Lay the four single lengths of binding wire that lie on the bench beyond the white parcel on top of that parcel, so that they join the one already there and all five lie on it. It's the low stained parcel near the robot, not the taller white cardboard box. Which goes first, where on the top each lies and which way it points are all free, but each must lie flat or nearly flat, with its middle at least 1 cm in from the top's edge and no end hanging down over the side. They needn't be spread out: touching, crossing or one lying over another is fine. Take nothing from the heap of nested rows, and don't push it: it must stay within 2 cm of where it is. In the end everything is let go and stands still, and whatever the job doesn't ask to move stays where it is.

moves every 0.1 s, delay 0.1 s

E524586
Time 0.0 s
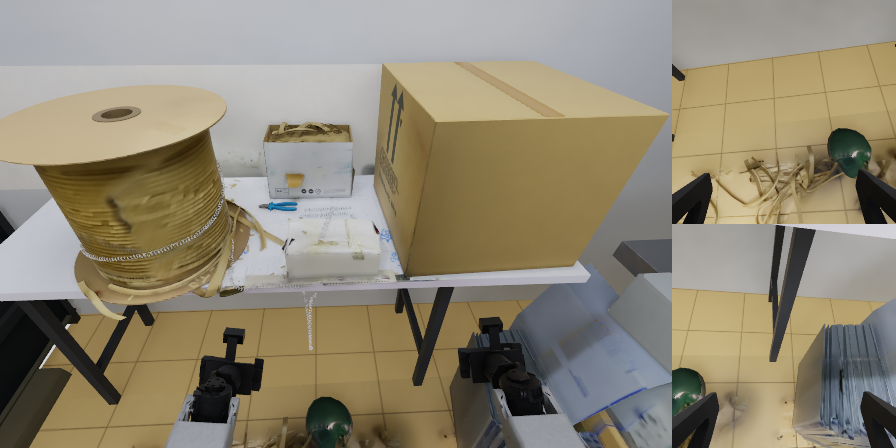C538 R589685363509559580599485500089e580657211 L442694359492566575599513499089e452657209 E501541

L503500501 E525586
L503500501 E513544
hold
hold
R501493500e501493500 L500493500e500493500
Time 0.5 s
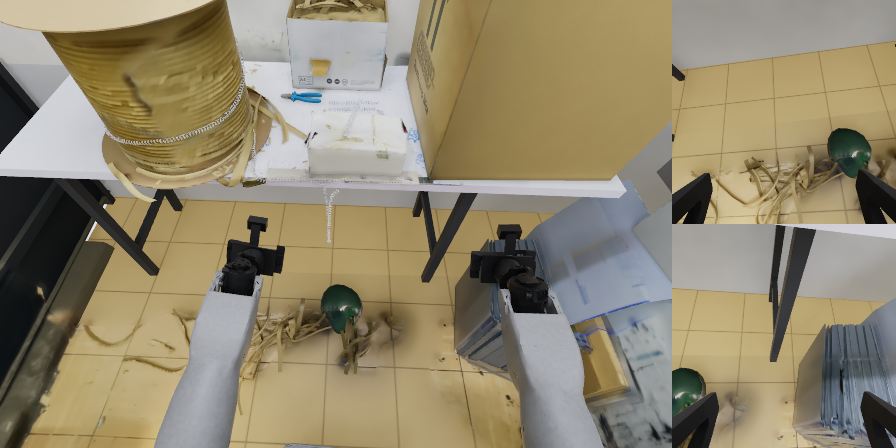C555 R600677352517559579598485490089e576647202 L453685362500566575599513489089e448647213 E505555

R501486500e500486500 L500486500e500486500
R501480500e500480500 L500480500e500480500
R500478500e500478500 L500478500e500478500
R500477500e500477500 L501478500e500477500
R500477500e500477500 L500478500e500477500
R500477500e500477500 L500477500e500477500
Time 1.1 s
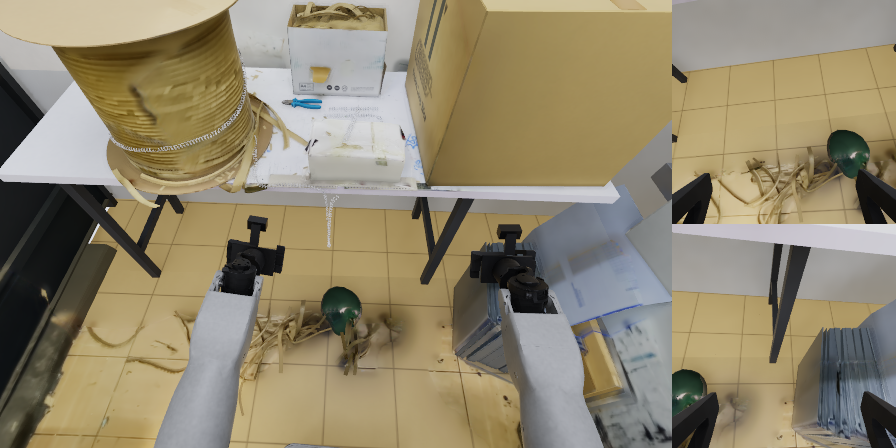C554 R600678358517559579598485491089e576650207 L452687367499566575599513490089e448650217 E505555

R500477500e500477500 L500477500e500477500
R500477500e500477500 L500477500e500477500
R500477500e500477500 L500477500e500477500
R500477500e500477500 L500477500e500477500
R500477500e500477500 L500477500e500477500
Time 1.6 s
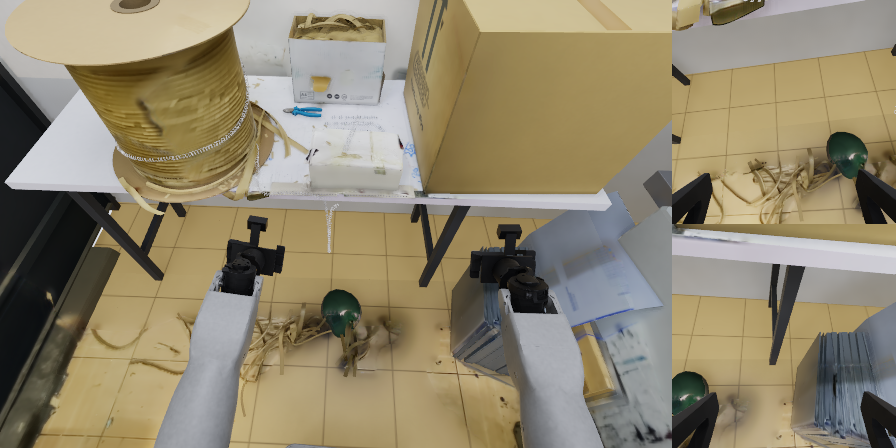C554 R599678357517560579598485490089e575650206 L452687366500566575599513489089e447650217 E505555

R500477500e500477499 L501477500e500477500
R500477500e501477500 L500477500e500477500
R500477500e500477499 L500477500e500477500
R500477500e500477500 L500477500e500477500
R500477500e500477500 L500477500e500477500
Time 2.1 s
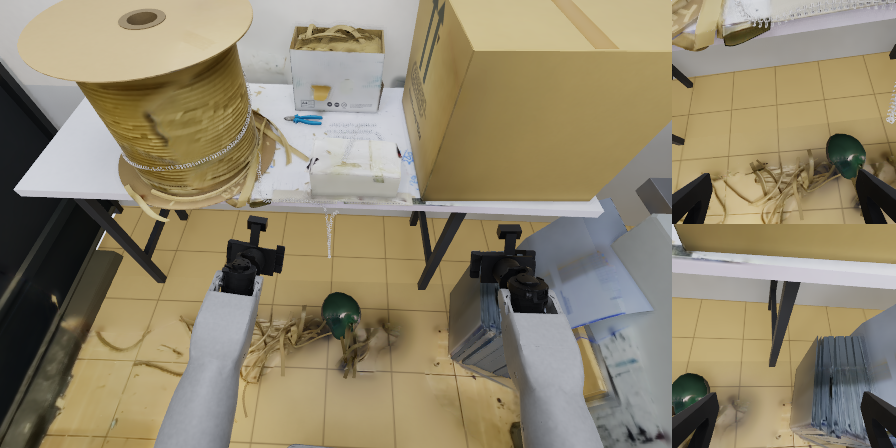C555 R600680359515560579599485492089e579652209 L453688367498566575599513491089e451652217 E505555

R500478499e500478499 L500478500e500478500
R501485500e500485500 L500485500e500485500
R500492500e500492500 L500492500e500492500
R500497500e500496500 L500497500e500496500
Re500498500 L500498500e500498500
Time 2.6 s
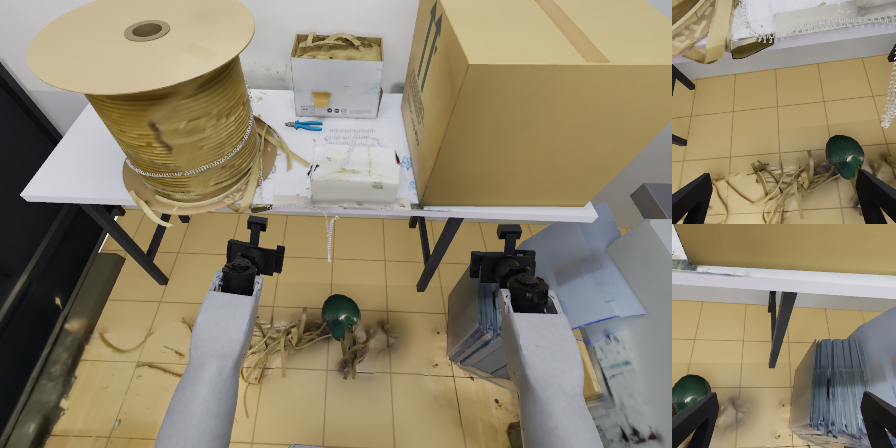C555 R601683356516560579598485491089e578654204 L454691364499566575599513490089e449654214 E505555

Re500498500 L500498500e500498500
L500498500
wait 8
R500498500
hold
hold
hold
R499498489 L499495495498503501500
R498498478 L498491490497507501500
R497500459 L494482482495512503500
R496503446 L489481474493516505500
R494503435 L486477468492519506500
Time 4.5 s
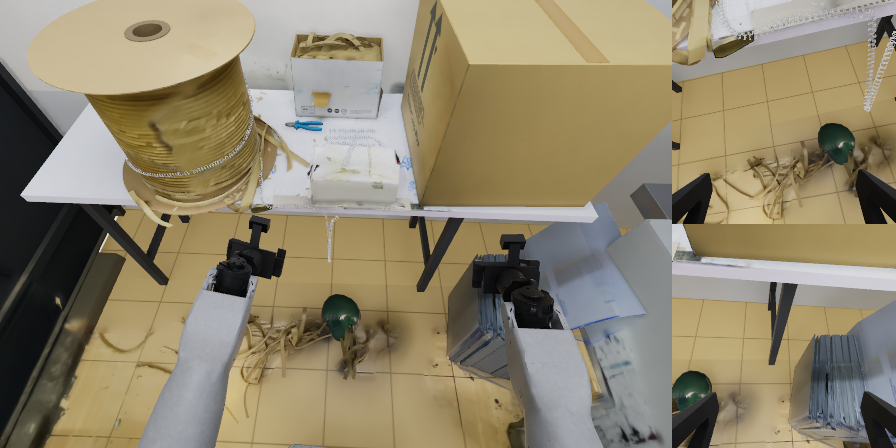C555 R601682344516559579598485491089e578653193 L455687358509571570596513474089e438652213 E505555

R493503431 L485475465491521506500
R493501428e492479429 L486472461489524506500e413464496
R493500423e490473425 L489470456488527507500e406454500
R493501419e489467421 L486467452486529508500e399442505
R492501413e488459417 L485463447485532508500e393430509
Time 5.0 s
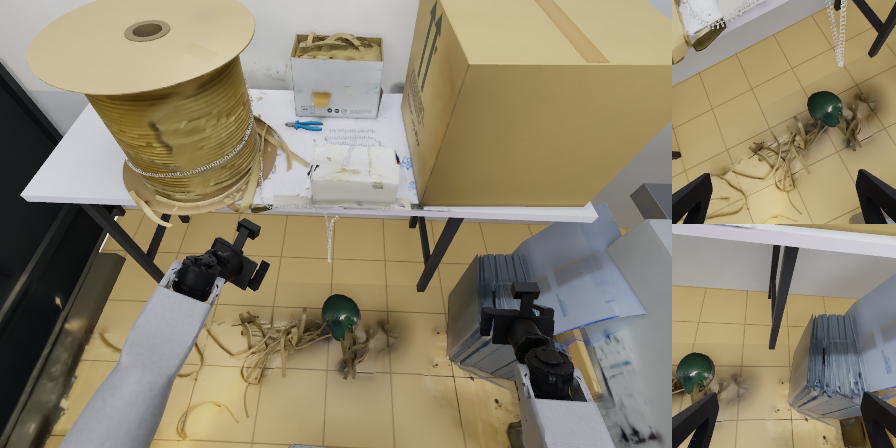C555 R599683319516559579598484491089e575647169 L451679348521578559586514451089e415644211 E505555

R492500410e486452415 L485460441483535509500e390417514
R492499406e484445414 L483457435482538510500e388404518
R492499410e483443420 L483455431480540510500e390394522
R492499414e482442426 L482453427479542511500e393384526
R493499426e483448439 L483454428479541511500e401383528
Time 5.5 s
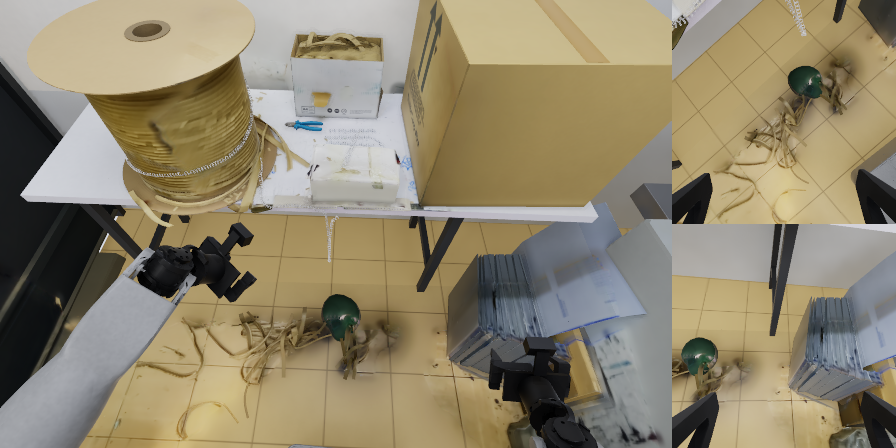C555 R596683291516559579598485491089e571634143 L448670337530585543569512428089e390627214 E505555

R495498439e484455451 L483455429480540511500e410382529
R496498459e488468468 L484459434481537510500e422390527
R497499479e492483485 L485463440483533509500e433398526
R499498496 L487470450485527508500e447415521
R500495503 L489477459488521507500e460431517
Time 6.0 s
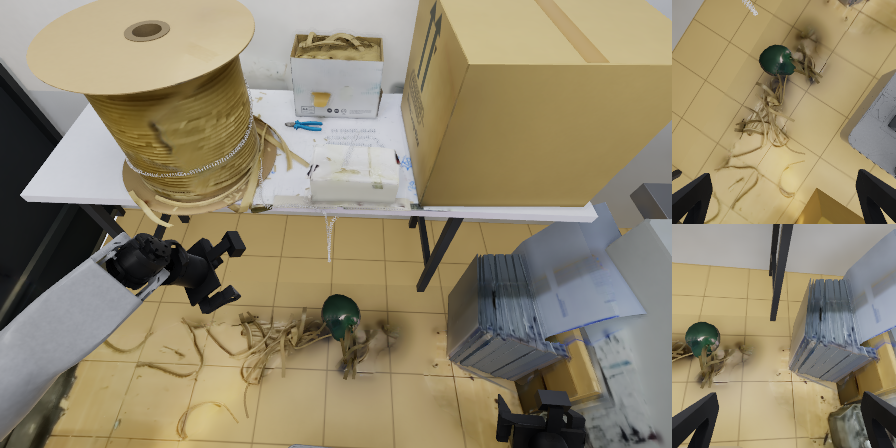C555 R595684275517561578598485491089e567622130 L446662324534591523547505412089e373608218 E505555

R500496502 L490483471491515505500e472449512
R500497501 L493489482495509504500e484468507
R500497501 L496495494499503502500
hold
L502501498
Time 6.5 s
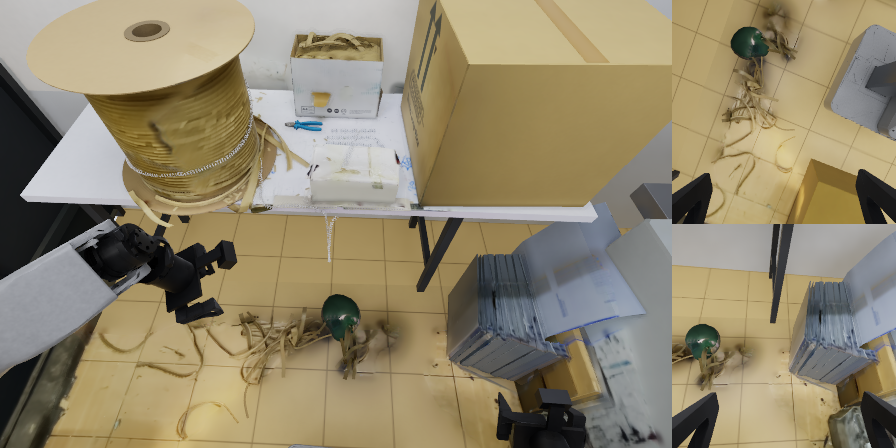C555 R595683276517560578598485491089e567622130 L444658317532594512535500406089e365595222 E505555

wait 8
B505498501
B510496502
L500498500 B514495502
L500498500 B518493501
L500498500 B519493501
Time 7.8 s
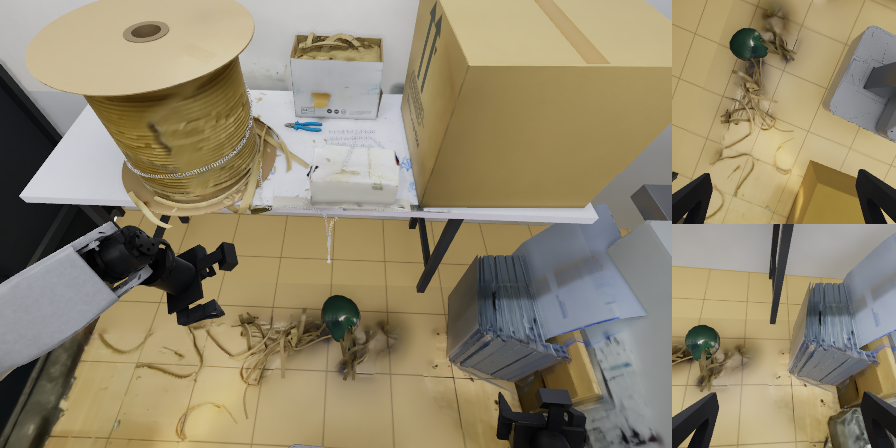C555 R596683277516560578598485491089e567622131 L445658318532594512535500406089e366595223 E505555

B519493501
B519492501
B519492502
B519492502
B519492502
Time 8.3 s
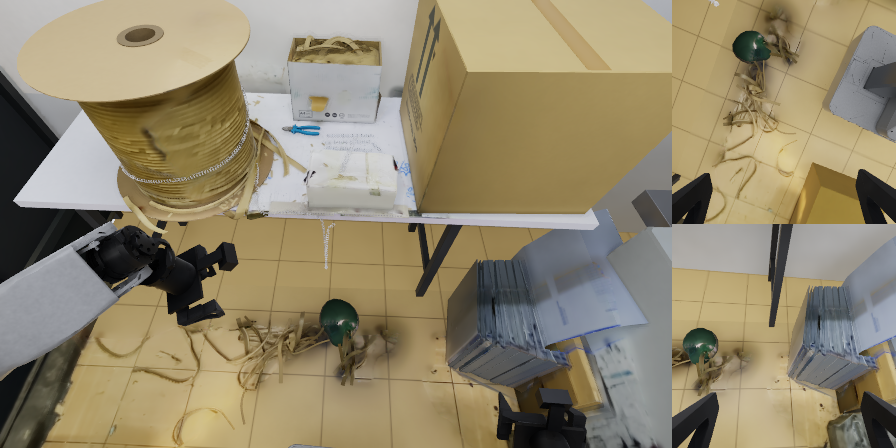C554 R590680278516560578598485491089e562619132 L439655319532594512535500406089e360592224 E505555

B519493501
B519493501
B519493501
B519493501
B518492502
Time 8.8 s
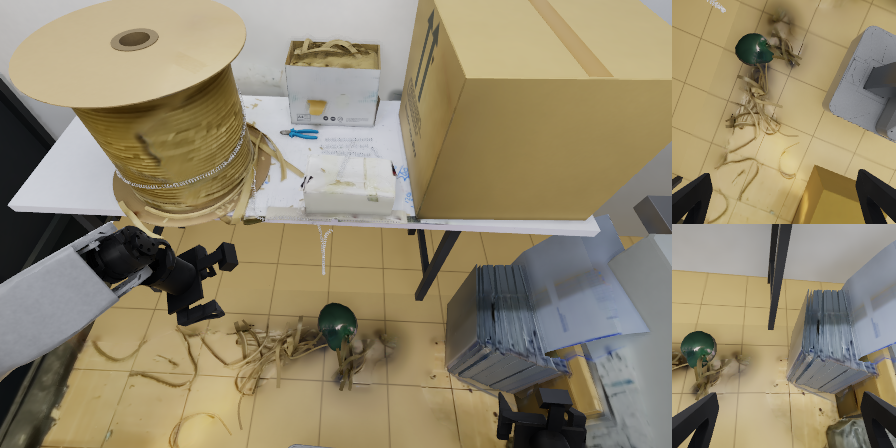C555 R594680276516560578598485491089e565619131 L442655317532594512535500406089e364592222 E505555

B518492502
B518492502
B519492501
B519493501
B519493501
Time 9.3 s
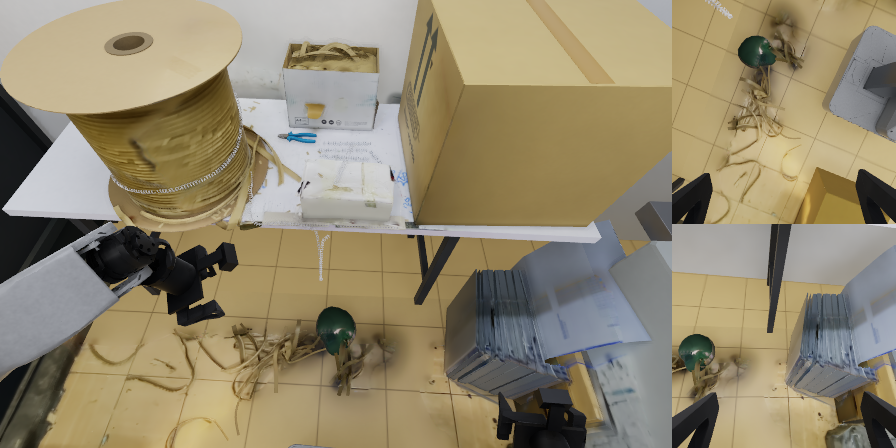C555 R594682276516560578598485491089e566621130 L443657317532594512534500406089e364594222 E505555

B519493501
B519492502
B519492502
B519492501
B519492501
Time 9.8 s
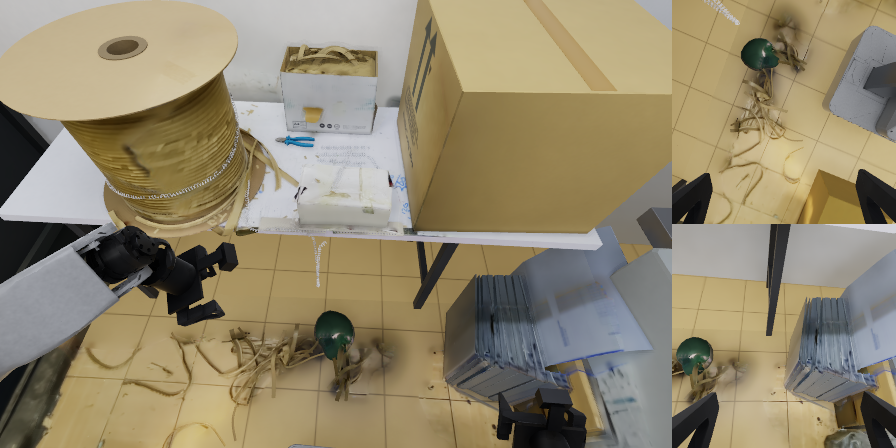C555 R594680273517560578598485490089e564619128 L443656316532594511533500406089e363592222 E505555

B519493501
B519493502
B519493502
B519492502
B519492501
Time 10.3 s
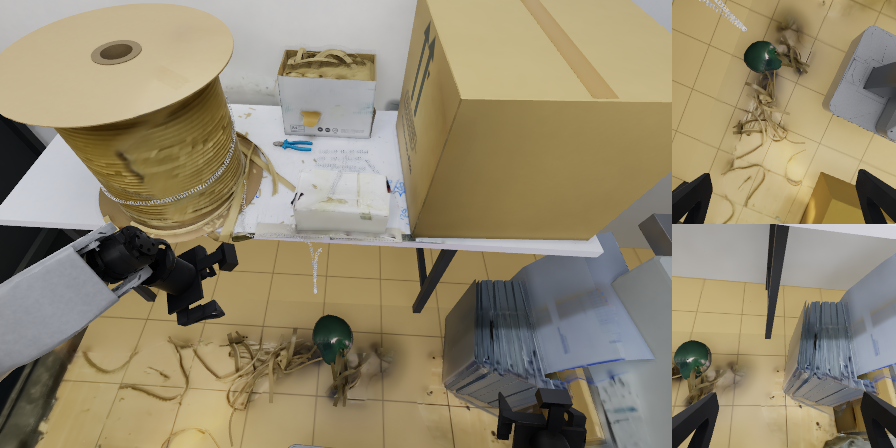C555 R593679270517560578598485490089e563618124 L442655312532594511534500406089e362591217 E505555

B519492501
B519492501
B518493501
B518493502
B518493502
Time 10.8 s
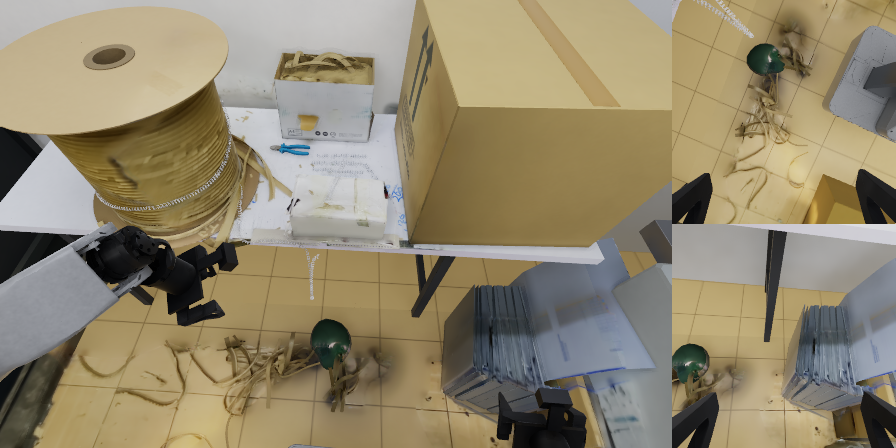C555 R594680275517560578598485490089e564619130 L443655317532594511534500406089e364592223 E505555

B519492501
B519492501
B519492502
B519492502
B519493501
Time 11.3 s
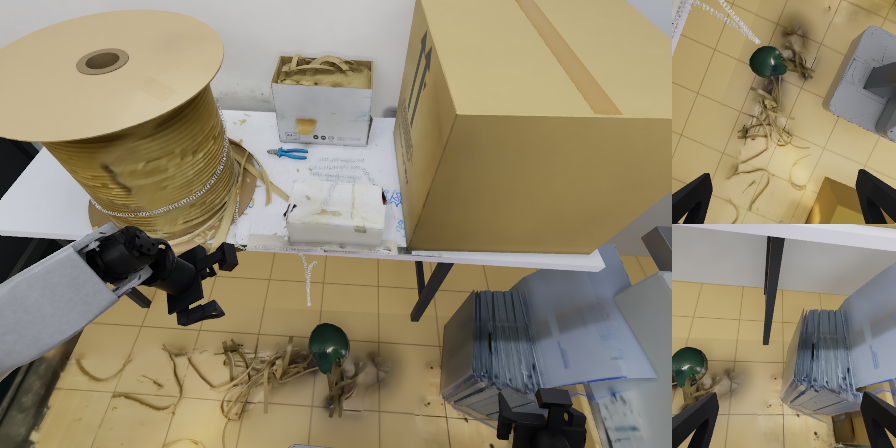C555 R592682275516560578598485491089e564621129 L441657315532594512535500406089e363594220 E505555

B519493501
B519493501
B519492501
B519492502
B519492502
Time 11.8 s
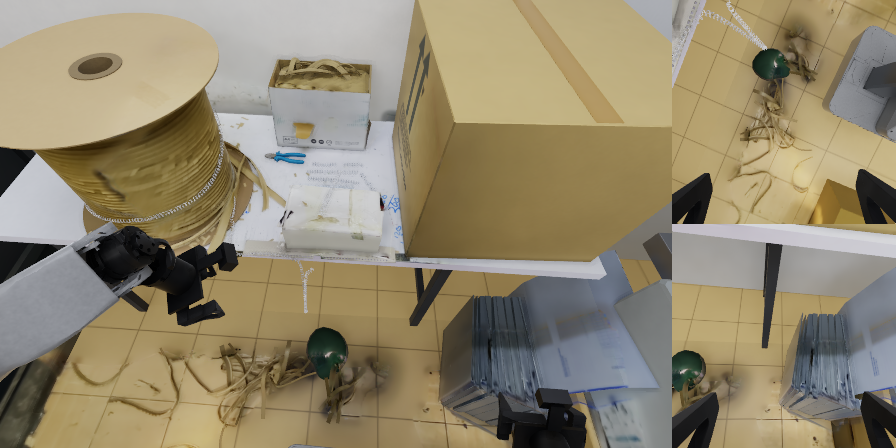C554 R601682276517560578598485491089e572621131 L449657317532594512534500406089e371594222 E505555

B519492502
B519493501
B519493501
B519493501
B518492501
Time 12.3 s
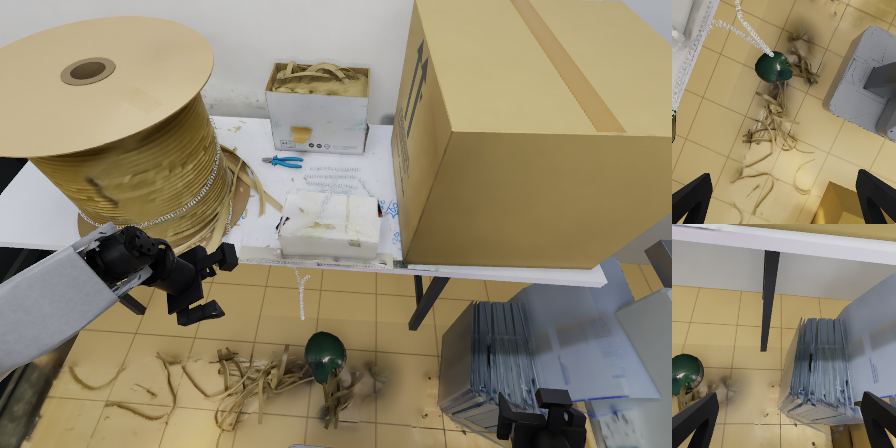C555 R593680275517560578598485490089e564619129 L442655316532594511534500406089e363592222 E505555

B518492502
B518492502
B519492502
B519493501
B519493501
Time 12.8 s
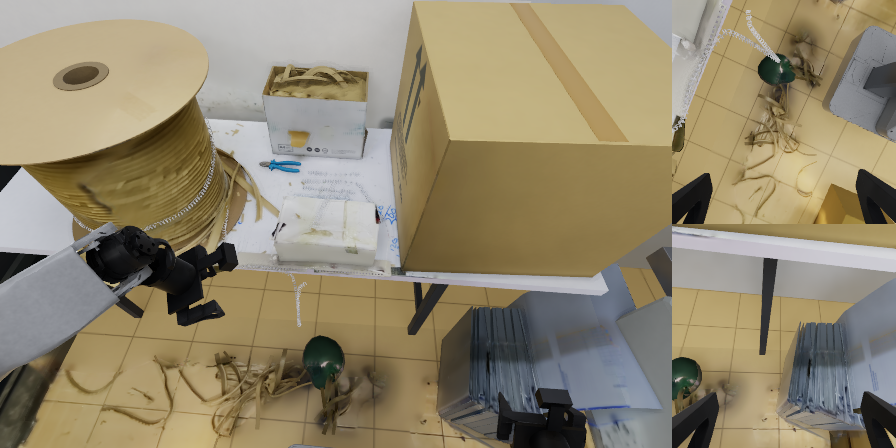C555 R593682273517560578598485490089e563621128 L442657315532594511533500406089e362593221 E505555

B519493501
B519492502
B519492502
B519492502
B519492501
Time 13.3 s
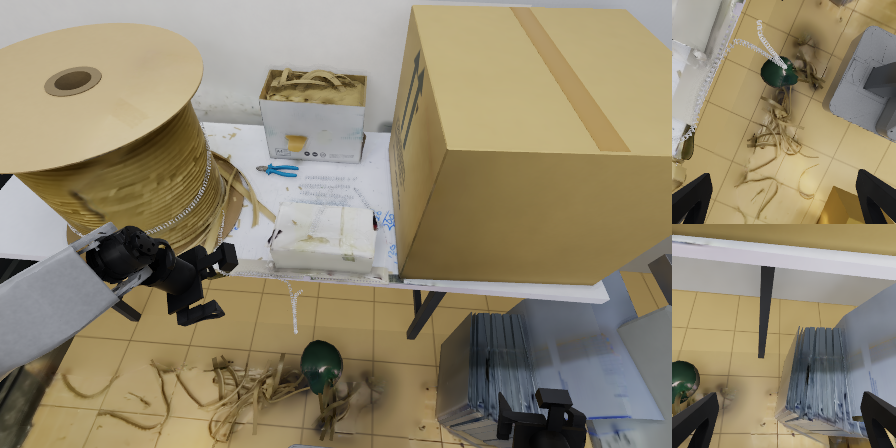C555 R594681275517560578598485491089e565620129 L443656316532594511534500406089e364592221 E505555

B519492501
B519493501
B519493502
B519493502
B518492501
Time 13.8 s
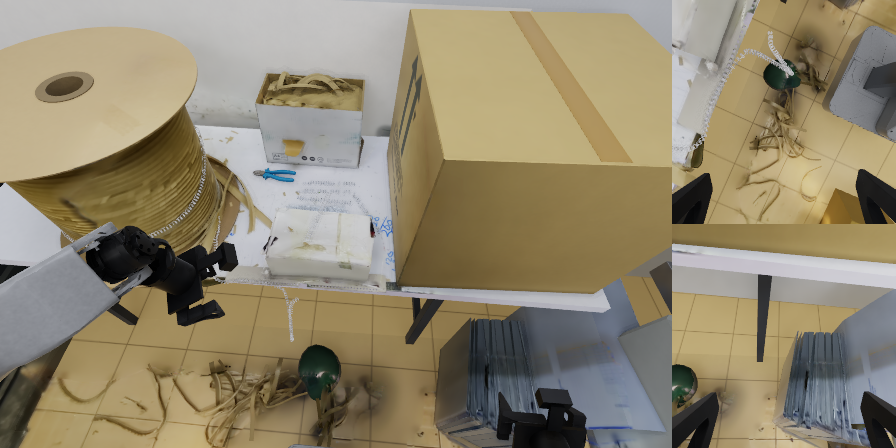C555 R592683275516560578598485491089e563622129 L441658316532594512535500406089e362594221 E505555

B518492501
B518492501
B519493502
B519493502
B519493502
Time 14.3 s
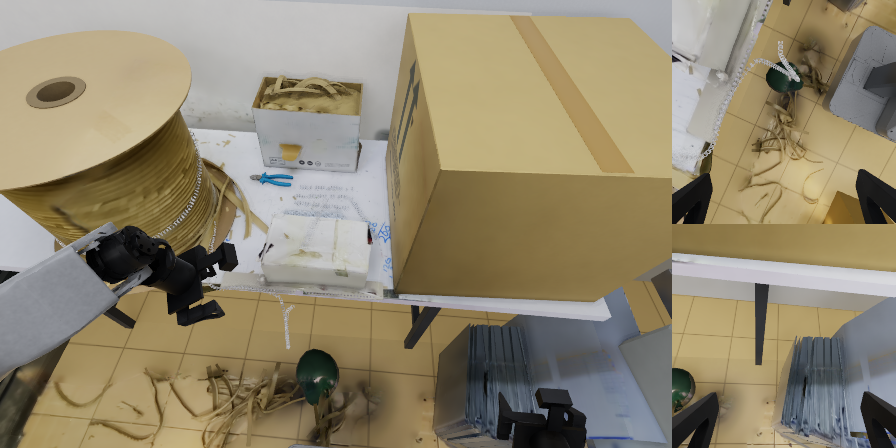C555 R594677277517560578598485490089e565616132 L444652319532594511534500406089e364588225 E505555

B519492501
B519492501
B519492501
B519492501
B519493501
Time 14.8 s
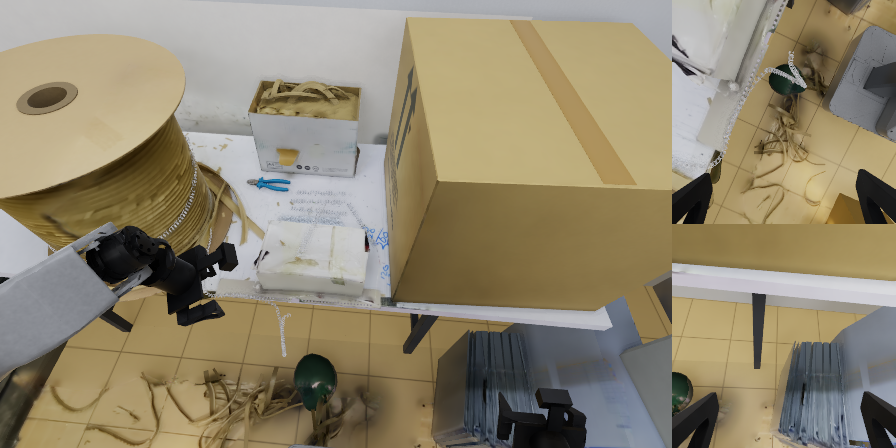C555 R593683275517560578598485490089e563622129 L443658317532594511533500406089e363595223 E505555

B519493502
B519493502
B518492502
B518492501
B518492501
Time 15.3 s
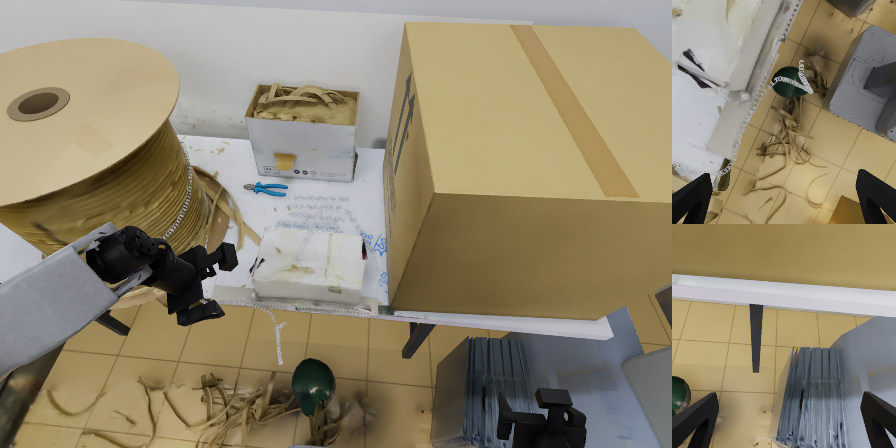C555 R594680278516560578598485492089e566619132 L442655318532594512535500406089e364592222 E505555

B519492501
B519493501
B519493502
B519493502
B519492502
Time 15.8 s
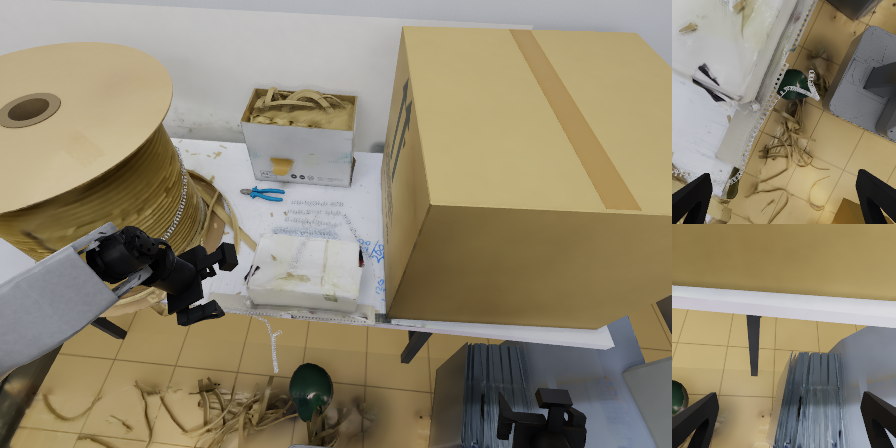C555 R592682276517560578598485491089e563621130 L441657317532594511534500406089e362593222 E505555

B519492501
B519492501
B519492501
B519492501
B518492501
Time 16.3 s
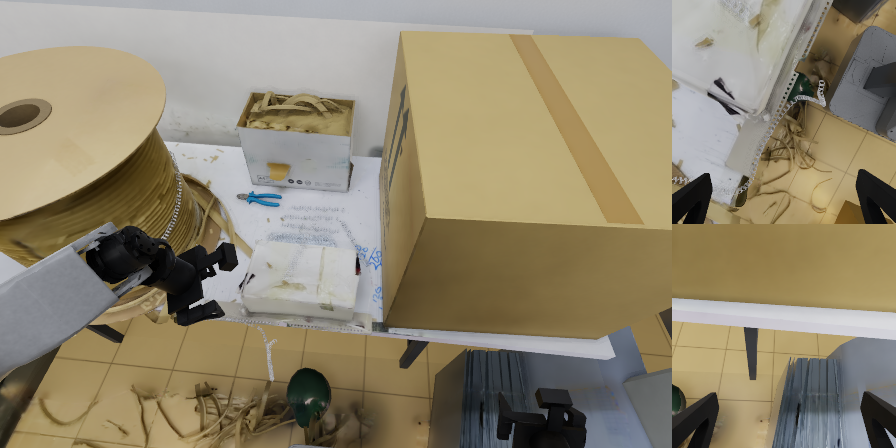C555 R595680276517560578598485490089e565619131 L444655318532594511534500406089e364592223 E505555

B518493502
B518493502
B519493502
B519492501
B519492501
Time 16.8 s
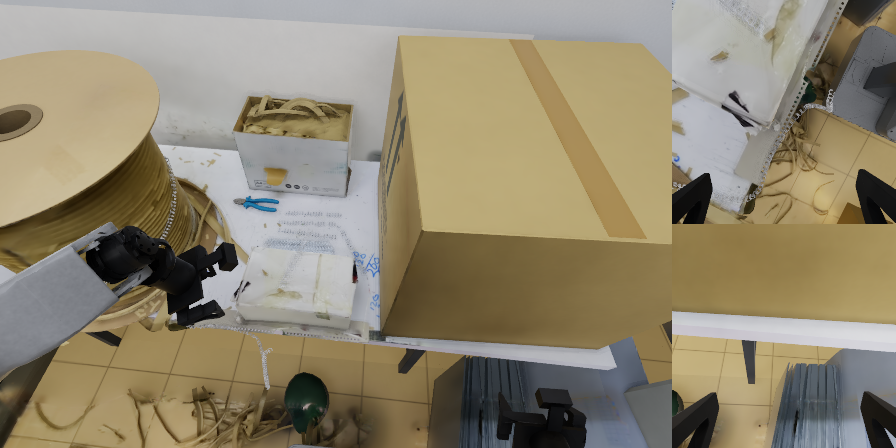C555 R593679277516560578598485491089e565618131 L442654318532594512535500406089e363591222 E505555

B519492501
B514494501
B509496501
B505498501
hold
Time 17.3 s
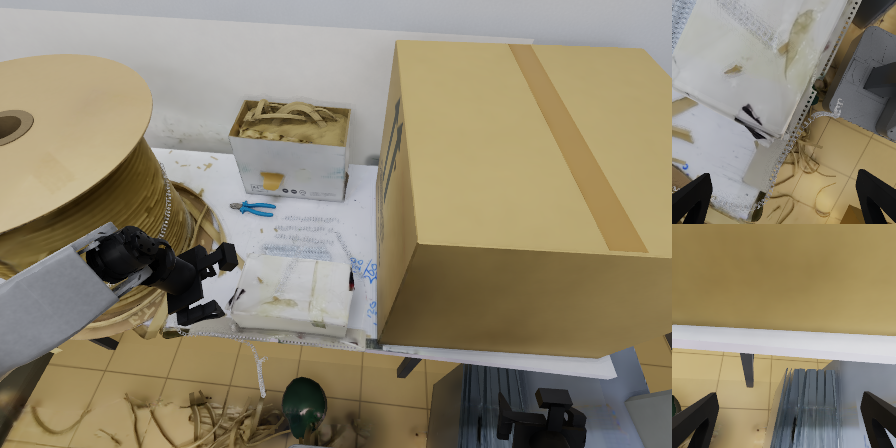C555 R593679274517560578598485490089e564618128 L443654315532594511534500406089e363592221 E505555

hold
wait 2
L506500509500497499500
L513502517499494499500
L526503534499489496490
L528503547500485496490
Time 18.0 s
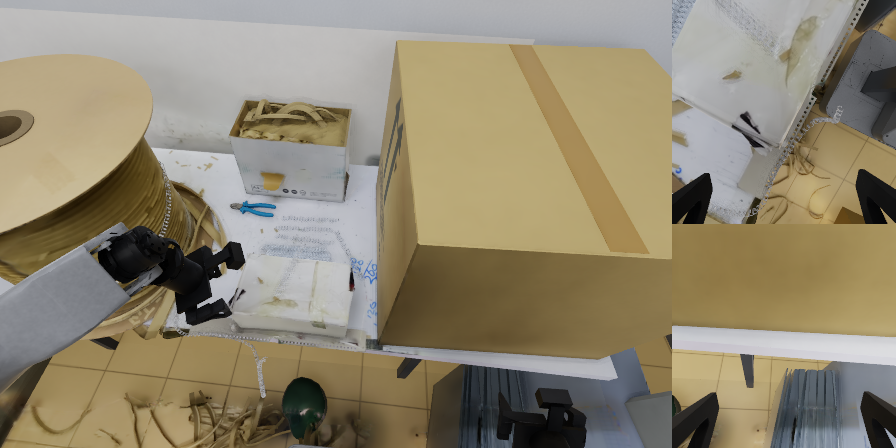C555 R593679273517560578598485490089e564618128 L446657317532594511538498408087e365595223 E505555

L526499538500489496495e499483549
L531502549499485496492e496461573
L537503569499479497492e505461591
L550507585497472495487e518470604
L561511601496466494492e532478616
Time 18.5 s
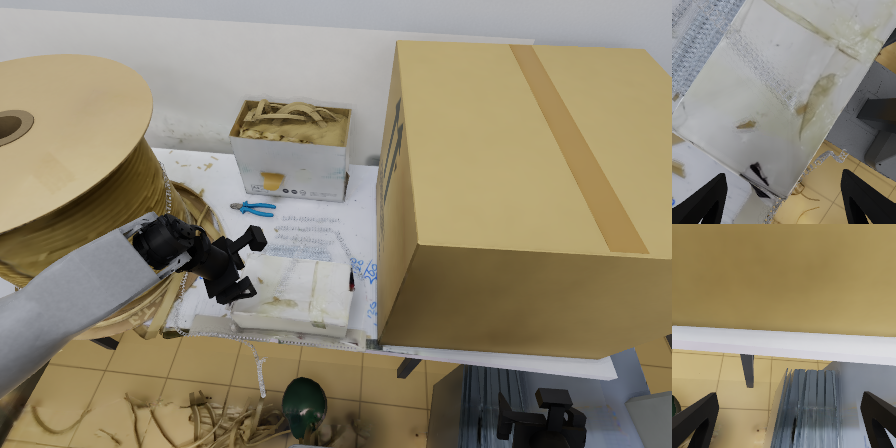C555 R593679273517560578598485490089e564618128 L456659326537592513546494411069e369598234 E505555

L572516613494461493487e548489623
L580518629493456493492e565501630
L592524639492451492486e582514633
L601529647491447492491e599523634
L601533639490442494493e605529626
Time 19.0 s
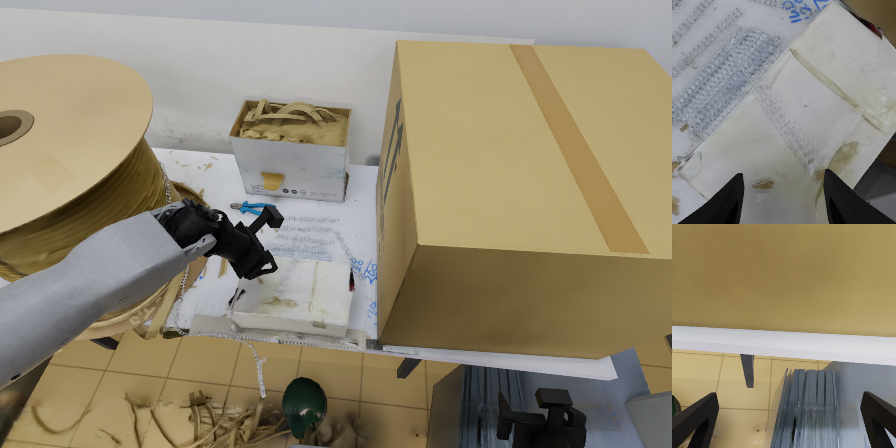C555 R593679273517560578598485490089e564618128 L467662341543588520561488422044e376601249 E505555

L600536629489439497500e610532617
L595537612489437499500e610533604
L587537590488437502500e607532590
L577539566487438505500e601531574
L566541544486440507500e595530559
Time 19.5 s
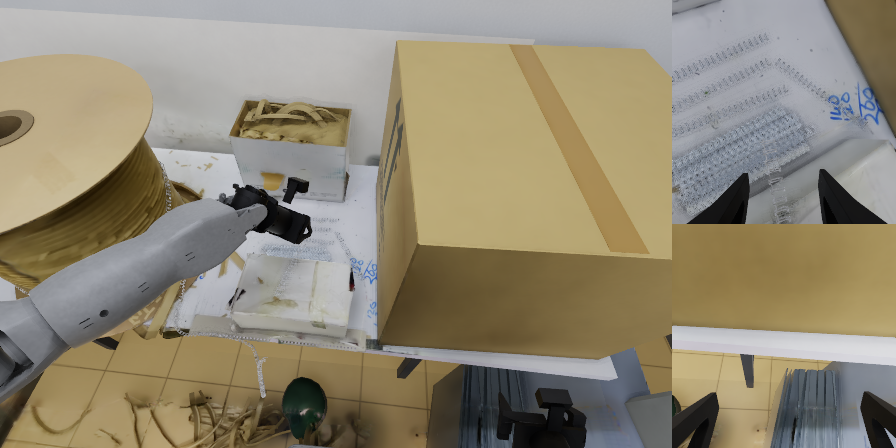C555 R593679273517560578598485490089e564618128 L483669365539585535586481452043e391609265 E505555

L557544525485441507500e591530546
L551545509485444507500e573505554
L546544497485448507500e557471569
L537535493488455506500e548449576
L520525502492459507500e542448568
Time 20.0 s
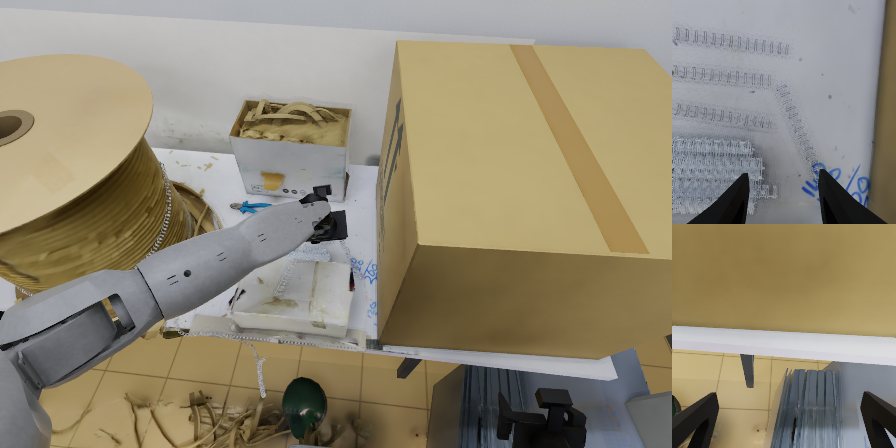C555 R593679273517560578598485490089e564618128 L504686369516591538598480506043e414613282 E505555

L505525509494459509500e542451561
L500526512496468509500e539469544
L499525512498478507500e535487526
L504510513500489504500e524496513
L504499508
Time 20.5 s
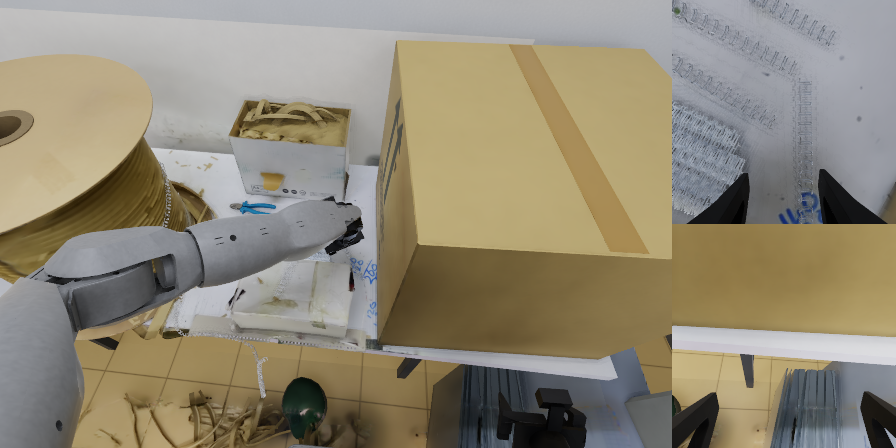C555 R593679273517560578598485490089e564618128 L505696373495594535591490540043e424605294 E505555

L498497503
L496497503
L497497503
L499497502
L500497502
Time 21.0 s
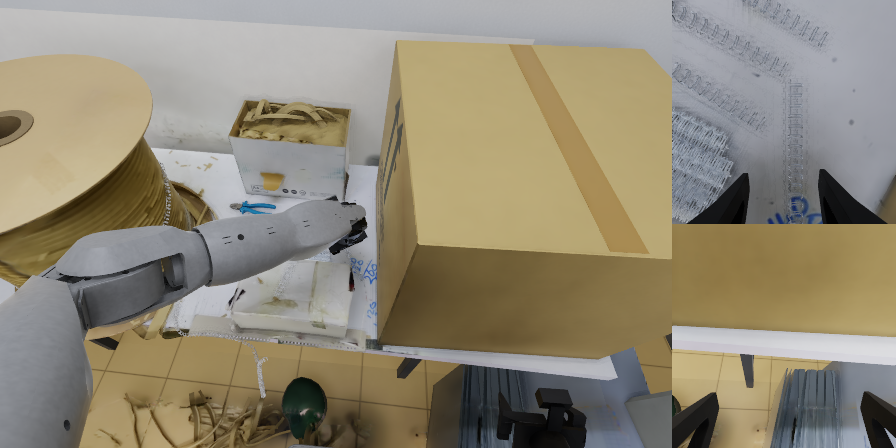C555 R593679273517560578598485490089e564618128 L505696373495594535591490540043e426605295 E505555

L500498501
hold
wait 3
L505507497500500500494
L509514495500499499494
L509513495e510515491
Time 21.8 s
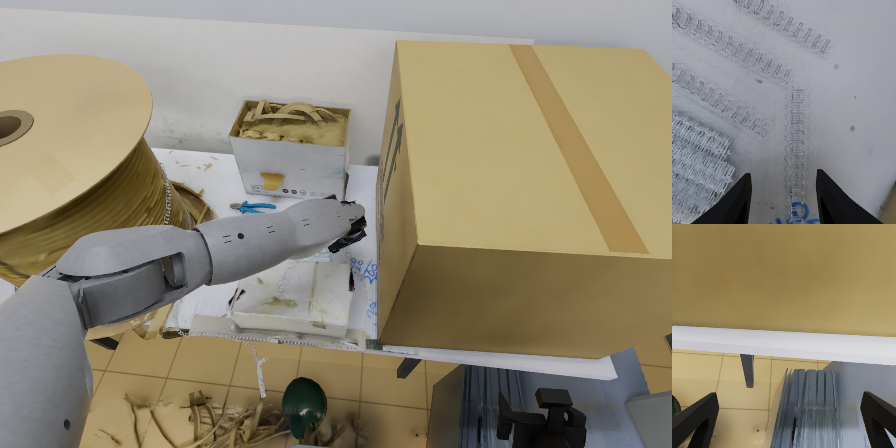C555 R593679273517560578598485490089e564618128 L504697374494593536590490543037e427606295 E505555

L511514493e510518489
L507517491
L504516493
L503511496
L502508500e507509493
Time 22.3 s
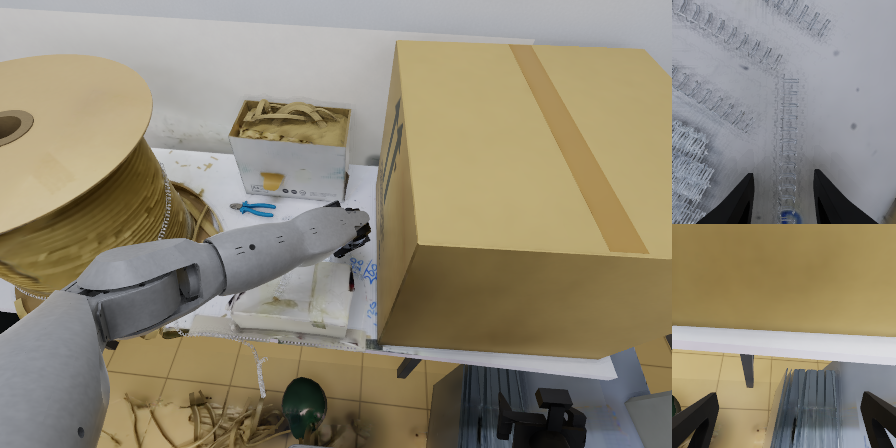C555 R593679273517560578598485490089e564618128 L507702373495593535590489543037e431611292 E505555

L502508501e507510492
L502509496
L502508495
L502507498
L502506499500501500463
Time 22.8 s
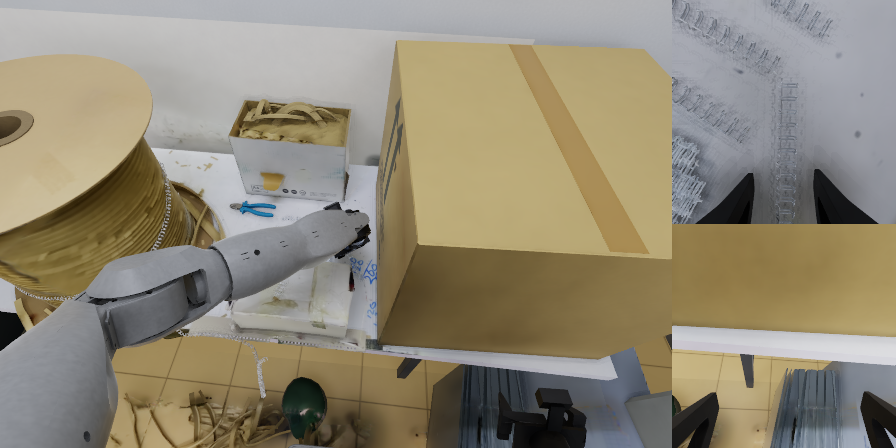C555 R593679273517560578598485490089e564618128 L507705375495593536590489543037e433614290 E505555

L501504497500501500463
L502502496500501500478
L502502496500501500490e502505495
L501502497500501500490e502505495
L501505494499501500490
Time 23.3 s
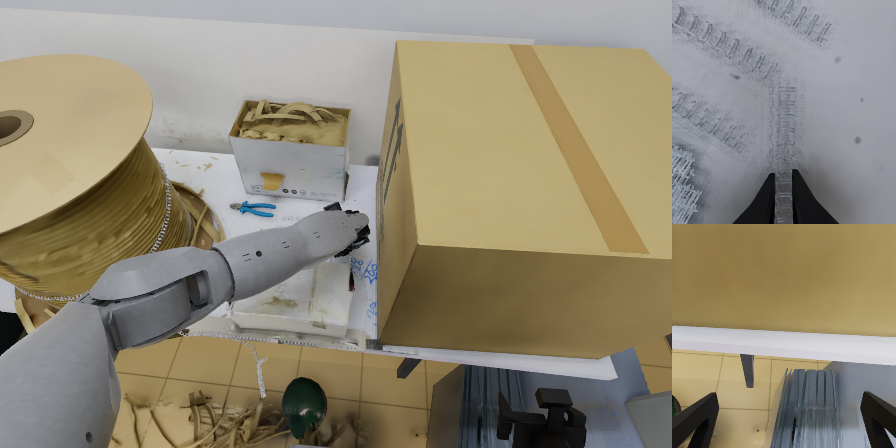C555 R593679273517560578598485490089e564618128 L507705375495593537590488542011e434615290 E505555

L501502496
L501502496
L501501497
L501501497
L501501497
L501501497
L501501497
L501501498
L501500498
L501500497
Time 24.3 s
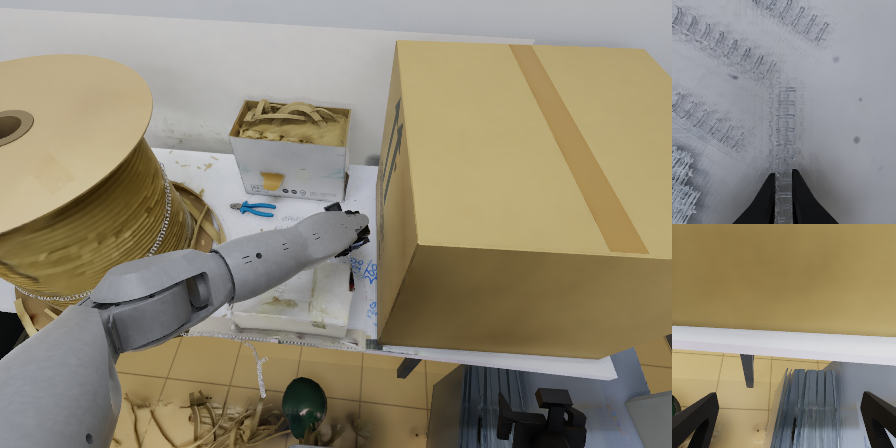C555 R593679273517560578598485490089e564618128 L508705375495593537590488542011e434615289 E505555

L500501498
hold
L499501498
L498501499
L499501499
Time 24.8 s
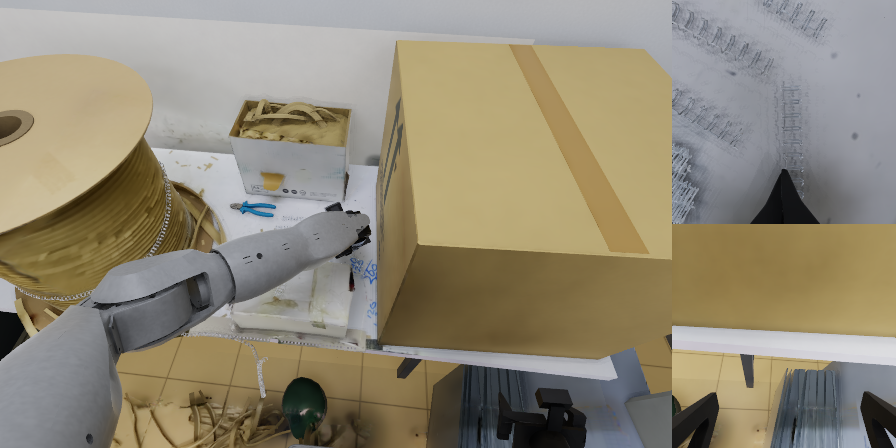C555 R593679273517560578598485490089e564618128 L508705375495593536590488542000e434615289 E505555

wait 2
L499500499500499500514
L499499499500499500512
L500499500500499500530
L502498501500500500520
L503499502500500500512
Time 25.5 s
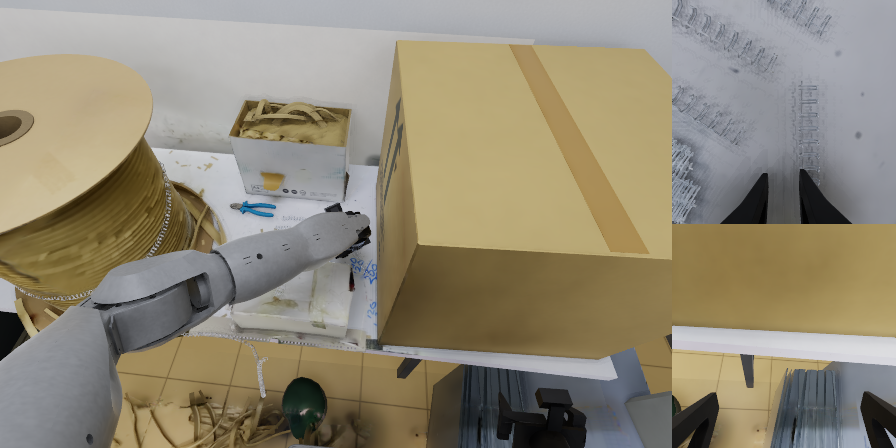C555 R593679273517560578598485490089e564618128 L508706374495593536590489542029e434616289 E505555

L504500503
L502502503
L500504502
L497504501
L496503501
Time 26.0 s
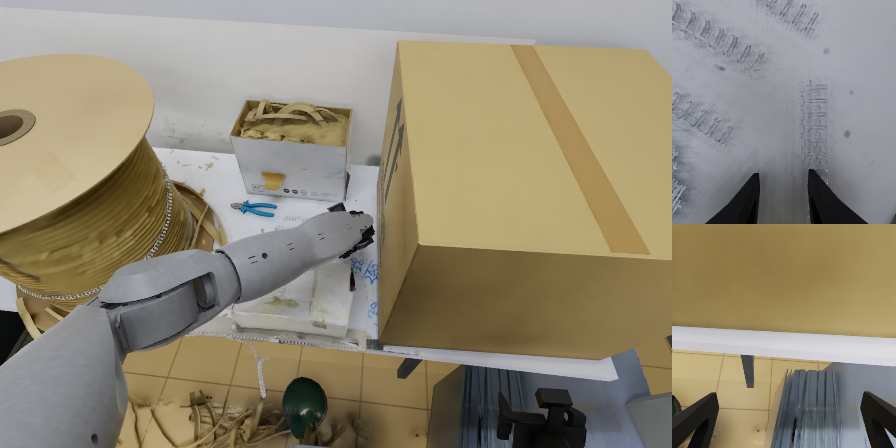C555 R593679273517560578598485490089e564618128 L510706375496593536590488542030e436616290 E505555

L495503500
L495503500e501503496
L495503500e500503496
L494504499
L494503499
L494503499
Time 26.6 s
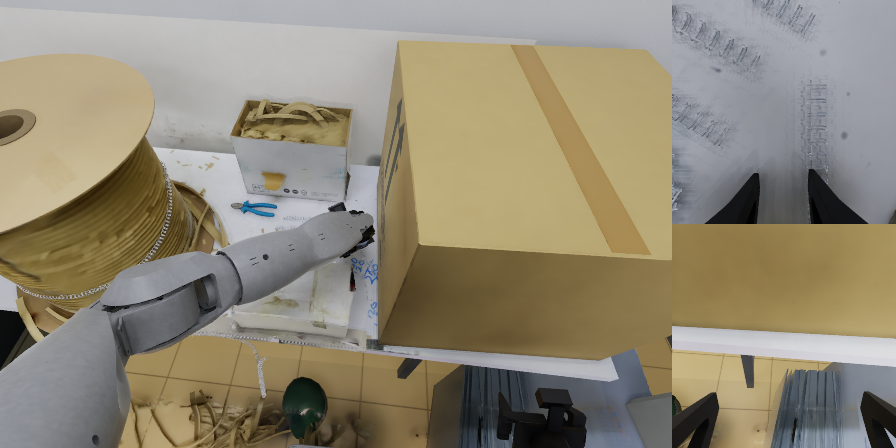C555 R593679273517560578598485490089e564618128 L511706375496593537590487542030e436617289 E505555

L494503499
L494503499
L494503499
L494503499
L494503499
L490503497
L486503494
L484502492
L481502492
L482494496
L483488497
L492482503497502502500
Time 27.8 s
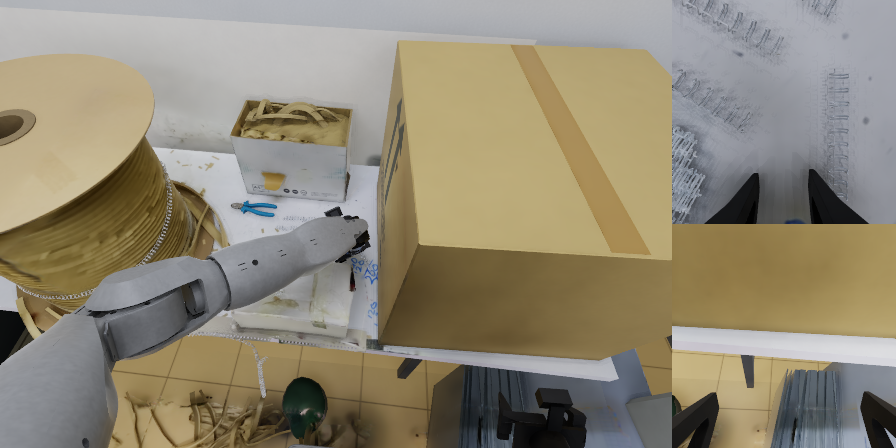C555 R593679273517560578598485490089e564618128 L507706370497594535590487541031e432616288 E505555

L501476509495506501500
L507475512492509500507
L512471520493511499507
L509480521497506499505
L506487517
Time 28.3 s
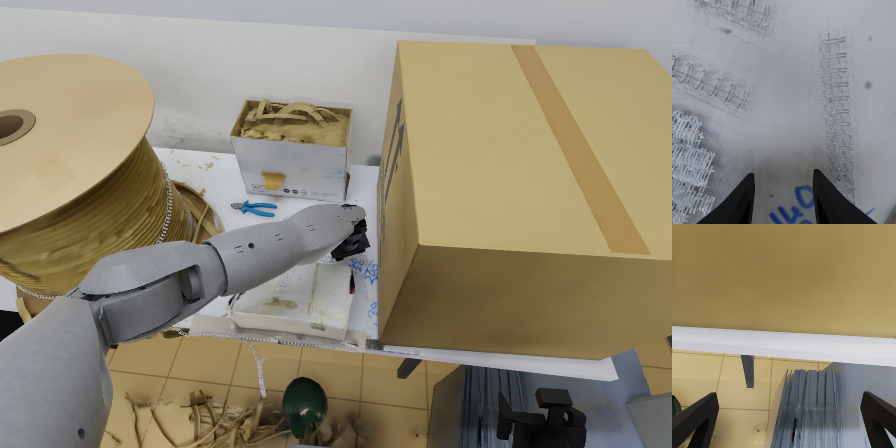C555 R593679273517560578598485490089e564618128 L510703370501598521596493529037e432612292 E505555

L504493513
L500496510
L498493510e503503497
L499491509e501502497
L499492507
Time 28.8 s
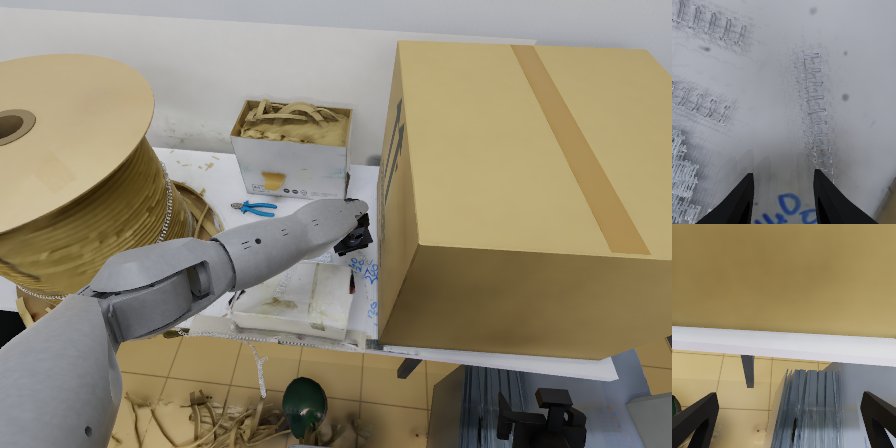C555 R593679273517560578598485490089e564618128 L511703371502598521595492529037e434612292 E505555

L499491508
L499489511
L499492508
L499493506
L499495504
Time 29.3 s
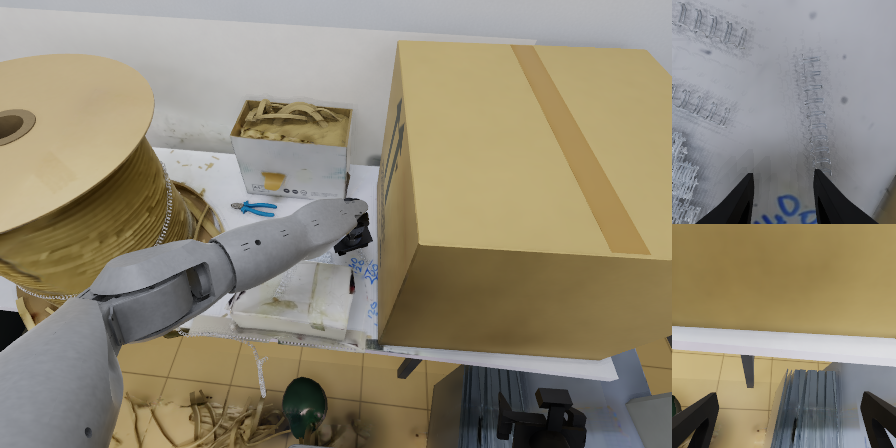C555 R593679273517560578598485490089e564618128 L511703372502598521595492529037e435613292 E505555

L499497502
L499498501
L500498501
L500498501
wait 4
L502499507500502500506
L505499514500504500506
L505499513
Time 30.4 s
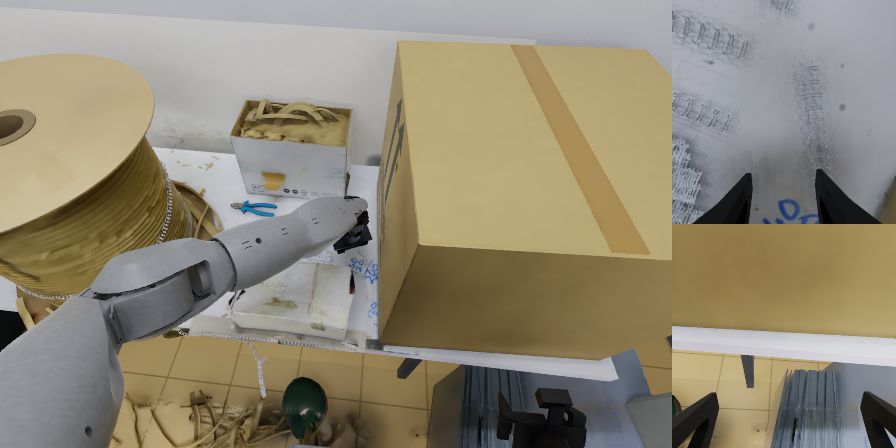C555 R593679273517560578598485490089e564618128 L510703375501598522596493527042e436613293 E505555

L507500510e514503500
L505504508500502500500e514506498
L505507504
L503510498
L502511495
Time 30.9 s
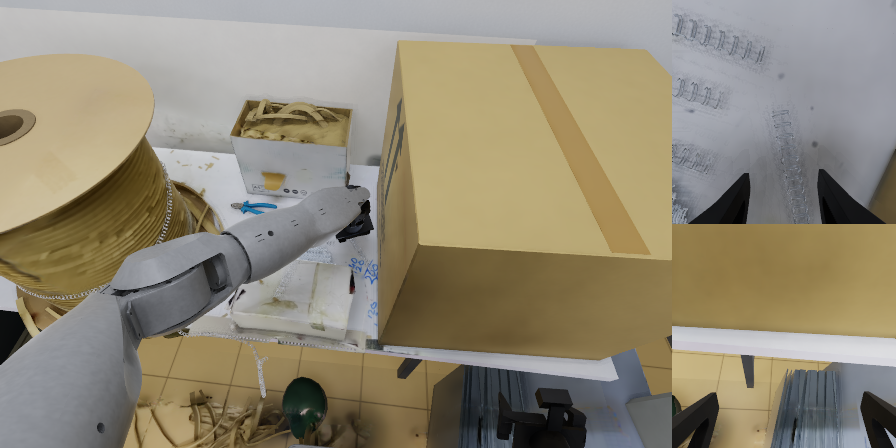C555 R593679273517560578598485490089e564618128 L512702381502597523596492526042e441613294 E505555

L501511496
L501510496
L501509496
L502509496e506507494
L501507496e505506494
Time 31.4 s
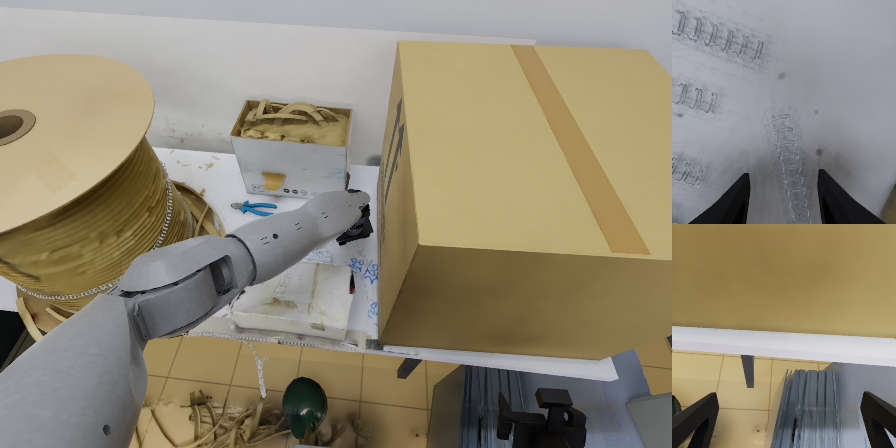C555 R593679273517560578598485490089e564618128 L512705381502597523596492525042e443614293 E505555

L502507493
L501503495
L501502496
L502502496
L501502497
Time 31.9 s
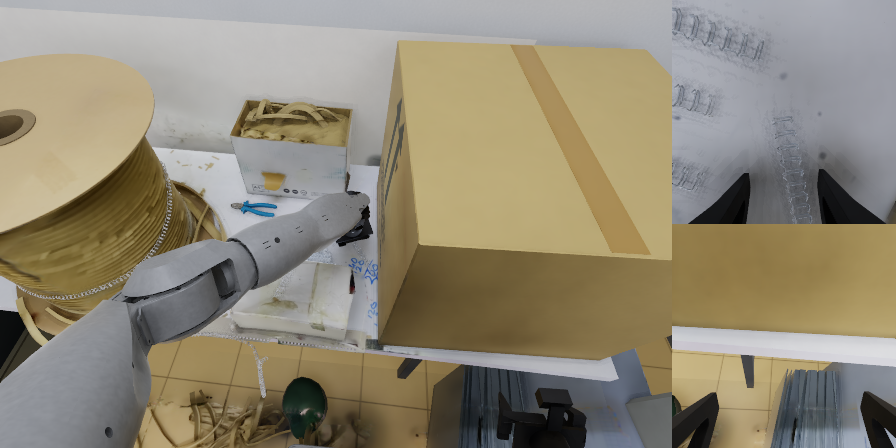C555 R593679273517560578598485490089e564618128 L512706380502597523596492525042e444615292 E505555

L501501498
hold
hold
L500500499499500500460
L501501499499500500460
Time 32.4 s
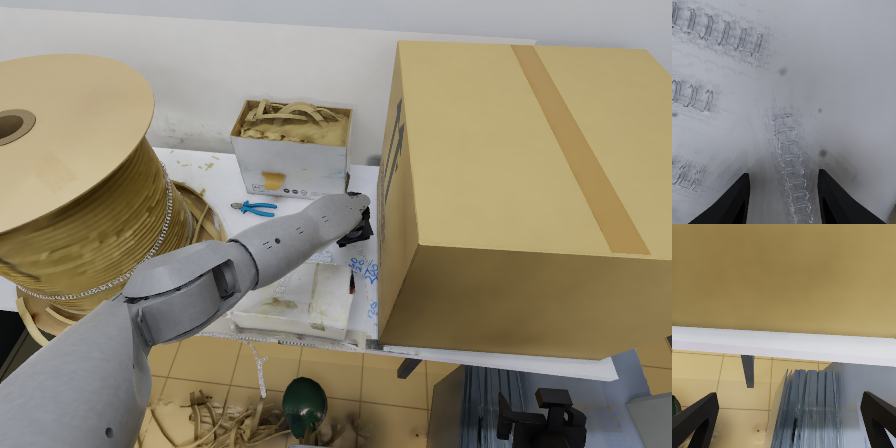C555 R593679273517560578598485490089e564618128 L511707380500598522597494525029e444615292 E505555

L504500500500500498472
L501498498500500499489
L500497498500500499489
L499498499500500500489
L498498500e503499500
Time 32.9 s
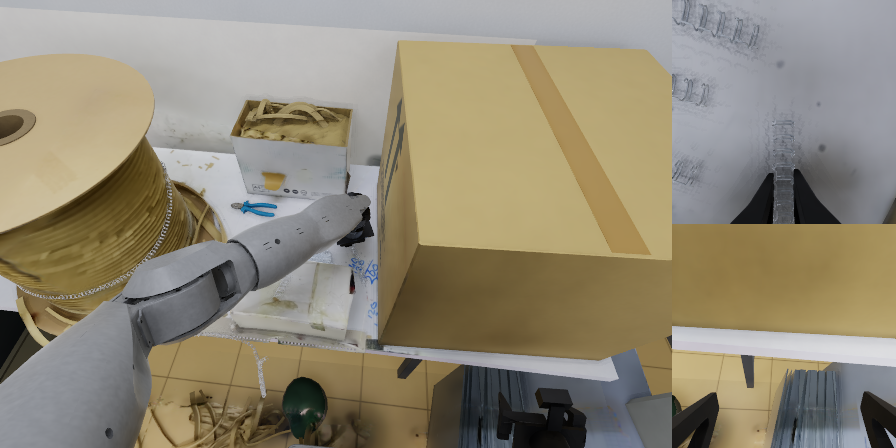C555 R593679273517560578598485490089e564618128 L513707379502597522597492525012e444616292 E505555

L498497501
L498499500
L498499500
L498498500
L498499500
L498499501
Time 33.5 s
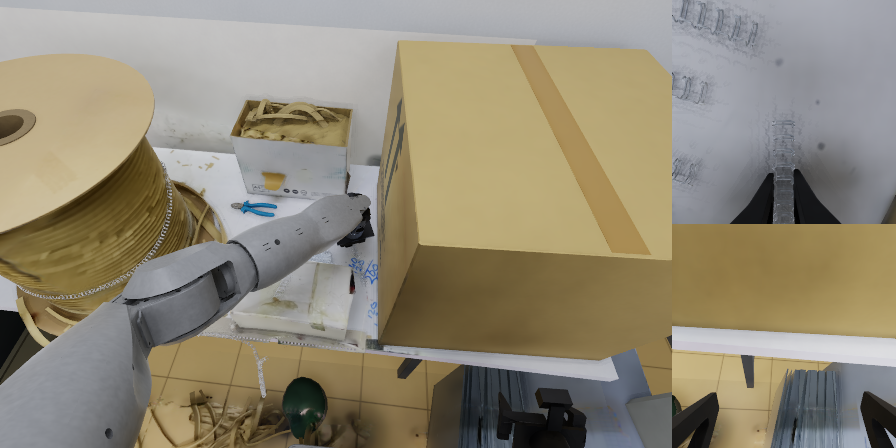C555 R593679273517560578598485490089e564618128 L513707379503597522597492525012e444616292 E505555

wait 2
L501488502501501499490
L500479505501503499490
L499463510502504498490
L498451514504505497490
L499441519505506496490
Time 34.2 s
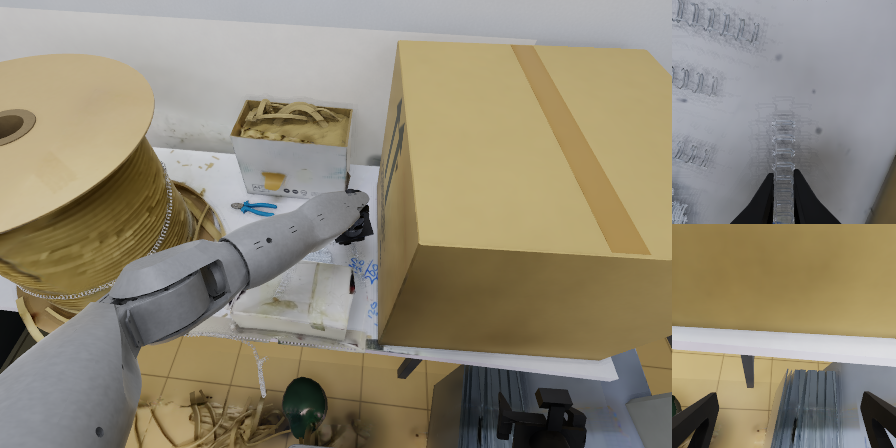C555 R593679273517560578598485490089e564618128 L513698379506597523598490519012e438613293 E505555

L497440519504506497490
L497449515504509498490
L498457510505512498490e480484505
L497468507506515500490e480484504
L496478504506517501490
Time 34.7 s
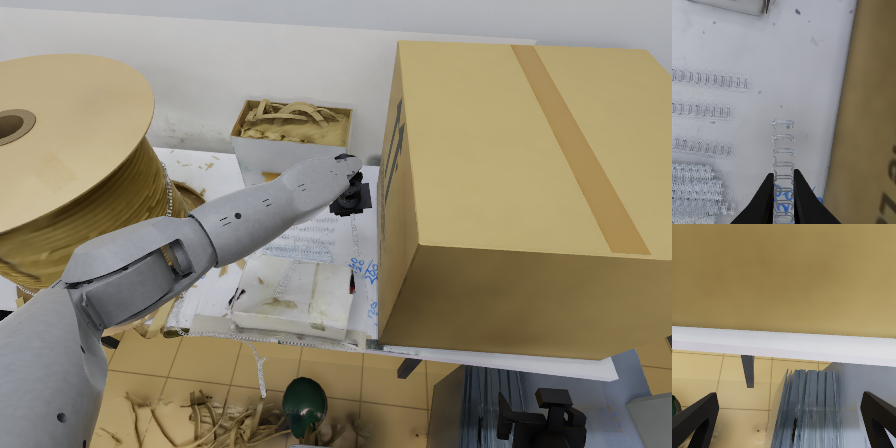C555 R593679273517560578598485490089e564618128 L512676385514595528599486500012e428605296 E505555

L495482503505519502490
L495478505506518501490
L495476507506518501490e480469511
L495476505506518501490e480465512
L494475506507519502490
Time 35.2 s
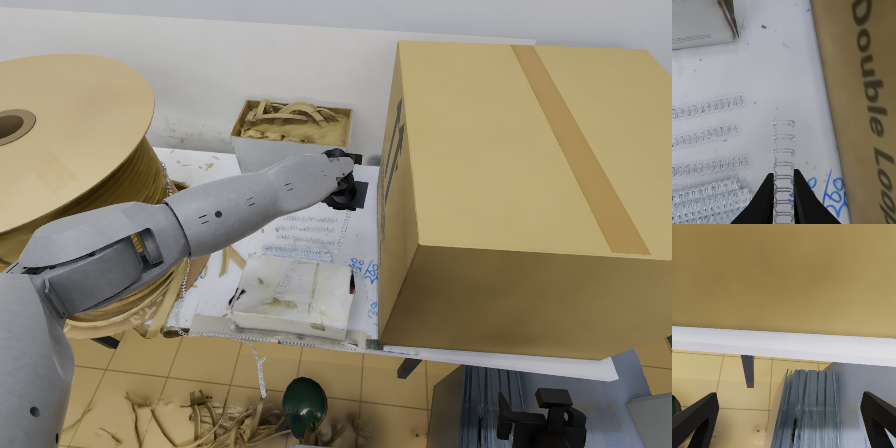C555 R593679273517560578598485490089e564618128 L511672383521593529593490466012e419597298 E505555

L494472507507518501490
L494477504506518501490
L494482500506518502490e484469507
L493485497506518502490e484469505
L495480499506518501490
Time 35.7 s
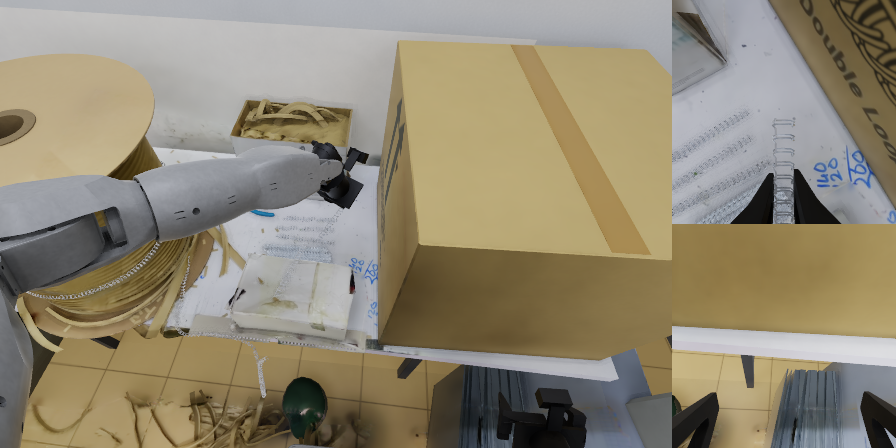C555 R593679273517560578598485490089e564618128 L508666381529591528576496435012e411585300 E505555

L493477497505518501490
L491480490502518502490
L489486481500519503490
L488490477500518503490e483488493
L489491475500518503490e483494490
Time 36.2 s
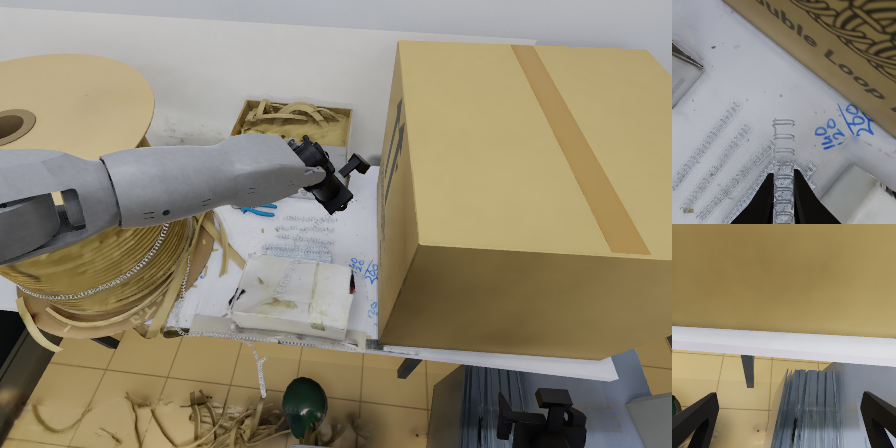C555 R593679273517560578598485490089e564618128 L505661374534592521553500415012e405575301 E505555

L488496471499518503490
L487502466498519504490
L488499468498519504490e485496490
L490492473500518503490e486501489
L490496472500517502490
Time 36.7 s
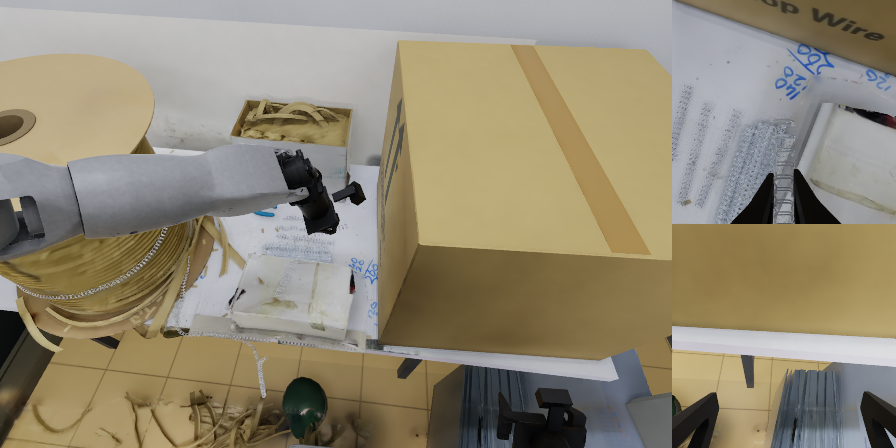C555 R593679273517560578598485490089e564618128 L499659359532594508519502402012e396572296 E505555

L484508453496515505490
L482506448497513507490e480505481
L485501447498512506490e479511477
L484506445498512506490
L482517443495510507490
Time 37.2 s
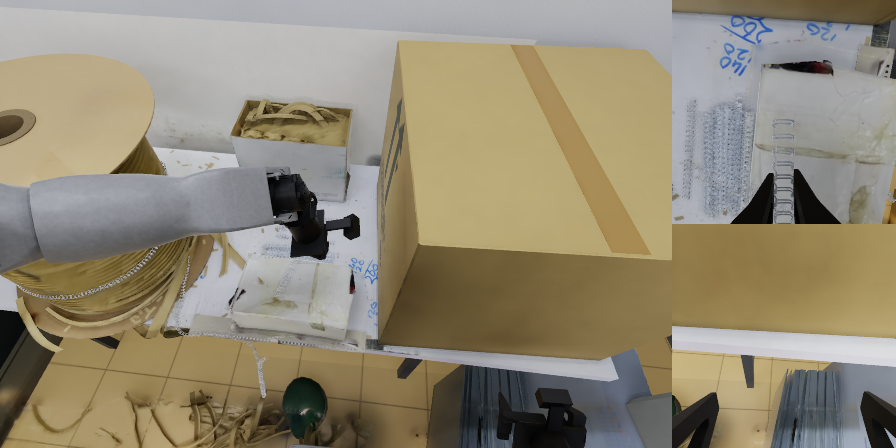C555 R593679273517560578598485490089e564618128 L491663334522597498495499400012e389574289 E505555

L487517455496509505490e490513484
L495517476500505502490e494523483
L497525481e497528482
L496531479
L496527483497500501490
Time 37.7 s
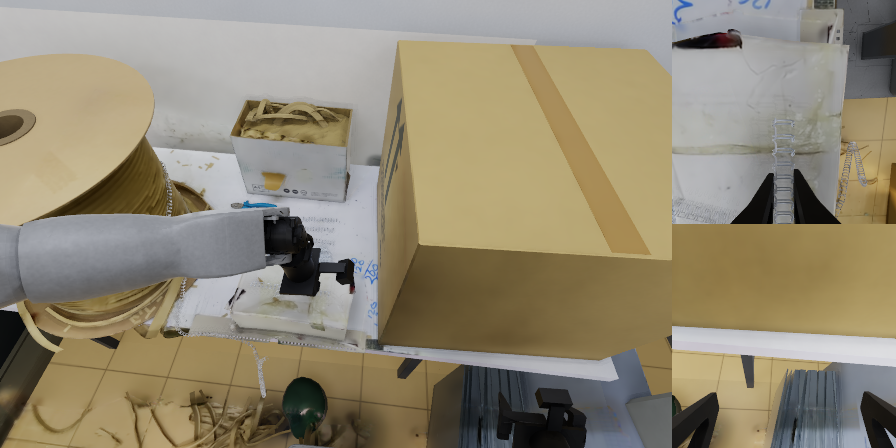C555 R593679273517560578598485490089e564618128 L488672321518598494487496401012e386580283 E505555

L500511495e501513493
L502499505e501508495
L502498502
L499501496
L500500498
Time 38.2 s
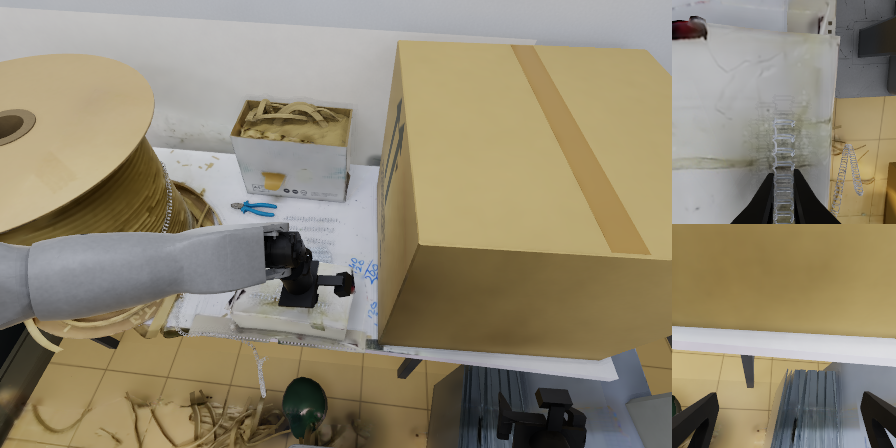C555 R593679273517560578598485490089e564618128 L487677319517598494487496401012e385585280 E505555

L501498500
L501498501
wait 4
L500501500
L500503500
L500502500500500500514
L501500499500500500510e500505495
L501499499500500499508e499505495
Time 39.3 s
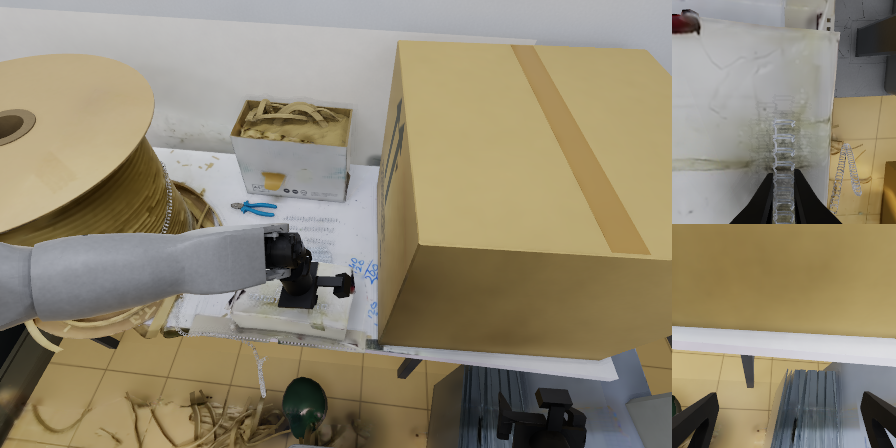C555 R593679273517560578598485490089e564618128 L487678319517598492487494401021e386586279 E505555

L500502497
L499501498
hold
L500489502
L500479503
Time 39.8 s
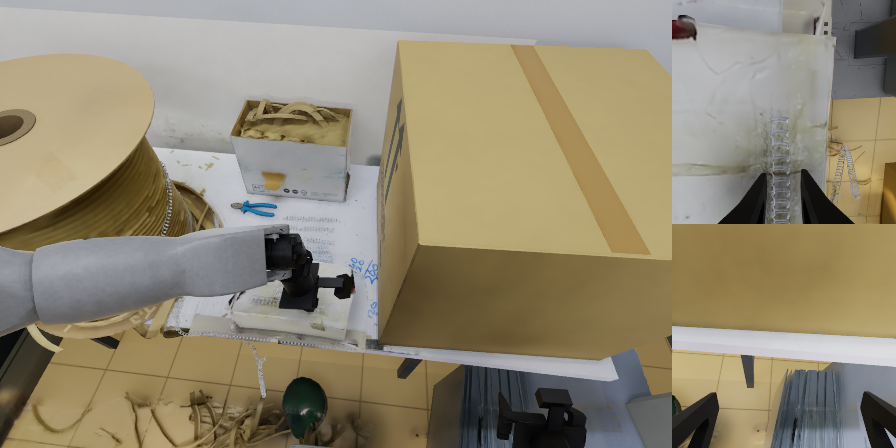C555 R593679273517560578598485490089e564618128 L487678318517598492487494401021e386587279 E505555

L499471514
L500465528502500500500
L500475550503500501500e510495513
L499488563503500501500e519501518
L501499568503500501506
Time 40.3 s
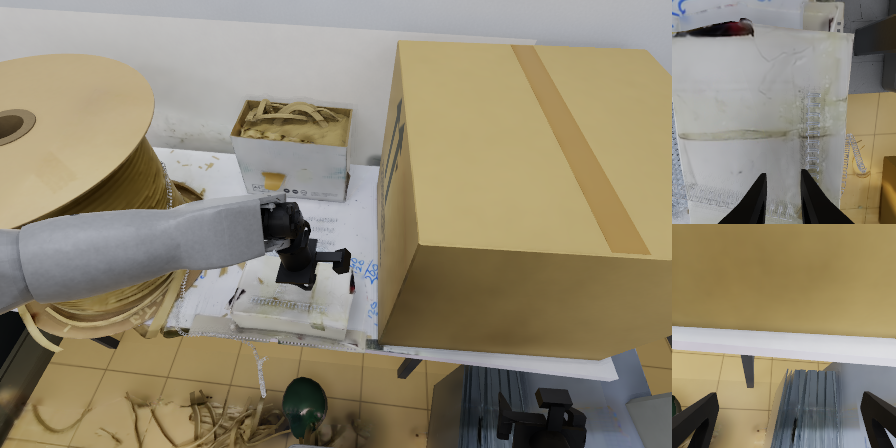C555 R593679273517560578598485490089e564618128 L486666336517599495487497401021e388583284 E505555

L503502560501501501506
L503498565502501501506
L502495570503501501500
L500497570504501501505e535505523
L499502567503501501500e538508521
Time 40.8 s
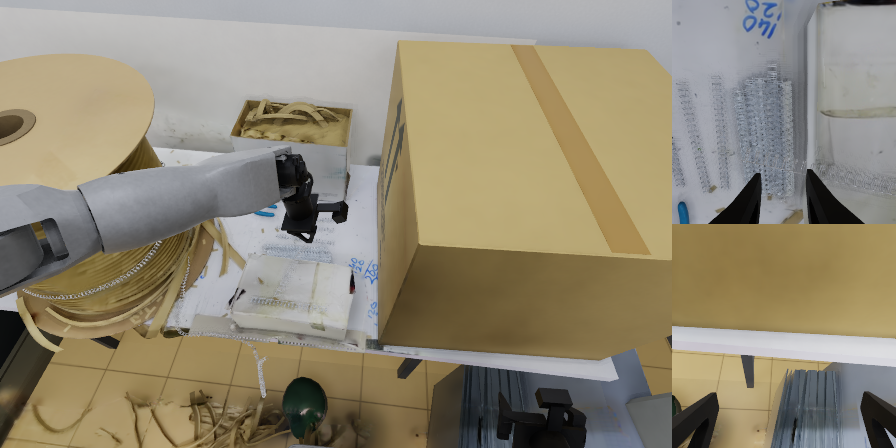C555 R593679273517560578598485490089e564618128 L485668366514599496485498401029e402584295 E505555

L490520551
L481537533
L475546514
L471549502
L473543495
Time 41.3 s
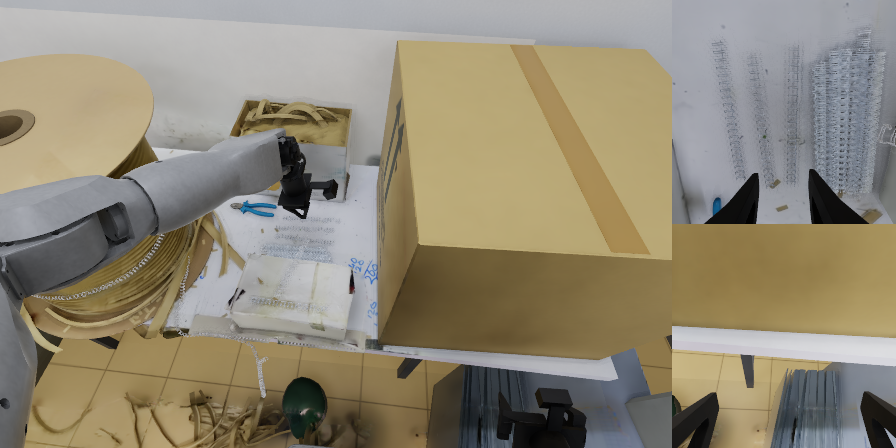C555 R593679273517560578598485490089e564618128 L477682383515599498485500401031e414590299 E505555

L477537494
L484525497
L490518498
L497508499
L500502500
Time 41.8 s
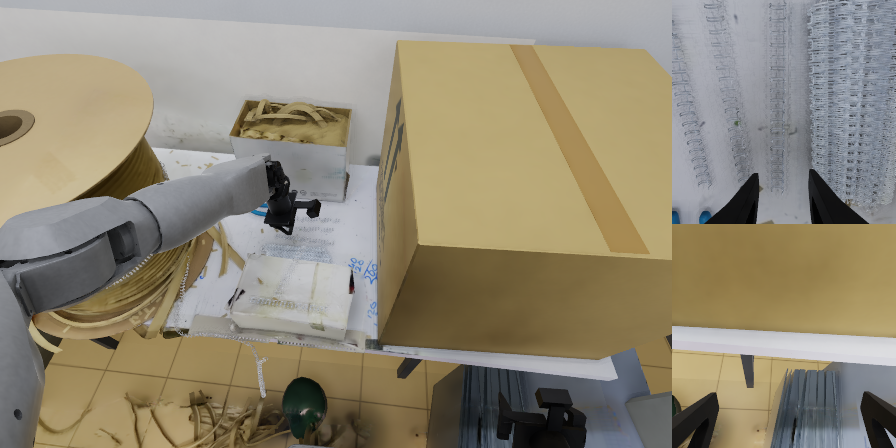C555 R593679273517560578598485490089e564618128 L469695381514599497486499401031e414595296 E505555

hold
Le500503497
Le500503497
L501501498
hold
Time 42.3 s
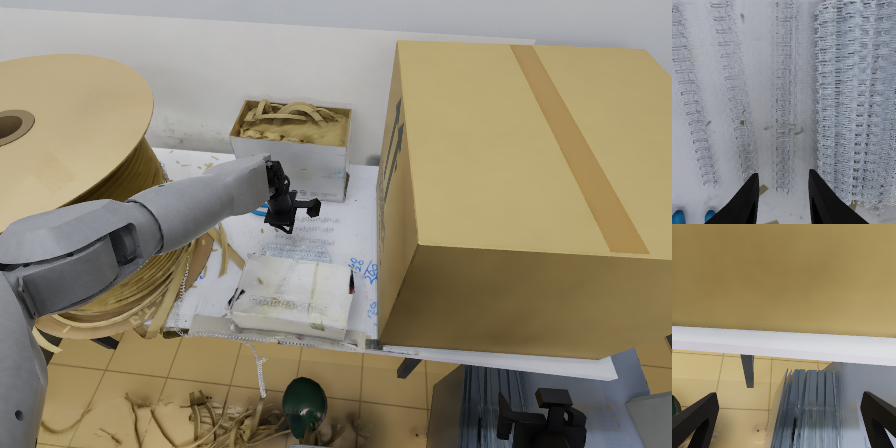C555 R593679273517560578598485490089e564618128 L469695382514599498485500401031e414596296 E505555

hold
L500498501
hold
hold
hold
L500498500
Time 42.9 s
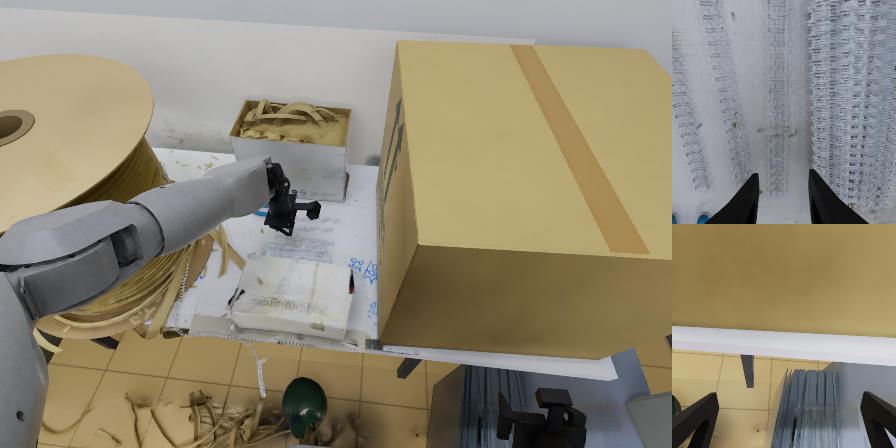C555 R593679273517560578598485490089e564618128 L469695381514599497485499401031e415597296 E505555

L501498500
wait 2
L506508501503500500500
L510516501504500500500
L511516498
L510513497501501499500
L507511501503501499500
L504511501
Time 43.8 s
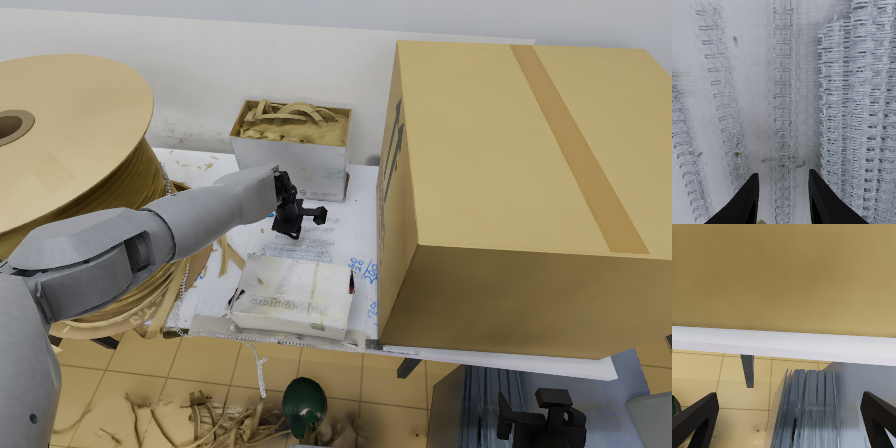C555 R593679273517560578598485490089e564618128 L474701382515599502485504401031e418600295 E505555

L502508499
L502507500
L501506501
L501507501
L500506500
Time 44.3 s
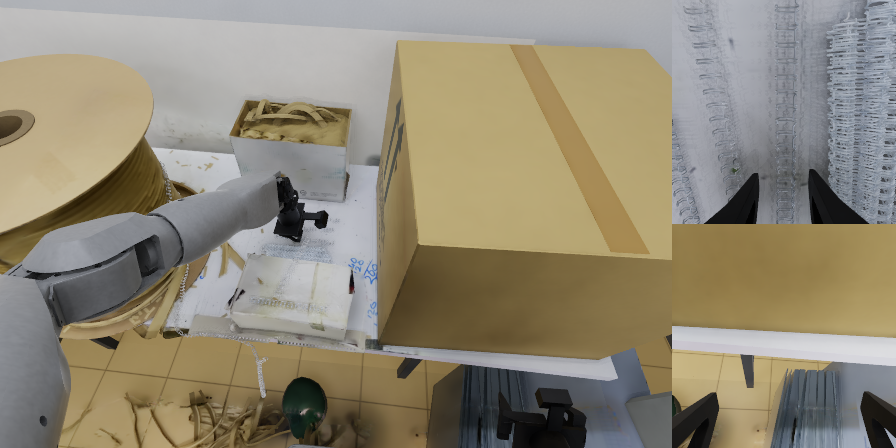C555 R593679273517560578598485490089e564618128 L474705382515599502485505401031e420602295 E505555

L500506500
L500505500
L500503500501500501469
L501502499501500501469
L501501501501500500483
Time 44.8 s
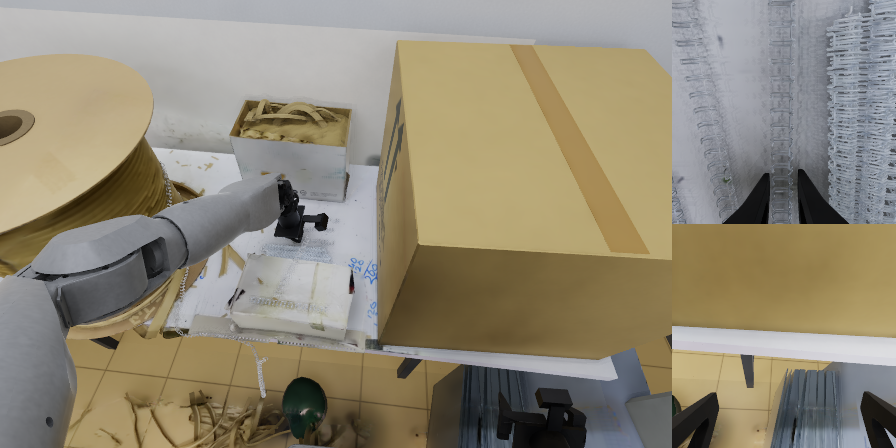C555 R593679273517560578598485490089e564618128 L474707381515599502485504401012e421602295 E505555

L500501502501500500489
L501500502501500500489
L501500502501500500489
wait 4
L500490504
L501480506
L504463506
L508448508
L513435507
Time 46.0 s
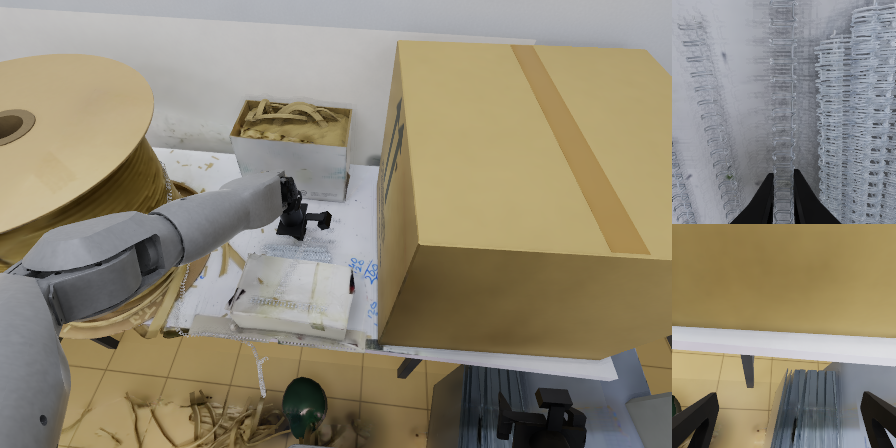C555 R593679273517560578598485490089e564618128 L477699381514599501484503401012e418599296 E505555

L518429504
L519431490
L516434479e471479494
L502452459501501501490e461486482
L491471445
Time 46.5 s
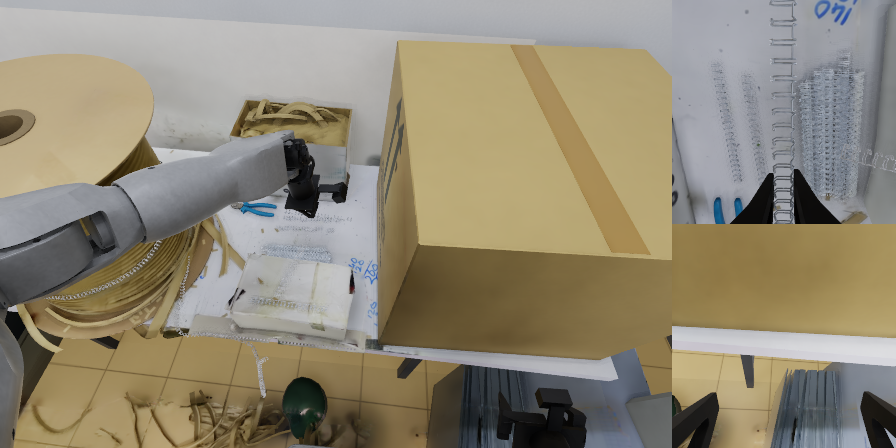C555 R593679273517560578598485490089e564618128 L486669377515599503484506401012e407589296 E505555

L481492430499501502490
L478501428498502502490
L479501432
L482498436500501502490
L484502443
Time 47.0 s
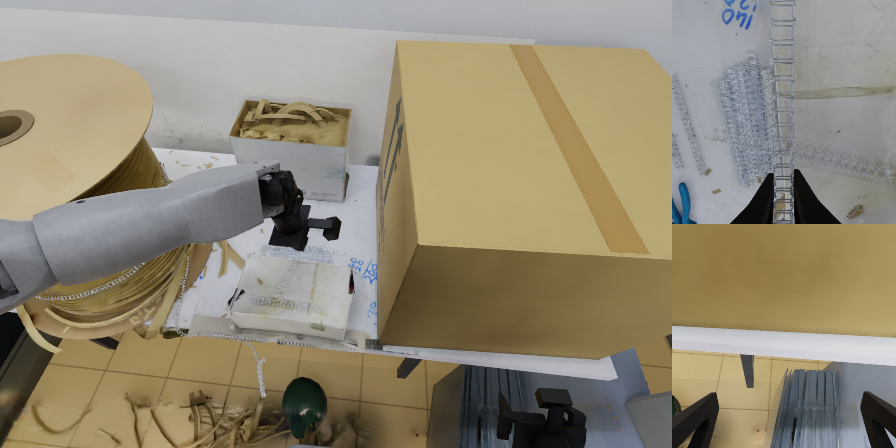C555 R593679273517560578598485490089e564618128 L479664343513599503481506402012e387587281 E505555

L487507451e478502471
L491519467e488509478
L493529477
L497526488
L499520494
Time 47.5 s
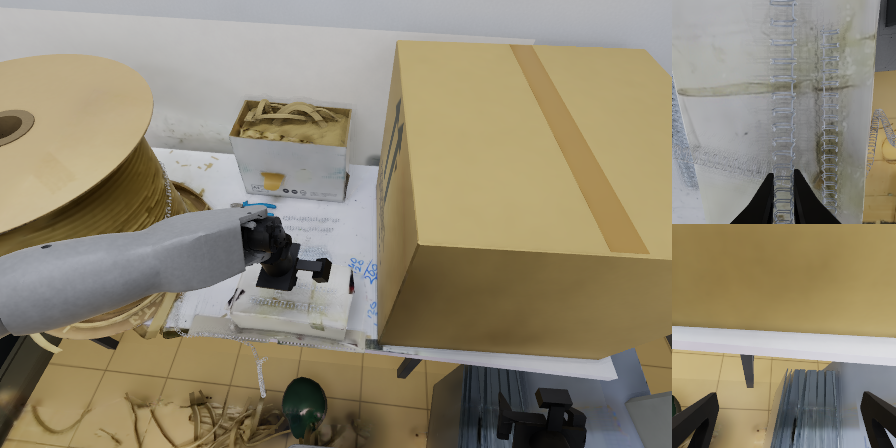C555 R593679273517560578598485490089e564618128 L475673328512599503481505402012e380588271 E505555

L500510498
L501502498
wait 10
L499500500
L499502500
L500501500500501500514
L500501500500501500510
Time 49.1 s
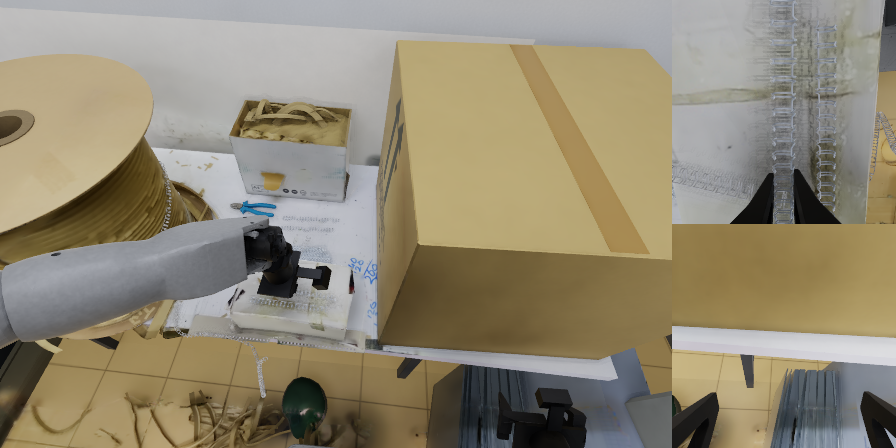C555 R593679273517560578598485490089e564618128 L475676327512599503481505402013e381590271 E505555

L500501500500500500508
hold
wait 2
L501490501
L500480504
L502474519
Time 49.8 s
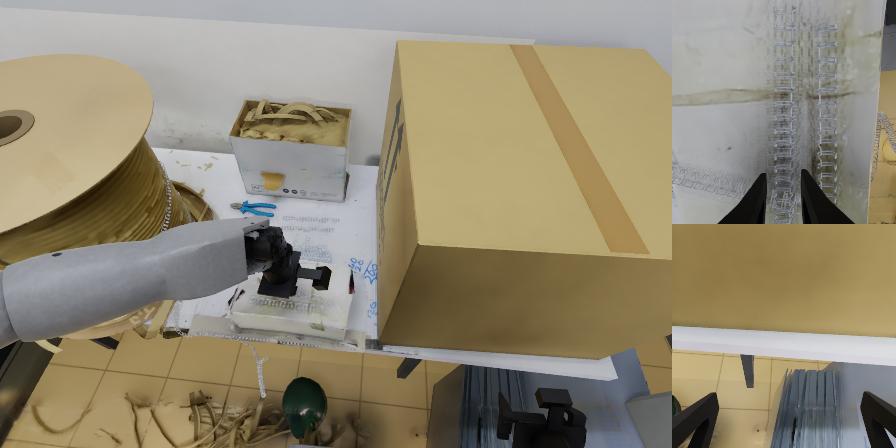C555 R593679273517560578598485490089e564618128 L476676327512599503481505402021e382590271 E505555

L505470535502498500500
L509479556504496499500
L515490564503496498500
L517497565502496498507
L518496566502495498507
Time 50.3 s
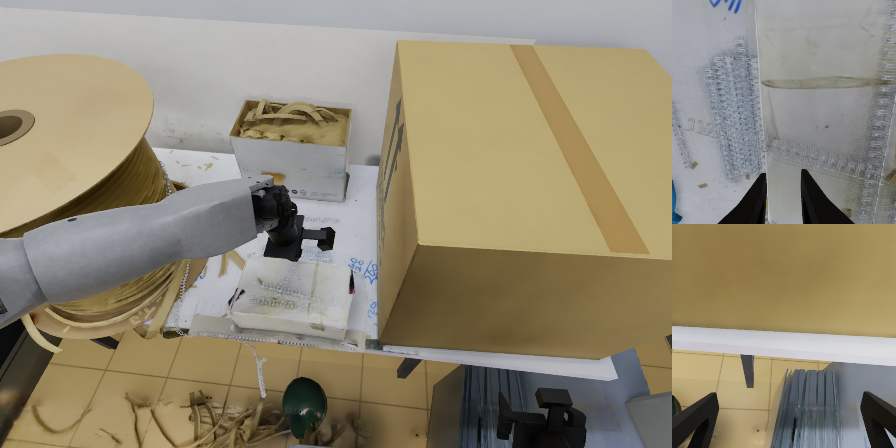C555 R593679273517560578598485490089e564618128 L479669351512599507486508401024e390590281 E505555

L516498565502495498508e539512527
L515499567503495498500e542512526
L508515558502496499500
L501530547500497499500
L491542532
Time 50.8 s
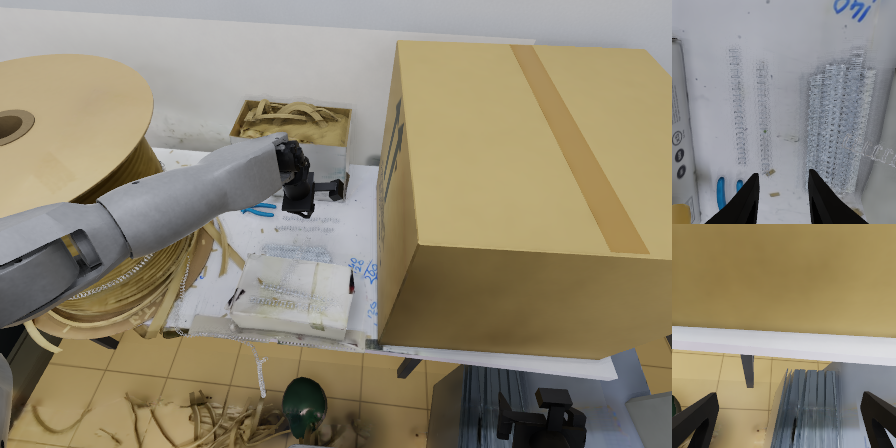C555 R593679273517560578598485490089e564618128 L483673382514598511494512401031e407595292 E505555

L485546520
L483544509
L484540505
L489527504
L493518503
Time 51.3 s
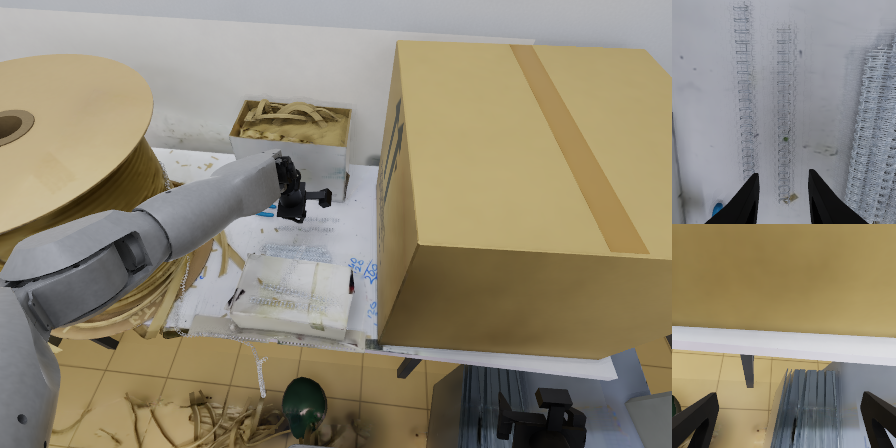C555 R593679273517560578598485490089e564618128 L474693389514598511496512401031e417601294 E505555

L499508501
L502502500
hold
hold
hold
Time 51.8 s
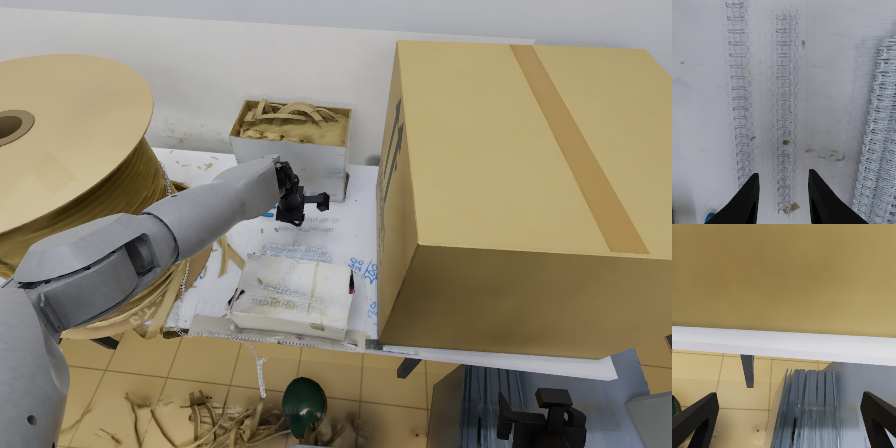C555 R593679273517560578598485490089e564618128 L475695389515598511495512401031e420603294 E505555

L503509501
L506517502
L508516500
L509514498
L506511500
L503511501
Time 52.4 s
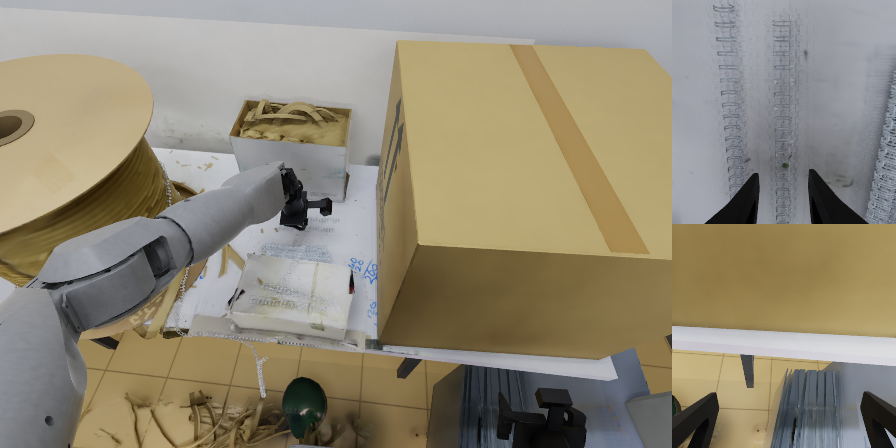C555 R593679273517560578598485490089e564618128 L477701390515598511495512401031e424605294 E505555

L502507499
L501506499
L501505500
L500506500
L502505499
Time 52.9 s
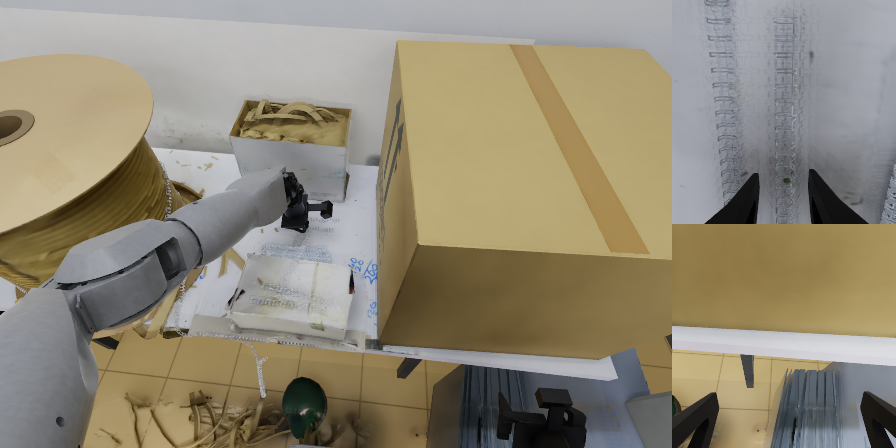C555 R593679273517560578598485490089e564618128 L477705390515598511495512401031e427607294 E505555

L502505499
L501505499
L501504499501500500470
L500503499501500500470
L501502499500501500483
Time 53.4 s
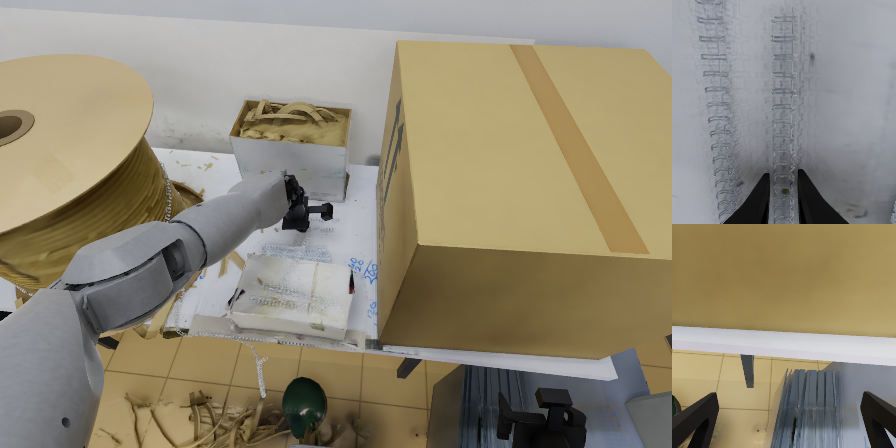C555 R593679273517560578598485490089e564618128 L477707390515598511495512401015e429607294 E505555

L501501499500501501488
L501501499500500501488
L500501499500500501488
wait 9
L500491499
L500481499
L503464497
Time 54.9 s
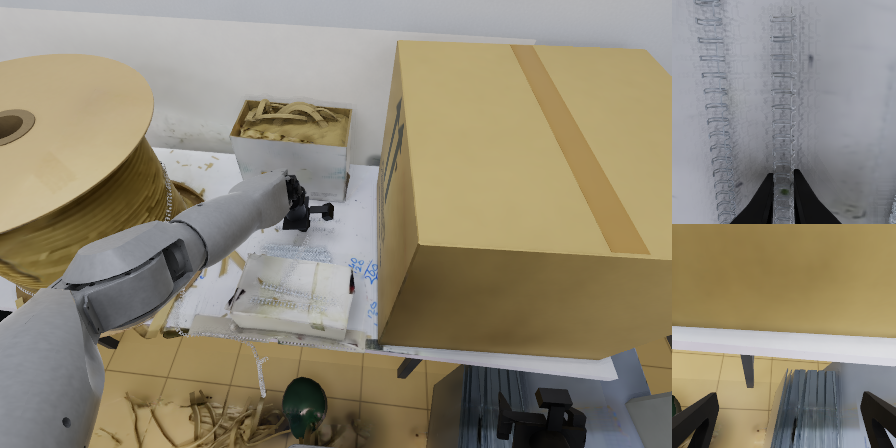C555 R593679273517560578598485490089e564618128 L479706389514598511495512401013e426606294 E505555

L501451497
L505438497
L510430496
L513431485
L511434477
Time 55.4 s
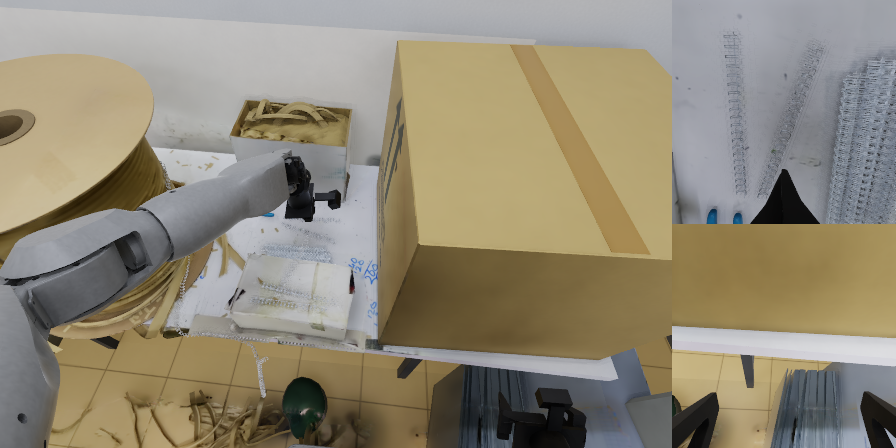C555 R593679273517560578598485490089e564618128 L484681384513599510495511401000e414599294 E505555

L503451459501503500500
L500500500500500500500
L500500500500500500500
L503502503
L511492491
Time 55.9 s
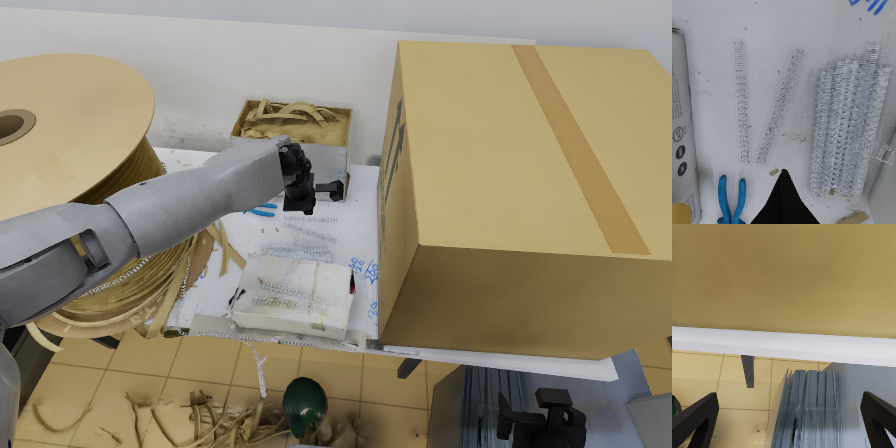C555 R593679273517560578598485490089e564618128 L485671377513598512494513401000e407595292 E505555

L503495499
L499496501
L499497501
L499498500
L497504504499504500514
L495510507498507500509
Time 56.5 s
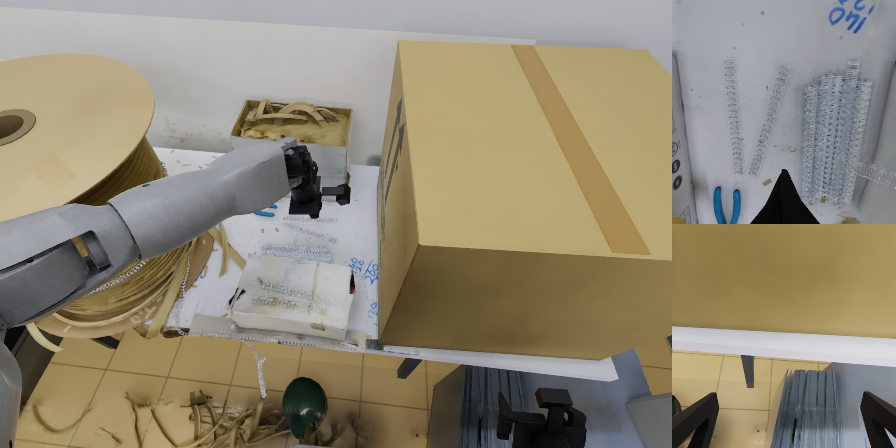C555 R593679273517560578598485490089e564618128 L487672376515598510491512401002e408595293 E505555

L491518514497512500522
L491523517496517500514
L493527519497517500522
L494528519497515501515
L496529515498508501509
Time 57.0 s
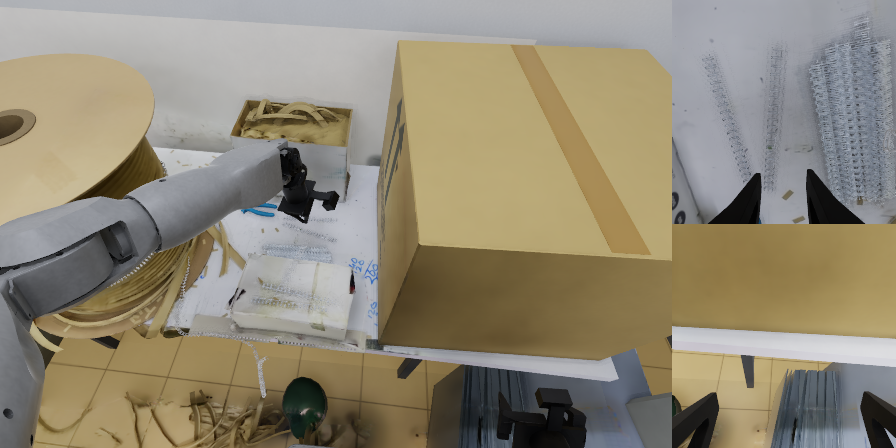C555 R593679273517560578598485490089e564618128 L480685384516599500466505406035e415596296 E505555

L498529512
L500523507
L501519503
L501511500
L501504500
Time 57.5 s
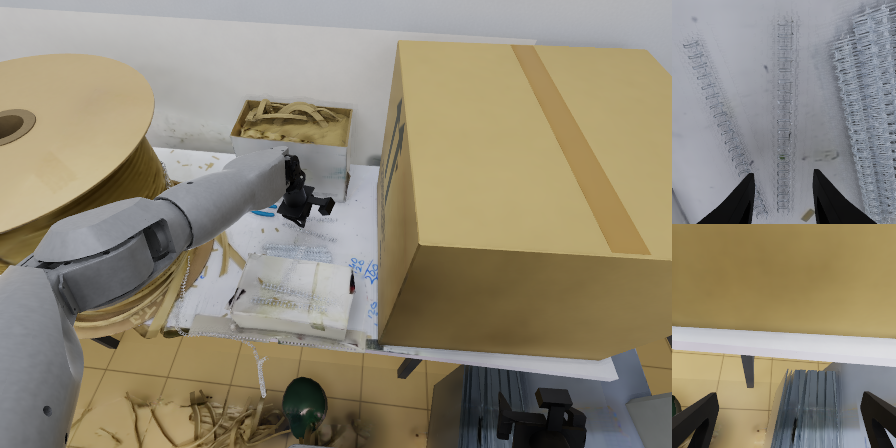C555 R593679273517560578598485490089e564618128 L479694388515599499465504407036e424599299 E505555

hold
L502499500
L502499500
L502499500
L502499500
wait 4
L502509499
L504518498
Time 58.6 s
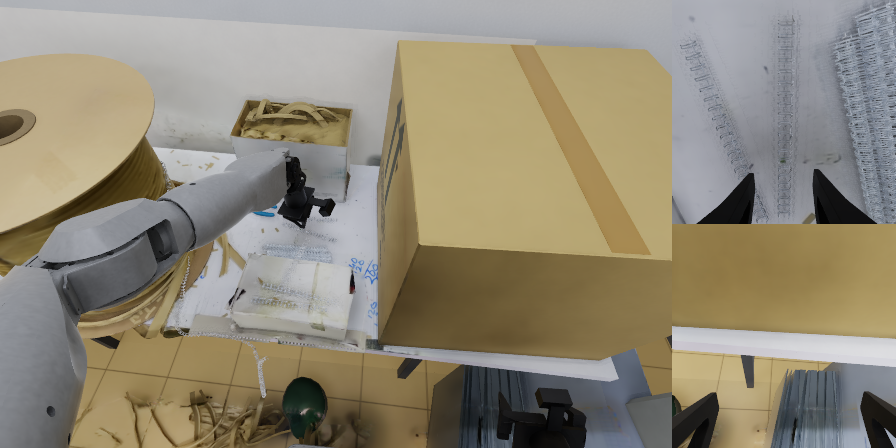C555 R593679273517560578598485490089e564618128 L479695388516599500464505407036e426600298 E505555

L505518497500501500500
L505516495
L503512499
L500511500
L500507499
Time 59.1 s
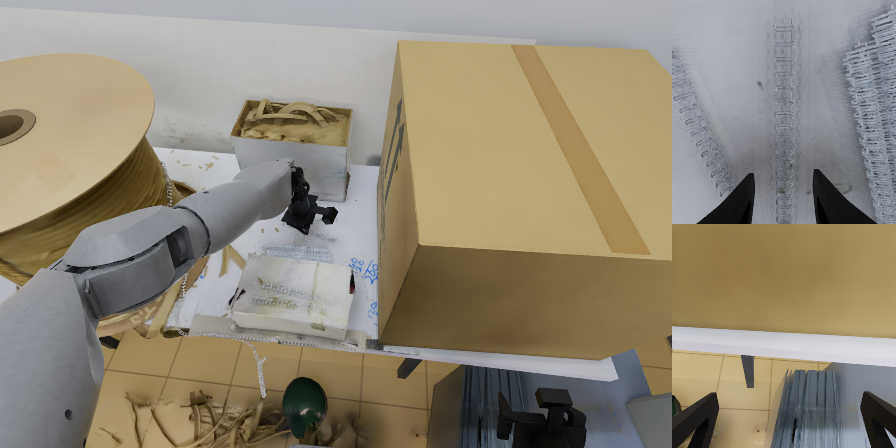C555 R593679273517560578598485490089e564618128 L481703387516599500463505407036e431603298 E505555

L501506499
L500506500
L499507500
L499505499
L499505499
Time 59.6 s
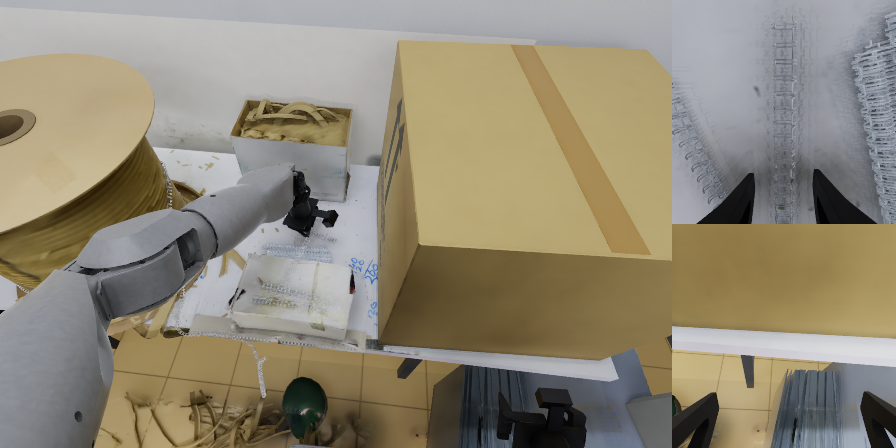C555 R593679273517560578598485490089e564618128 L481706387516599499463505407036e433605298 E505555

L499505500
L500503500500500500464
L500503499500500500464
L501502502502500500478
L500503503502500500489
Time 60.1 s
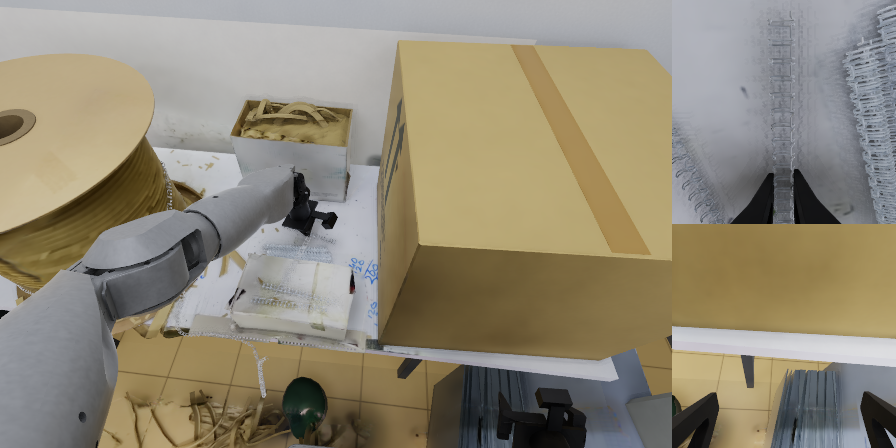C555 R593679273517560578598485490089e564618128 L481707387515599499463505407012e434605298 E505555

L500501500501500500489
L499501498500500500489
L499501498
L499502498
L499502498
L499501498
L500501498
L500501498
L499501498
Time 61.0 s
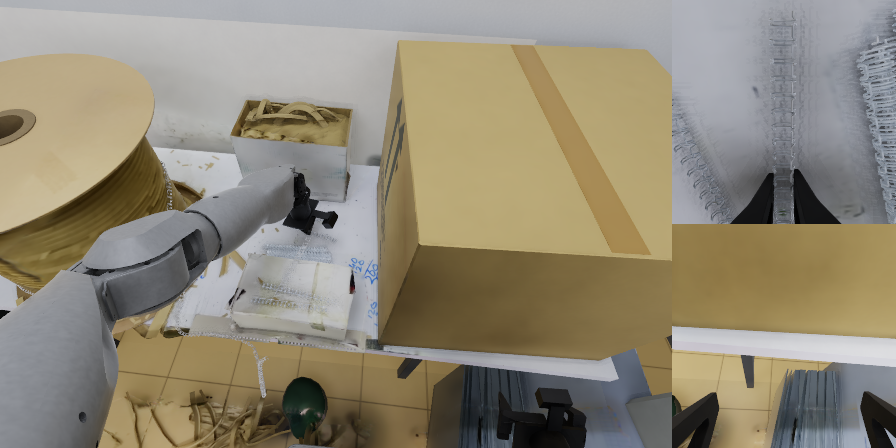C555 R593679273517560578598485490089e564618128 L481707388516599500463506407012e433605298 E505555

L499501499
L499501499
hold
L500491498
L499481498
L501464497
L498450501
L501435502
L505425502
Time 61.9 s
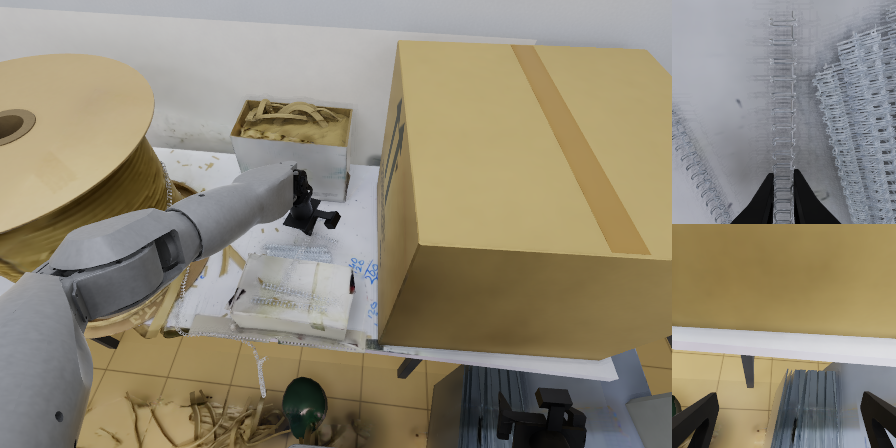C555 R593679273517560578598485490089e564618128 L483695382514599498462504407012e423601297 E505555

L507425492
L505430482
L498448464501496500490e458486483
L493462452501493501490e455493475
L488484439499493502490
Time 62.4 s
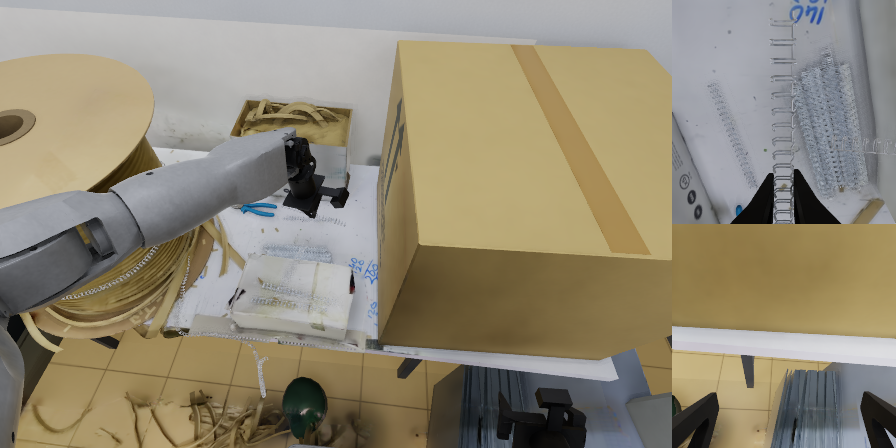C555 R593679273517560578598485490089e564618128 L487667373516599502466507406012e407592294 E505555

L485498432498493503490
L487499436499494502490
L489496440500494501490
L491500452500495501490
L492506459500496501490
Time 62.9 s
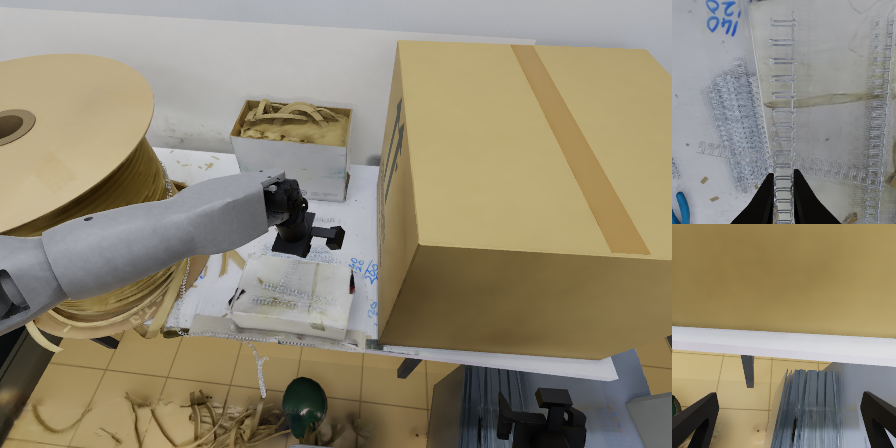C555 R593679273517560578598485490089e564618128 L482667340512599502477505403012e389593279 E505555

L494516476e492510482
L497523485e499514486
L500523491
L501517496
L501505501
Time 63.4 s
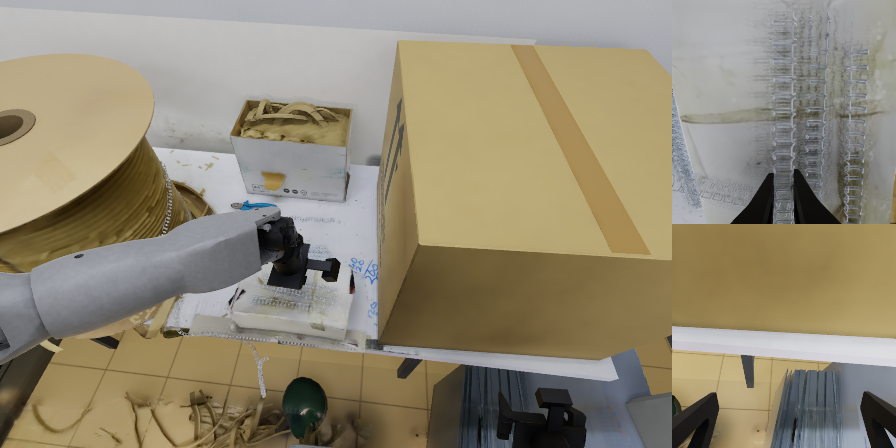C555 R593679273517560578598485490089e564618128 L480678331511599502480504402012e386597272 E505555

L501498504
L501494505
L501494505
L501494505
L501494504
L500495503
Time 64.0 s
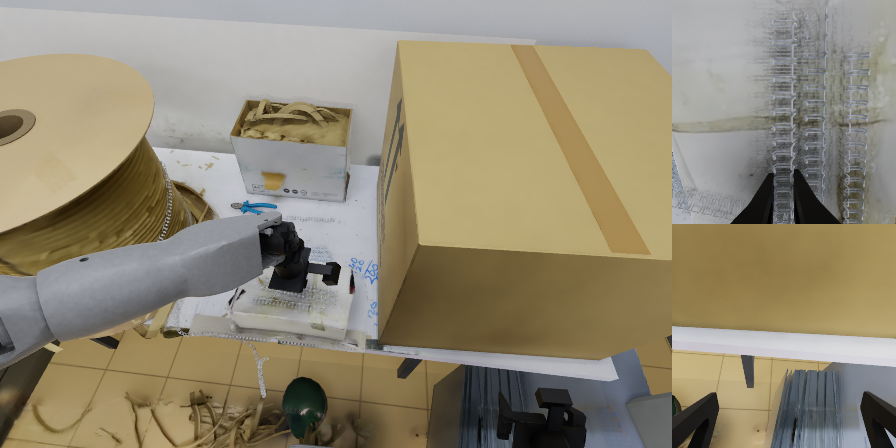C555 R593679273517560578598485490089e564618128 L480679331511599502480504402012e387598271 E505555

L500497502
L500497502
L500498502
L500498501
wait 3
L500498500500500500514
L500499500500500500510
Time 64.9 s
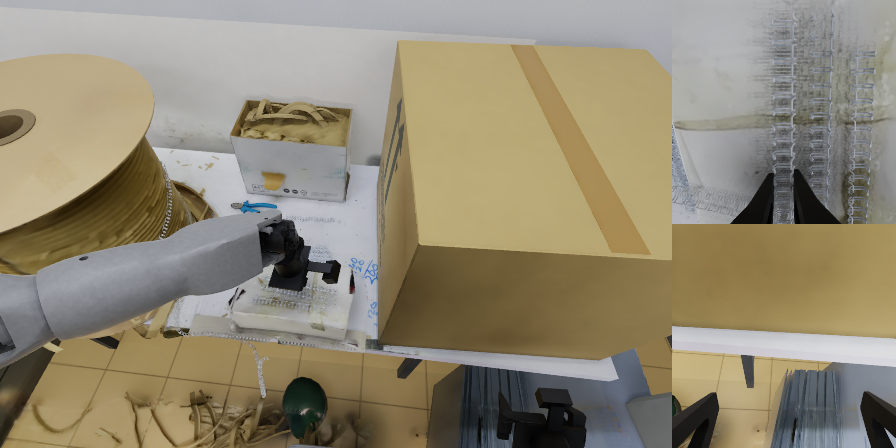C555 R593679273517560578598485490089e564618128 L480678332511599503480505402013e387598271 E505555

L500499500500500500508
hold
hold
hold
L500489502
L500479504
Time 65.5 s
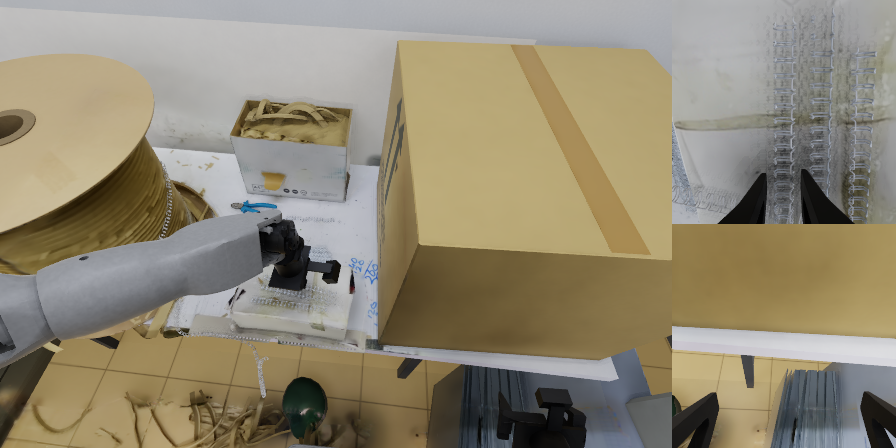C555 R593679273517560578598485490089e564618128 L480678331511599502480504402021e387597273 E505555

L501473520501499499500
L502472534501498499500
L504483552502496499505
L508493563503495499505
L512499565502495498506
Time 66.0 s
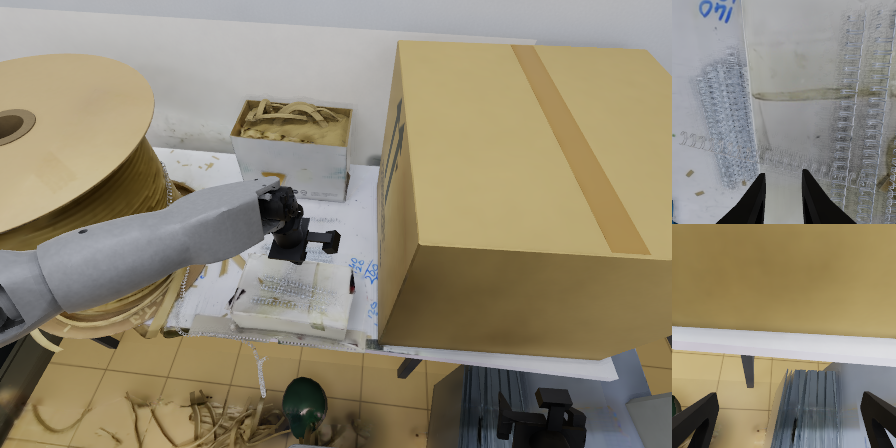C555 R593679273517560578598485490089e564618128 L481669350512599505484507401025e392595279 E505555

L512499565502496498500e538509526
L510500566502496498506e540509525
L509504565502495498505
L506516557501496498505
L504527551501497499500
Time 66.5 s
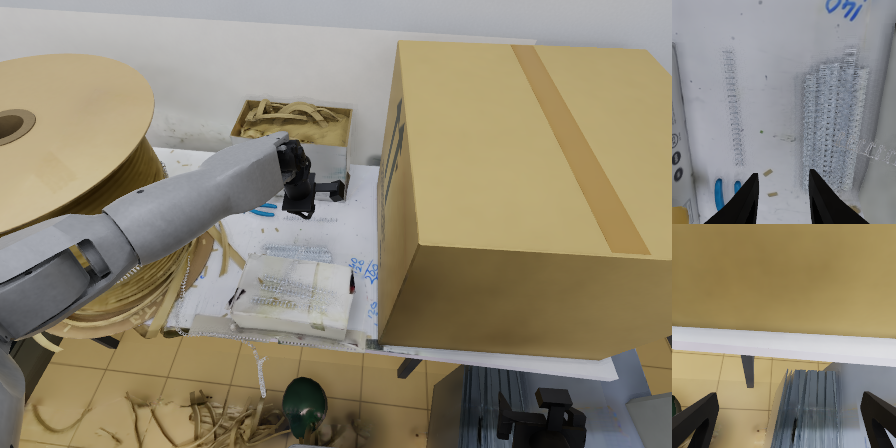C555 R593679273517560578598485490089e564618128 L484671382515598510492511401032e411599291 E505555

L499539537
L497546526
L495544515
L495540509
L496531504
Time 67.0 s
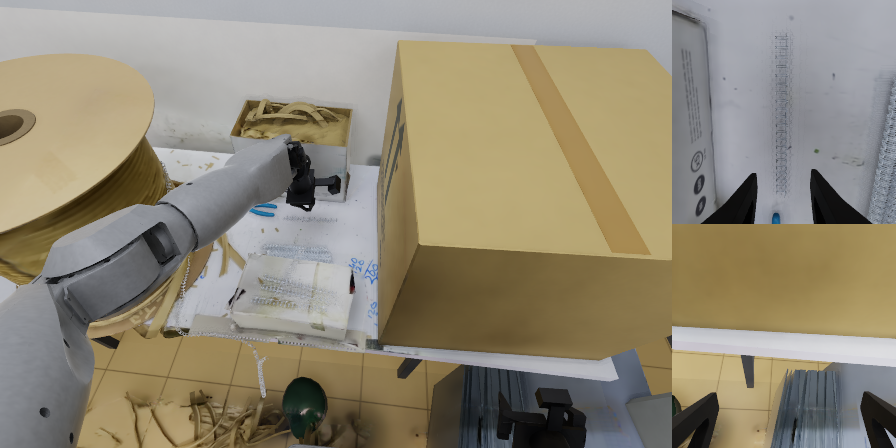C555 R593679273517560578598485490089e564618128 L482687396515598511494512401033e427603297 E505555

L497523503
L499511501
L501504500
L500502499
L499501499
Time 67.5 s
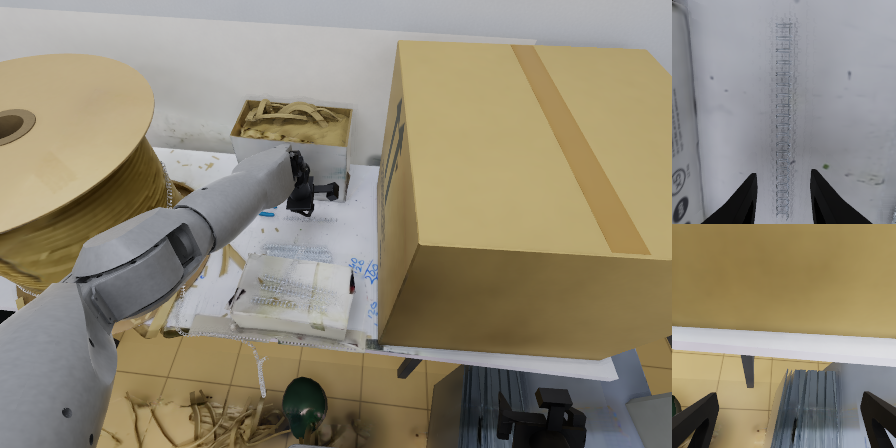C555 R593679273517560578598485490089e564618128 L481695398515598510494511401033e434605298 E505555

L499501498
hold
L499501499
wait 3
L501510501498500500500
L504517503497500500500
L507514502
L511510502498500500500
L508509503
L503508504498500500500
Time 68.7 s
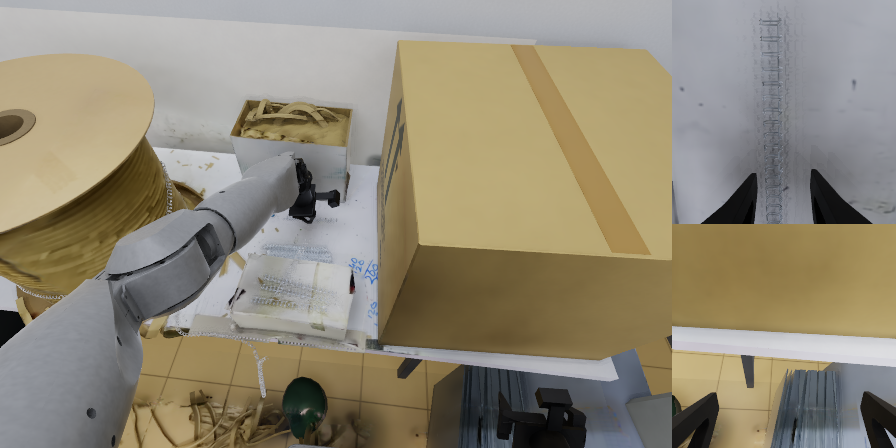C555 R593679273517560578598485490089e564618128 L482704397514599506494507400033e443607299 E505555

L503502503
L502500503
L504501503
L501504502
L502502502
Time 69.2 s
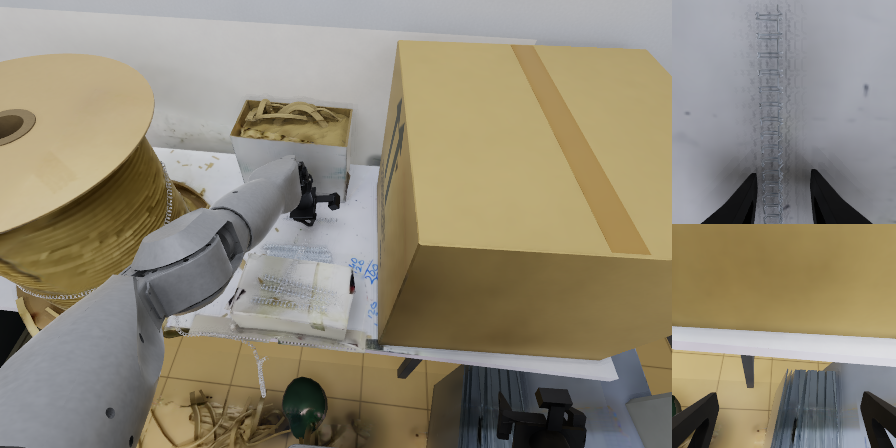C555 R593679273517560578598485490089e564618128 L482707398515599504494505400033e450607300 E505555

L503502502
L503503503
L503503503502500500466
L503503503502499500466
L500502506505499500480e504501499
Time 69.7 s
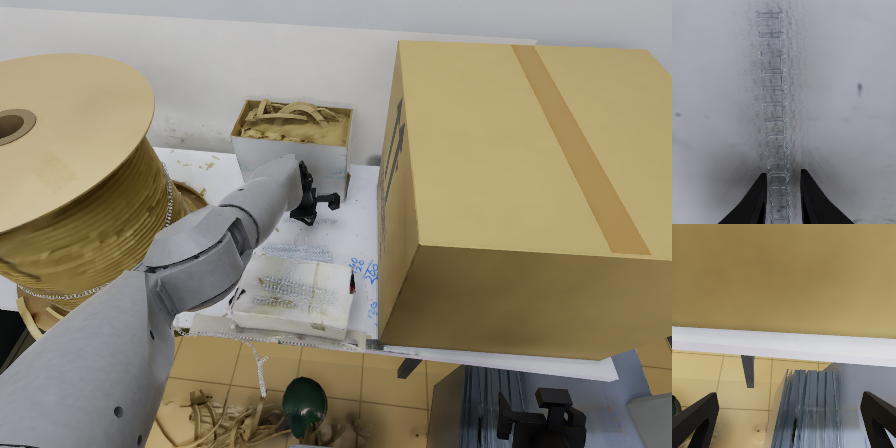C555 R593679273517560578598485490089e564618128 L483707398515599503494504400012e453606300 E505555

L501501502502500500489
L500503496500500500489e503499500
L499501497499500500489
L499502497e504497502
L499501497e505497502
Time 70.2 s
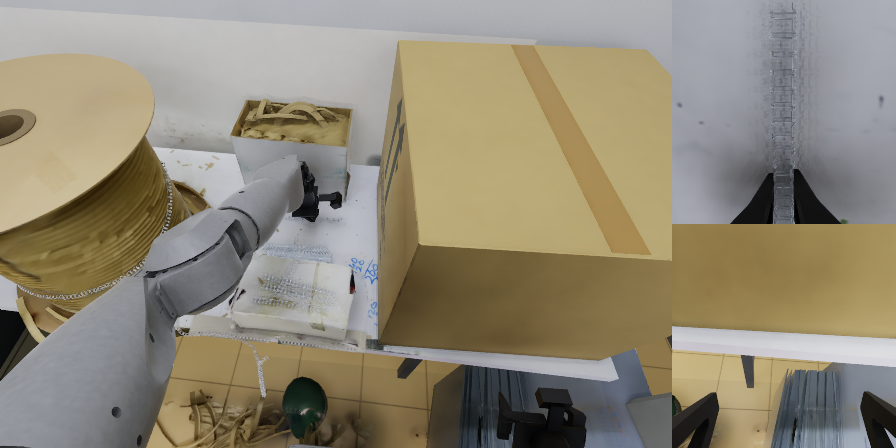C555 R593679273517560578598485490089e564618128 L484707400515599506493508401012e454607300 E505555

L498501498
L498502497e504498501
L500500498
L498501498
L499501498
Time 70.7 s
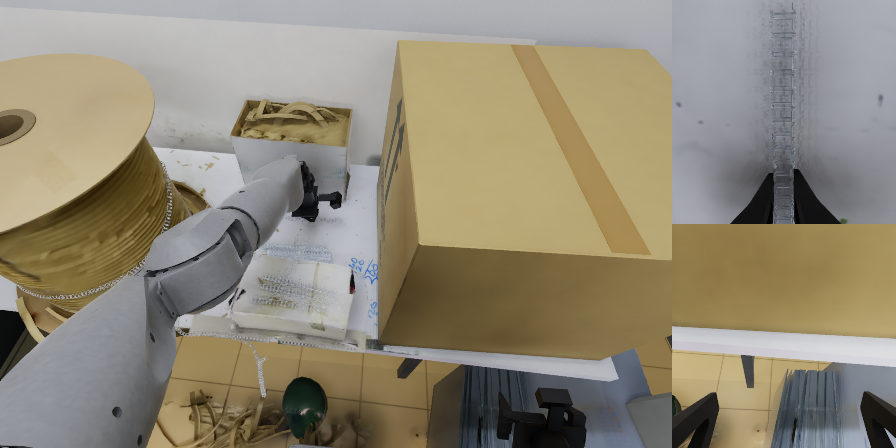C555 R593679273517560578598485490089e564618128 L483707399515599506493507400012e452607300 E505555

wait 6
L499490499
L499479499
L500461499
L499445504503499500490
L502431502504500499490
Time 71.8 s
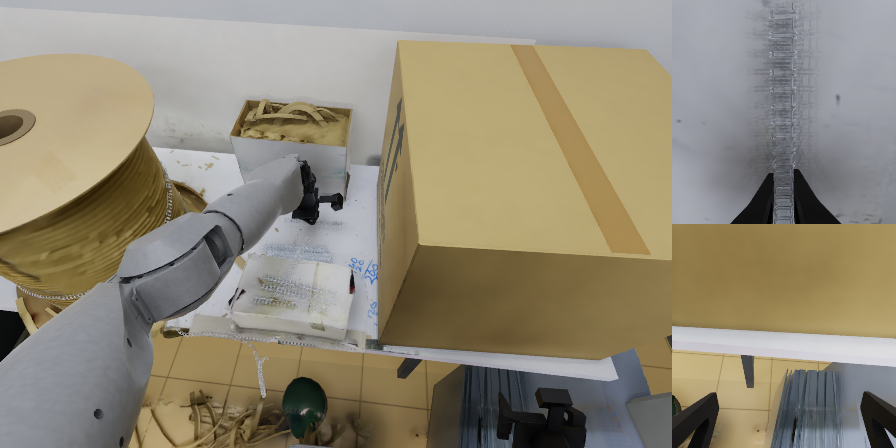C555 R593679273517560578598485490089e564618128 L484702394513599502493503400012e443607298 E505555

L505423500504500499490
L506423490503501499490
L506426481503501499490
L502446463503503499490
L498463450504505500490
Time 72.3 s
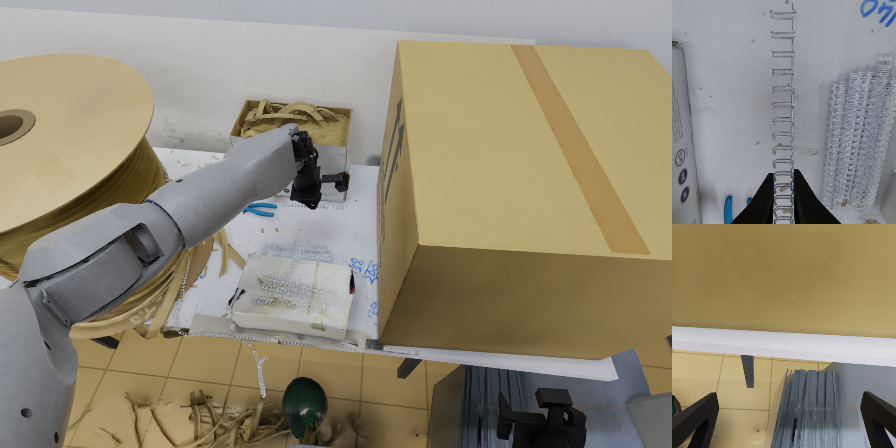C555 R593679273517560578598485490089e564618128 L487670383513599504492505400012e417602293 E505555

L494481440503506501490e452501468
L492493434501506501490e457504465
L494498435501505500490
L496494439501505500490
L495496452502504501490
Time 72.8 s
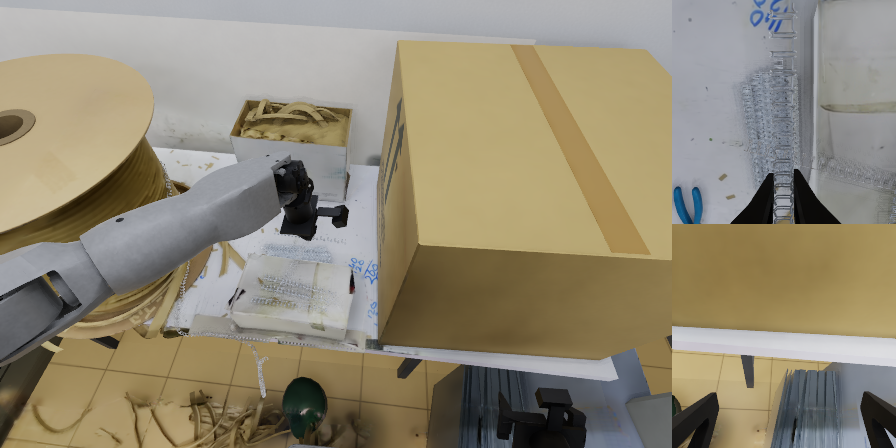C555 R593679273517560578598485490089e564618128 L484667351512599502484504401012e398602280 E505555

L496500461503503500490
L498511477503502500490
L500521486
L501519497e504513490
L504512501e505512493
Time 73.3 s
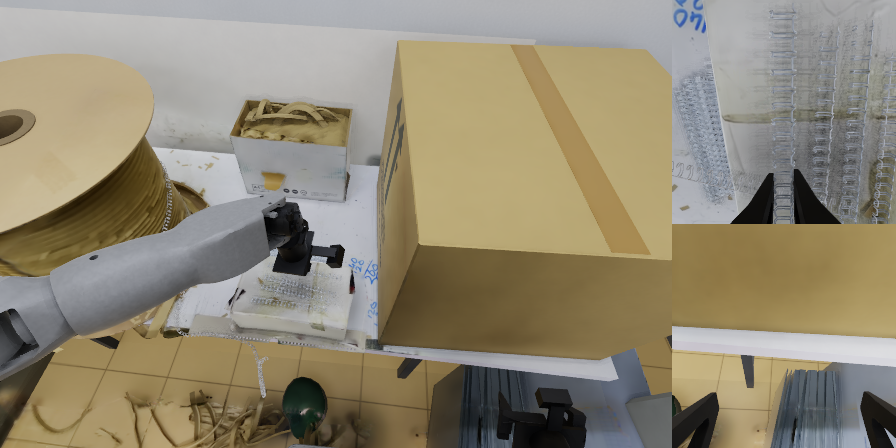C555 R593679273517560578598485490089e564618128 L482675337511599503481505402012e391603271 E505555

L505503502
L505495505
L504492507
L504491508
L504491508
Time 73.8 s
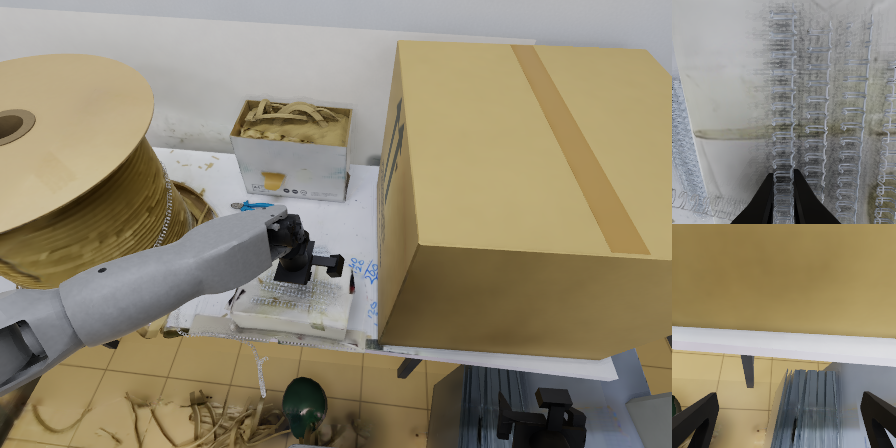C555 R593679273517560578598485490089e564618128 L482680335510599502481504402012e392607269 E505555

L504490509
L503493505
L502494504
L501495503
L500497502
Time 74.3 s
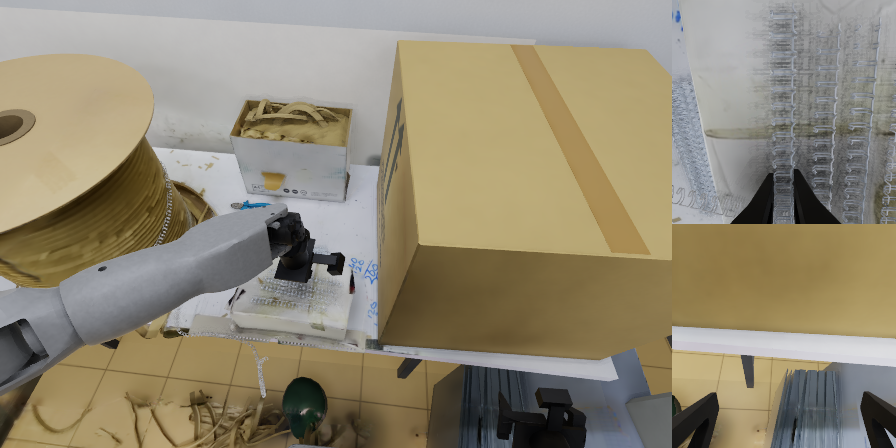C555 R593679273517560578598485490089e564618128 L482679337511599504481506402012e392607269 E505555

L500497501
hold
hold
L500499500500500500514
L500499500500500500510
L500499500500500500508
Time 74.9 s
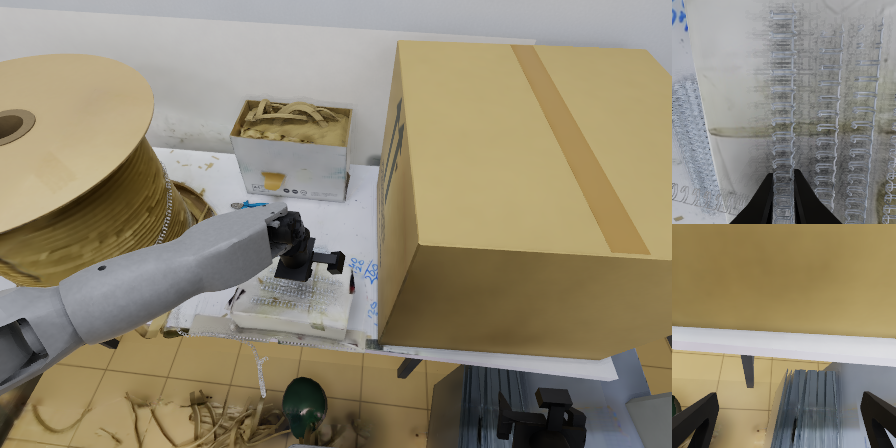C555 R593679273517560578598485490089e564618128 L482679337511599504481506402021e392606269 E505555

hold
hold
hold
L500487500
L500477500
L492464496
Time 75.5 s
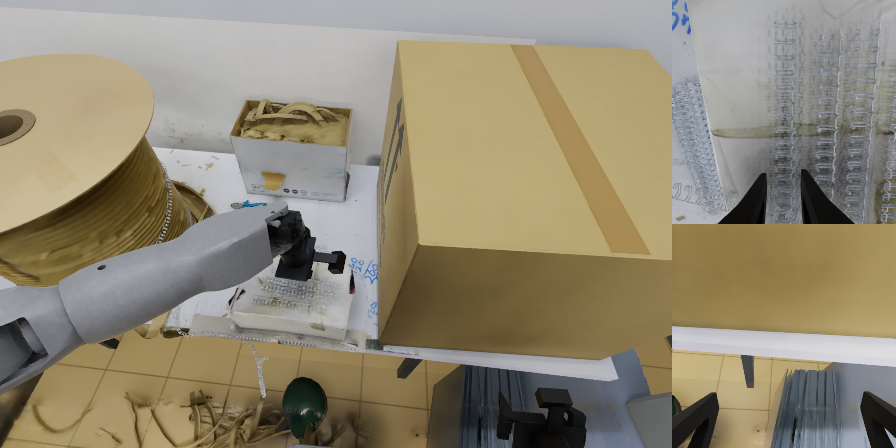C555 R593679273517560578598485490089e564618128 L484675337512599504480506402021e390604269 E505555

L480459493
L457467481
L442478473
L433485467e451466451
L429488462e451460447
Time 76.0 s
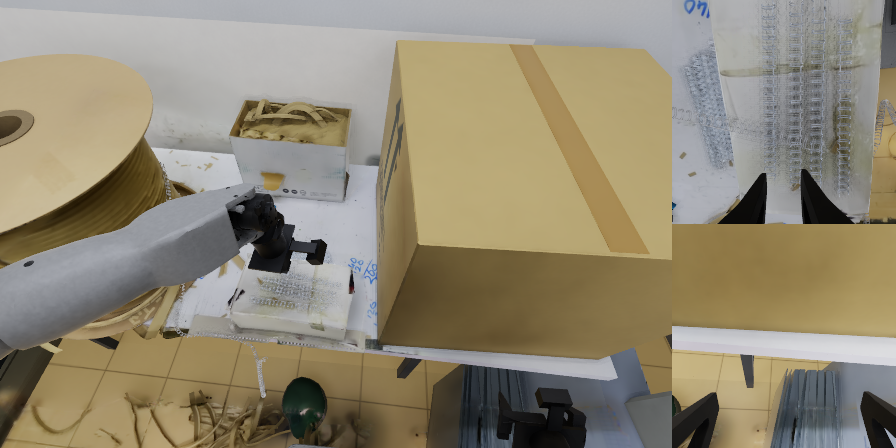C555 R593679273517560578598485490089e564618128 L468659331513599506480508402021e377593261 E505555

L436491461e457459450
L442490465e462456456
L454491473e471462466
L465494479e480469474
L481498488
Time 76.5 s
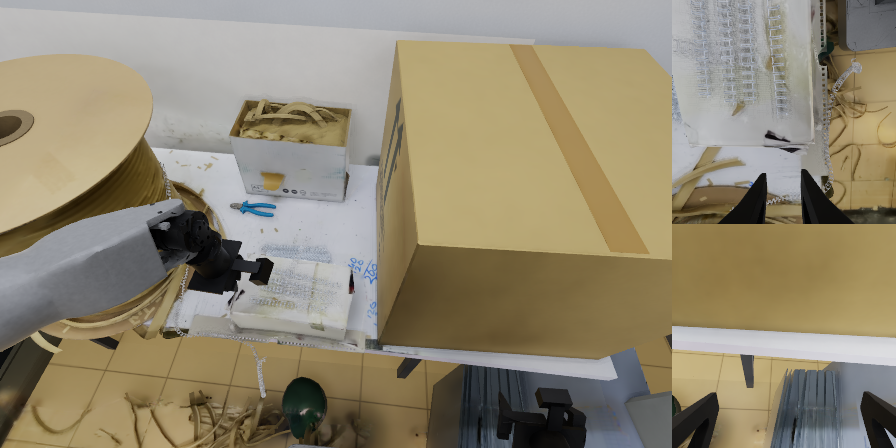C555 R593679273517560578598485490089e564618128 L446655319511599505481507402021e364580246 E505555

L495500495
L503501496
L502501497
L501501498
L501501498
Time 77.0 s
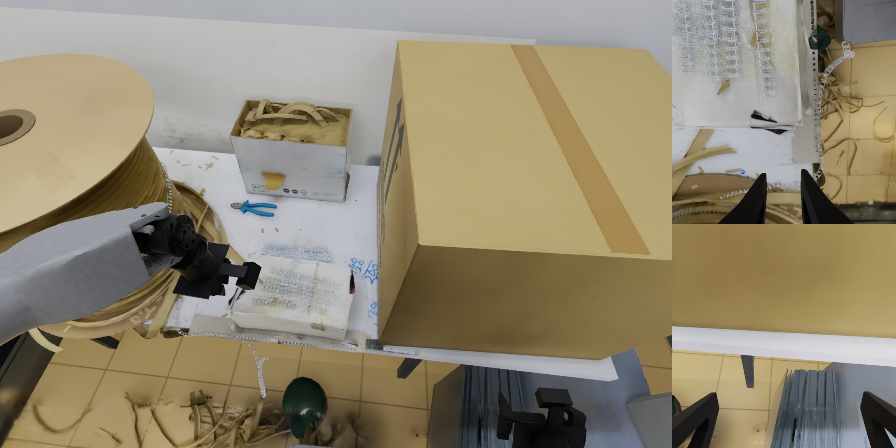C555 R593679273517560578598485490089e564618128 L445655318511599505481507402021e362577244 E505555

L501500498
hold
hold
hold
hold
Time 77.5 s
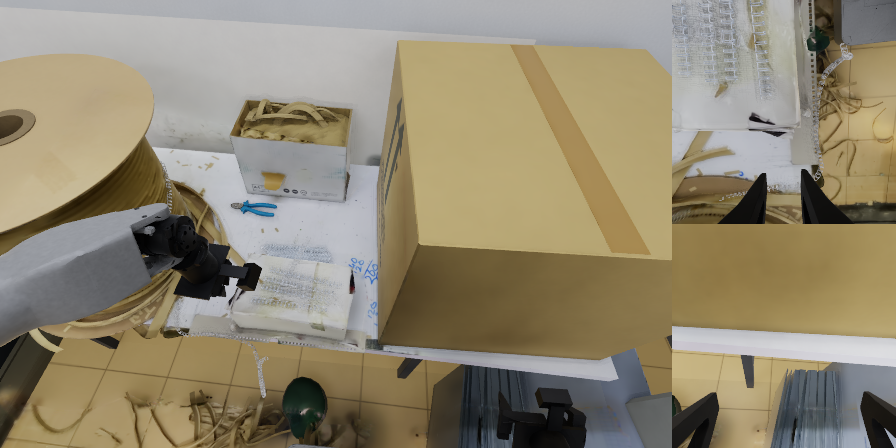C555 R593679273517560578598485490089e564618128 L445656318511599504480506402021e362577244 E505555

hold
hold
hold
hold
hold
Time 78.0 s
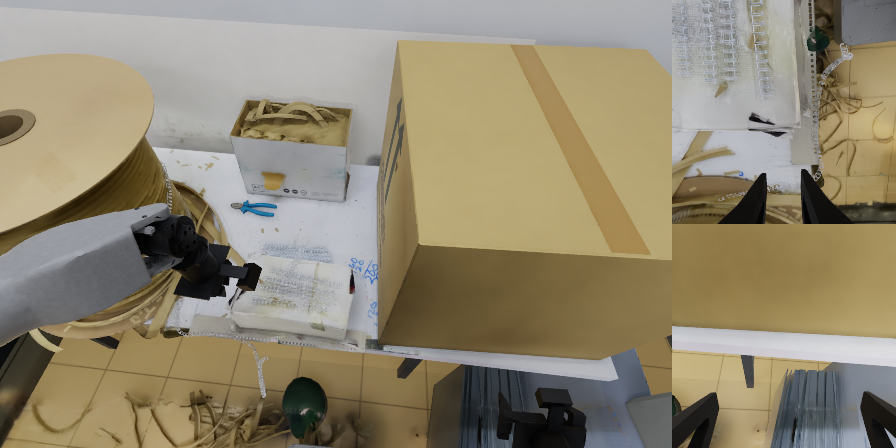C555 R593679273517560578598485490089e564618128 L445656318511599504481506402021e362577244 E505555

hold
hold
hold
hold
hold
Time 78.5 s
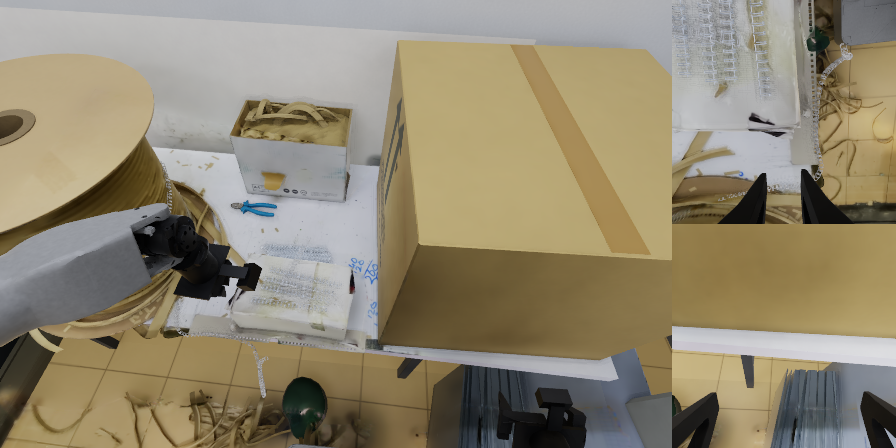C555 R593679273517560578598485490089e564618128 L445656318511599504480506402021e362577244 E505555

done
